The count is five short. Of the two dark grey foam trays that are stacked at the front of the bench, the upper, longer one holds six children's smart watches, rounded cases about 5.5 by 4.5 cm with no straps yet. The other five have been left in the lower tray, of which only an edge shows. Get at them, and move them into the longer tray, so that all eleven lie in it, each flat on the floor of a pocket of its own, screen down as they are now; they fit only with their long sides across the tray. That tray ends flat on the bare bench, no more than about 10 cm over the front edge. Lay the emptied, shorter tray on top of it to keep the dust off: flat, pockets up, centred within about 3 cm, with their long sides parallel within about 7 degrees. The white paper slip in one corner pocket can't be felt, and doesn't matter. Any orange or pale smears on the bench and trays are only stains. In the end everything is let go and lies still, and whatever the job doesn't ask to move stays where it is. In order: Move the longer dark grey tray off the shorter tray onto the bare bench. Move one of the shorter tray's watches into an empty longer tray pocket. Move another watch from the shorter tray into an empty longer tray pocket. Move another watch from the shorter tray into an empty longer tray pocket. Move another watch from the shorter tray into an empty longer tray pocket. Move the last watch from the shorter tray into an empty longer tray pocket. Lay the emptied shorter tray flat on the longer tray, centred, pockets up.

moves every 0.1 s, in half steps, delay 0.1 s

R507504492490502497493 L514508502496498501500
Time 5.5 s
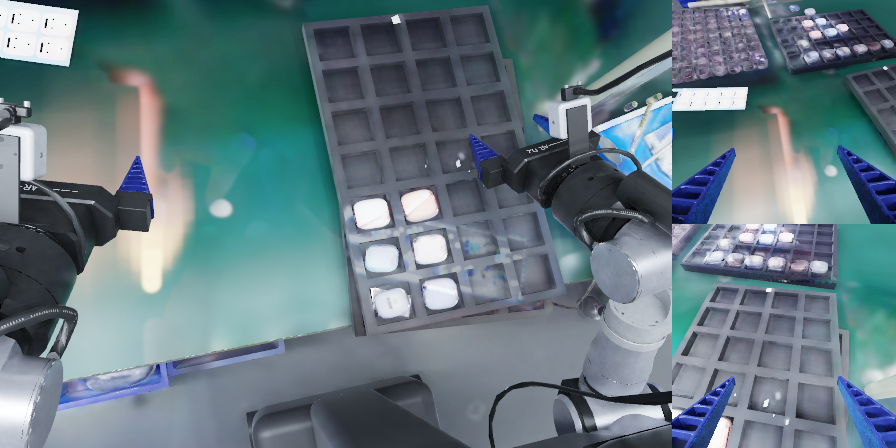C577 R586678320472560575594502534104e617672220 L457649295508560579600498492103e447648195

R514506483481502494493 L529516503492498500500
R520502483477504493485e540482559 L549524505485498500488
R521504481475504492489e551476564 L556532507481494500488
R515504486482500492494 L550524507485498502493e480468529
R511504487481500494489 L550524507485498502489e478462531
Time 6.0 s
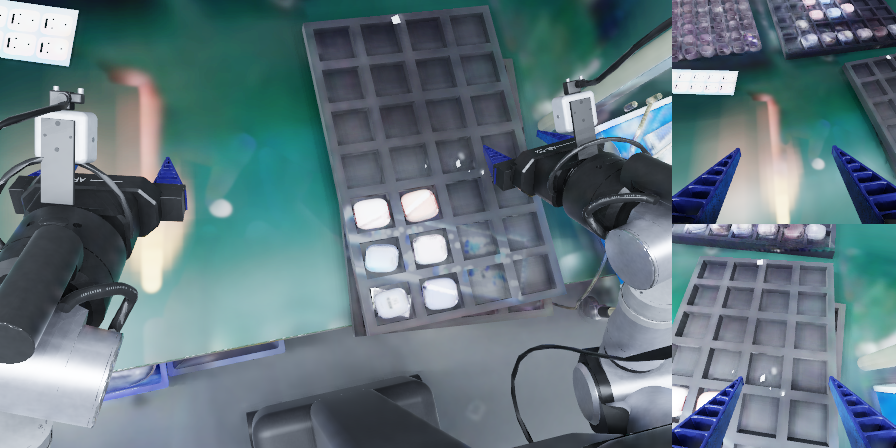C577 R590680315477574563595503531087e624668231 L466655296505569572600496497092e447647202

R516506482477504493489e584450560 L556530507483496501489
R517504485480504491494e615432561 L558532508483496501494
R524508484479500487488 L558532508482496498489e501470557
R516508482476502490489 L562534509480496498489e502462561
R519506485480502491494e551436543 L554530509482496503494
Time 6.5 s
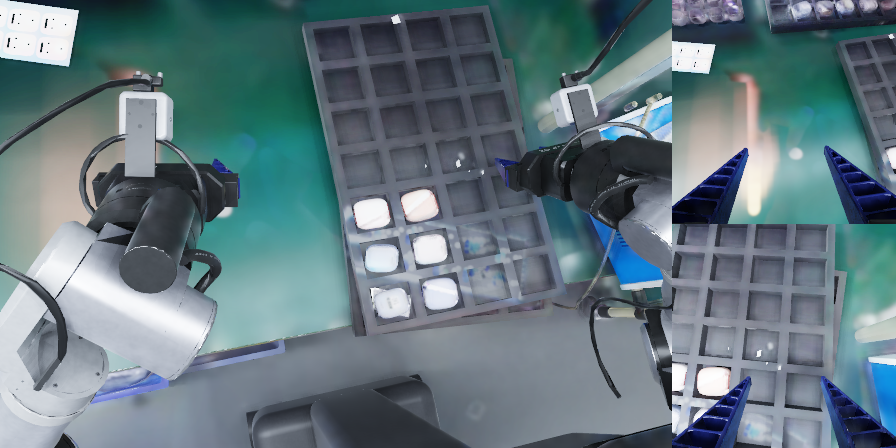C577 R594682310483587547596503528068e640656244 L480663297503580560600495502075e446640214

R519506485480502491489 L556532507483496501489
R518508483477504493489 L563534507482496498490e528480563
R516508482477502493494e523446533 L556532507481494500494e523470560
R518508483478502491488e520446529 L554530509480496502489
R520508483478504491489 L560534508479496500489
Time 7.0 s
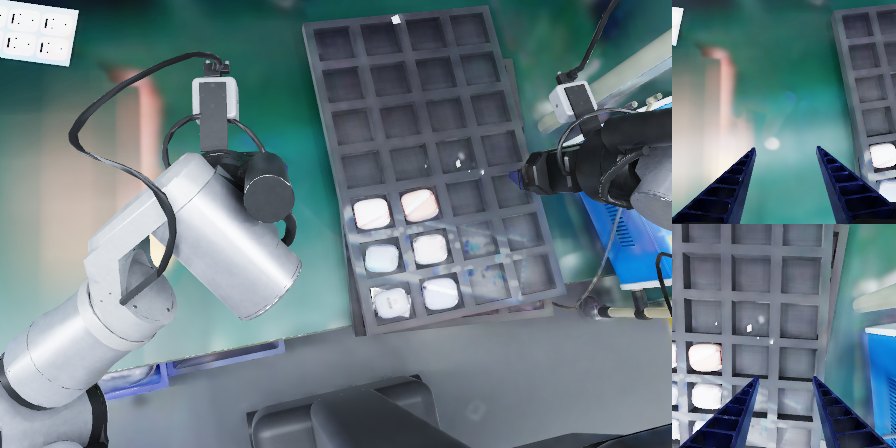C577 R598684305490596528597503525053e649641253 L495672299500589546600496508060e452634229

R517506485479504493494 L558532508482494498494
R517508485477504493489e507458523 L556532507482494498489e537474549
R518508483476504490489e504454526 L561534507481494500490e539466550
R519508485480504491494 L551530510483494501495
R524510478485502495495 L558532508481496500489
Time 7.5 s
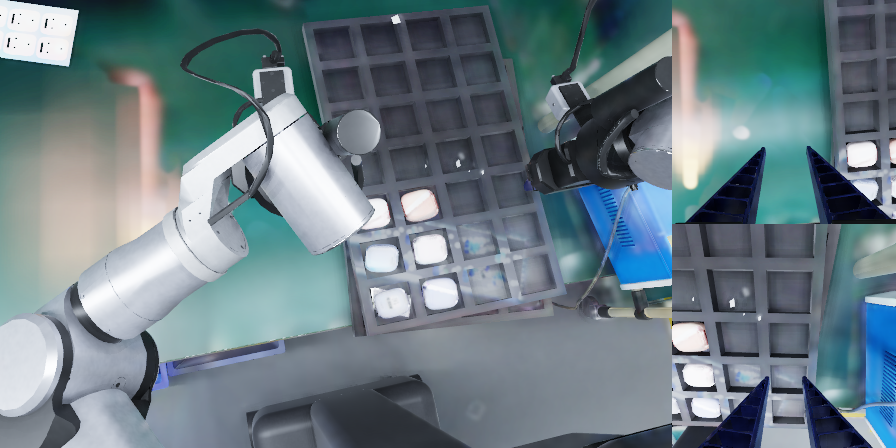C577 R602686300497600507598501522034e650631259 L510681301499595530599497514043e464631242

R529514469490500497500 L558534508479494500489
R529518467492502498500e534468486 L557532505481494500494e553472538
R528518465e541460482 L544528506485494500500e540466532
R533518468 L535522509489496501500
R525520466 L532520504492496500500
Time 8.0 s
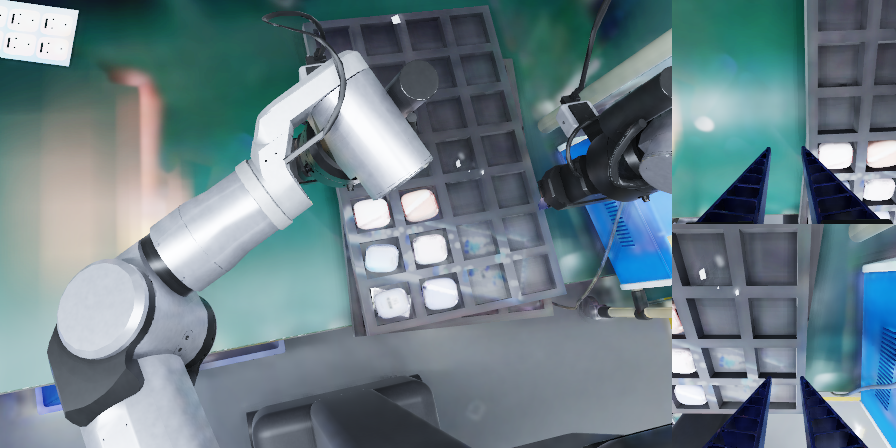C577 R609690292499600501598501521030e656626256 L524689302498599515598499519032e478627251

R520514475e529468482 L528516505494498500500
R517510480e524460489 L522514505494498500500e521478513
R514506488 L514508502e509472511
R508508488 L503504505
R508508488 L507506504497498501500
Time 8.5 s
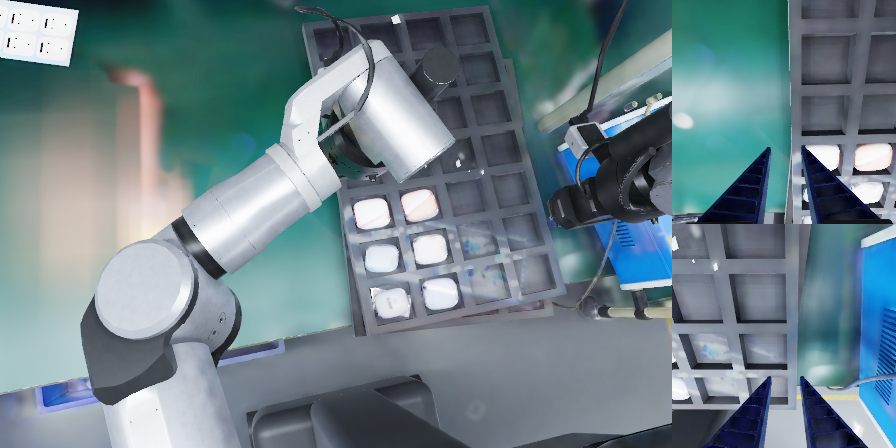C577 R613693287499600500598501521030e662620252 L529692303498600510598500520032e484624254

R509506490e509476497 L512506502
R508504494e509472499 L512504502
R509504492 L510504501498500499500e506484506
R505506491 L510504501e508480507
R507506490 L505504506498498499500
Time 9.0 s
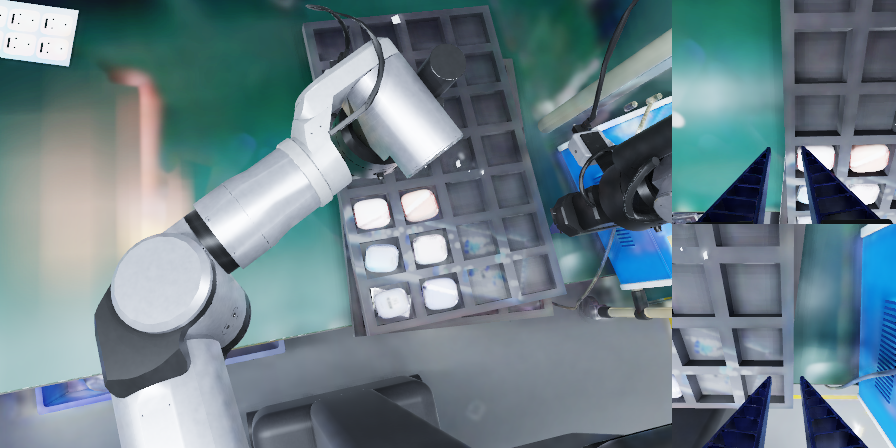C577 R615694285499600500598501521030e664617250 L532694303498600507598500521032e487623255

R504504493 L501502503
hold
L504498501
hold
L504498501
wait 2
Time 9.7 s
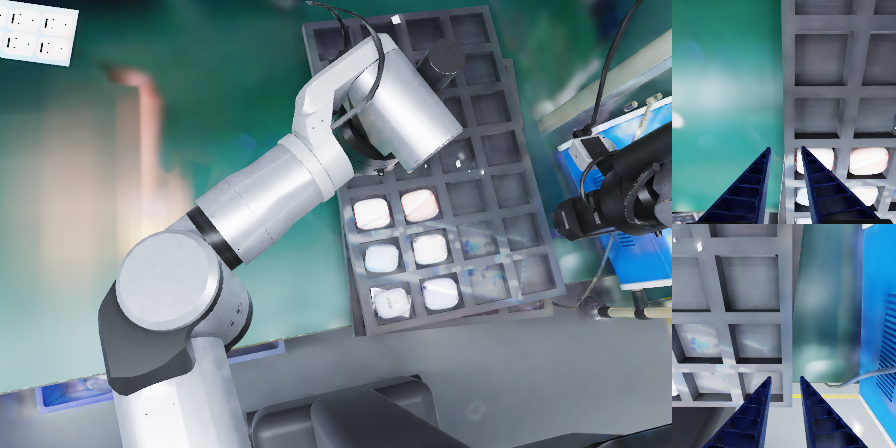C577 R616695284499600500598501521030e665617249 L532694303499600506598500522032e488622256

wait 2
R501520503499498497500 L506520500
R503540503 L511542499502502501500
R501546498 L503550497
R501544496 L497546497
R499540496 L496538499
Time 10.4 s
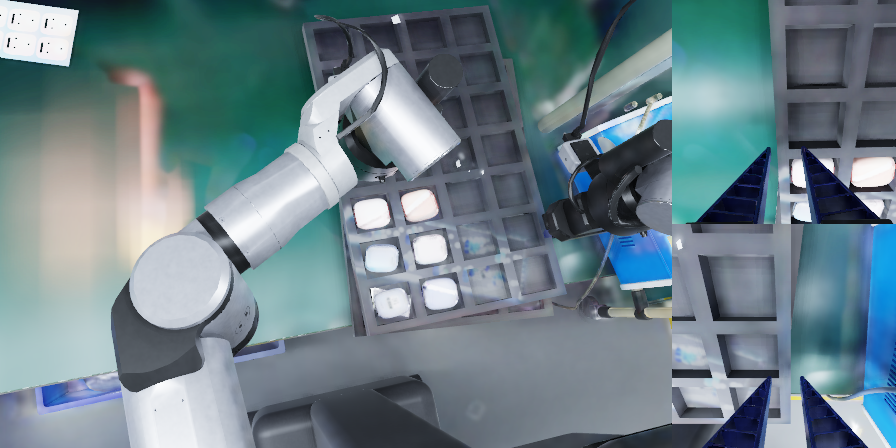C577 R616702285501600500598499522030e664620250 L534701304499600508598499520032e489625255

R501536496 L497536497
R501526498 L496528499
R501520498 L496522499
R499512497500500500470 L498512499499500502468
R499506496500500500470 L497508497499500502468
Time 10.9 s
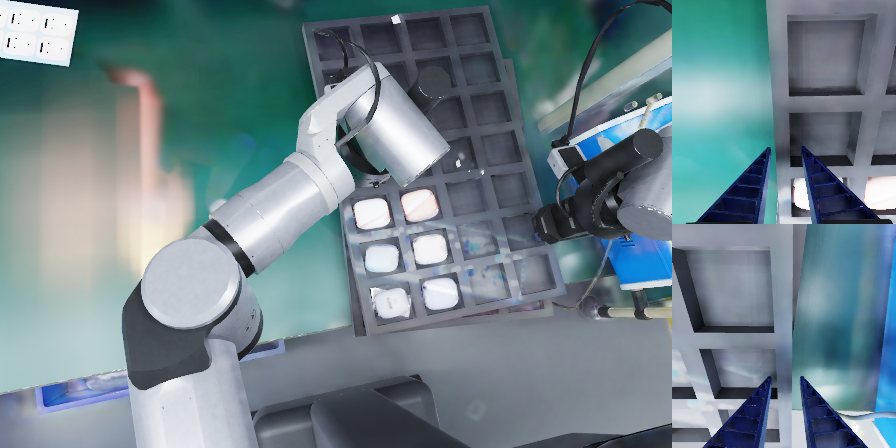C577 R616709285501600500598499521023e663624249 L534708304499600507598500521025e491628254

R499502497499500502484 L498504499500500500482
R499502497499498502488 L501502498500500500487
R501500498498500499487 L501500498500500500487
R501500498498500499487 L501500498500500500487
R499492497 L500492500
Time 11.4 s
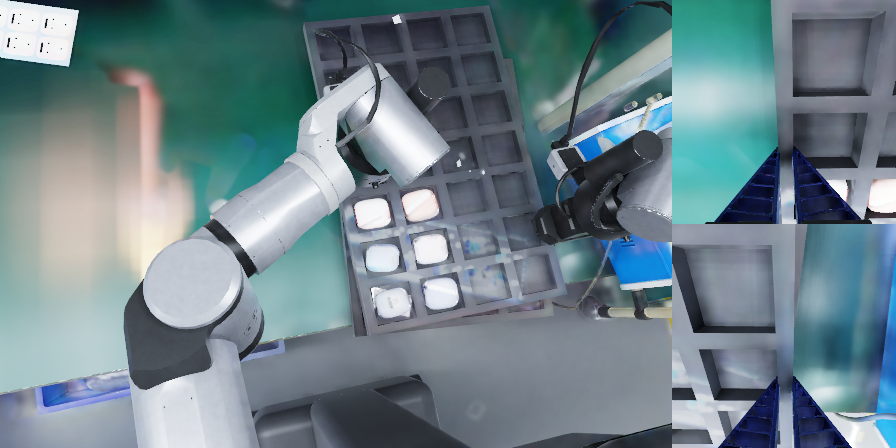C577 R616709285500600500598500522013e663624249 L533708304498600507598500521014e491628255

R499484497 L500484500
R497474501 L499476502
R498470506 L499468504
R496472505 L497472503
R497476503 L497476503
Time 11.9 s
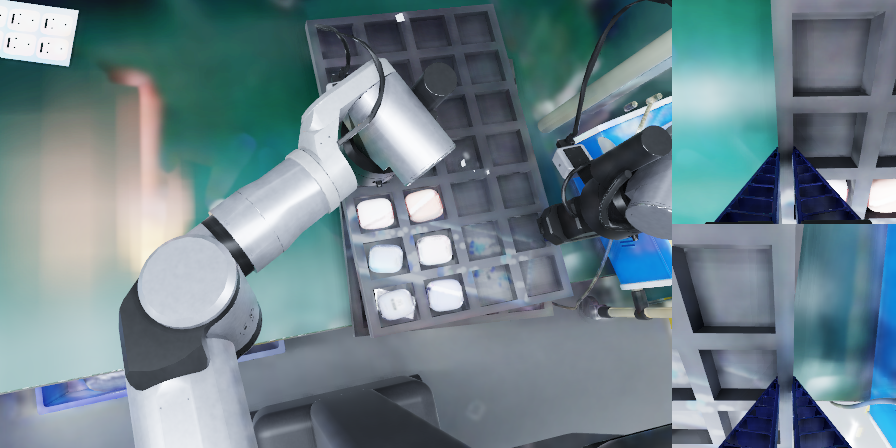C577 R616705284501600499598500521013e664622249 L534704303498600507598500520014e490627255

R497484503 L497484503
R496492505 L497492503
R497496503 L497494503
R497496503 L497494503
R497496503 L497496501
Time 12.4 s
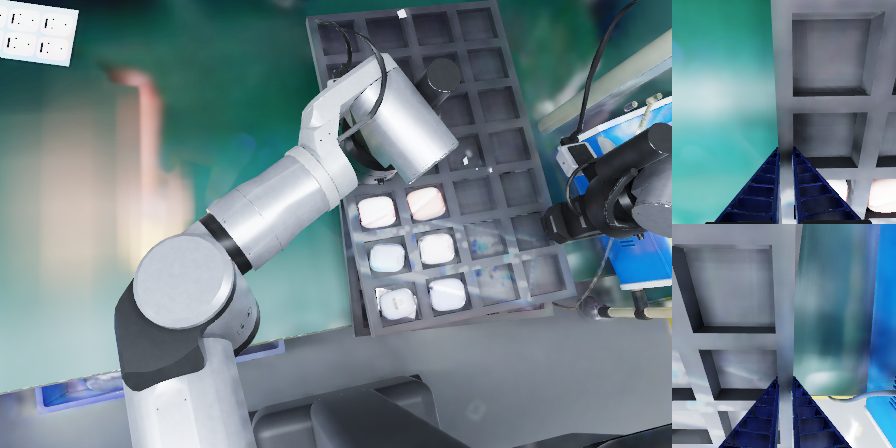C577 R616703284501600499598500521013e664621249 L534702303498600507598500520014e490626255

R497496503
R497496503
hold
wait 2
R485500495 L484500497
R469500490 L471502493
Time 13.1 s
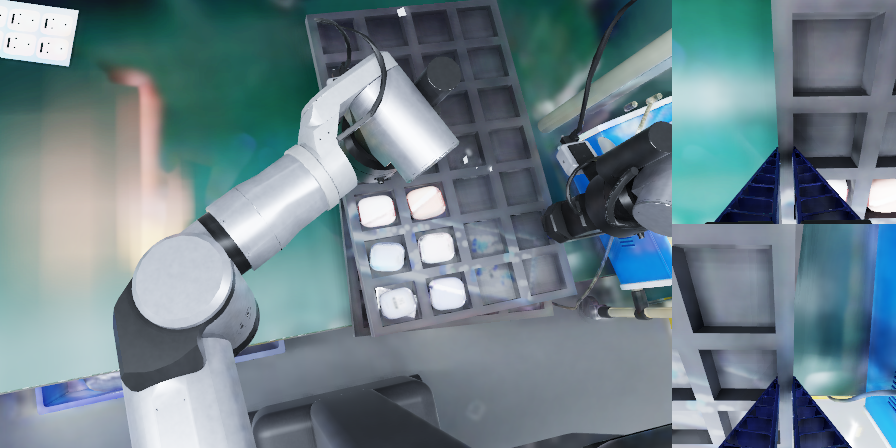C577 R616702284501600500598500521013e663621250 L533701303498600507598500521013e488625255

R450502480 L452504485
R438502476500502500490 L441504481498502499490
R454502481 L454502486
R453500483 L456502486500502500490
R442502478 L445502483
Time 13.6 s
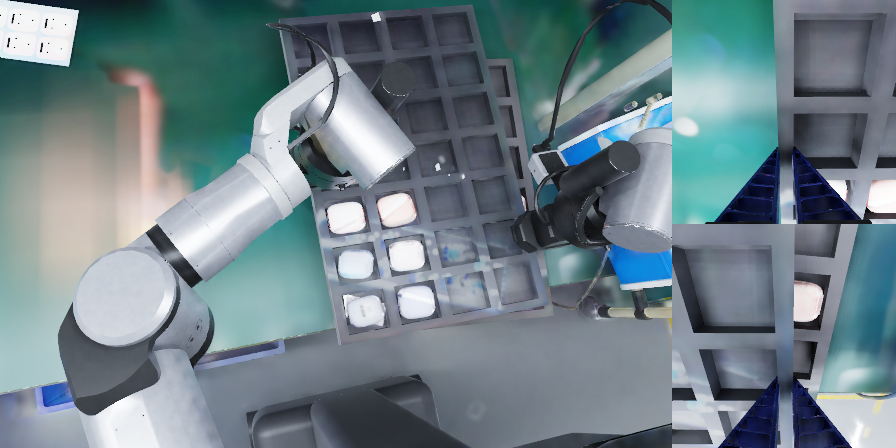C577 R603702280500600500598500520013e658626254 L521701300498600507598500520014e478626252

R433502475500500500490e459512535 L435502481500504500490
R461500484e480492525 L464502489
R462500486 L464502489
R446502479500502500490 L448504484
R433502475 L435502481501502498490
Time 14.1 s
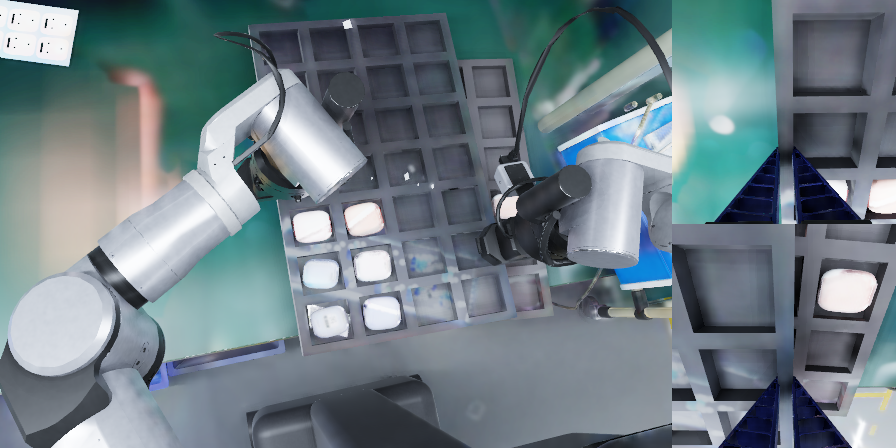C577 R590702275500600500598500518013e649629261 L508701297498600507598501518014e467625247

R461502485e471492526 L464502489
R461502485501500498490e468486528 L463502490500502500490
R447502481 L450502486
R432502476500500500490 L435502481498502499490
R462502486 L464502489
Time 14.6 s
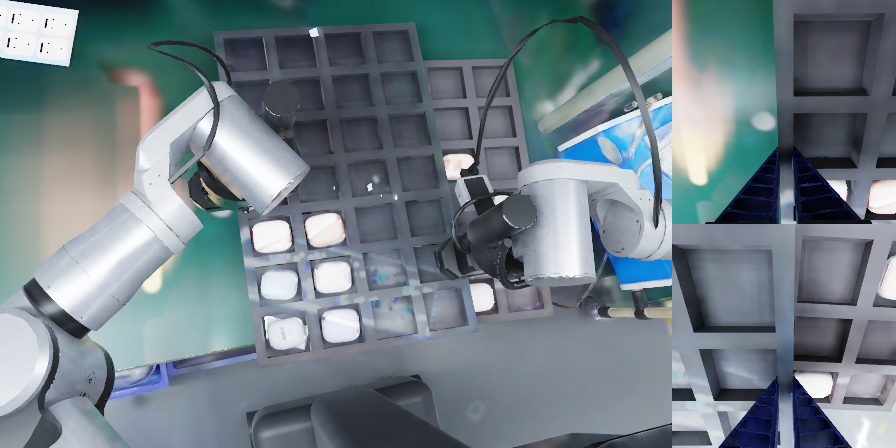C577 R575702270500600499599500517013e638631268 L494702293498600507599501517014e457624240

R462502486e464486522 L464502489501502498490
R447504481501502498490e447486527 L450502486
R432502476 L435502481500502500490
R462502486 L464502489
R462502486502502501490 L465500491
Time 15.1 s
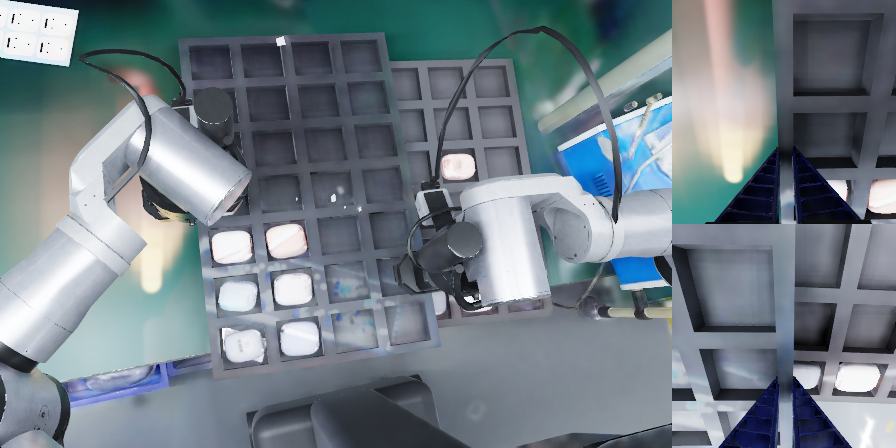C577 R562702265500600499599500516013e624632272 L481702289498600506599501515014e449622233

R447504481e443486515 L449500488501504498490
R432504476e428482517 L435502481
R463502490 L464502489
R462502488501502498490 L464502489
R445502483 L449502488503504499490
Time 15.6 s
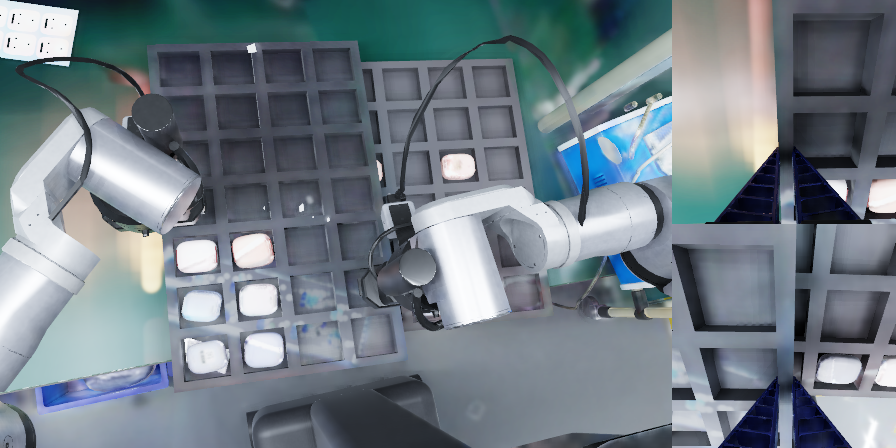C577 R550703261500600500599500514013e612630275 L469702286499600507599501513014e444619226

R432502476e426490502 L435502481
R462502488e458480506 L463502490
R461506490500502500490 L465504491500502500490e493506483
R447510483 L449508488e490506478
R449510482 L452508485
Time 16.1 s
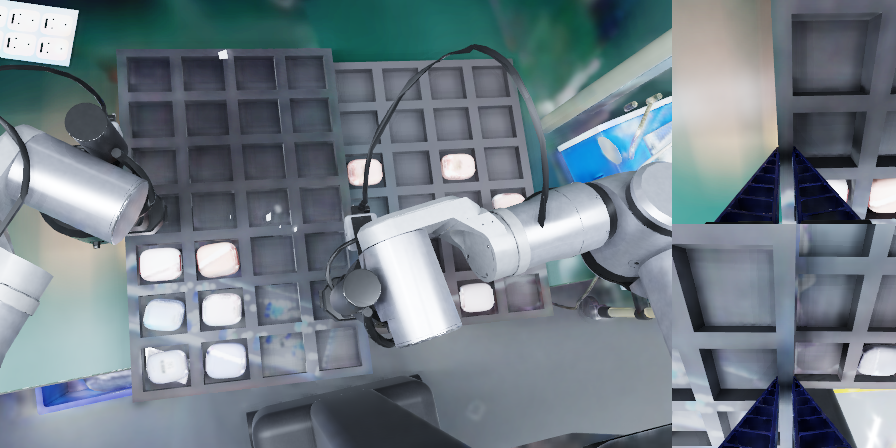C577 R536703256500600499599500512013e598629275 L456702283498600507599501511014e440618220

R469526492 L471524493
R478542497e475504492 L480540498
R490544497e485506493 L490544497
R500538500 L501538498
R502530501 L504530501
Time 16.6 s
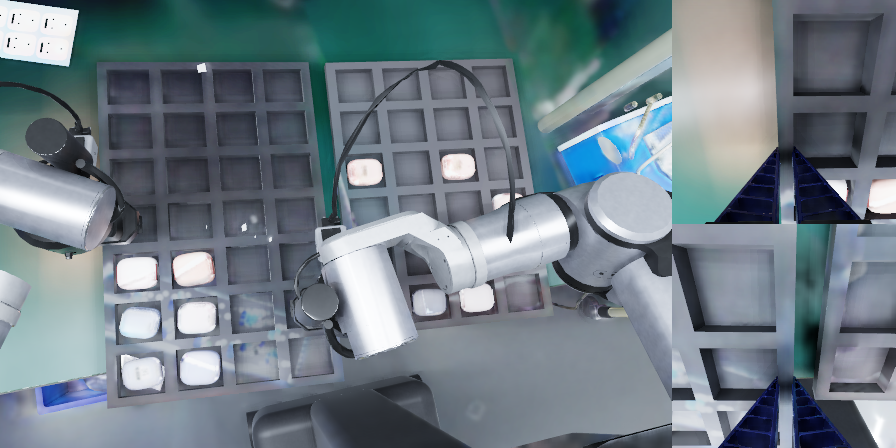C577 R529710253500600499599500512013e590630272 L449709281498600507599501511014e439620218

R503524499 L503524499
R502514501 L504514501
R502508501 L503508499
R502504501500502500517 L503504499501502498517
R503504499500502500517 L503504499501502498517
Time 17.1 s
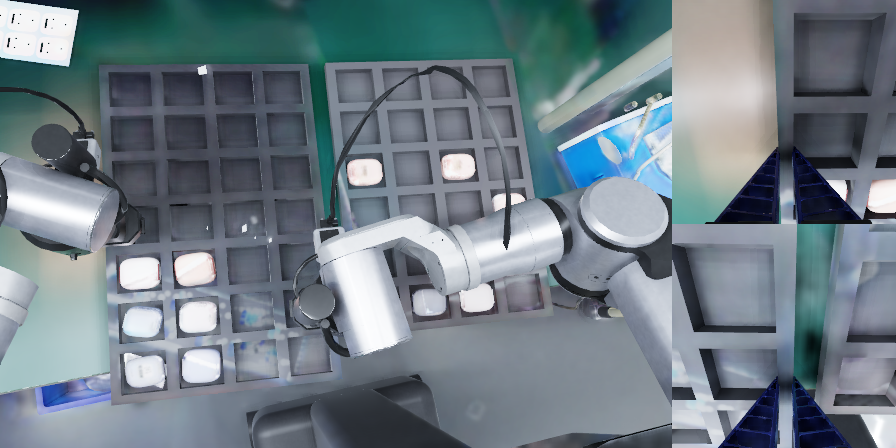C577 R529713254500600500599500512014e590632272 L449713281499600507599501511015e440622218

R502500501501500498513 L503500499498500499513
R504498501e496488505 L501496498
R501486503 L502486501
R503478505 L502478501
R503464503 L502460501
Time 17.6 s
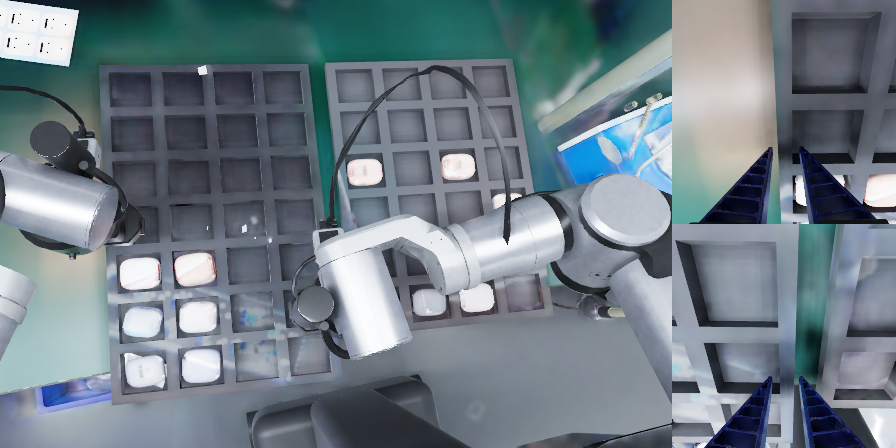C577 R529712253500600499599500512029e589630272 L449711281499600506599500511029e440621218

R503452503 L502450501
R501458504 L501456503
R501468504 L502468501
R501484503 L503484499
R501496504 L502494501
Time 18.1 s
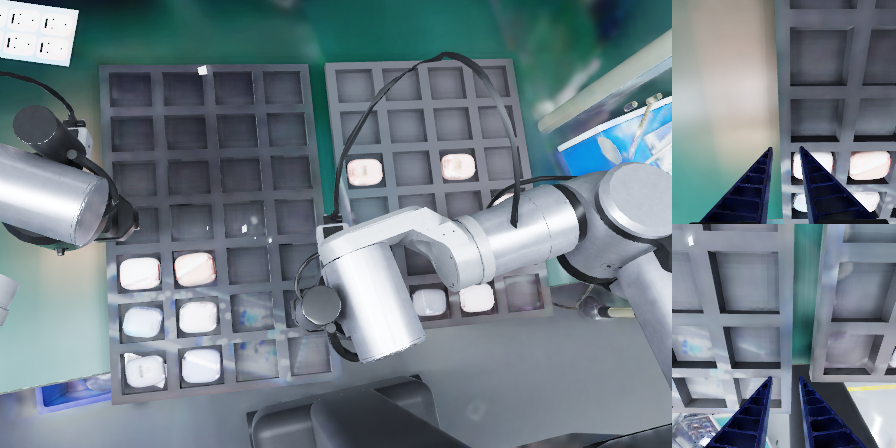C577 R529702253500600499599500512029e590626274 L449701281499600507599500511029e438617217

R503500503
R503500503
R503500503
R503500503
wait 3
R520502504500492500540
R538502506500484500540
R558502503500476500536
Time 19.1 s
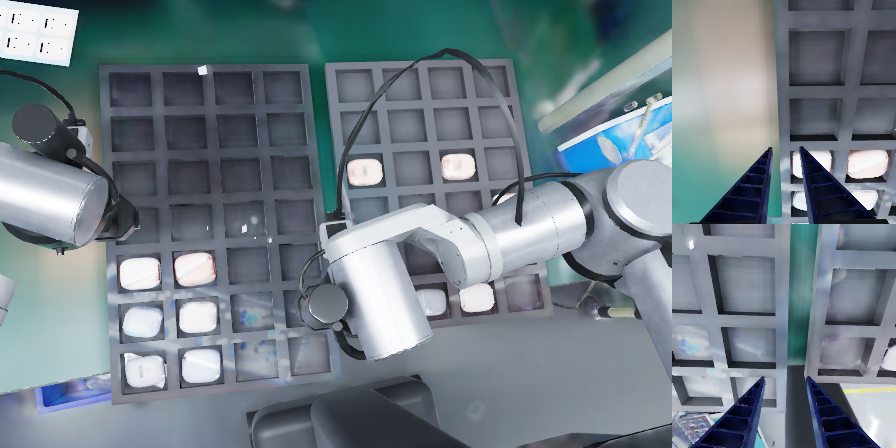C577 R532702254500600500599500516053e592625275 L449701281499600507599500511029e438616217

R566502502500470500516
R552504502500478500506
R552504500498478499500
R565502501497470501500
R556502503500478500500
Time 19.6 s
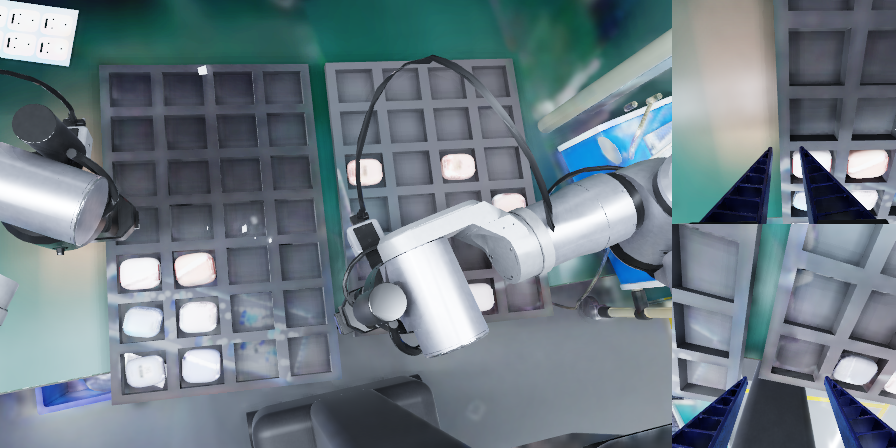C577 R546702256500600500592500538078e605623277 L449701281499600507599500511029e438616217

R554502500500478500500
R563502501498470499500
R554504502498478499500
R552504500500478500500
R564504503500470500500
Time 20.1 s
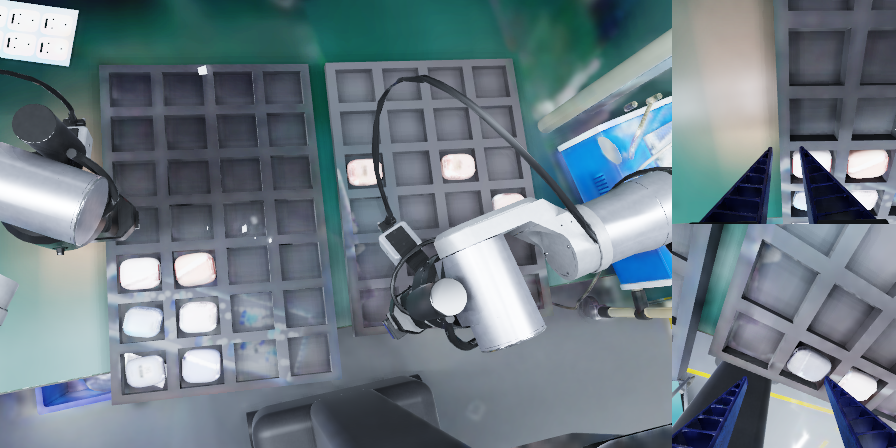C577 R561702257500600500582500558078e619620278 L449701281499600507599500511029e438616217

R554502502498478499500
R554504502498480499500
R565508501500476500500e565498479
R551508499500484500500e552502481
R541506496
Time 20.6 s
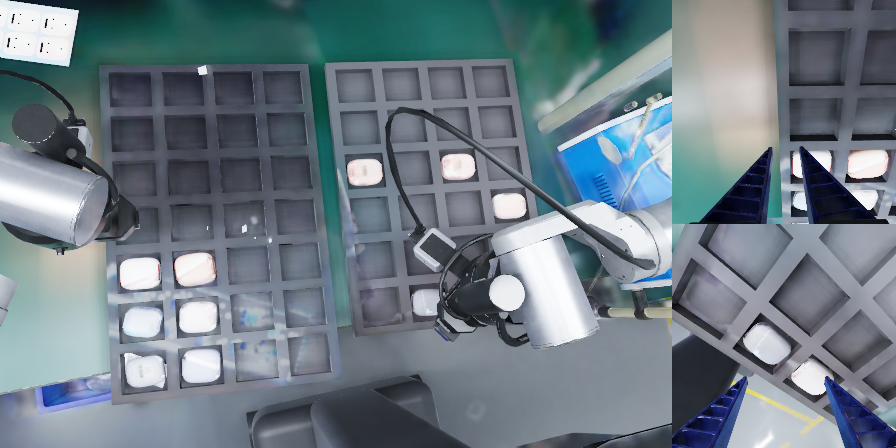C577 R576703259500600501567499574078e633617274 L449701281499600507599500511029e438616217

R541506502
R545508504
R526506498
R520510498
R520514498
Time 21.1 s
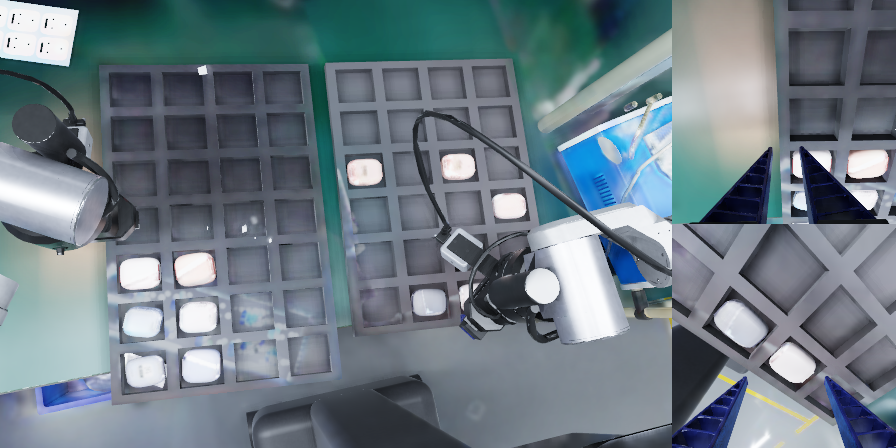C577 R585704260500600501566499575078e643615270 L449701281499600507599500511029e438616217

R521514498
R515510498
R507510498
R503514497
R501516496
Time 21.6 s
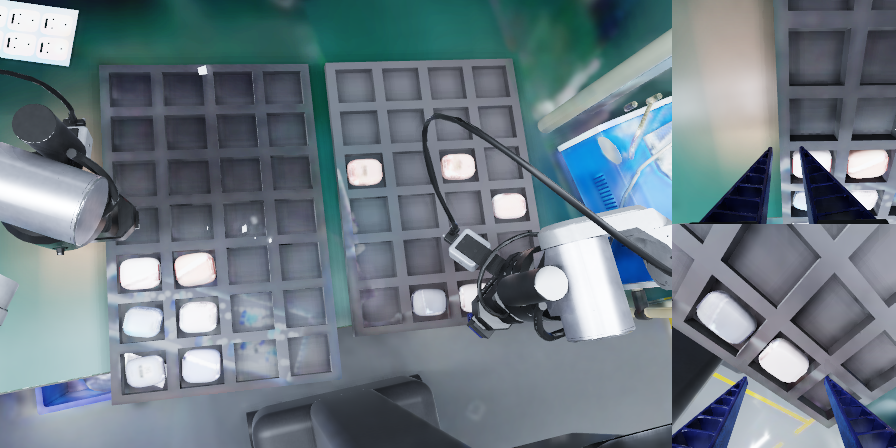C577 R588706260500600501566499575078e646615269 L449701281499600507599500511029e438616217

R501514496
R499514497
R499510497
R501506496
R501502496
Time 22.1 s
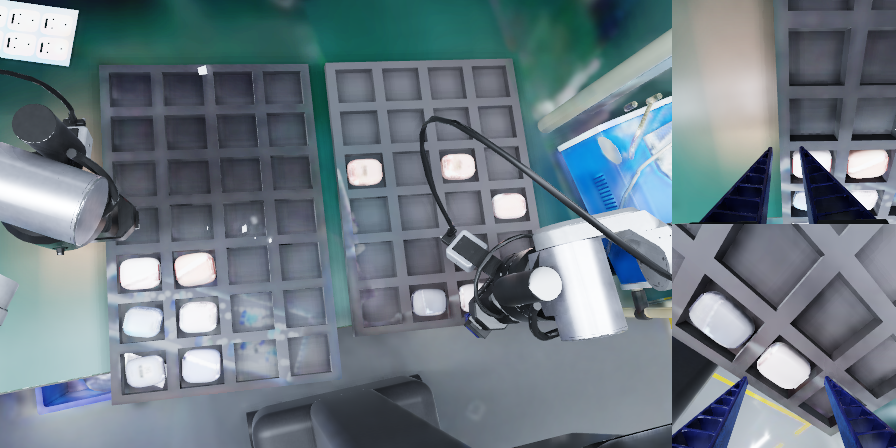C577 R588709260500600501566499575078e645617268 L449701281499600507599500511029e438616217

hold
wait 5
R497504501500502500485
R497506501500502500485
R497506501498502499491
R498506499
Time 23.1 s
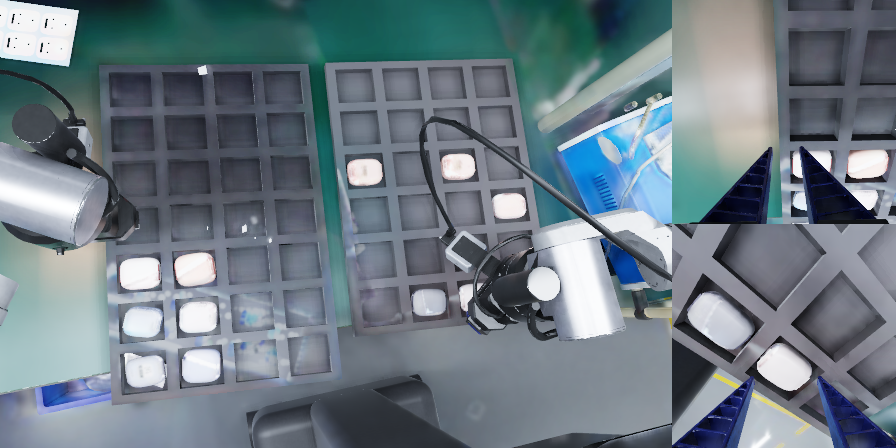C577 R588710260500600500567500574064e645617268 L449701281499600507599500511029e438616217

R498508499
R498510499
R500508500
R500508500
R500508500
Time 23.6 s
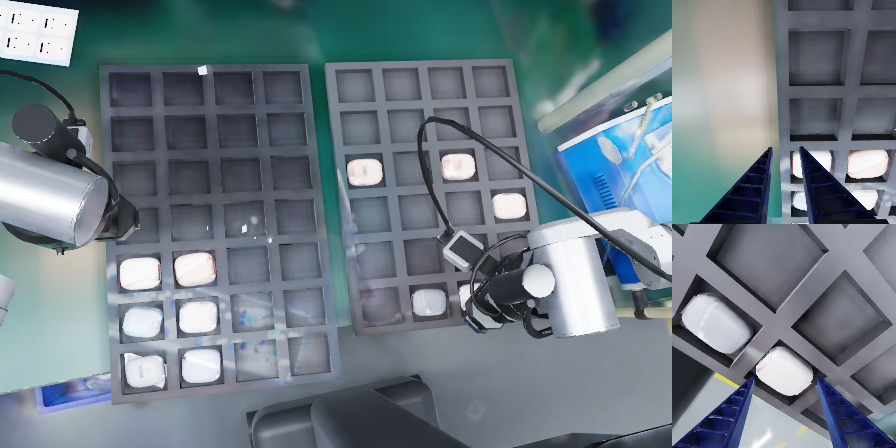C577 R588711260500600500567500574063e645618268 L449701281499600507599500511029e438616217

R498508499
R498506499
R500506500
R500504500500500500460
R500504500500500500460
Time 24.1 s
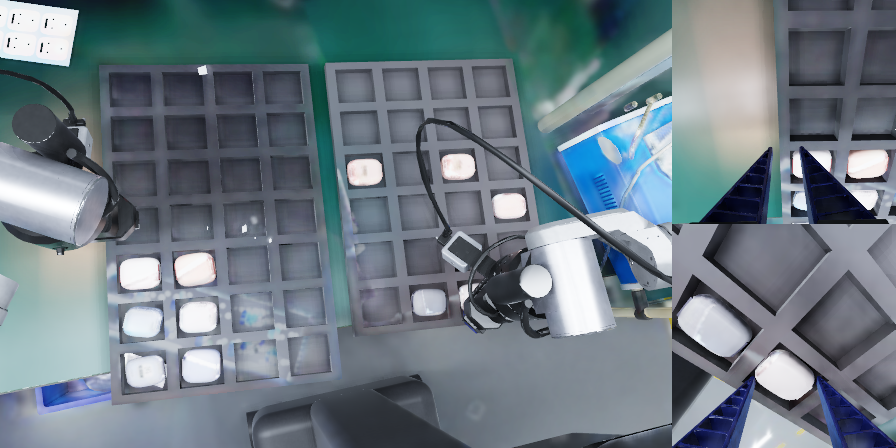C577 R588713260500600500567500574061e645619268 L449701281499600507599500511029e438616217

R498500499500500500460
R498500499500500500460
R498482499500500500460
R498466499
R478444504
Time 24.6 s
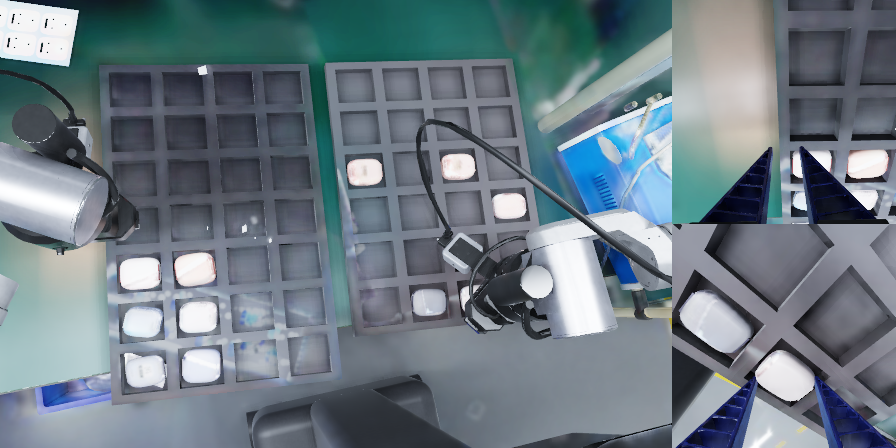C577 R588711259501600499567500574058e644619269 L449701281499600507599500511029e438616217

R457432503
R434454502
R426484502
R427496498e431534520
R429496501502502501490e432532516
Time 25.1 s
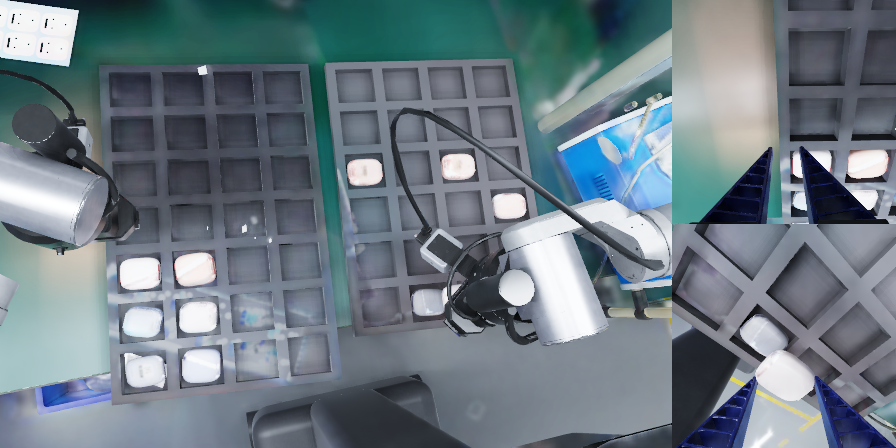C577 R576702259501600499567500574058e633617274 L449701281499600507599500511029e438616217

R427496498
R429496501
R427496500
R427496500
R427496500500502500490
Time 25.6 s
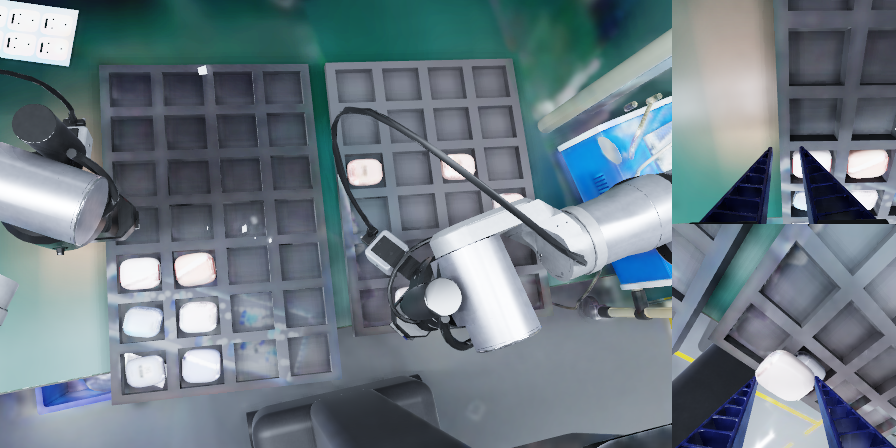C577 R557701258500600500567500574058e615623277 L449701281499600507599500511029e438616217

R429496501
R427494498
R429494499502502501490
R427496498
R427498500
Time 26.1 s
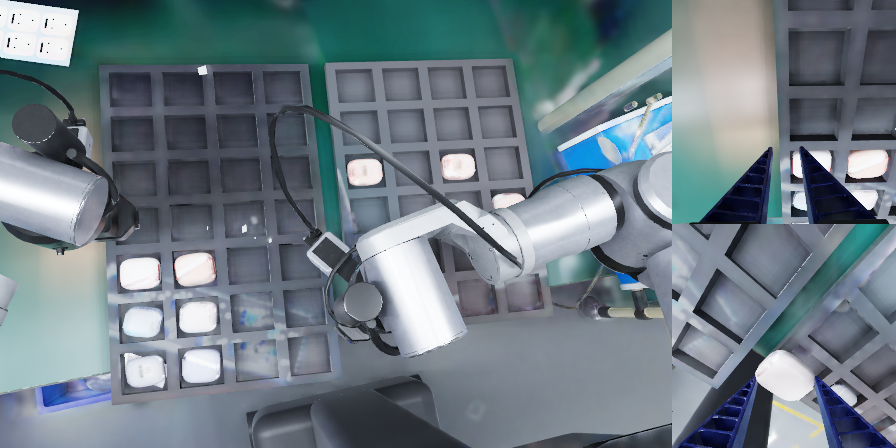C577 R539701256500600500568500573058e597624276 L449701281499600507599500511029e438616217

R446498500
R456498501e456482493
R456500501e457480491
R458500501
R475500500
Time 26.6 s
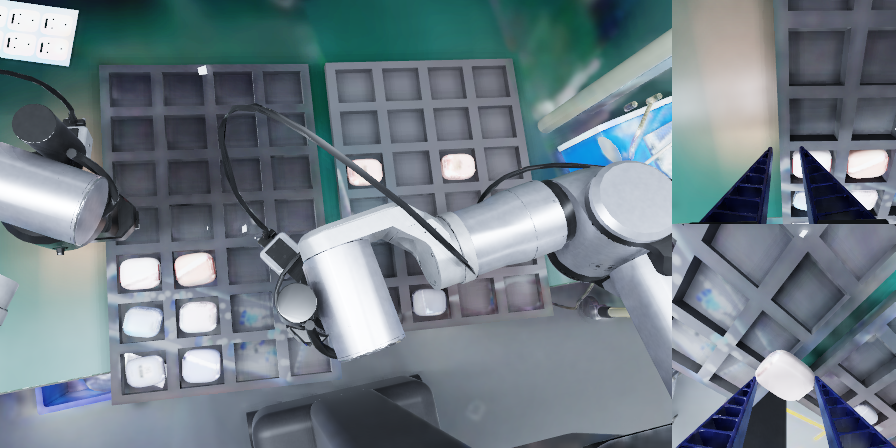C577 R525701256500600500568500573058e584622273 L449701281499600507599500511029e438616217

R479504500
R481508500
R482508498
R487506502e484488497
R491506501e490486499
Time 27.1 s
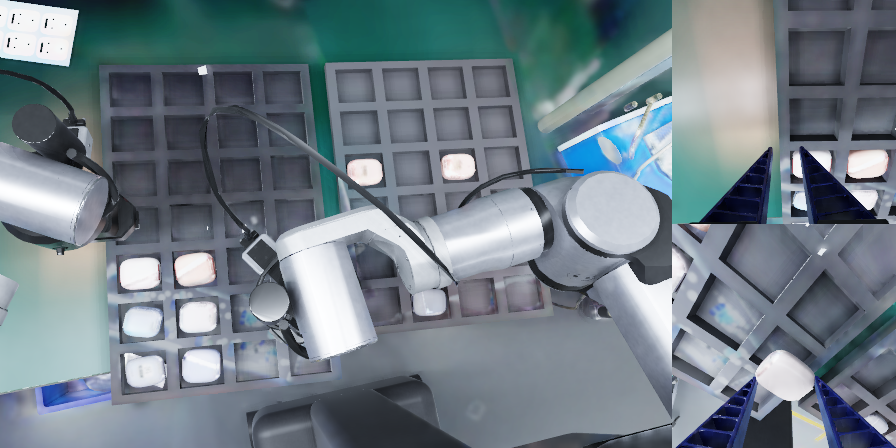C577 R520703255500600500569500573058e579622271 L449701281499600507599500511029e438616217

R499508504
R501510498
R501512498
R498512499
R498506499
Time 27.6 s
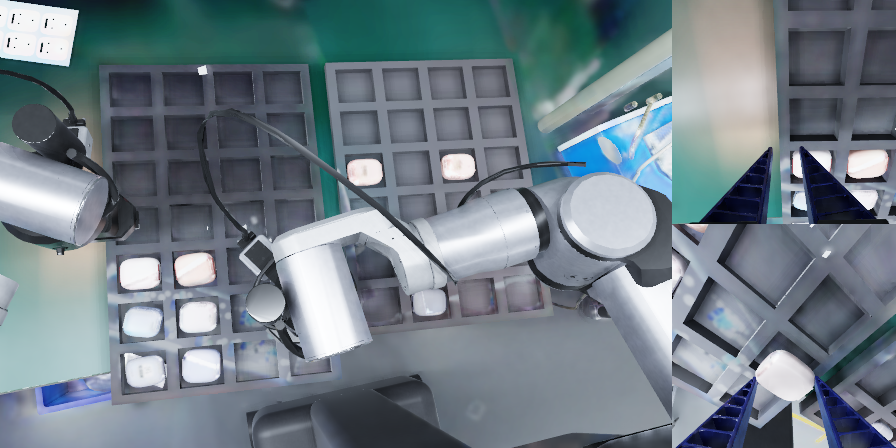C577 R520705256500600500568500573058e578621271 L449701281499600507599500511029e438616217

hold
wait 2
R501502498
R501504498500496500490
R499508497
R498510499
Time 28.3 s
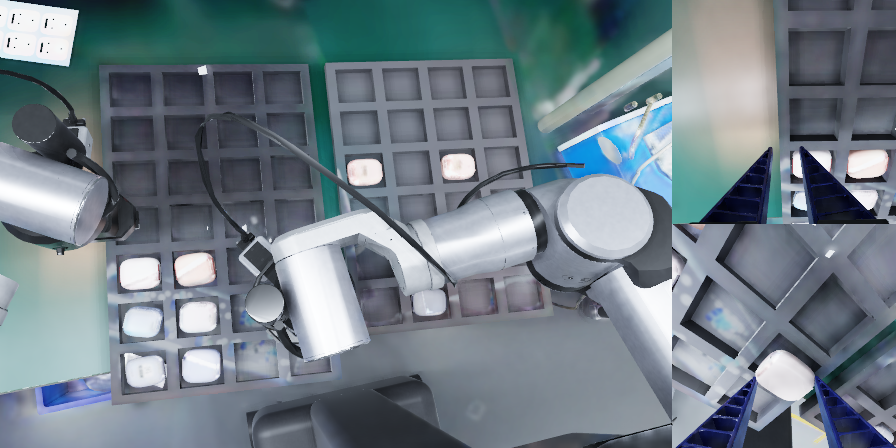C577 R520706256500600500567500574058e578622270 L449701281499600507599500511029e438616217

R500512500
R502512501
R500514500
R499514502
R500512500e496494501
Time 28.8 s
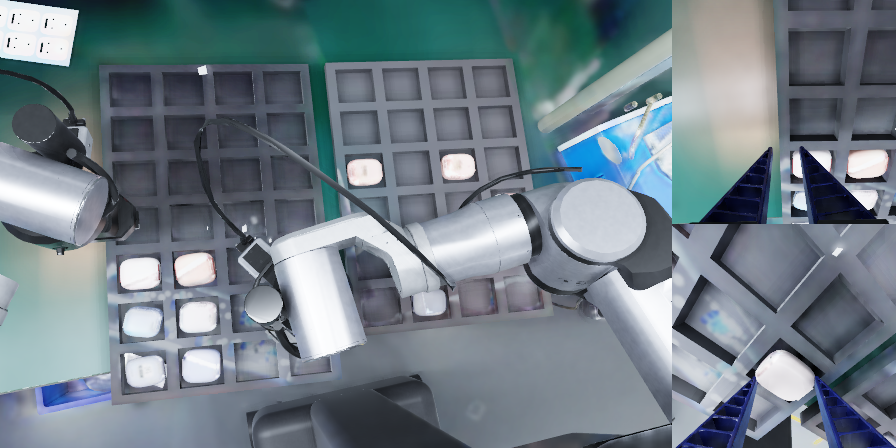C577 R519709256500600500567500574058e577623270 L449701281499600507599500511029e438616217

R502512501e496492501
R501504504500500500514
R501500503500500500506
R499496502
R500494500
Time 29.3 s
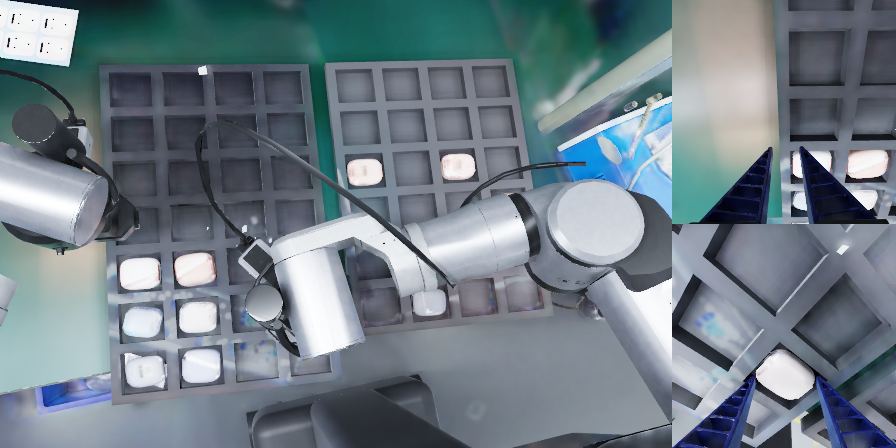C577 R520711255500600500567500574062e577622270 L449701281499600507599500511029e438616217

R500476500
R500460500
R520456515500500500516
R544460526500500500516
R539474523500500500509
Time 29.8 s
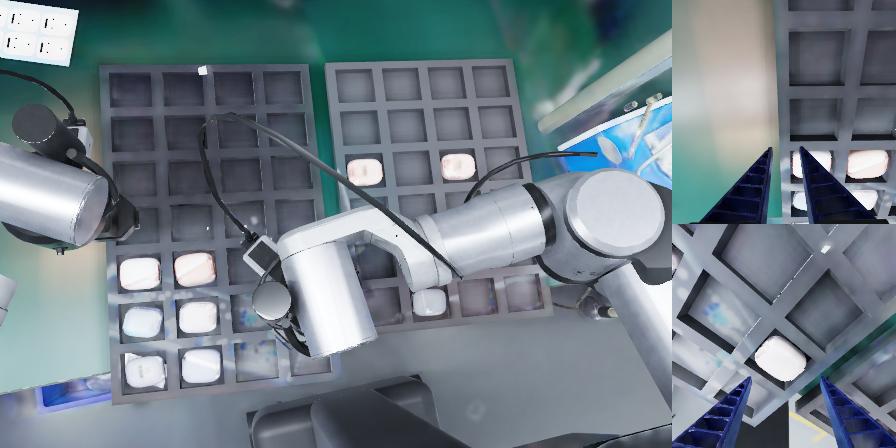C577 R523705257500600500567500574074e580619272 L449701281499600507599500511029e438616217

R540488519
R555496526
R567498534
R564500529
R564500531
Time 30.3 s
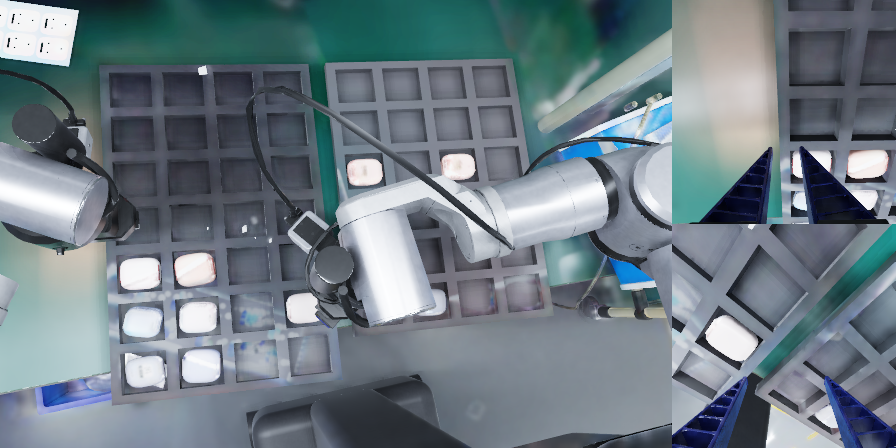C577 R536702264500600500567500574078e595616278 L449701281499600507599500511029e438616217

R566500531
R566500531
R566502531
R564502531
R566500531
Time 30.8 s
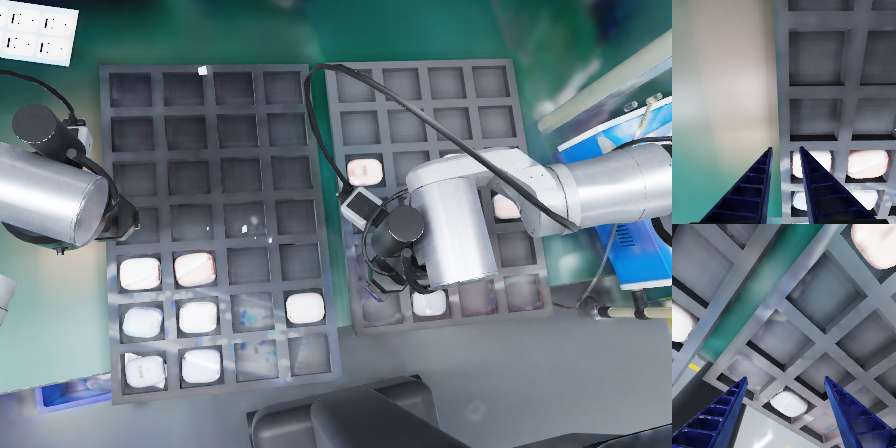C577 R553702273500600500567500575078e612614279 L449701281499600507599500511029e438616217

R566500529e566504491
R566500529e565506487
R562500530
R563498532
R564498531
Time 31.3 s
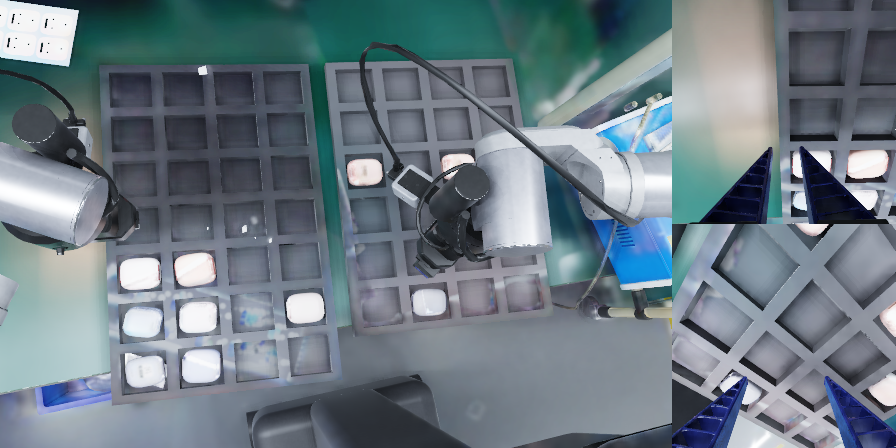C577 R570702281500600500566500575078e628613277 L449701281499600507599500511029e438616217

R564498531
R564500531
R563500532
R563502532
R563504532502500501500e543502476
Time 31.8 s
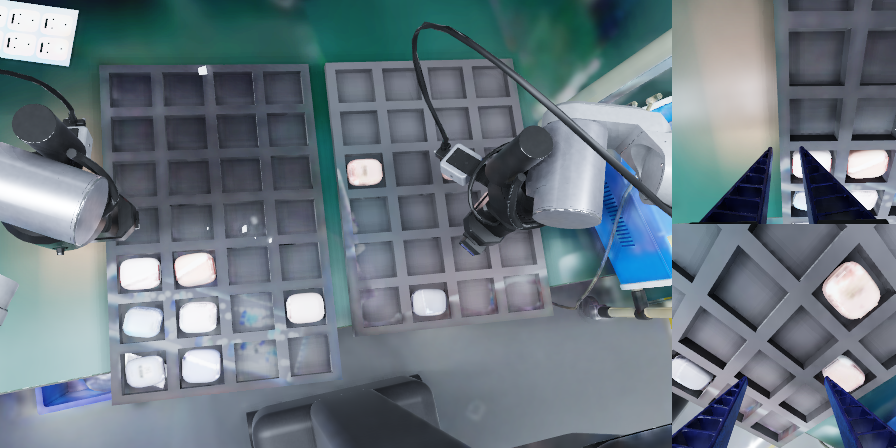C577 R587702289500600499566500575078e640610272 L449701281499600507599500511029e438616217

R549504524e531504481
R543504522
R539504523
R540506521
R524504512
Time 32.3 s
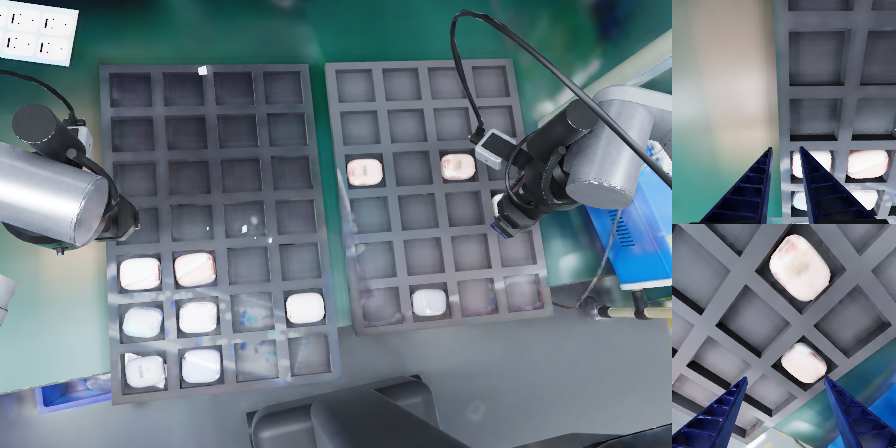C577 R599704295500600500566500575078e648609268 L449701281499600507599500511029e438616217

R517506507
R516510509
R518510510
R515508507
R508510502
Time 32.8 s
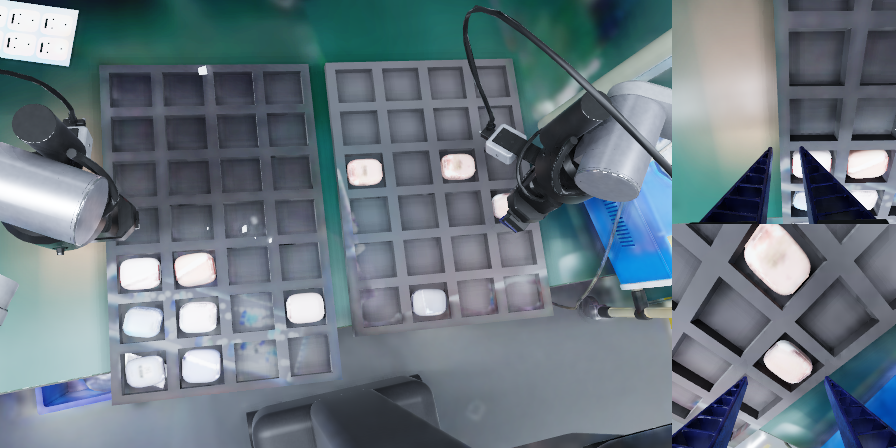C577 R603706297500600500566500575078e650610267 L449701281499600507599500511029e438616217

R504512501
R503512499
R501512498
R500512500
R500508500
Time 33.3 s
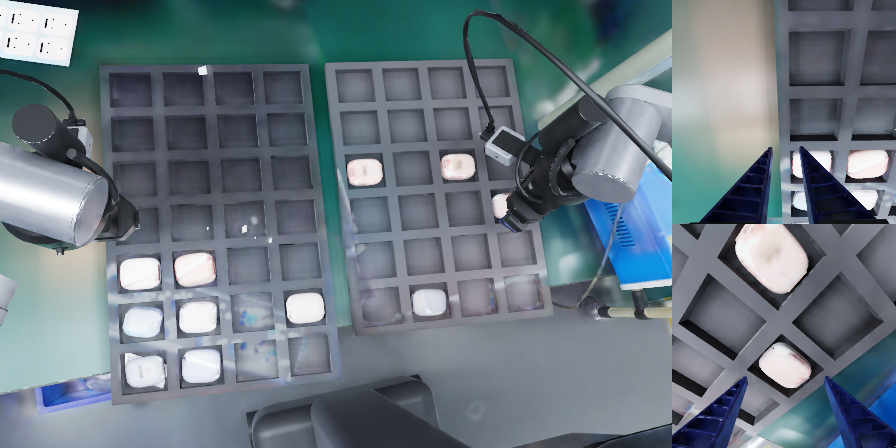C577 R604709298500600500566500575078e650611267 L449701281499600507599500511029e438616217

hold
hold
hold
R502500501500500500483
R502502501500500500483
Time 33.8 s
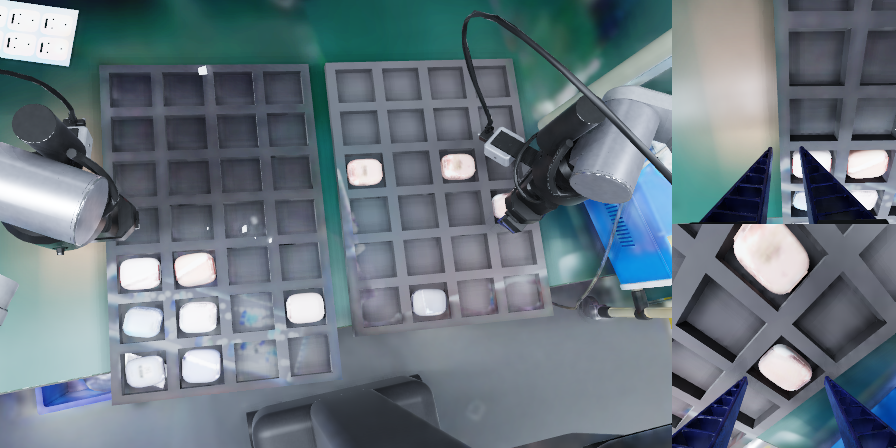C577 R604709298500600500566500575075e649611267 L449701281499600507599500511029e438616217

R502506501500500500491
R500508500
R500508500
R500508500
R500508500
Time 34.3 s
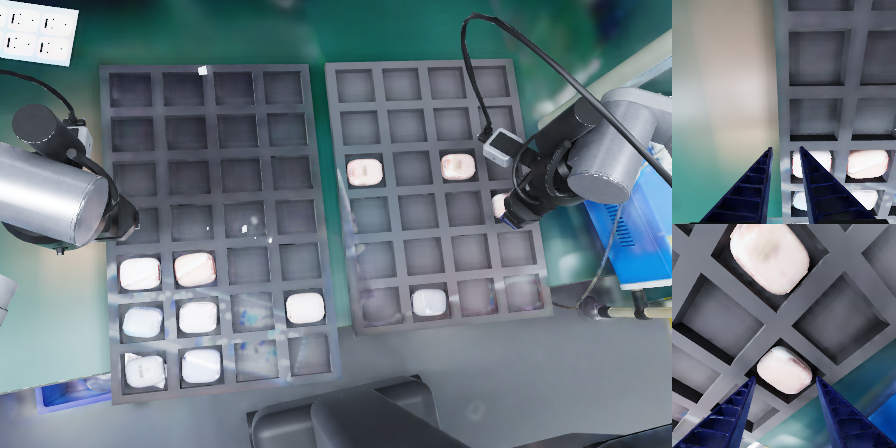C577 R604711298500600500566500575062e649612267 L449701281499600507599500511029e438616217

R499508497
R500508500
R500508500
R500506500
R500506500
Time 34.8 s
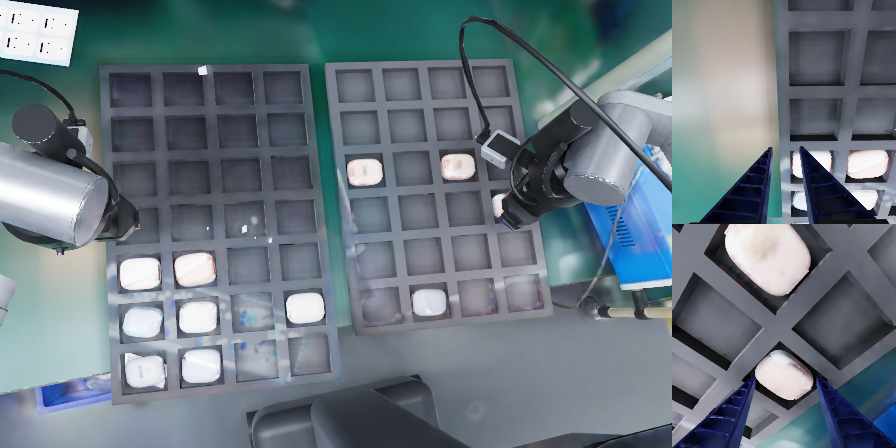C577 R604713298500600500566500575062e649613267 L449701281499600507599500511029e438616217

R500504500498500499460
R500502500500500500460
R501500498500500500460
R501500498500500500460
R501482498500500500460
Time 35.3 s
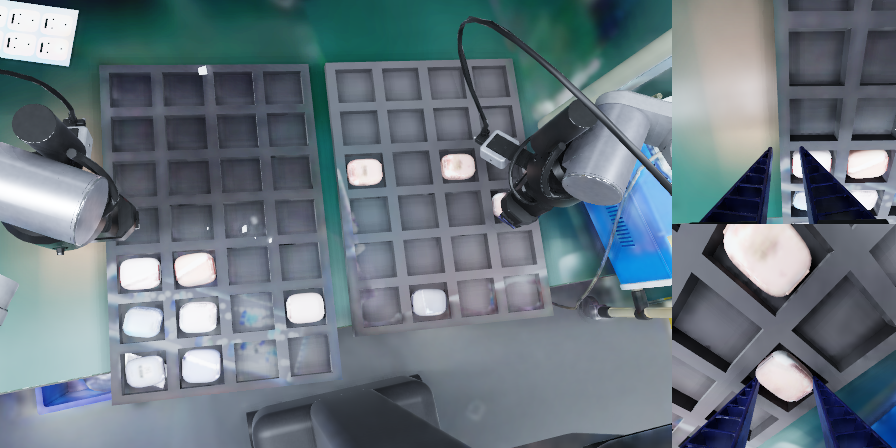C577 R604713298500600500566500575054e649613267 L449701281499600507599500511029e438616217

R501466498
R479442500
R458430495
R438452491
R431482485
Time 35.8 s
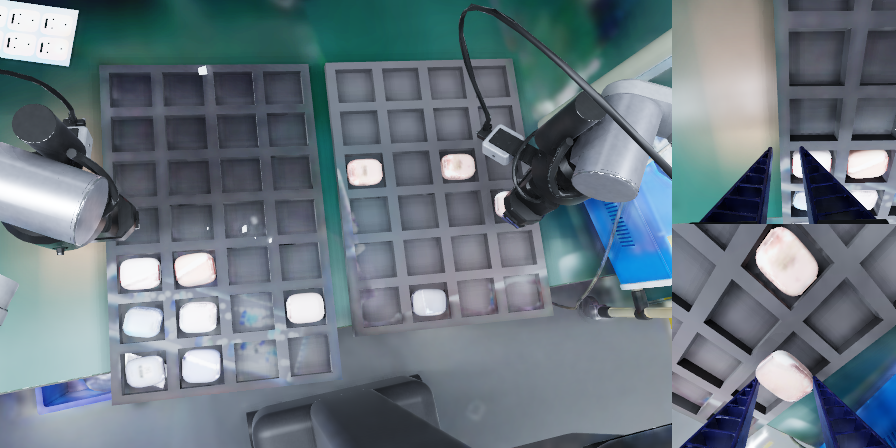C577 R599703296500600500567500575054e647610268 L449701281499600507599500511029e438616217

R428494482
R430494482e456526520
R430496482e454528519
R428498482
R431496485
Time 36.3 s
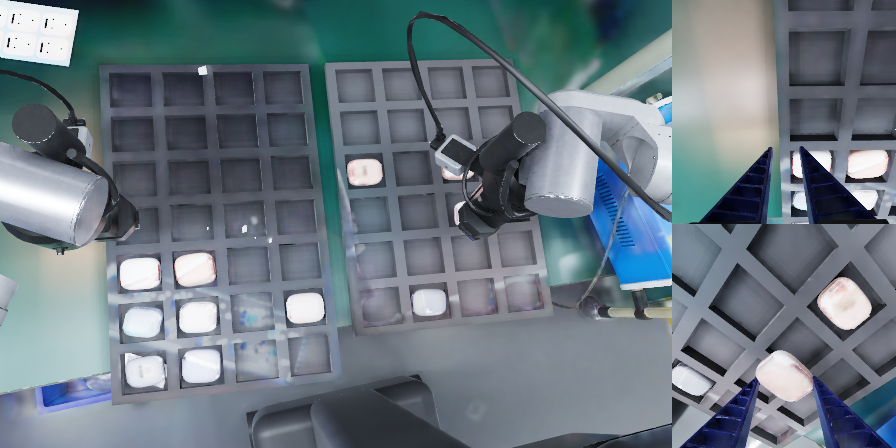C577 R581702290500600499566500575054e637614274 L449701281499600507599500511029e438616217

R431494487
R433496485
R433496485
R431496485
R431496485e439520506
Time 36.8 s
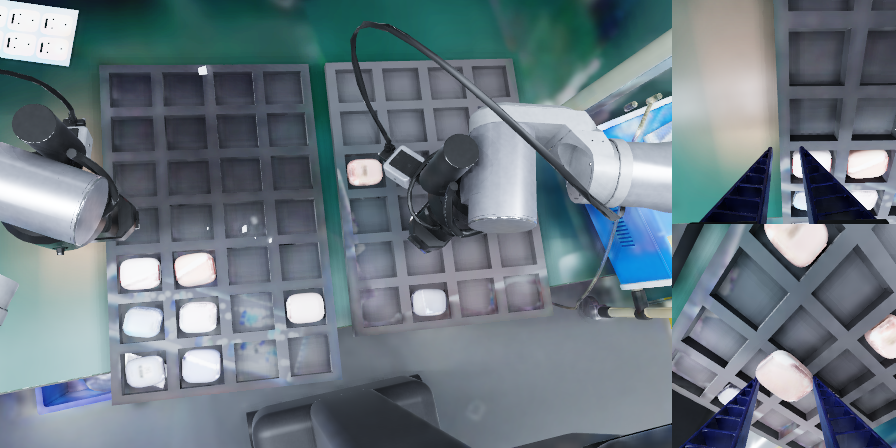C577 R564701286500600499566500575054e622617278 L449701281499600507599500511029e438616217

R433496485e438518504
R430496482
R431494485
R433496485
R433496485
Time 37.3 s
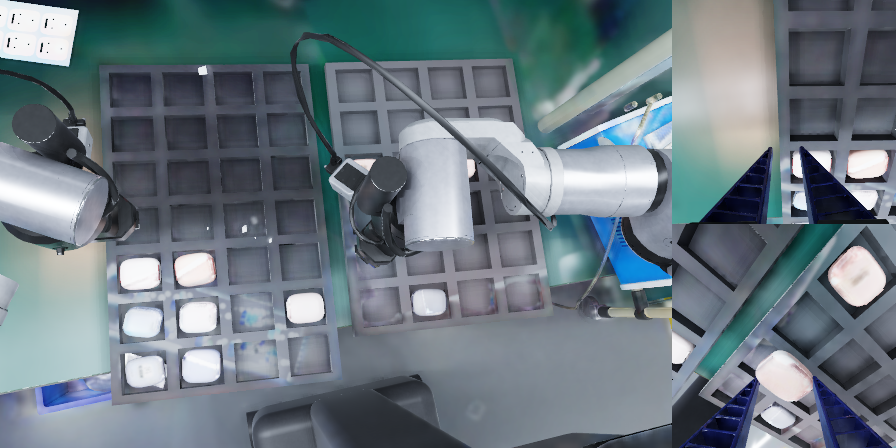C577 R546701280500600499566501575054e606621278 L449701281499600507599500511029e438616217

R433496485
R433498485
R433498485
R451498491
R458498493
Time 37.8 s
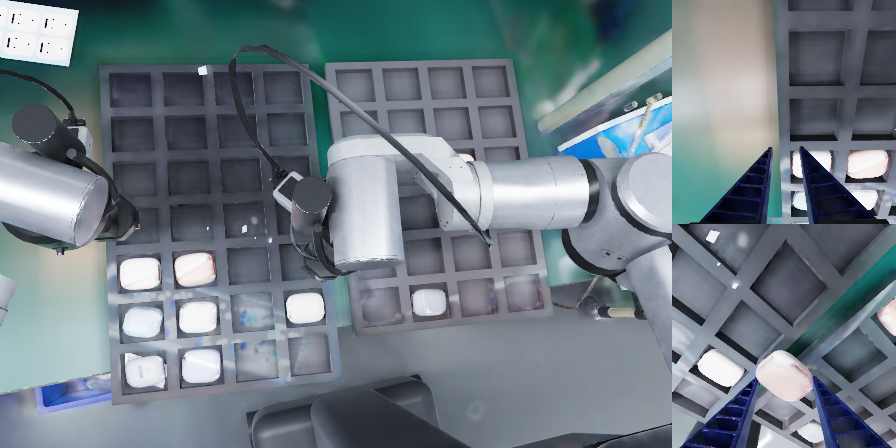C577 R529701276500600499566500575054e589621275 L449701281499600507599500511029e438616217

R458500493
R459500491
R475498499
R482502498
R482506498e479488493
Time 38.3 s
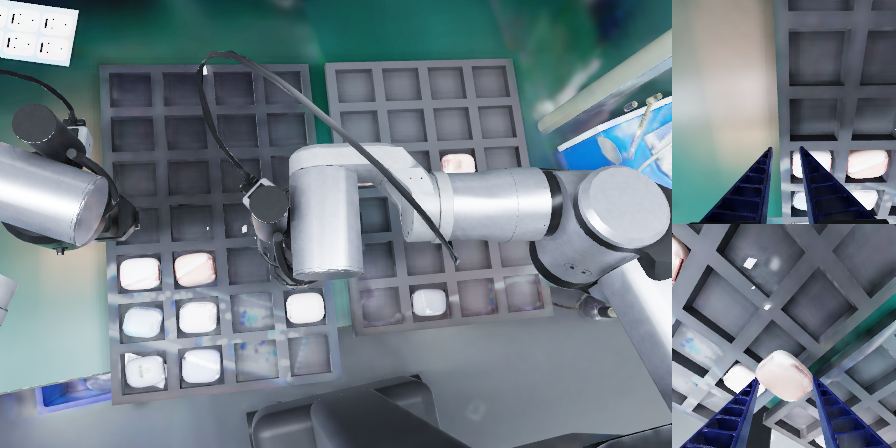C577 R521702273500600500566500575054e580621272 L449701281499600507599500511029e438616217

R482508496e479486493
R489504503
R494506500
R497508501
R499510502
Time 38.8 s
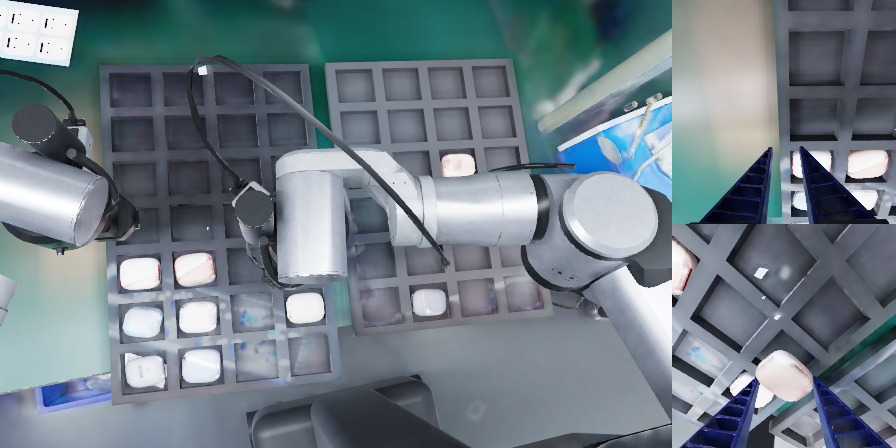C577 R518704273500600500566500575054e577620270 L449701281499600507599500511029e438616217

R500512500
R498512499
R500506500
hold
hold
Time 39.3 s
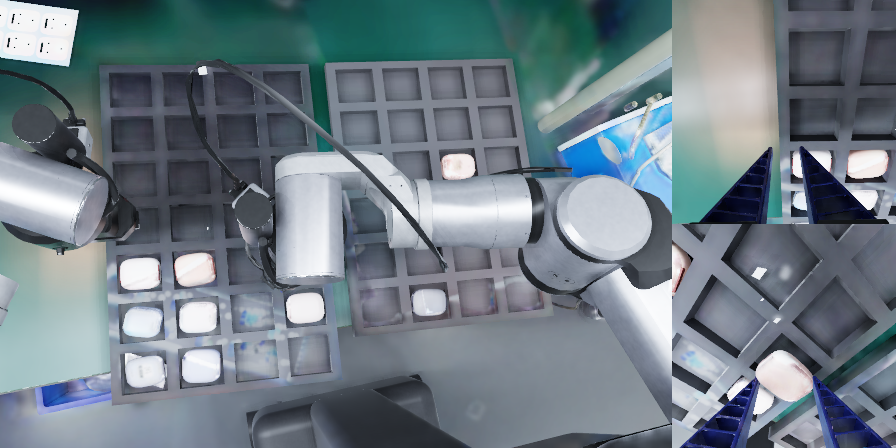C577 R517706273500600500566500575054e576621270 L449701281499600507599500511029e438616217

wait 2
R502500501500494500490
R502502501500488500490
R502508501500492500490
R500510500
R500512500
R499514497
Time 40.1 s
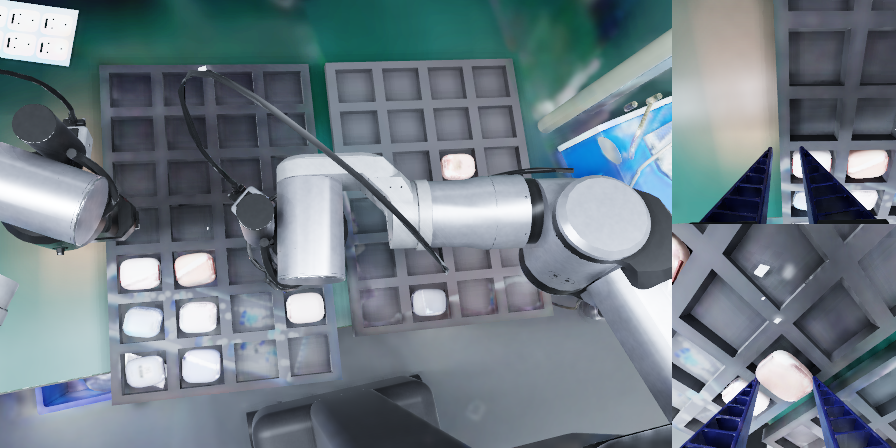C577 R518707273500600500562500578054e577622270 L449701281499600507599500511029e438616217

R499514497
R499514497
R500512500e496494499
R500510500e496492501
R501502504500500500514
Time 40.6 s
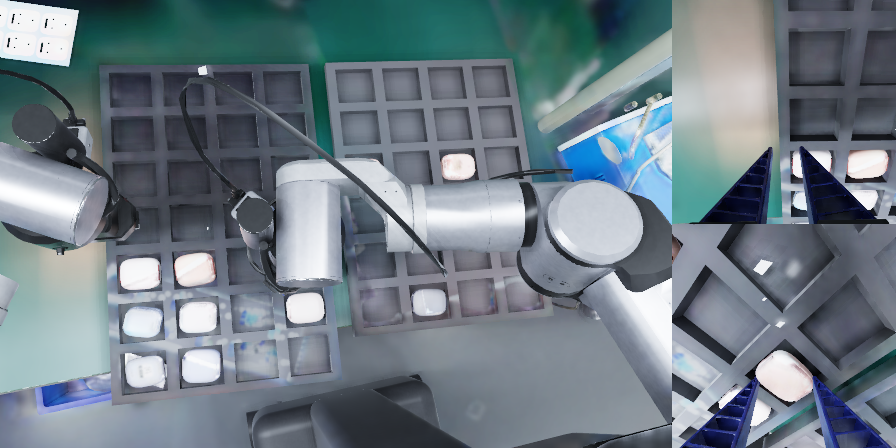C577 R518711272500600500562500578054e576623269 L449701281499600507599500511029e438616217

R499500502500500500506
R497496501
R497494501
R498476499
R498458499
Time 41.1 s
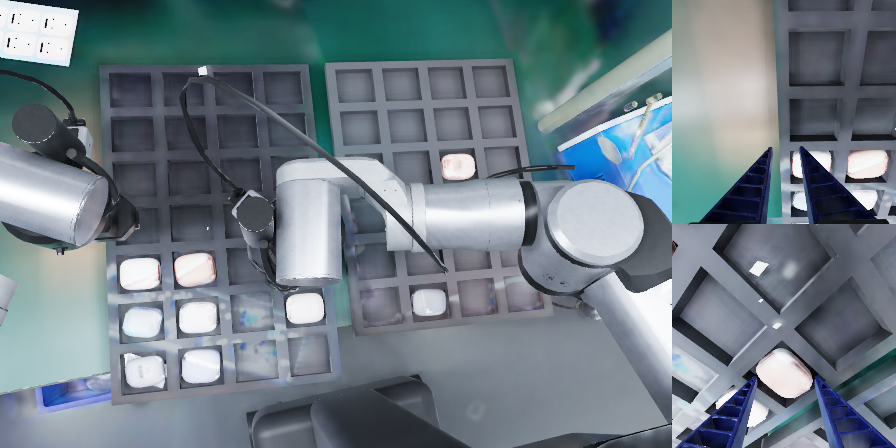C577 R518710273500600500562500578059e577622270 L449701281499600507599500511029e438616217

R520456517501502503520
R543464530503502503520
R543476528501502503511
R543490522501500503500
R554496529501500503500
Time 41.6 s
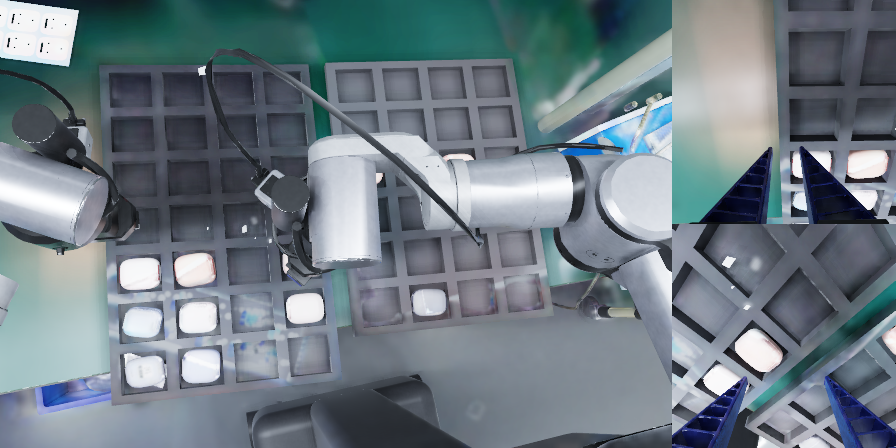C577 R526702278499600501563500578079e586617275 L449701281499600507599500511029e438616217

R559500538503502503500
R537500522
R538500520501500503500
R550500528
R563500539503502503500
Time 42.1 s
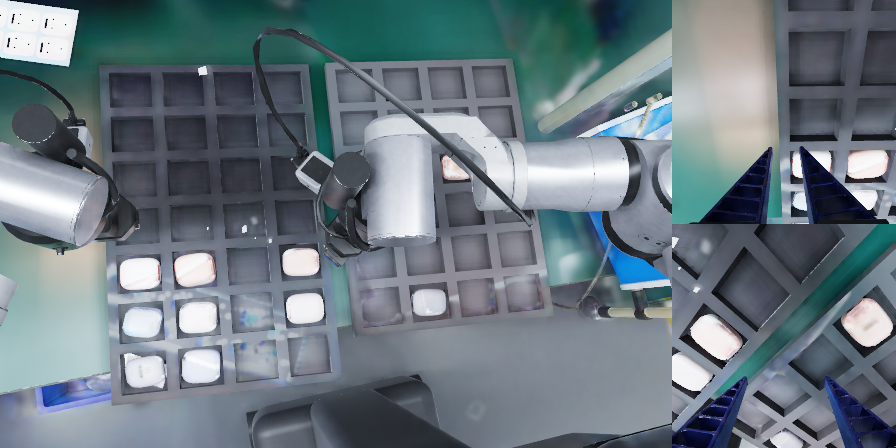C577 R538702286496600503564500577079e599616279 L449701281499600507599500511029e438616217

R535500522
R537500522501500503500
R548500528503500505500
R563500539
R535498522
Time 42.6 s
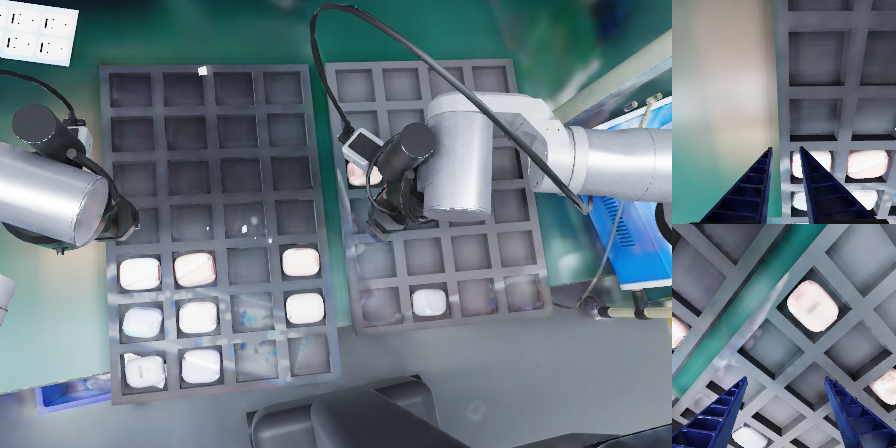C577 R552702294494600506565500576079e613615279 L449701281499600507599500511029e438616217

R535498522501502503500
R547498530503502505500e553506492
R563500539e561508488
R535500522
R536500524501502503500
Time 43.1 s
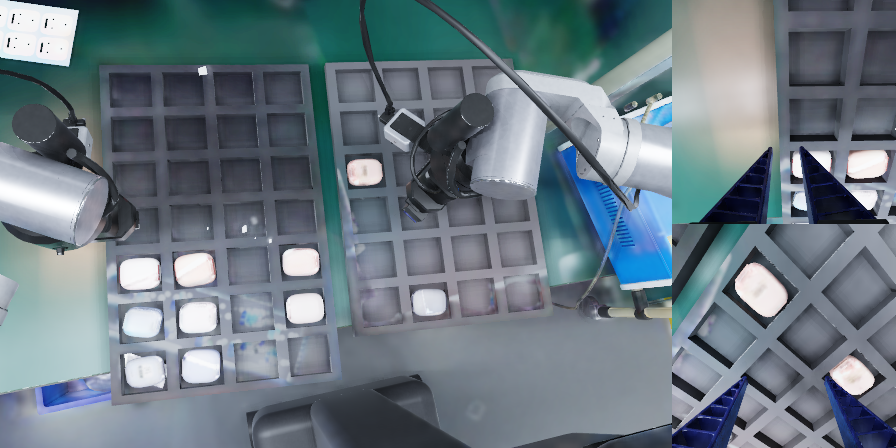C577 R564702302492599507565500576079e625615278 L449701281499600507599500511029e438616217

R549502532503502505500
R554504534
R544506526
R540506525
R538506525
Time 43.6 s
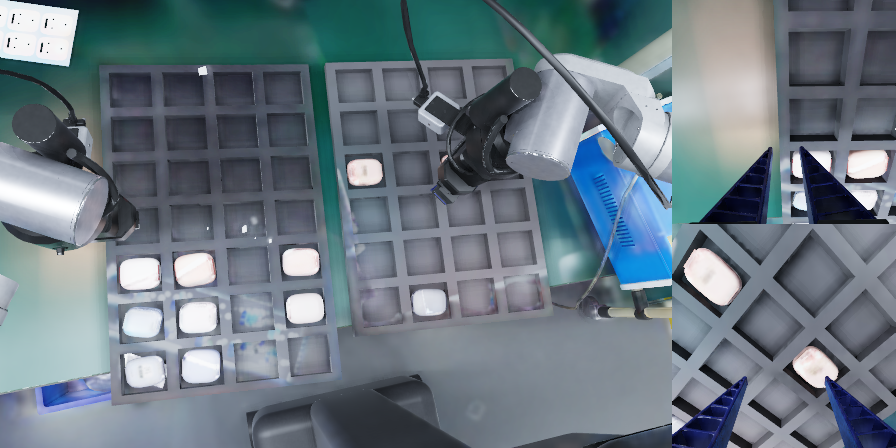C577 R575703309490599509566500576079e633614275 L449701281499600507599500511029e438616217

R520502515
R515506511
R513510511
R517510512
R512508508
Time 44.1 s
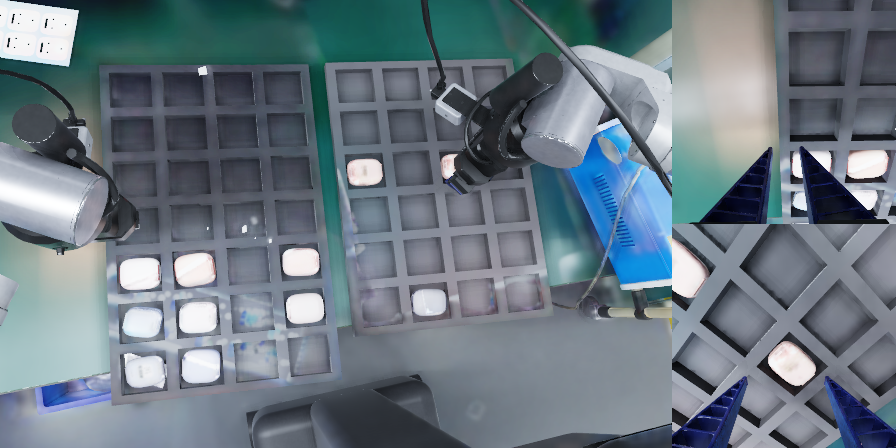C577 R581705313490599509566500575079e636615274 L449701281499600507599500511029e438616217

R507508504
R502510501
R500512500
R498514499
R498514499e501516496
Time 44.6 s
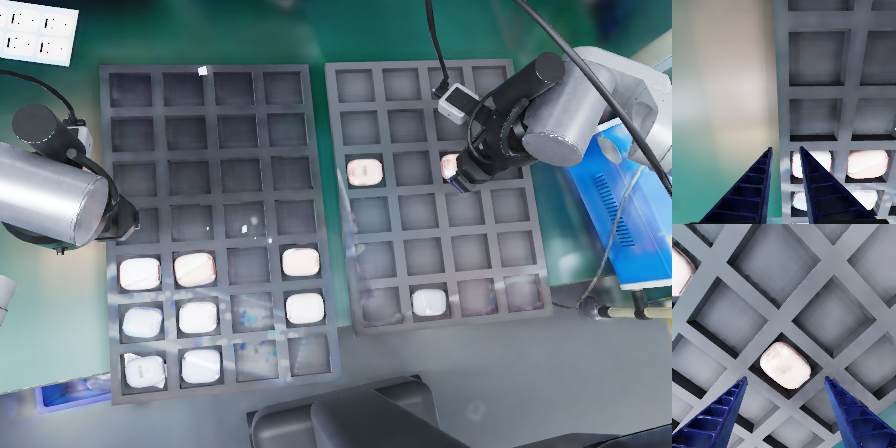C577 R582708313490599509566500575079e636616274 L449701281499600507599500511029e438616217

R500508500e501514496
hold
hold
hold
hold
R497500501502502501483
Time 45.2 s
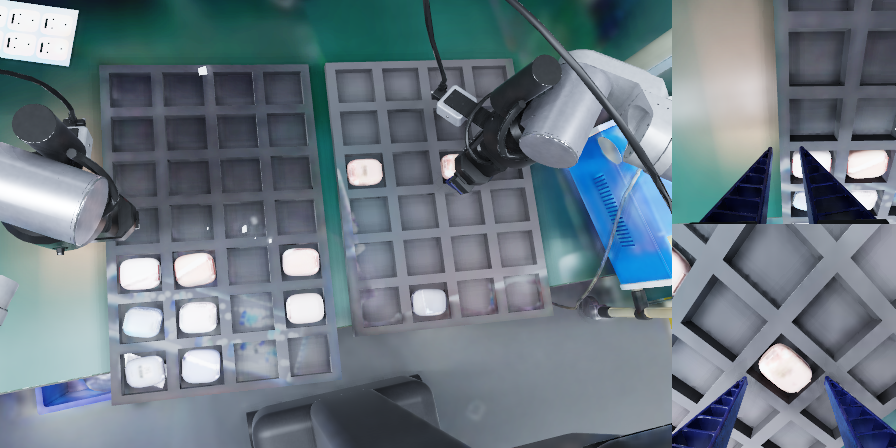C577 R583709313490599509566500575079e636618273 L449701281499600507599500511029e438616217

R497500501502506501483
R496504501499504502490
R499506502
R500508500
R498508499
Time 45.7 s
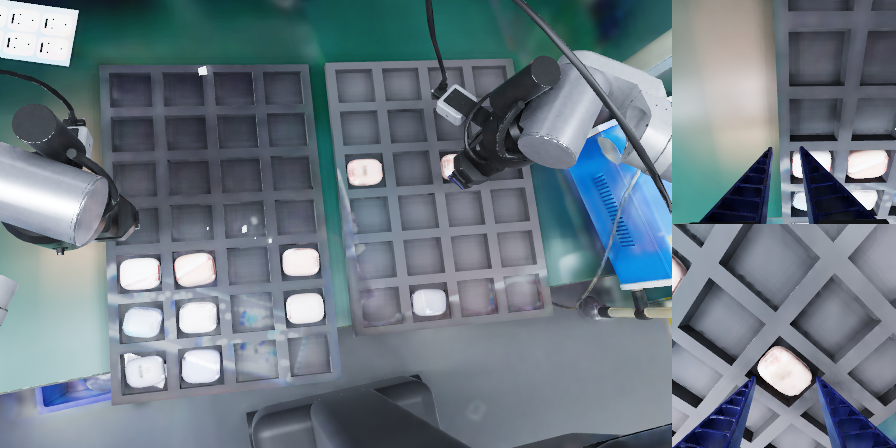C577 R582710314490599509568500574062e636618273 L449701281499600507599500511029e438616217

R498510499
R500510500
R502510501
R499508502
R500508500
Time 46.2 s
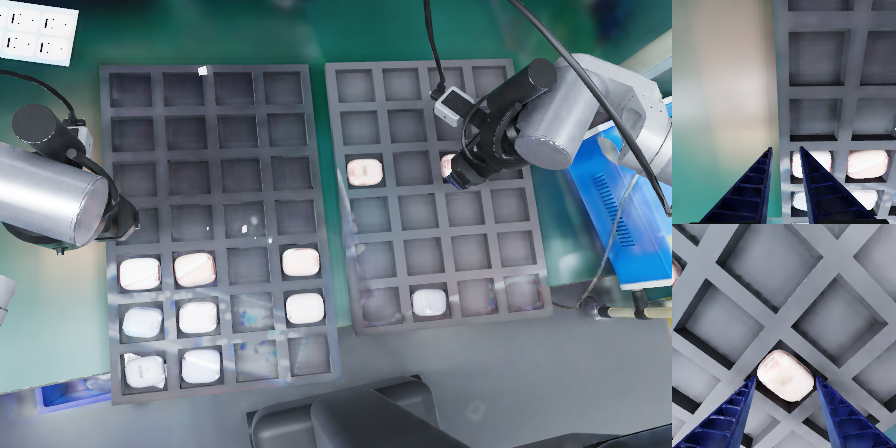C577 R582712314489599509568501573062e635619273 L449701281499600507599500511029e438616217

R500508500
R502504501501500498460
R500502500501500498460
R500500500500502500460
R500500500500502500460
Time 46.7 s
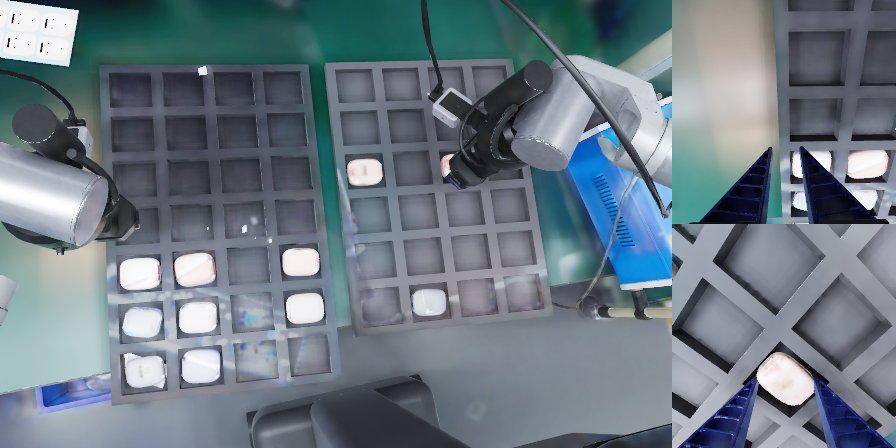C577 R582713314490599509568500574056e635619273 L449701281499600507599500511029e438616217

R500482500500500500460
R502464501
R478442495
R456432488
R435456481
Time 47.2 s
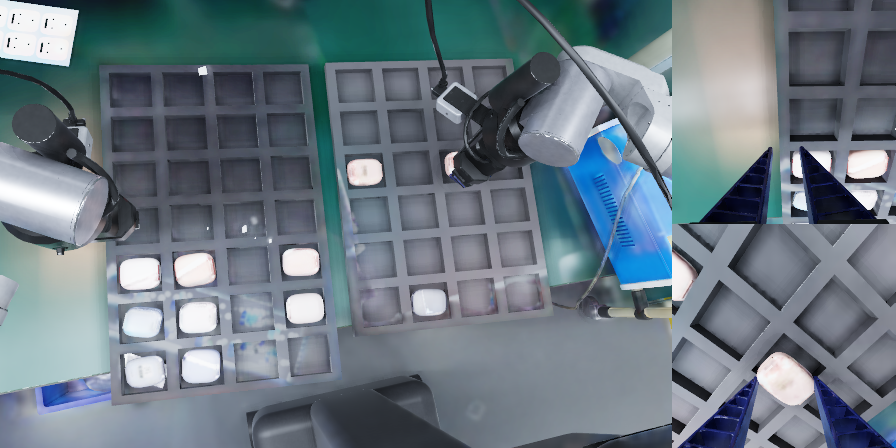C577 R580705313491599509568500573056e635617274 L449701281499600507599500511029e438616217

R429484480
R428496475
R460496487e475516505
R462498488e474518502
R445498481
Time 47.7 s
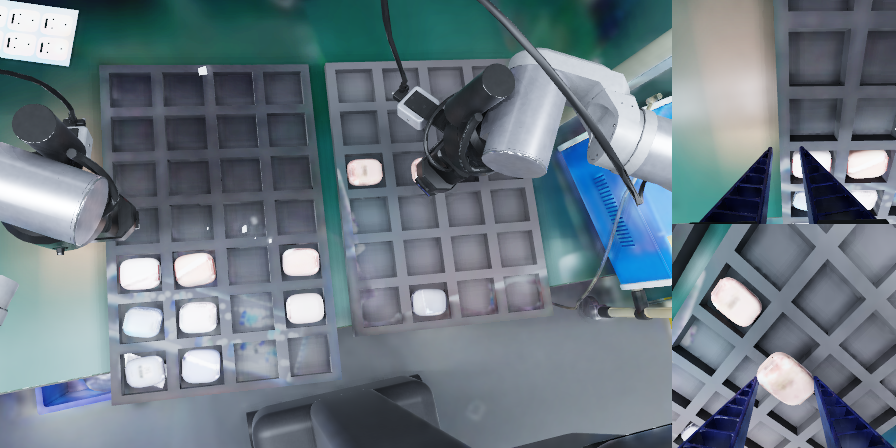C577 R565701308490599509568500573056e625617277 L449701281499600507599500511029e438616217

R427496473
R431496480
R433498479
R433496479
R433496479
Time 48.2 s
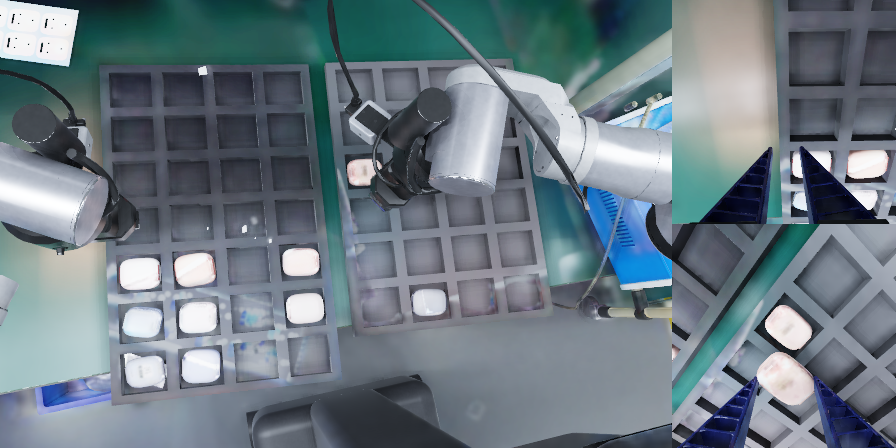C577 R548701302490599509568501573056e613620278 L449701281499600507599500511029e438616217

R433496479
R433498479e440516492
R461498490e464514493
R459498485
R447500483500500500490
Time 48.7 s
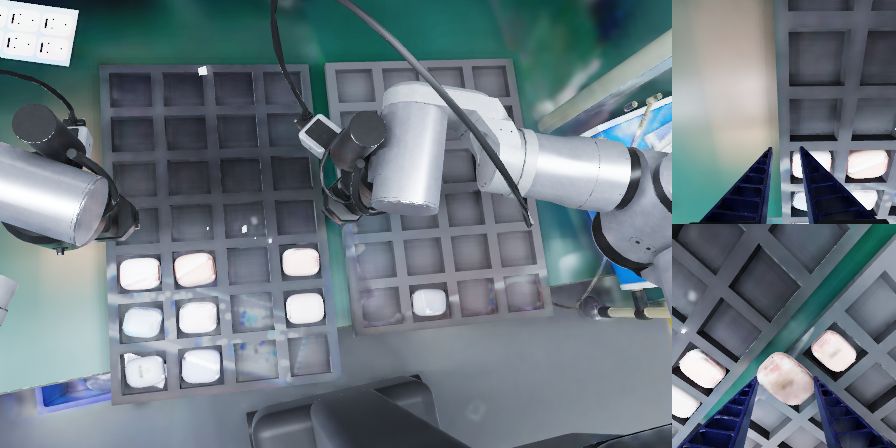C577 R533701297490599509568500574056e599622277 L449701281499600507599500511029e438616217

R443498480
R456500488
R459502489
R460500487
R477500495
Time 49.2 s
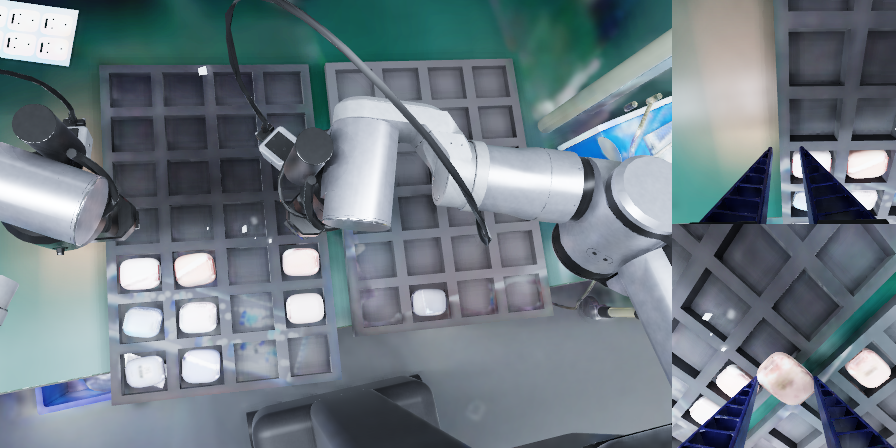C577 R521701292490599509567501574056e588622274 L449701281499600507599500511029e438616217

R480504496
R482508496
R480508496
R488506498
R494506500
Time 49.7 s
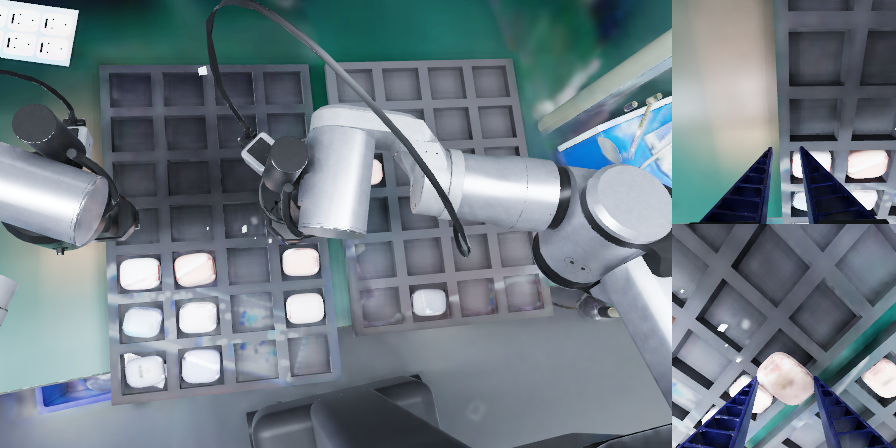C577 R516703290490599509567501574056e582623272 L449701281499600507599500511029e438616217

R497510501
R499512502
R500514500e497494501
R500512500e497492501
R503504505
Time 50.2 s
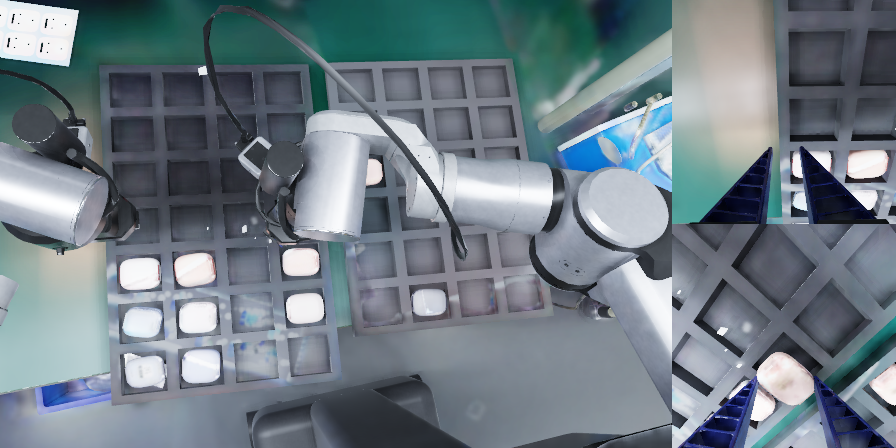C577 R515705290489599509567501574056e581623272 L449701281499600507599500511029e438616217

R501500504
hold
hold
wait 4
R498502499
R498504499
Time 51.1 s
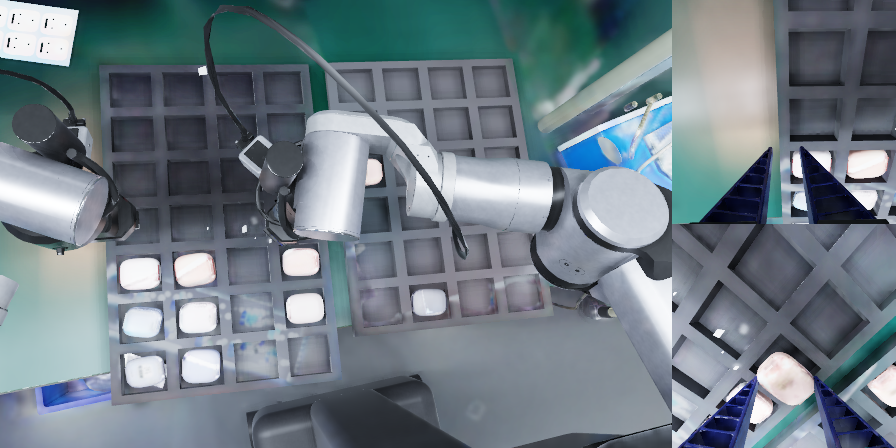C577 R515706290490599509567500574056e581622272 L449701281499600507599500511029e438616217

R498508499
R500512500
R502514501
R502516501
R502516501
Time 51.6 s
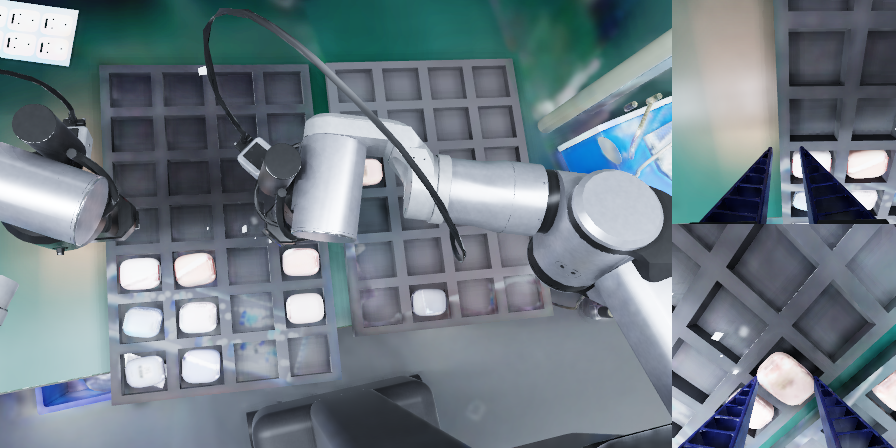C577 R515708290489599509567500574056e580623271 L449701281499600507599500511029e438616217

R503518499
R502516501
R500514500e496494501
R502508501500498500514e497490501
R503500505503498499506
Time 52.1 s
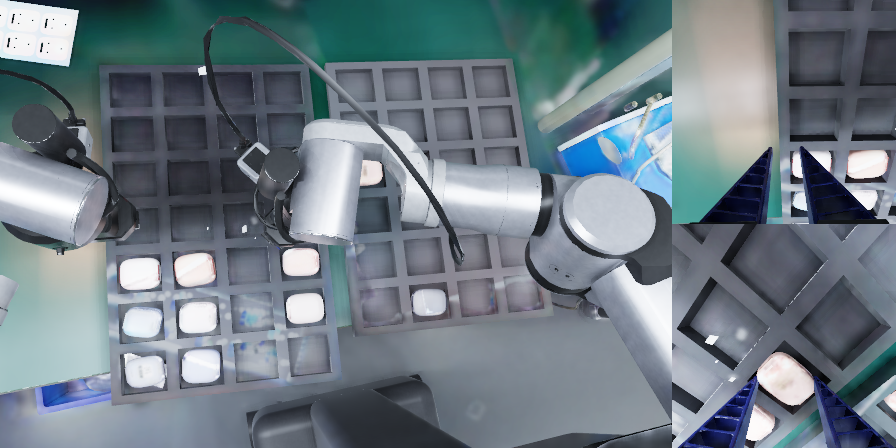C577 R515711290489599509567501574057e580624271 L449701281499600507599500511029e438616217

R503498503
R500496500
R500480500
R500466500
R518456516501500503517
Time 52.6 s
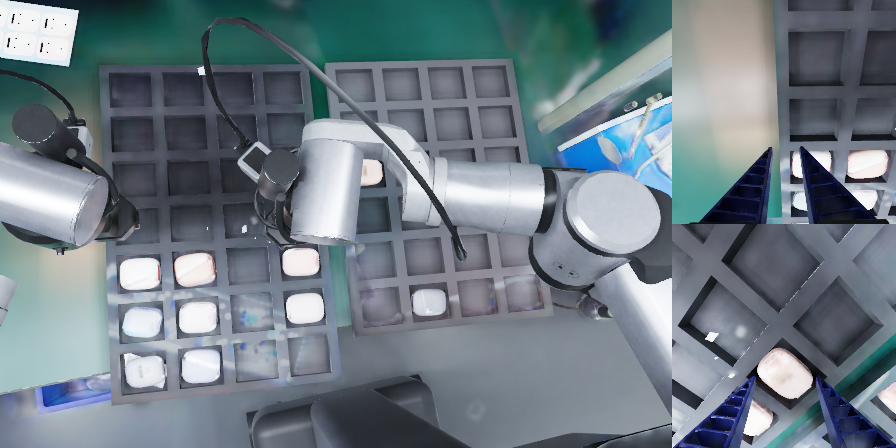C577 R515709290490599509566500575062e581622272 L449701281499600507599500511029e438616217

R538452527503500503517
R555470538505500504510
R554492536505498506500
R556504534
R556506534501500504500
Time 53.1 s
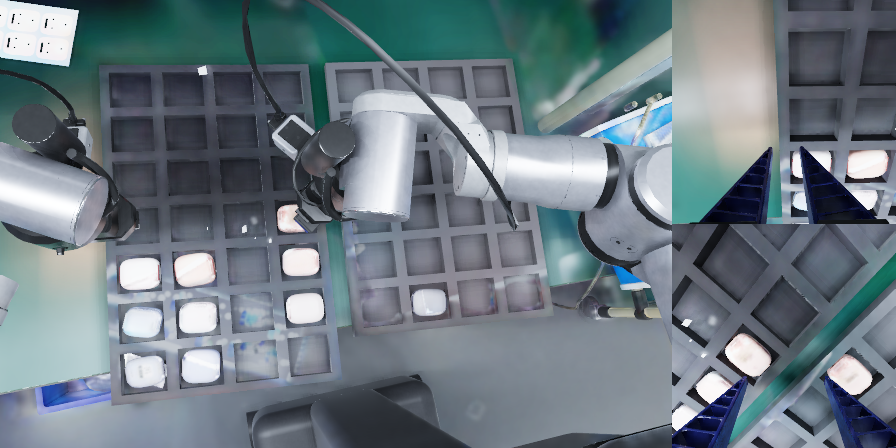C577 R526702298487598513566500575078e594618277 L449701281499600507599500511029e438616217

R556506536503500505500
R540504525
R530506518
R531508520
R537508522
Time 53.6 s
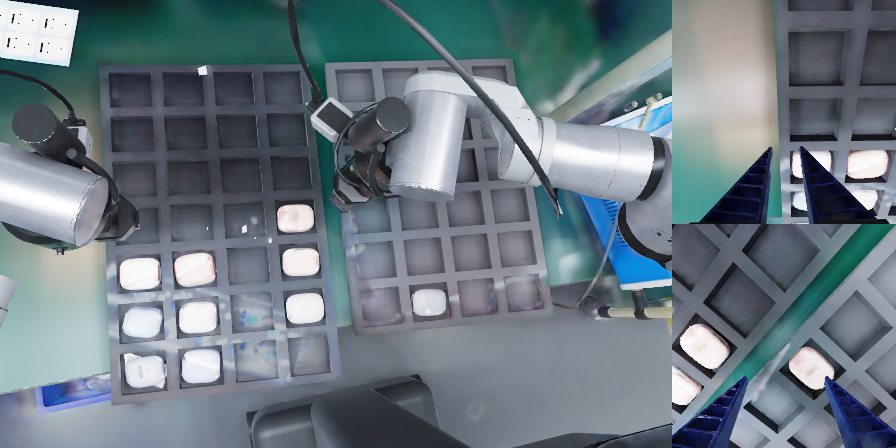C577 R537703306484598514566500575078e604618279 L449701281499600507599500511029e438616217

R521504513
R514508509
R512512508
R516514509
R511510506
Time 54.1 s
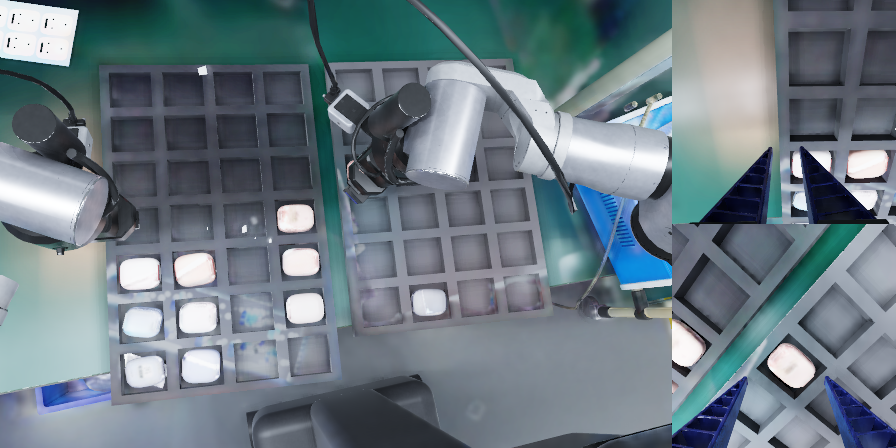C577 R542705309484598514566500575078e608619279 L449701281499600507599500511029e438616217

R508512502
R506514502
R504516501
R503514499
R503512499
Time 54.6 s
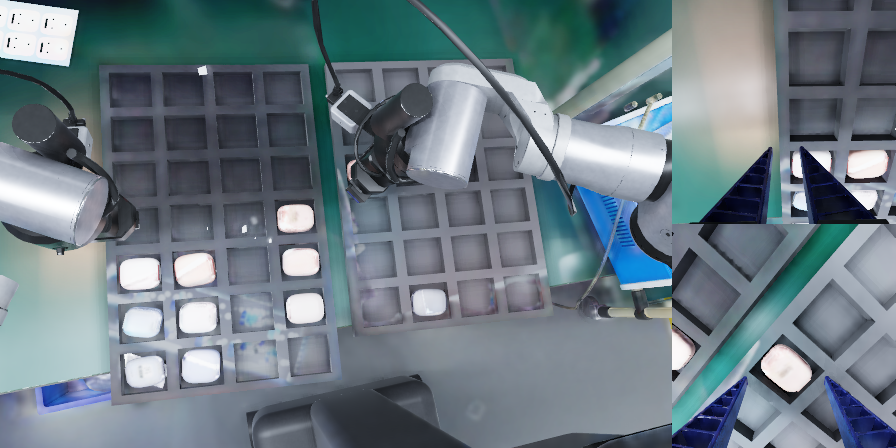C577 R543708309484598514567500575078e609620278 L449701281499600507599500511029e438616217

R503508499
R502504501
hold
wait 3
R500504500500502500483
R499504502500504500483
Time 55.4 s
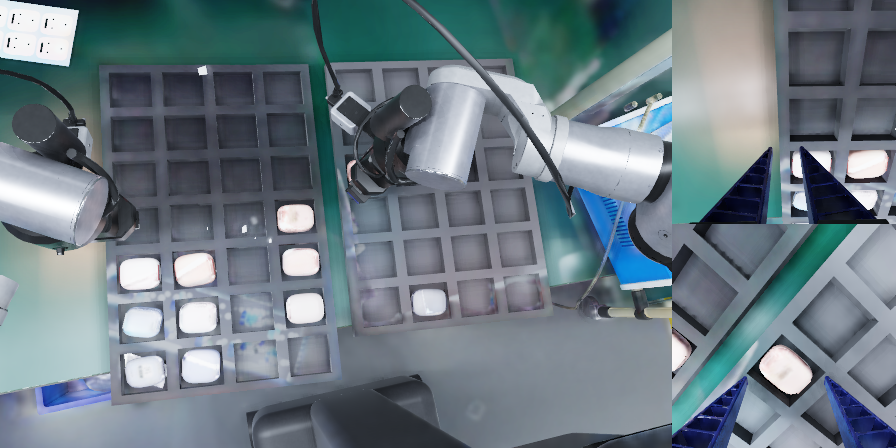C577 R543709310484598514567500575075e608621278 L449701281499600507599500511029e438616217

R500504500500504500491
R500506500
R500508500
R500510500
R502510501
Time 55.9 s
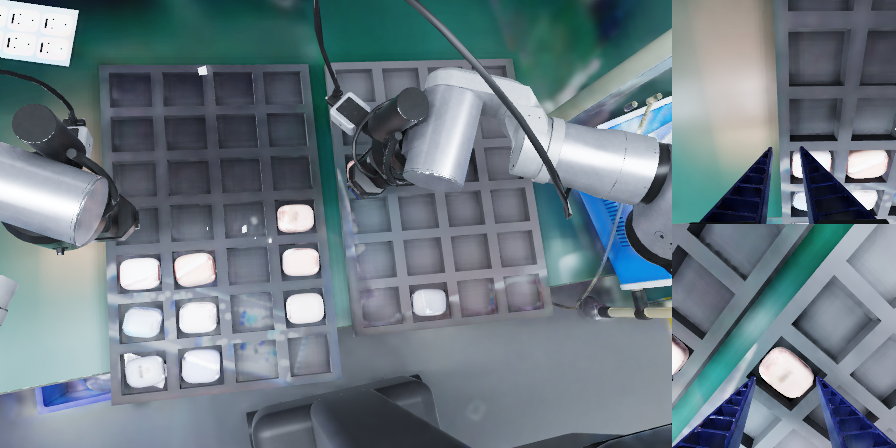C577 R543710310484598514568500573062e608622278 L449701281499600507599500511029e438616217

R500510500
R499508502
R499508502
R499506502
R500506500
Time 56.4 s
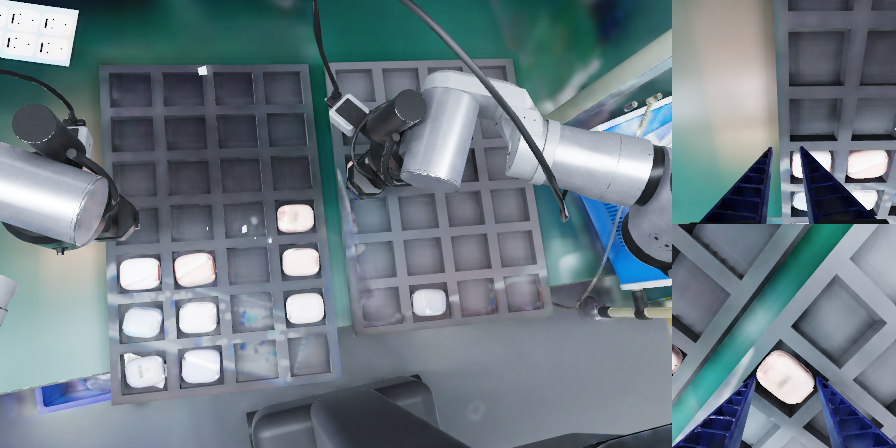C577 R543712310484598514568500573062e607623278 L449701281499600507599500511029e438616217

R500504500500500500460
R500502500500500500460
R502500501500500500460
R502500501500500500460
R500480500500500500460
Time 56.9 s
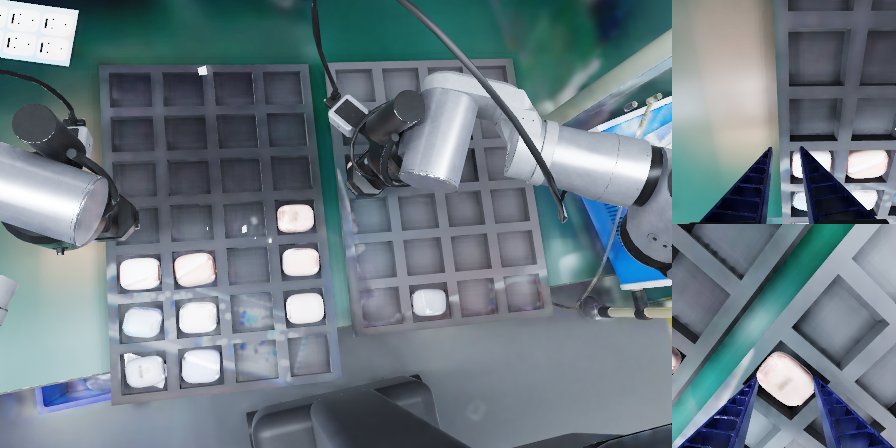C577 R543713310484598514568500573057e607623278 L449701281499600507599500511029e438616217

R500500500
R500500500
R503502497
R503496499
hold
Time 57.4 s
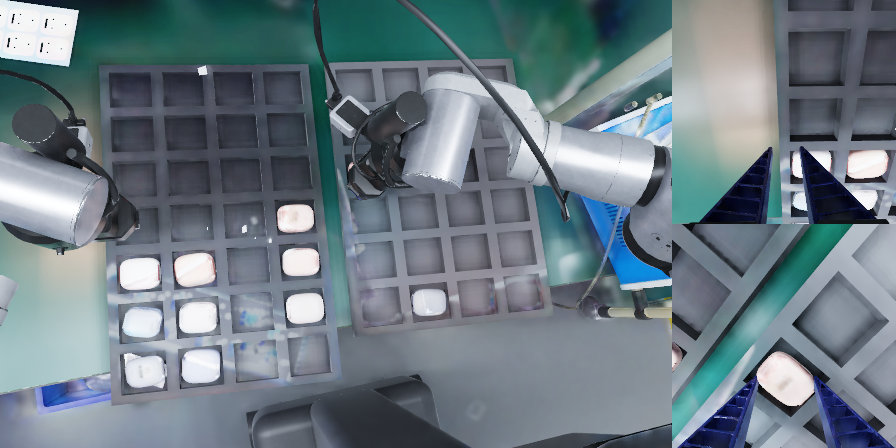C577 R543712309484598514568500574056e608622278 L449701281499600507599500511029e438616217

R501496503
R501478503
R499458502
R468442501
R442438498
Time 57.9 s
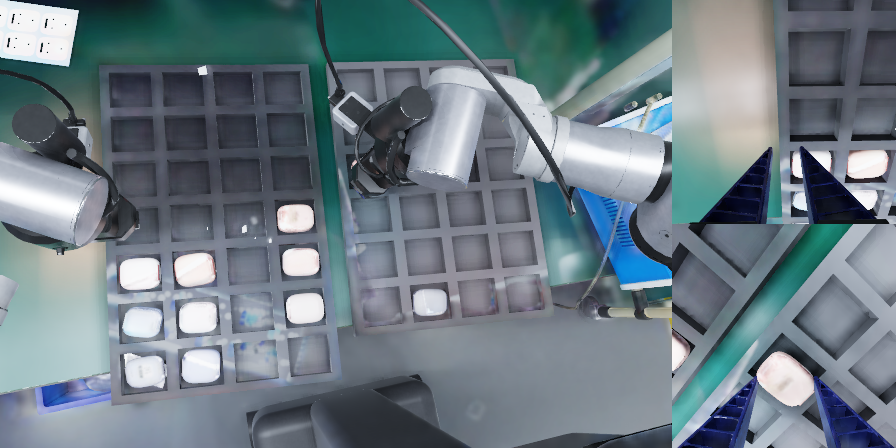C577 R543707309485598514568500573056e607620278 L449701281499600507599500511029e438616217

R423458497
R427482500500502500490
R430496497
R435496499
R444496499
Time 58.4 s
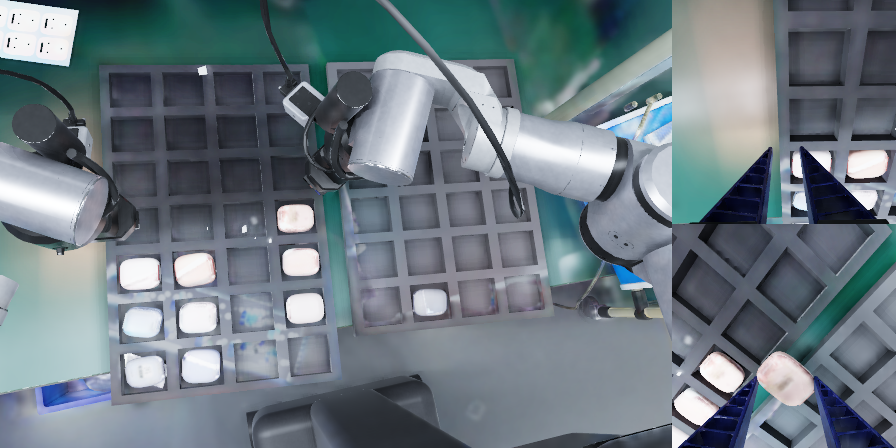C577 R525701308485598514568500573056e592618277 L449701281499600507599500511029e438616217

R454496500
R472496502
R479502502
R477506501
R474506496
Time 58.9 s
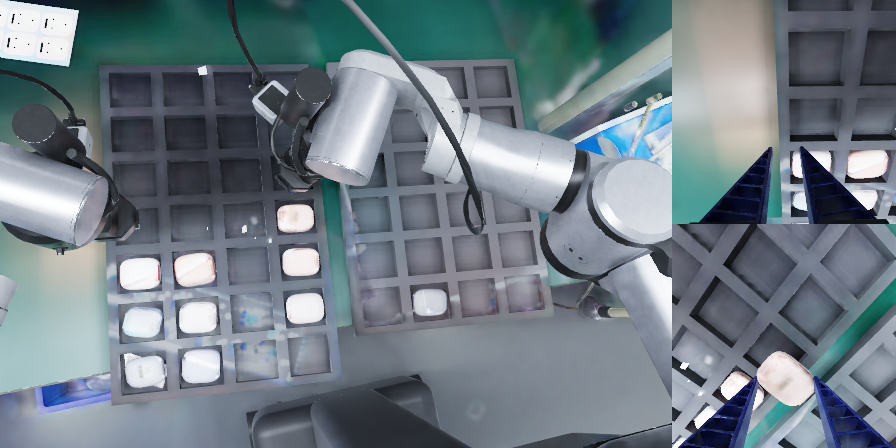C577 R517702308485598514568500573056e581618273 L449701281499600507599500511029e438616217

R481502500
R489504501
R496506501
R498510499
R499514497
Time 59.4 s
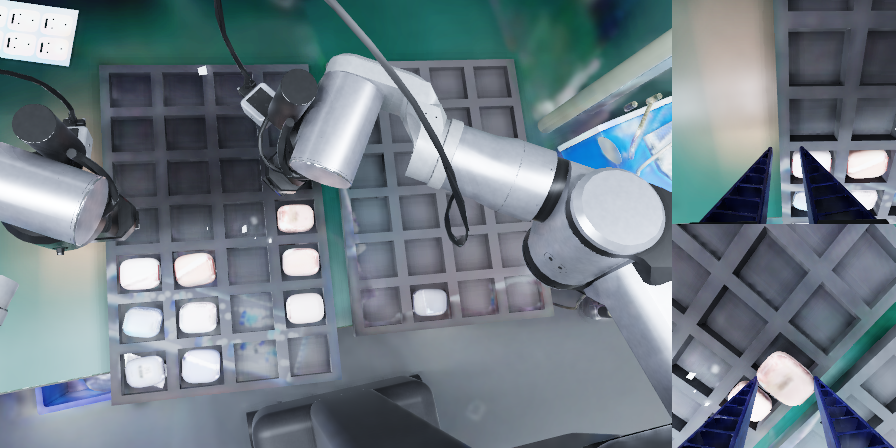C577 R514704308485598514569500573056e577619271 L449701281499600507599500511029e438616217

R498514499
R500508500
hold
hold
hold
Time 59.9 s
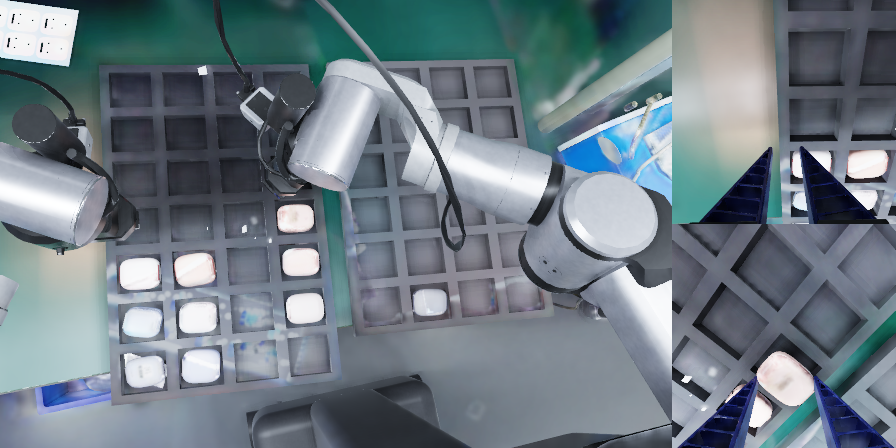C577 R514706308485598514568500573056e576620270 L449701281499600507599500511029e438616217

hold
R499502502
R497506501502498501490
R498510499
R499510497
R498512499
R498514499
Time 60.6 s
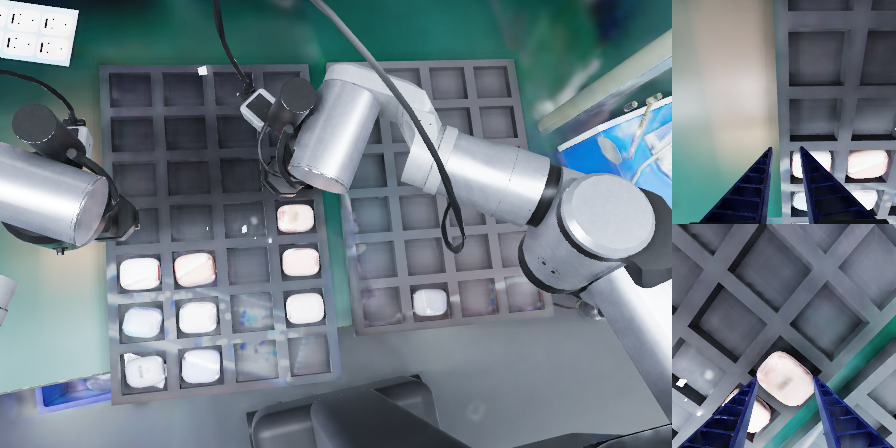C577 R513707308485598514568500573056e576621270 L449701281499600507599500511029e438616217

R500514500
R500514500
R500514500
R501512498
R500506500500500500514
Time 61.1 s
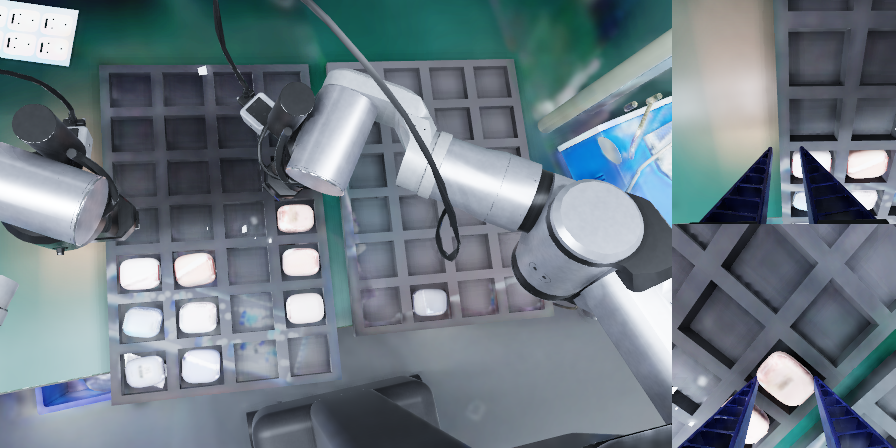C577 R514711308485598514568500573056e575622269 L449701281499600507599500511029e438616217

R498502499500500500506e492492498
R498498499
R502494501
R500476500
R500460500
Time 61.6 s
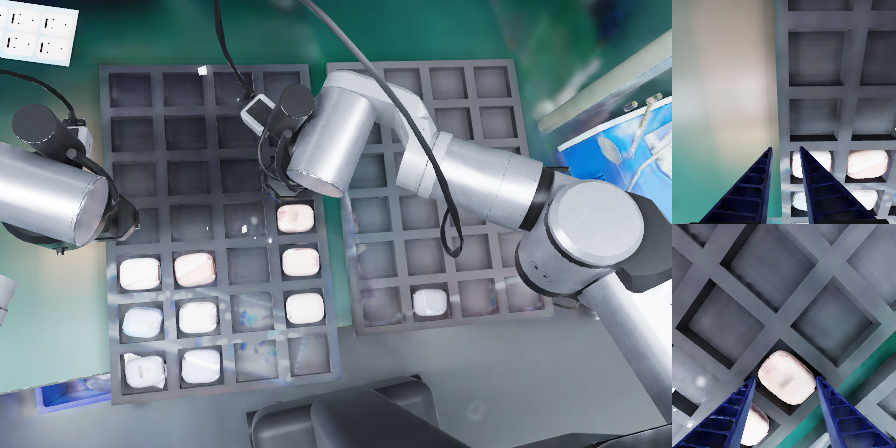C577 R514711308485598514568500573062e576621270 L449701281499600507599500511029e438616217

R515448498500502500500 L516500497500498500540
R533444496500506500500 L532500493500494500540
R533452496500506500500 L530502493500496500536
R541474490500506500468 L543502489498494499516
R556492488499512502468 L561504486498490499506
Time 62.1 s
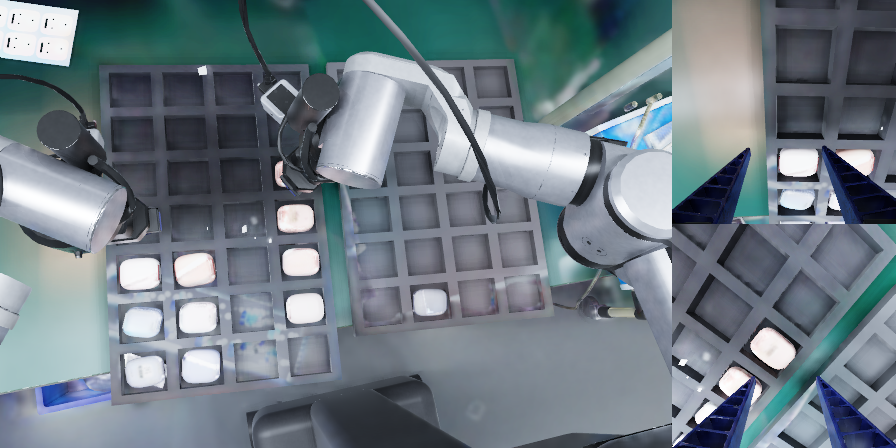C577 R521699307486598515572499570055e586615275 L454701280499600507599500515075e438617218

R572502491500514500481 L574502485499490497500
R541502490 L545500491
R539500489498506499500 L546500494500496500500
R556500490500510500500 L560502490499490502500
R573502494500512500500 L578502485498490499500
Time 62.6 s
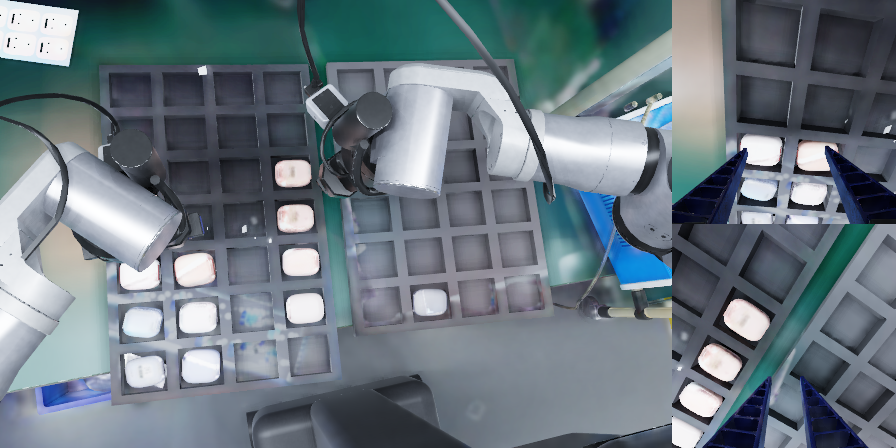C577 R534699306487598517579500562030e601614279 L468701277498600506597500525078e440619220

R543504489498506499500e546512500 L551500491498494499500
R542502492500508500500e543514497 L551500491501494498500
R552500489499512502500 L561500488500488500500e518528516
R569500493500514500500 L576500484498490499500e524532524
R542500492500508500500 L551500491499494497500
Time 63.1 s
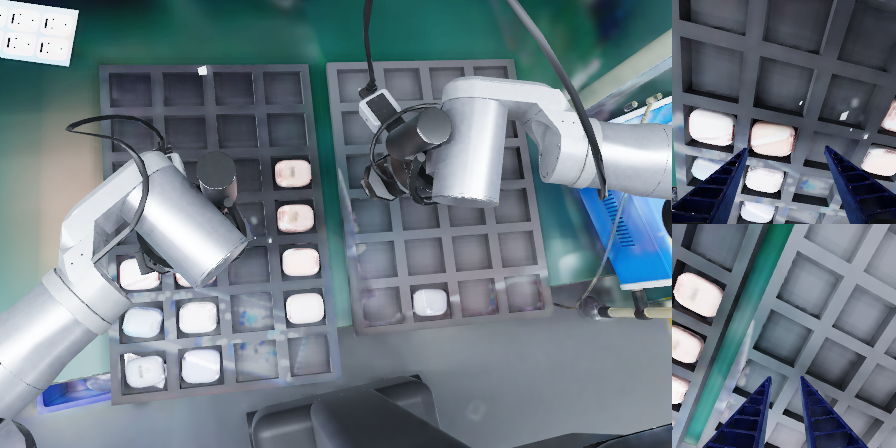C577 R550699304489598518585500553030e615614279 L484701274498600505594500535078e443623224

R542500492500508500500 L549500492501494498500
R556500490500512500500 L562500488500488500500
R569500493500514500500 L578500485498490499500
R542500492499508502500 L549500492
R542500494500508500500e540506485 L549500492500494500500
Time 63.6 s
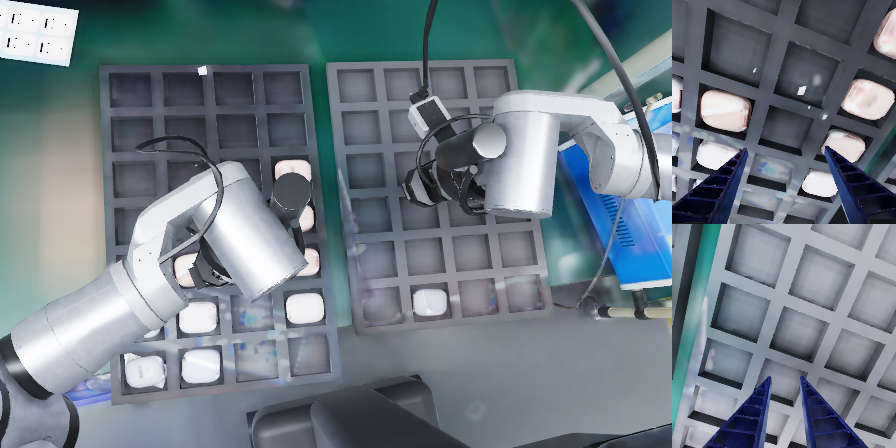C577 R564700302491598519590499544030e629613277 L499702271499600504590500543078e450628230

R553498492500510500500e550506480 L561500488500488500500e528502532
R568500492500514500500 L576500484499490497500e534500538
R544500495499510502500 L549500490
R542500494499508502500 L549500490498494499500
R555498492500512500500 L561500488498488499500
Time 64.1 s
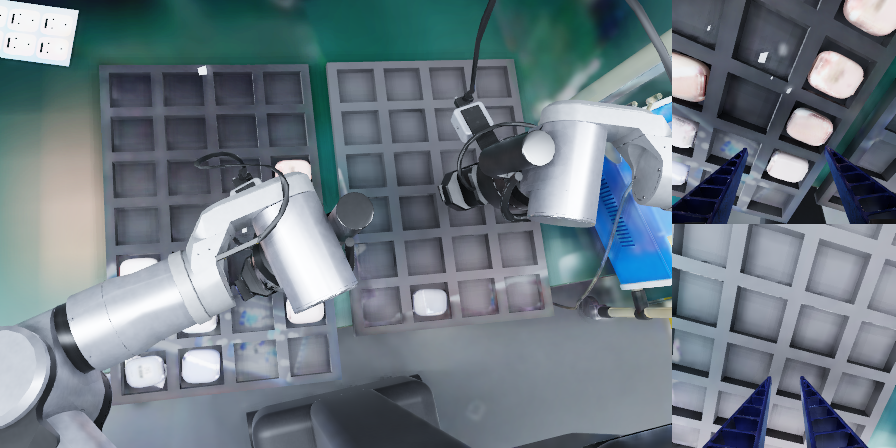C577 R577700301493598520593500536030e640612272 L513702269499600503586499552078e457630237

R569500493500514500500 L573500487500488500500e545500537
R542500494499508502500 L547500492500492500500e528486530
R544500495500510500500 L549500492500494500500
R553498492500512500500 L561502488500488500500
R569500493500514500500 L574500485498490499500
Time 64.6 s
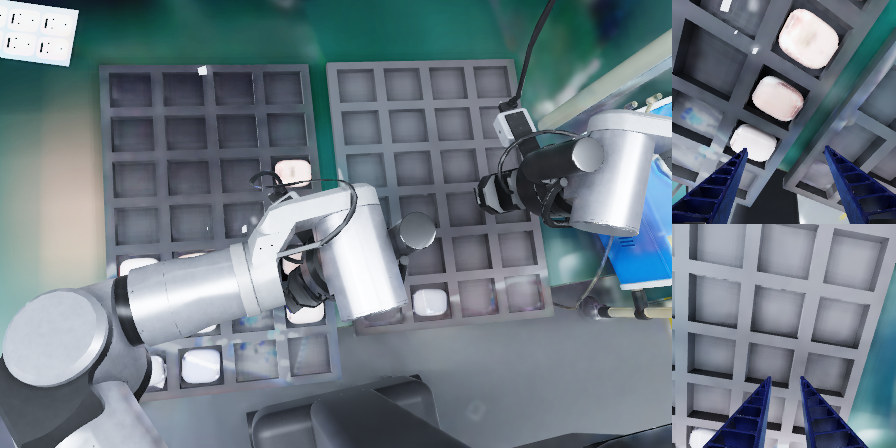C577 R591700299495598520597500526030e650609266 L528702266499600502580499560078e466630244

R542500494500508500500e532498472 L545500491498492499500e535490523
R540500494500508500500e527498475 L547500492500492500500e535484523
R548500494499510502500 L557500491500488500500
R564500495500514500500 L574500485498490499500
R539500496500508500500 L544502493500492500500
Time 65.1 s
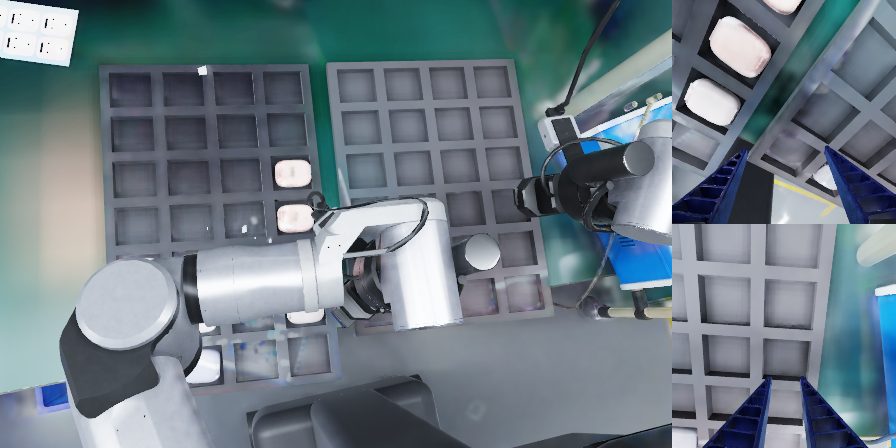C577 R606700297497598521599499516030e659606258 L543702262500600501573500568078e478631250

R526500496500506500500 L547504492500492500500e541488517
R525500495499506502500 L560506490500488500500e555486519
R528500496 L567504488500490500500
R513500498 L560506490
L553508492
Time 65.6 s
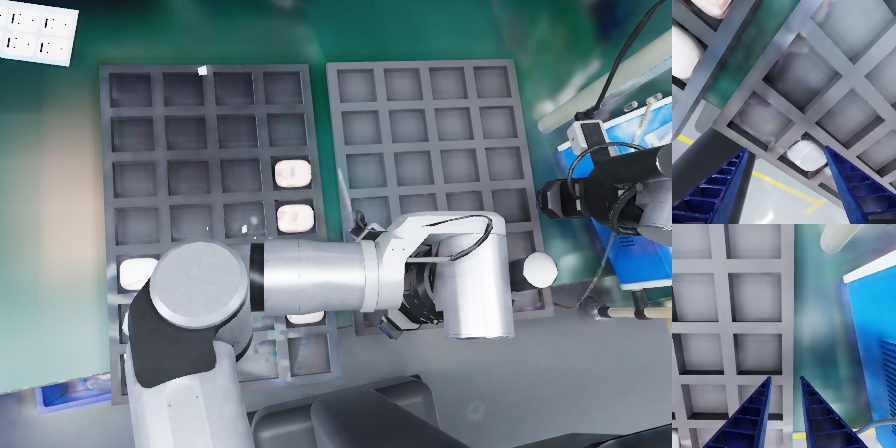C577 R614700296498598521599500511030e663603254 L558703259500600500567500574078e491630254

L544508493
L524504497e524480510
L520508498e520478509
L518512502
L522512496
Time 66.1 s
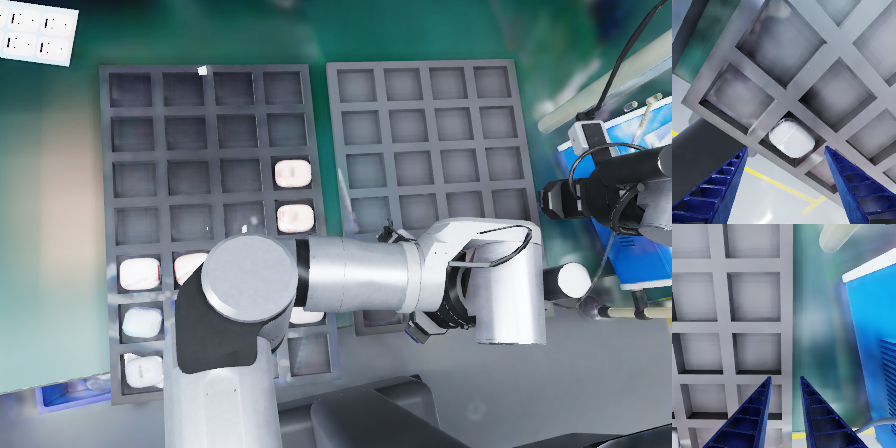C577 R614700296498598521599500511030e664602253 L566705258500600500567500574078e500629255

L518508497
L511504499
L504506499
L502510501e503490503
L503512499e503490503
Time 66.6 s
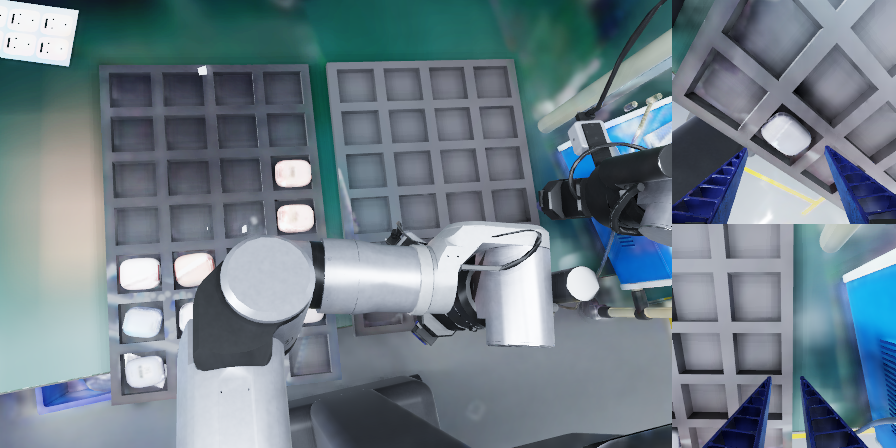C577 R614700296498598521599500511030e664602253 L569707257500600500567500574078e503629255

L499510502
L499512502
L499510502
L501506498
hold
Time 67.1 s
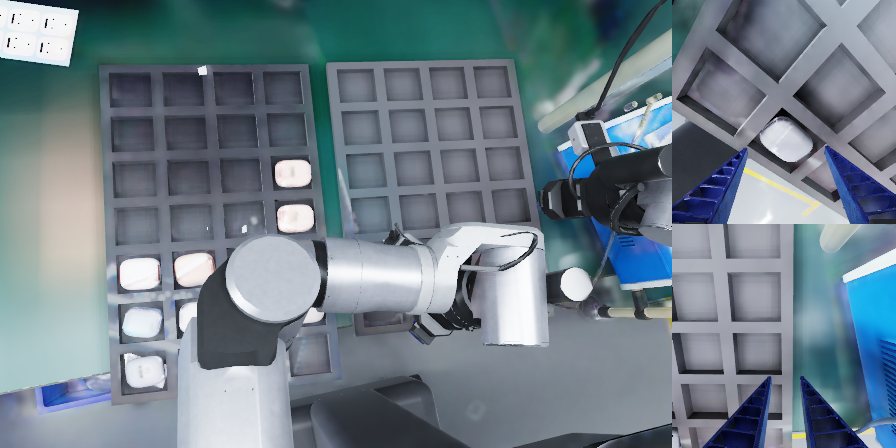C577 R614700296498598521599500511030e664602253 L569709258499600500567500575078e503629255

hold
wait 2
L503502499500502500483
L504502499500502500483
L503504499500502500490
L500506500
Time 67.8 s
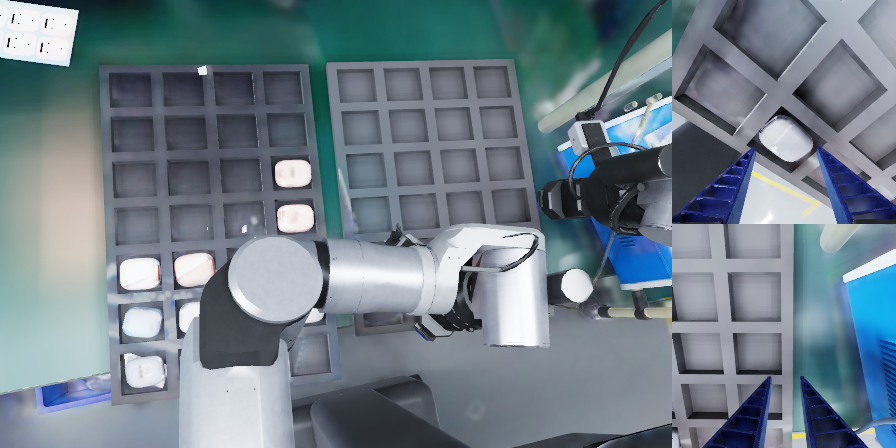C577 R614700296498598521599500511030e664602253 L569710257500600500567500574062e504629255

L500508500
L500508500
L500508500
L500508500e501492503
L500508500e501490504
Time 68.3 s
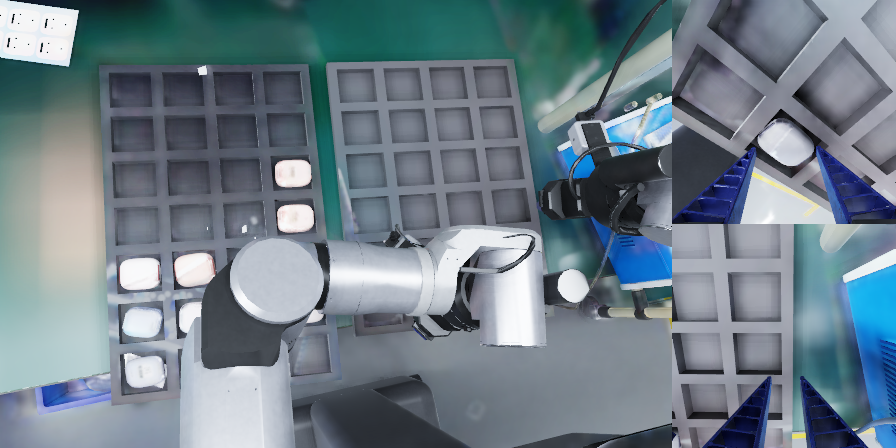C577 R614700296498598521599500511030e664602253 L570712257500600500568500574062e504630255

L499508502
L497506501
L500504500
L500502500500500500460
L500502500500500500460
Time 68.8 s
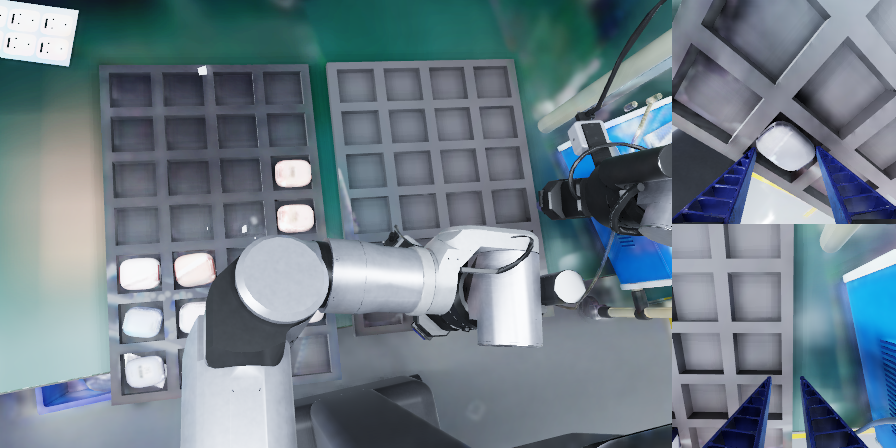C577 R614700296498598521599500511030e664602253 L569713257500600500568500574058e504629255

L500500500500500500460
L500500500500500500460
L500482500500500500460
L500462500e497470510
L477442507e472458514
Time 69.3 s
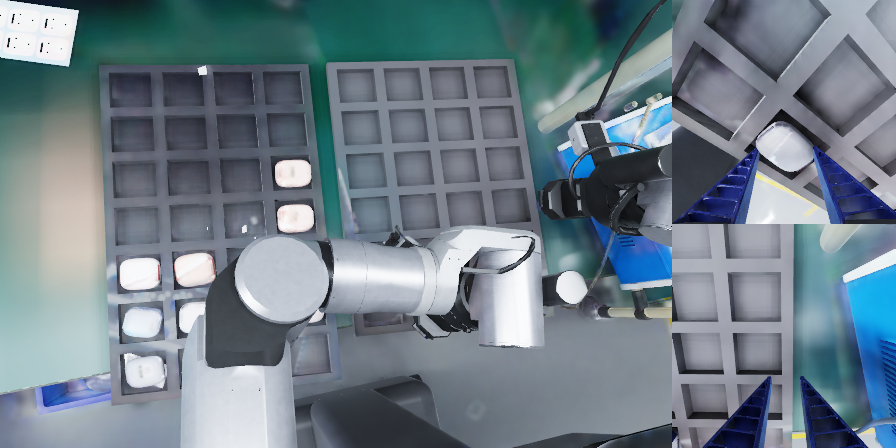C577 R614700296498598521599500511030e664602253 L570711257500600500568500574055e503628255

L454432513
L437456514500498500490
L435484513
L427498513
L458498506
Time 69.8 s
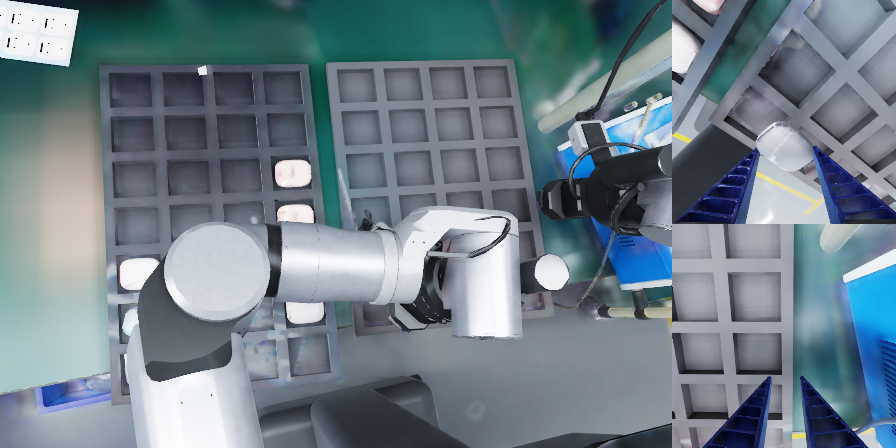C577 R614700296498598521599500511030e664602253 L556701260500600500567500574055e491621257

L458498506500498500490
L441498509
L424498514e429504478
L458498506e459508485
L458498506500498500490
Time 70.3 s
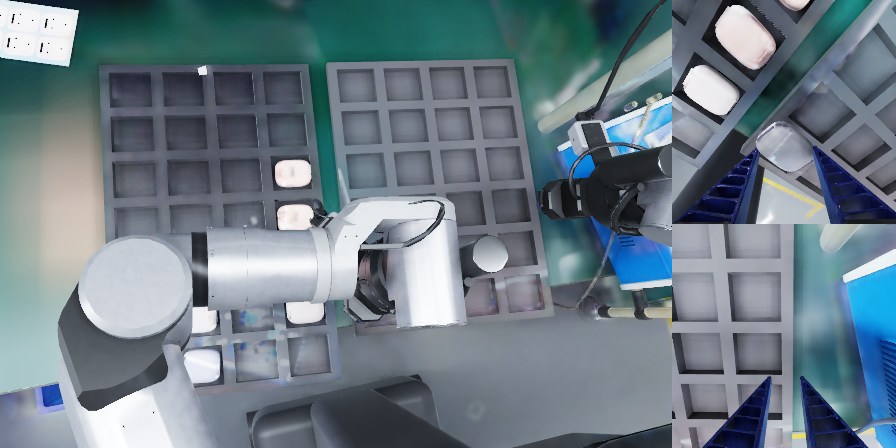C577 R614700296498598521599500511030e664602253 L542701263500600500566500575055e477620253

L442498511
L426498515500496500490
L458498506
L458498506
L443498509
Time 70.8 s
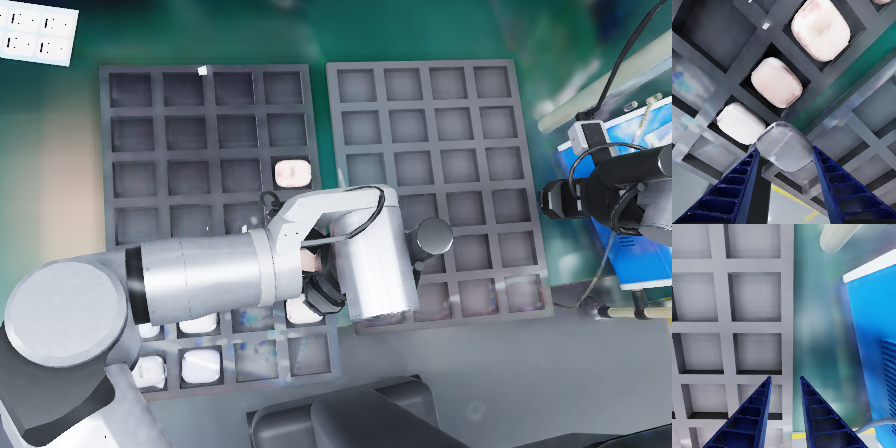C577 R614700296498598521599500511030e664602253 L529701265500600500565500576055e466618248

L426498515
L458498508
L458498508e470504476
L443500509498498499490e460502467
L438500510
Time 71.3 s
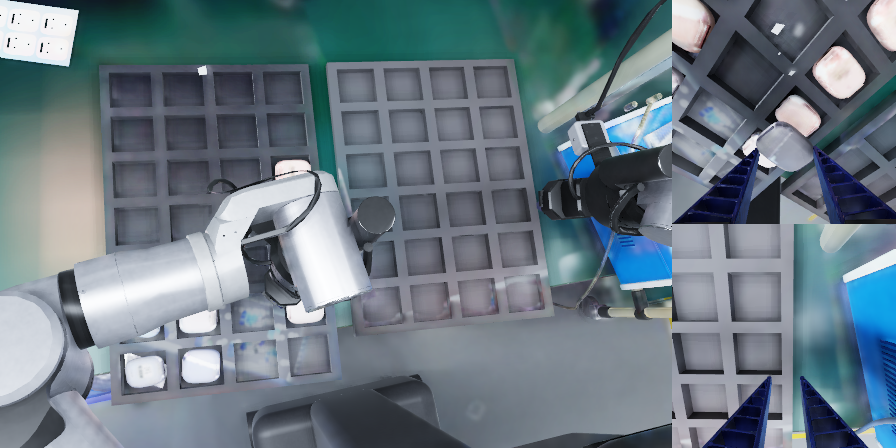C577 R614700296498598521599500511030e664602253 L516701268500600500566500575055e457617242

L446500510
L453500510
L455502509
L474500504
L478504504
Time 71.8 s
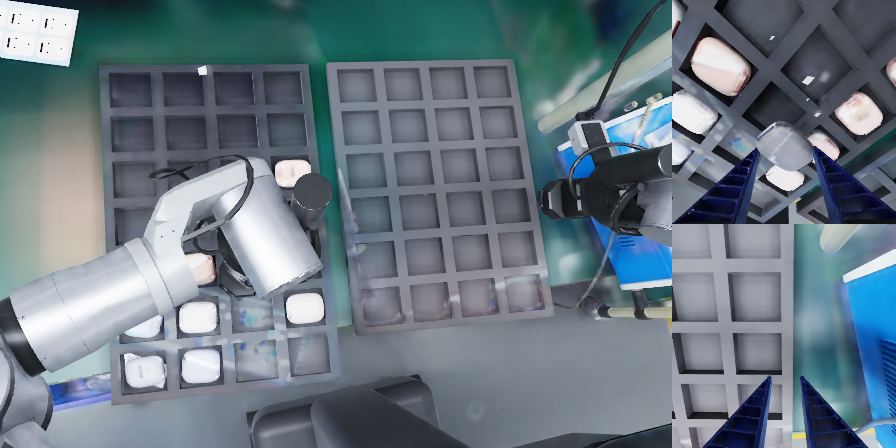C577 R614700296498598521599500511030e664602253 L503701270500600500565501576055e450615236

L480508504
L478508504
L482506503
L491508503
L496510501
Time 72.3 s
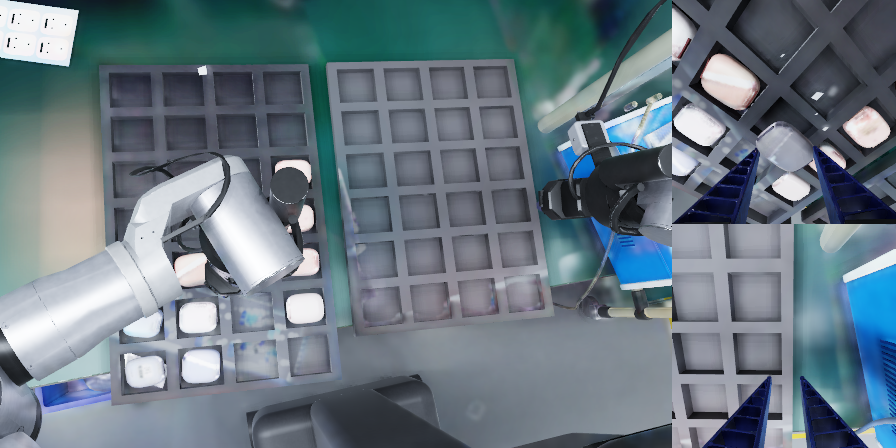C577 R614700296498598521599500511030e664602253 L499703271500600500565500576055e448615234

L498512499
L500512500
L500512500
L500508500
hold
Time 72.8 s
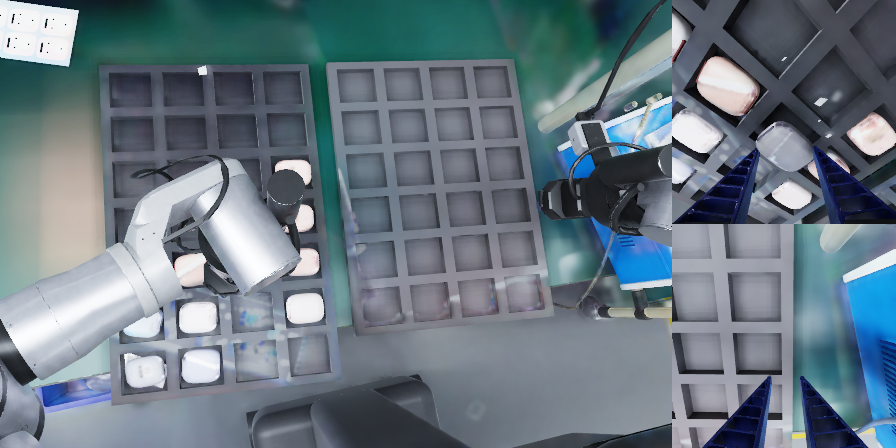C577 R614700296498598521599500511030e664602253 L499706271500600500564500577055e448616234

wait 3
L500502500
L501506498502498501490
L501510498
L501510496
L501512498
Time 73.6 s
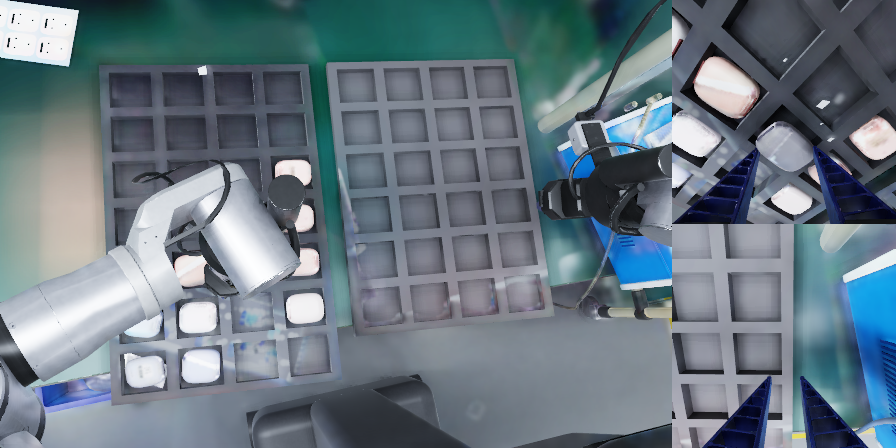C577 R614700296498598521599500511030e664602253 L499707271499600500564500577055e448617234

L500512500
L500514500
L500514500
L500512500
L500510500
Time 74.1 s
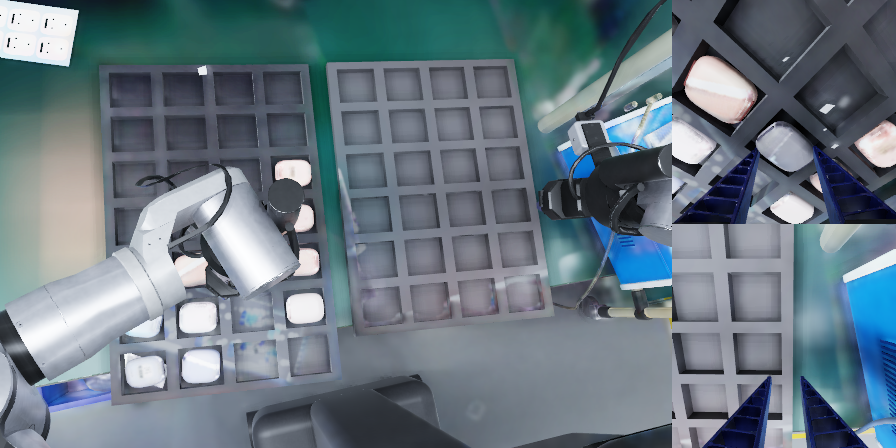C577 R614700296498598521599500511030e664602253 L499711271500600500564500577055e449619234

L500506500500500500514
L499502497498500499506
L500498500
L498496499
L498478499
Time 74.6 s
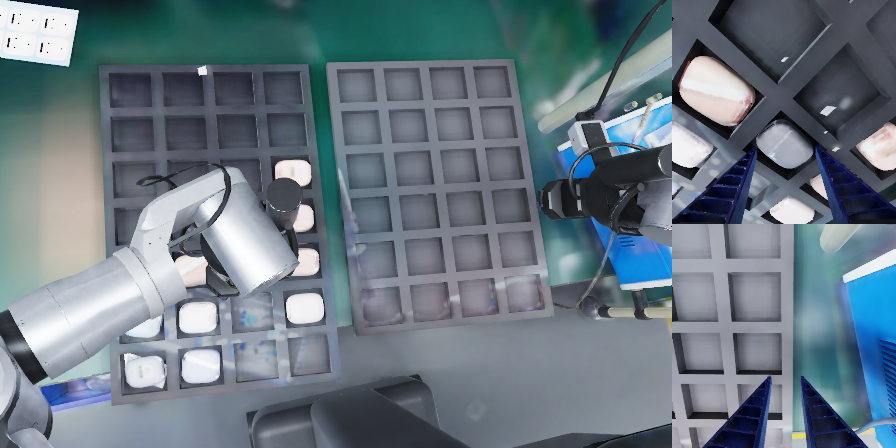C577 R614700296498598521599500511030e664602253 L499711271500600500564500577060e449619234

L498462499
L510446507502504501500
L521440513502508501500
L538458520502520501470
L548482526500532500470
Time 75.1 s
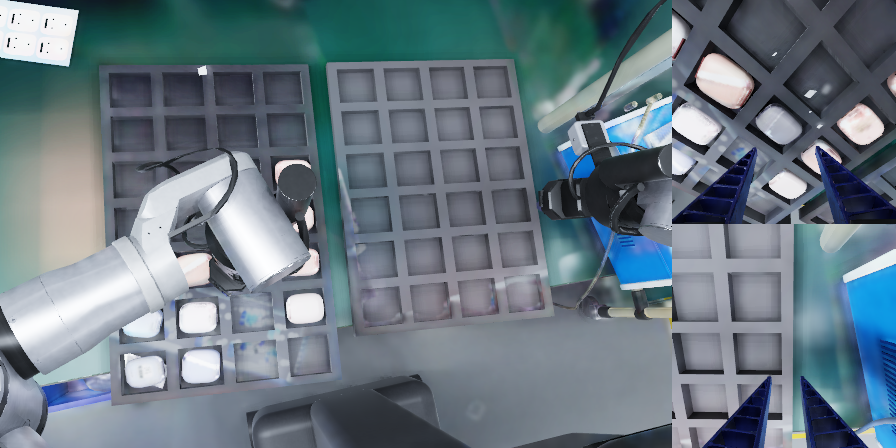C577 R614700296498598521599500511030e664602253 L502701272500600500568500574054e451615236

L556496528500536500483e546522540
L557502533500534500500e553524540
L563504532500534500500
L559504533500534500500
L559504533500534500500
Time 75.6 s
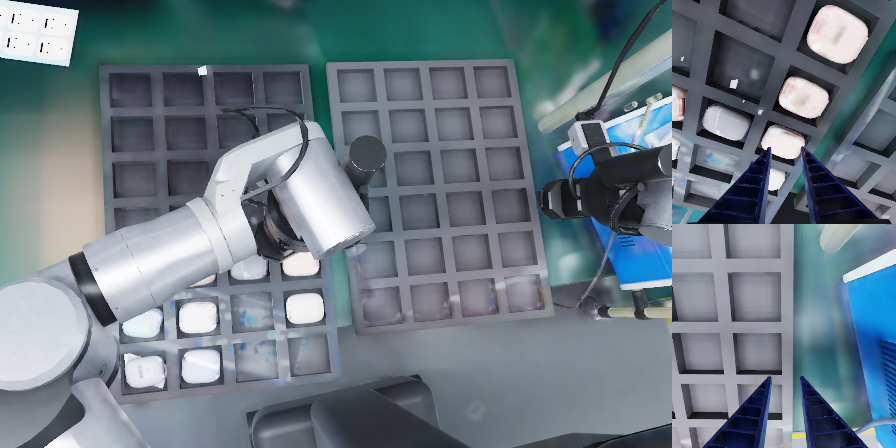C577 R614700296498598521599500511030e664602253 L518701280500600500588500547031e463619246

L553504531499530502500
L534500519499518502500
L526500517500514500500
L526502517500518500500
L531500516500516500500
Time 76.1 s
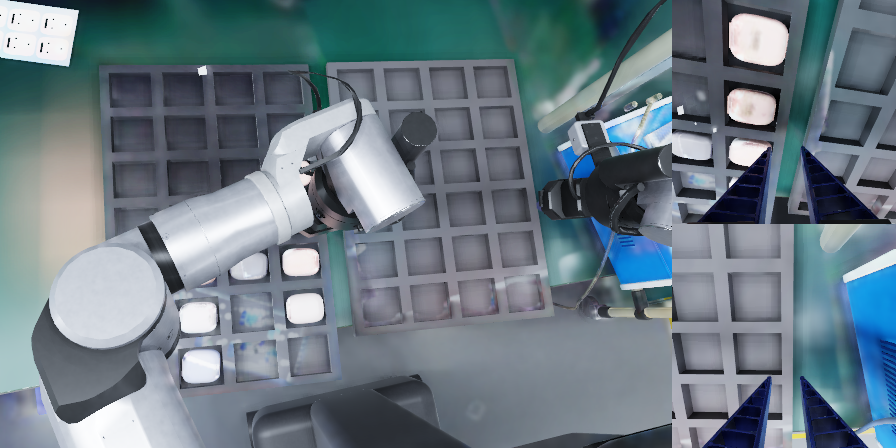C577 R614700296498598521599500511030e664602253 L529702286500600500597500526031e475620253

L523500514500512500500
L514500509500508500500
L513500506500506500500
L513500506500508500500
L513498506500508500500
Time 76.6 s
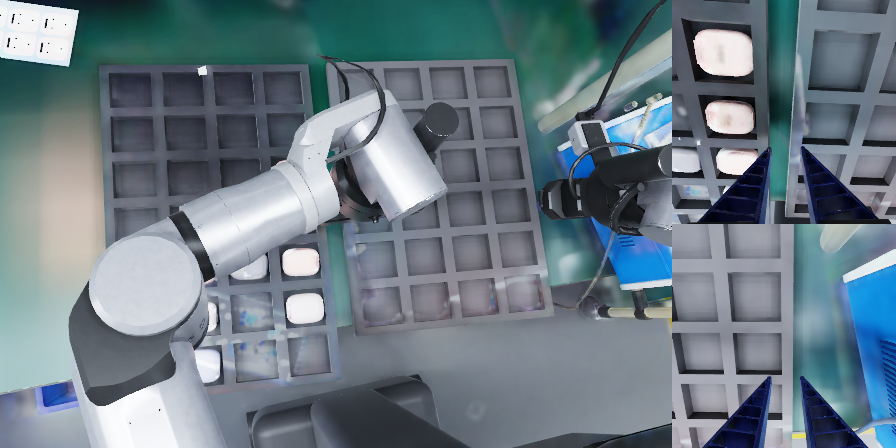C577 R614700296498598521599500511030e664602253 L534702289500600500599500516031e481620255

L511498506
L511498506500504500500
L509500505500506500500
L509500505500506500500
L505500504
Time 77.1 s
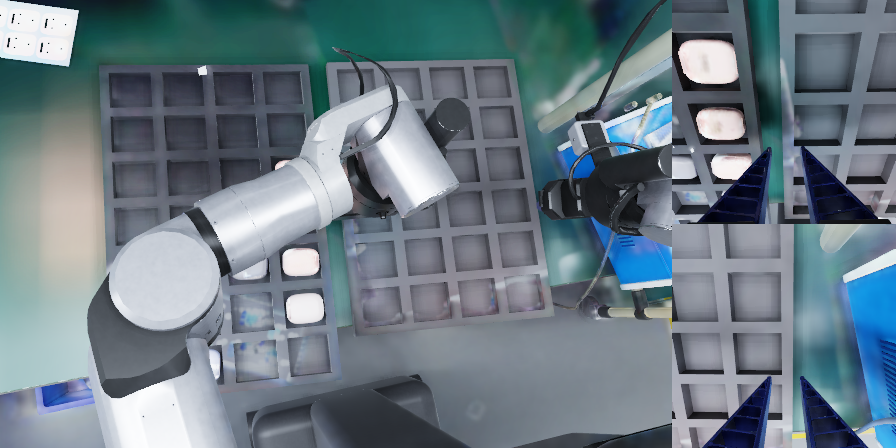C577 R614700296498598521599500511030e664603253 L536703290500600500599500511031e484620256

hold
hold
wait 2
R503520499 L502514501
R505542497 L501532503
R506550494 L500540500
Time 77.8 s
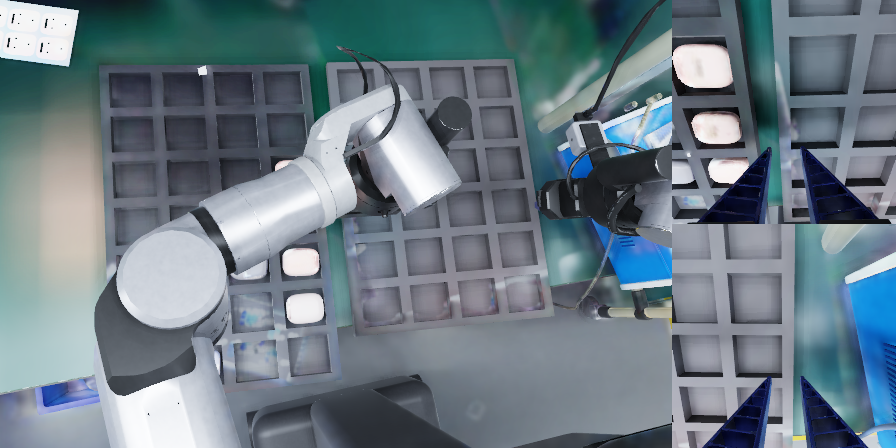C577 R614703297497598521599500511030e663604254 L537704291501600500600499510031e485621256

R504544495 L498536499
R503536499 L498532499
R503530499 L498530499
R503522499 L498524499
R501518498 L498520499
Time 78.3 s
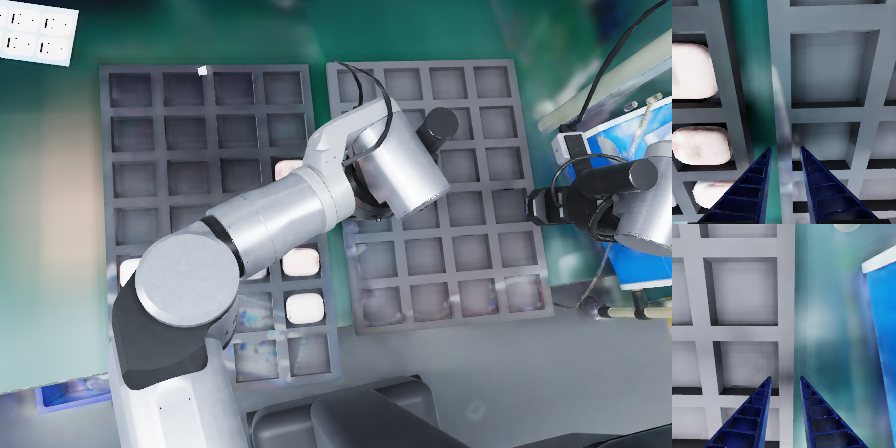C577 R614712296498598521599500511030e662609255 L537712291500600500600500510031e487625255

R503510499500502500470 L498512499499498502469
R503504499500502500470 L499506497499500502469
R502502501501502498484 L498502499500500500484
R500502500500500500487 L500500500500500500487
R500500500500500500487 L500500500500500500487
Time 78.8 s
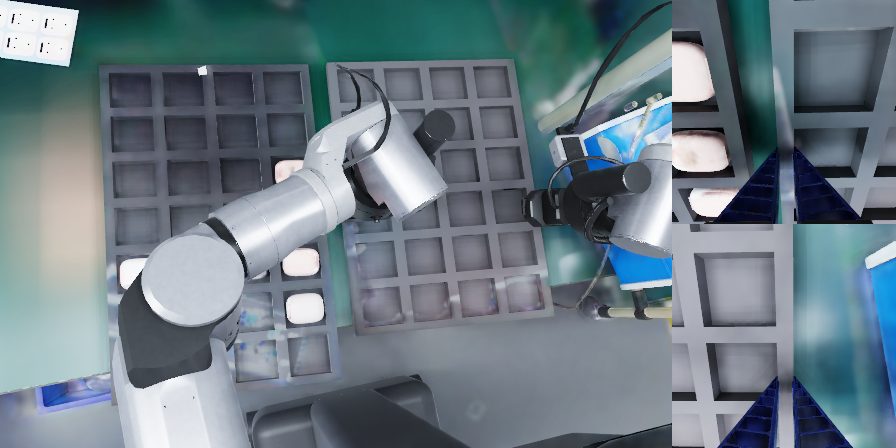C577 R614714296498598521599500510014e662610255 L537714291500600500599500510014e488626255

R500500500500500500487 L500498500500500500487
R500492500 L501490498
R500484500 L500484500
R500458500 L502458501
R499436502 L499436502
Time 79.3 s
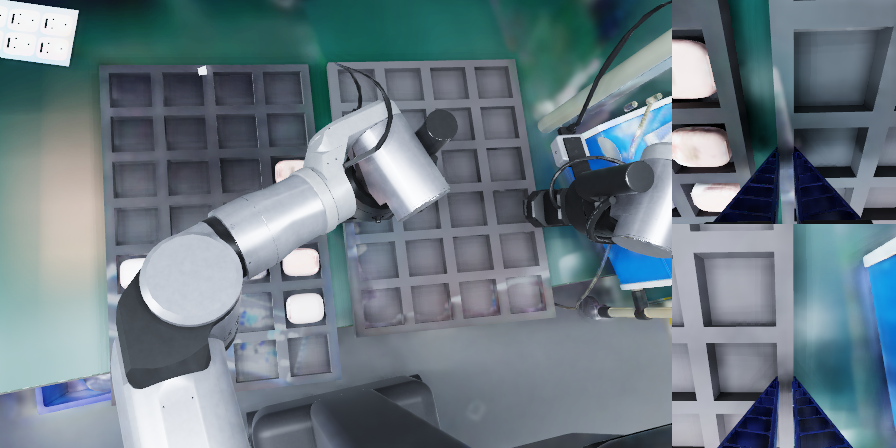C577 R614712295498598520600500510014e662609255 L537712290500600499600500510014e488625255

R498448506 L499448504
R498470506 L499470504
R499486502 L500488500
R499492504 L499494502e497506497
R497496501 Le497508497
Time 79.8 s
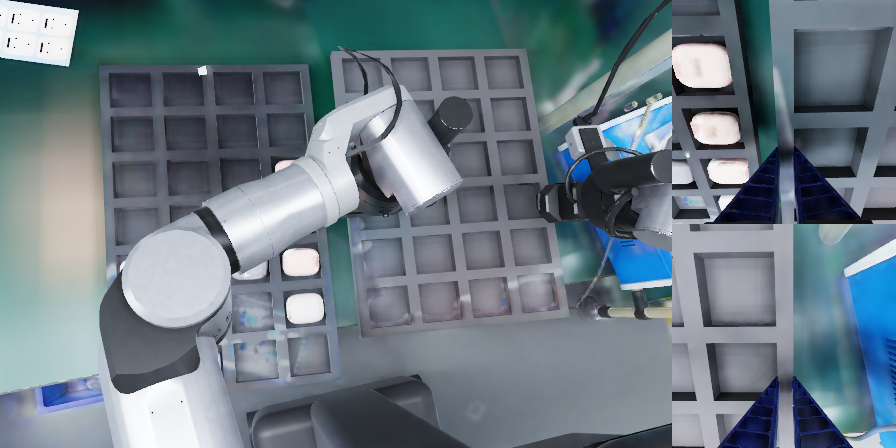C577 R614703296498598520600500510014e664604254 L537704290500600500599500510014e486621256

hold
hold
hold
R484498499 L484498497
R470500497 L470500495
R446502491 L449500490
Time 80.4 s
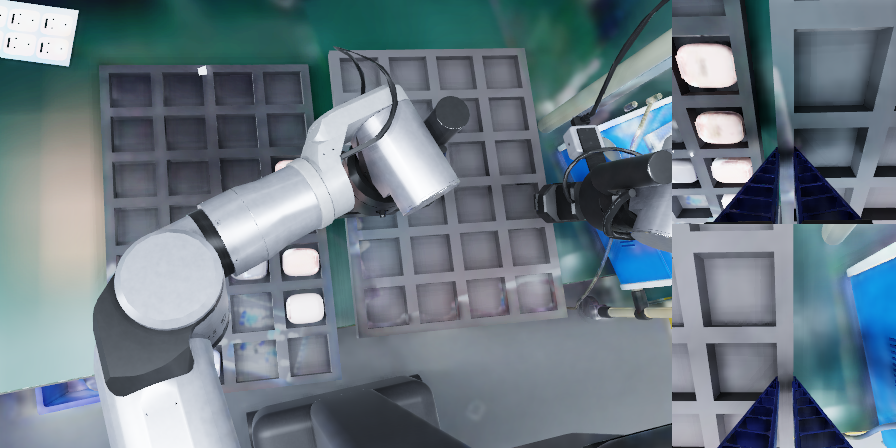C577 R612703295498598520600500510014e663605255 L535703290500600500599500510014e484622255

R432500489 L435500488
R450500493 L451500491
R450500493 L451500489
R438502489 L439500487
R428502488 L431500487
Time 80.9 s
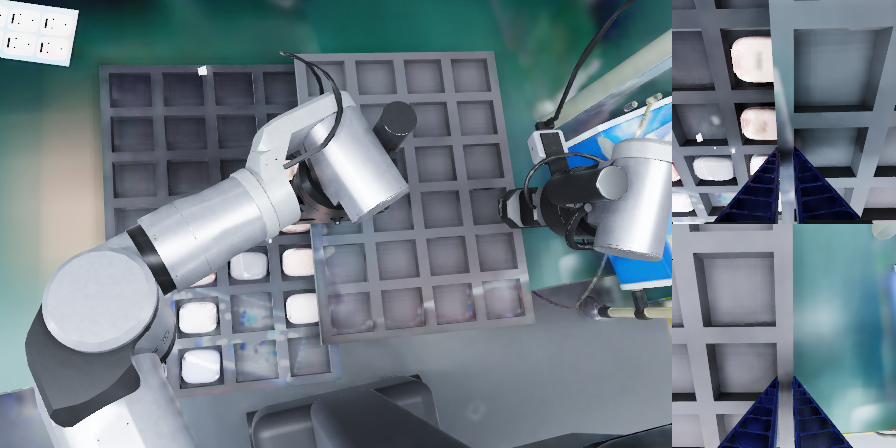C577 R598703293498598521600500510014e656611261 L521703288499600500599501510014e472621251

R432500489 L433502485
R430500489e449540528 L431502487e446506464
R430500489e446542525 L431500487e449506461
R428502488 L430500484
R430502490 L431500487
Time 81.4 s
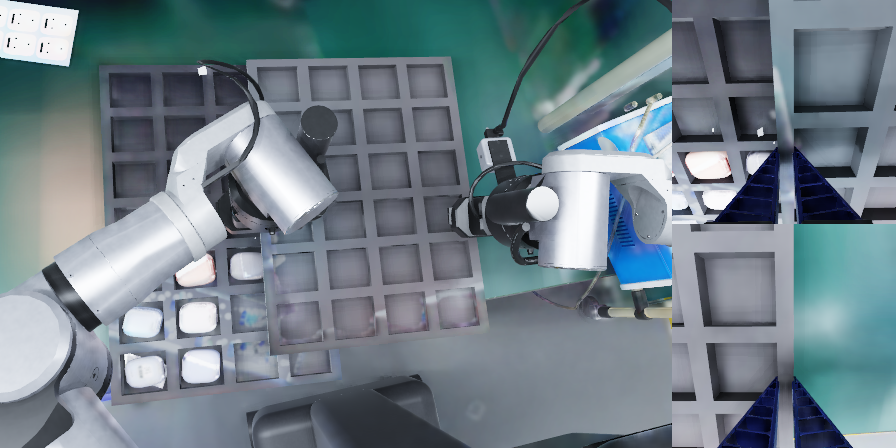C577 R580703289498598521599500510014e642620269 L502704284500600500599500510014e458620242

R430502490 L431500487
R430502490 L431500487
R430500490 L431500485
R432500491 L433500485
R432502491 L433500487
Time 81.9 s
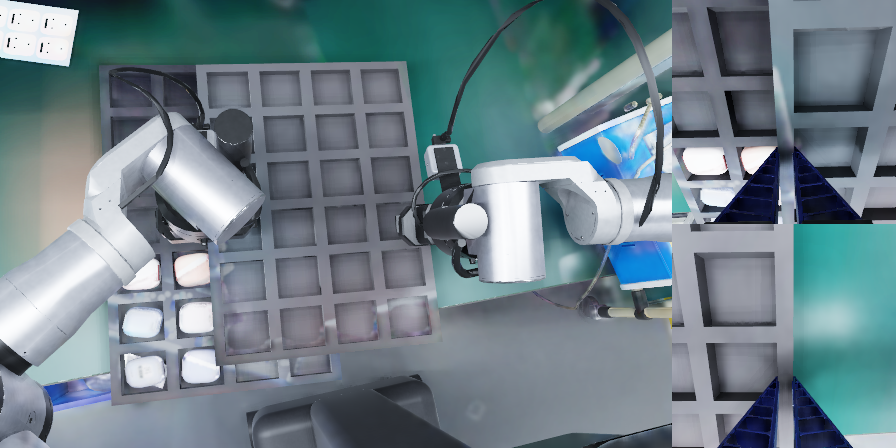C577 R561704286498598520599500510014e626625275 L484704281499600500599501510014e448617233

R432502491 L433500487
R432502491 L433502487e473498460
R432502491 L431502487e477500461
R430502490 L431500485
R433500494 L433500485
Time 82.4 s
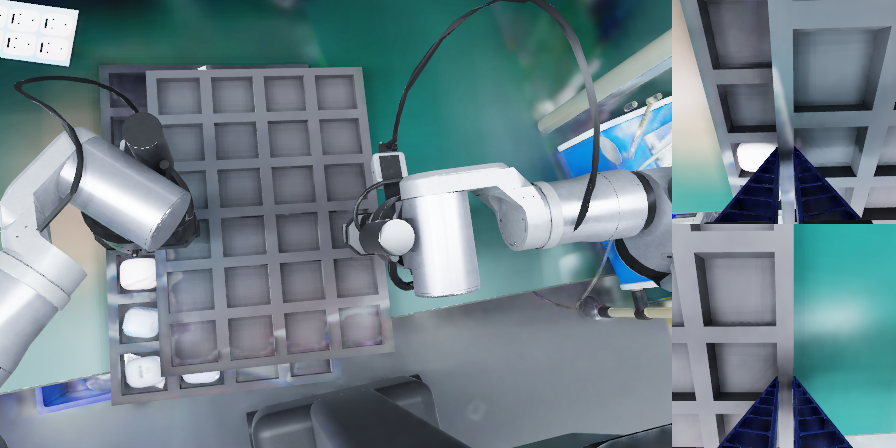C577 R543704283498598520599500510014e608628276 L466704277499600500600501510014e441615224

R461500498 L463500492
R467500498 L468500494
R463500497 L464500493
R461500496 L461500490
R469500499 L470500495
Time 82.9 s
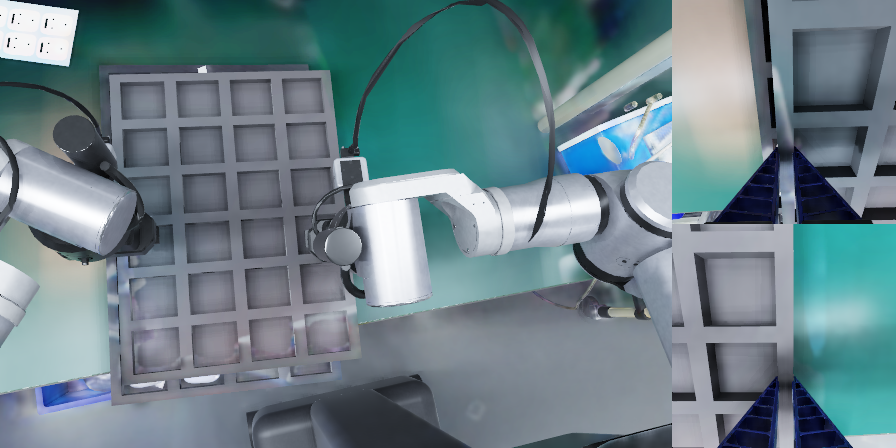C577 R532704281498598520599500511014e597628275 L454704275499600500600501510014e438613219

R481502500 L482500496
R487508502 L489506496
R489512503e487488502 L490510497
R489512501e487486502 L490510497
R492508504 L494508498
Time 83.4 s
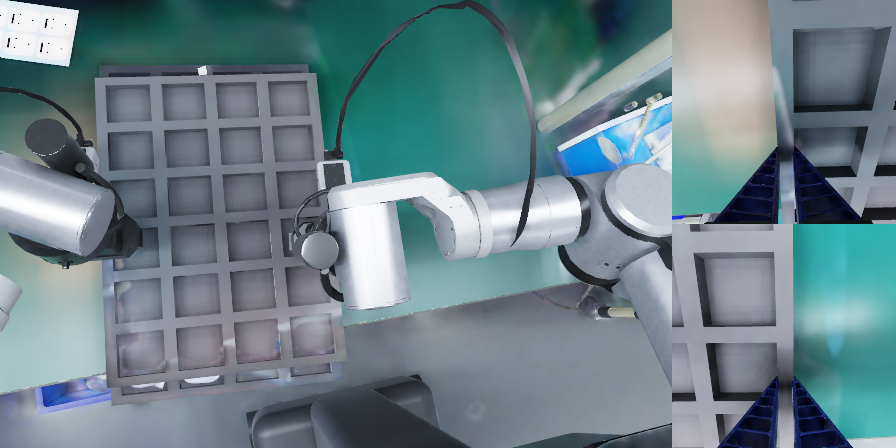C577 R527705280498598520599500511014e592627274 L450705275499600500599501510014e438613218

R496506501 L497506497
R499508502 L501508498
R501510503 L502510501
R499514502 L503512499
R499512502 L501510498
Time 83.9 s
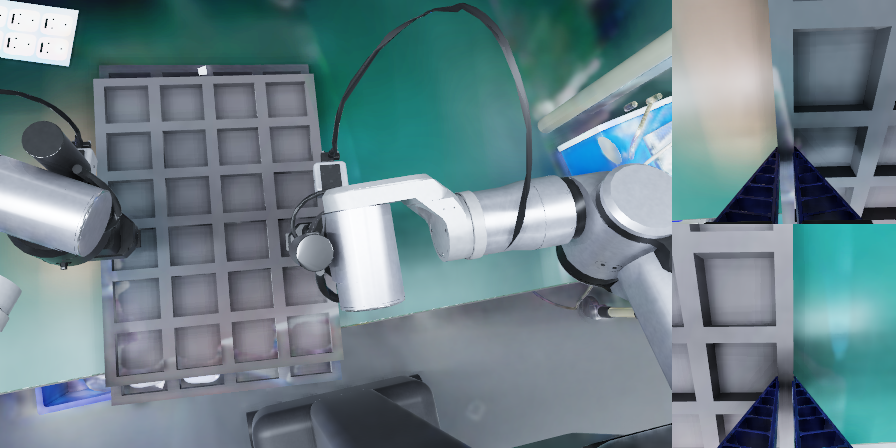C577 R527707280498598521599500510014e591627274 L449707275499600500599501510014e438614218

R499506502 L501506498
R501504503
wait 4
R501502503500500500517 L503500499500498500517
R499502502500500500517 L503500499500498500516
R502502501500500500512 L500500500500500500512
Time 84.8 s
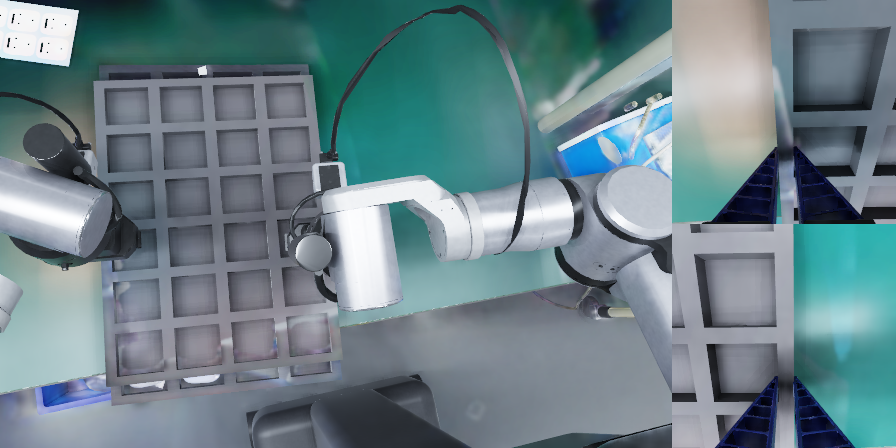C577 R526708280498598521599500510022e590627274 L449708274500600500599500511022e438614218

hold
hold
hold
hold
R500496500 L500496500
R500494500 L500494500
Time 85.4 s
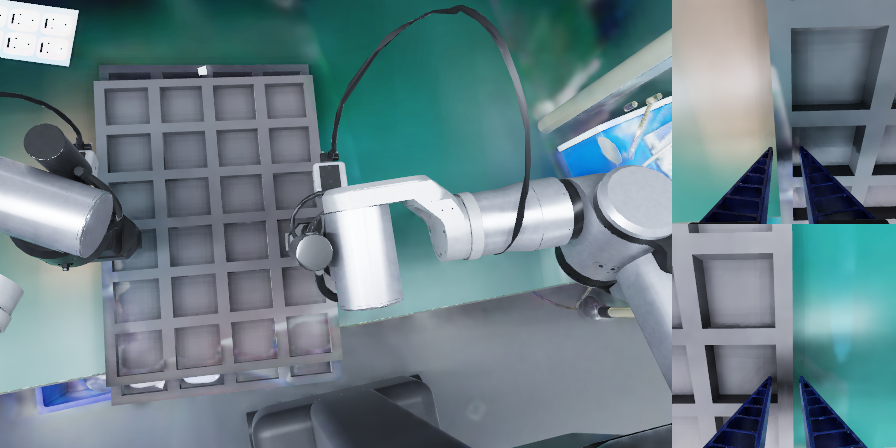C577 R527708280498598521599500510029e591627274 L449708274500600500599500511029e438614218

R500478500 L500478500
R497462501 L497462501
R495438503 L497438503
R497422501 L499422502
R495430503 L499432504
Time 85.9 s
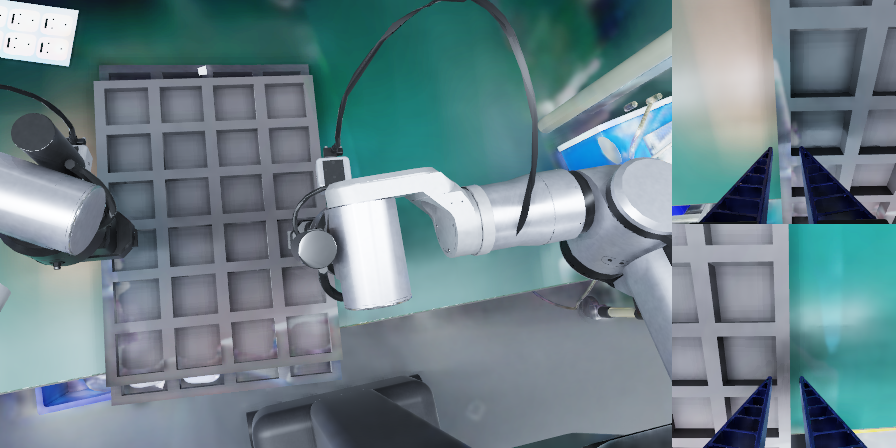C577 R527700280499598520599499510029e591624275 L449699274500600499599500511029e437611217

R495448503 L499450504
R497474501e498470508 L500474500
R497490501e499478504 L499490502
hold
hold
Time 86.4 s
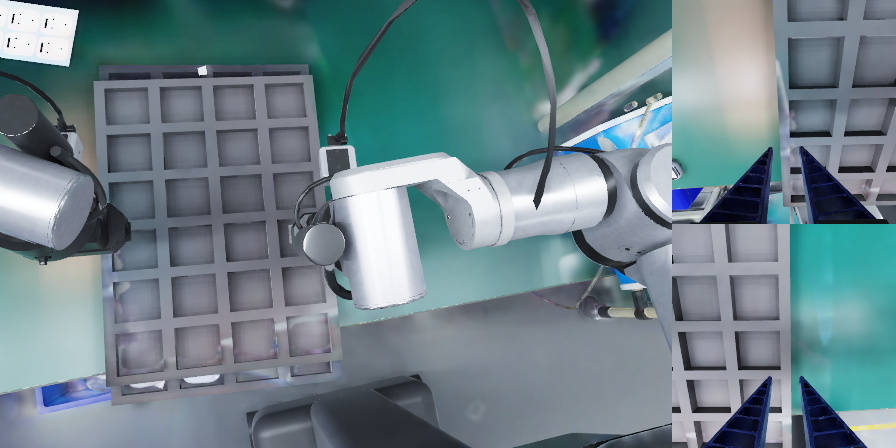C577 R527691280498598520599500511029e591617277 L449691274500600500599500511029e436606216

hold
hold
hold
hold
hold
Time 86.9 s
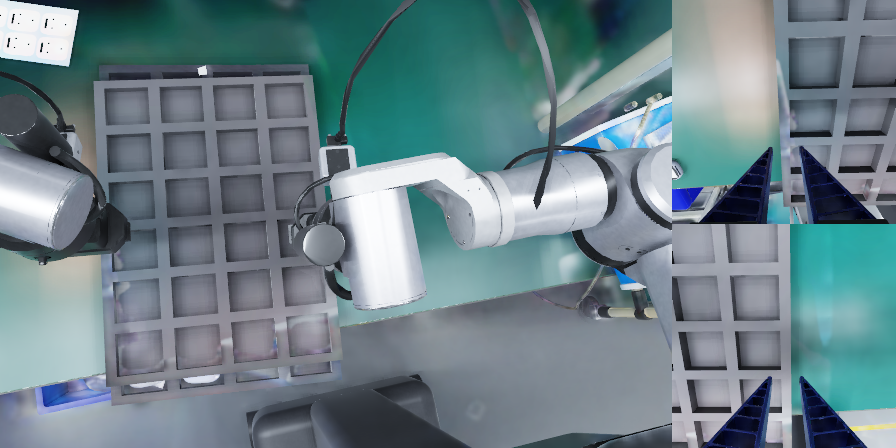C577 R527691280498598521599500511029e591617277 L449691274500600500599500511029e436606216

hold
hold
hold
hold
hold
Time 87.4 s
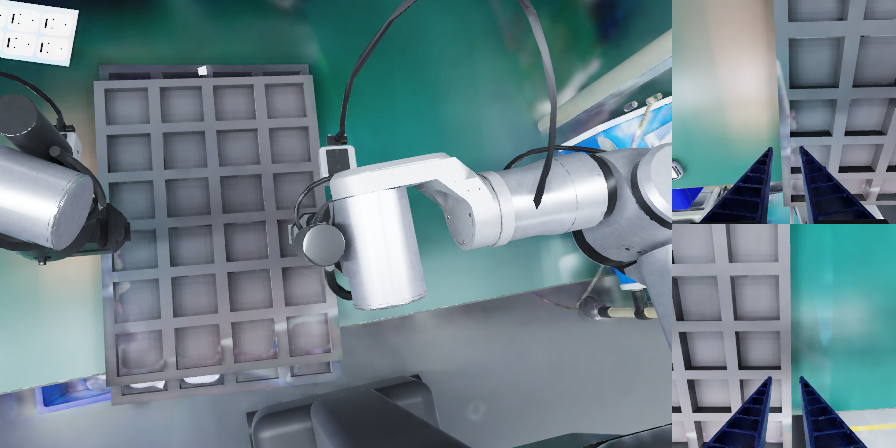C577 R526691280498598521599500511029e591617277 L449691274500600500599500511029e436606216

hold
hold
hold
hold
hold
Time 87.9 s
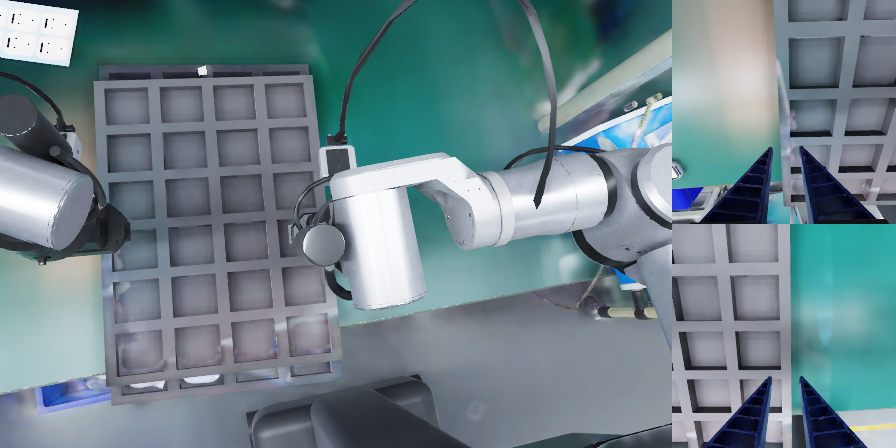C577 R526691280498598521599500511029e591617277 L449691274500600500599500511029e436606216

done
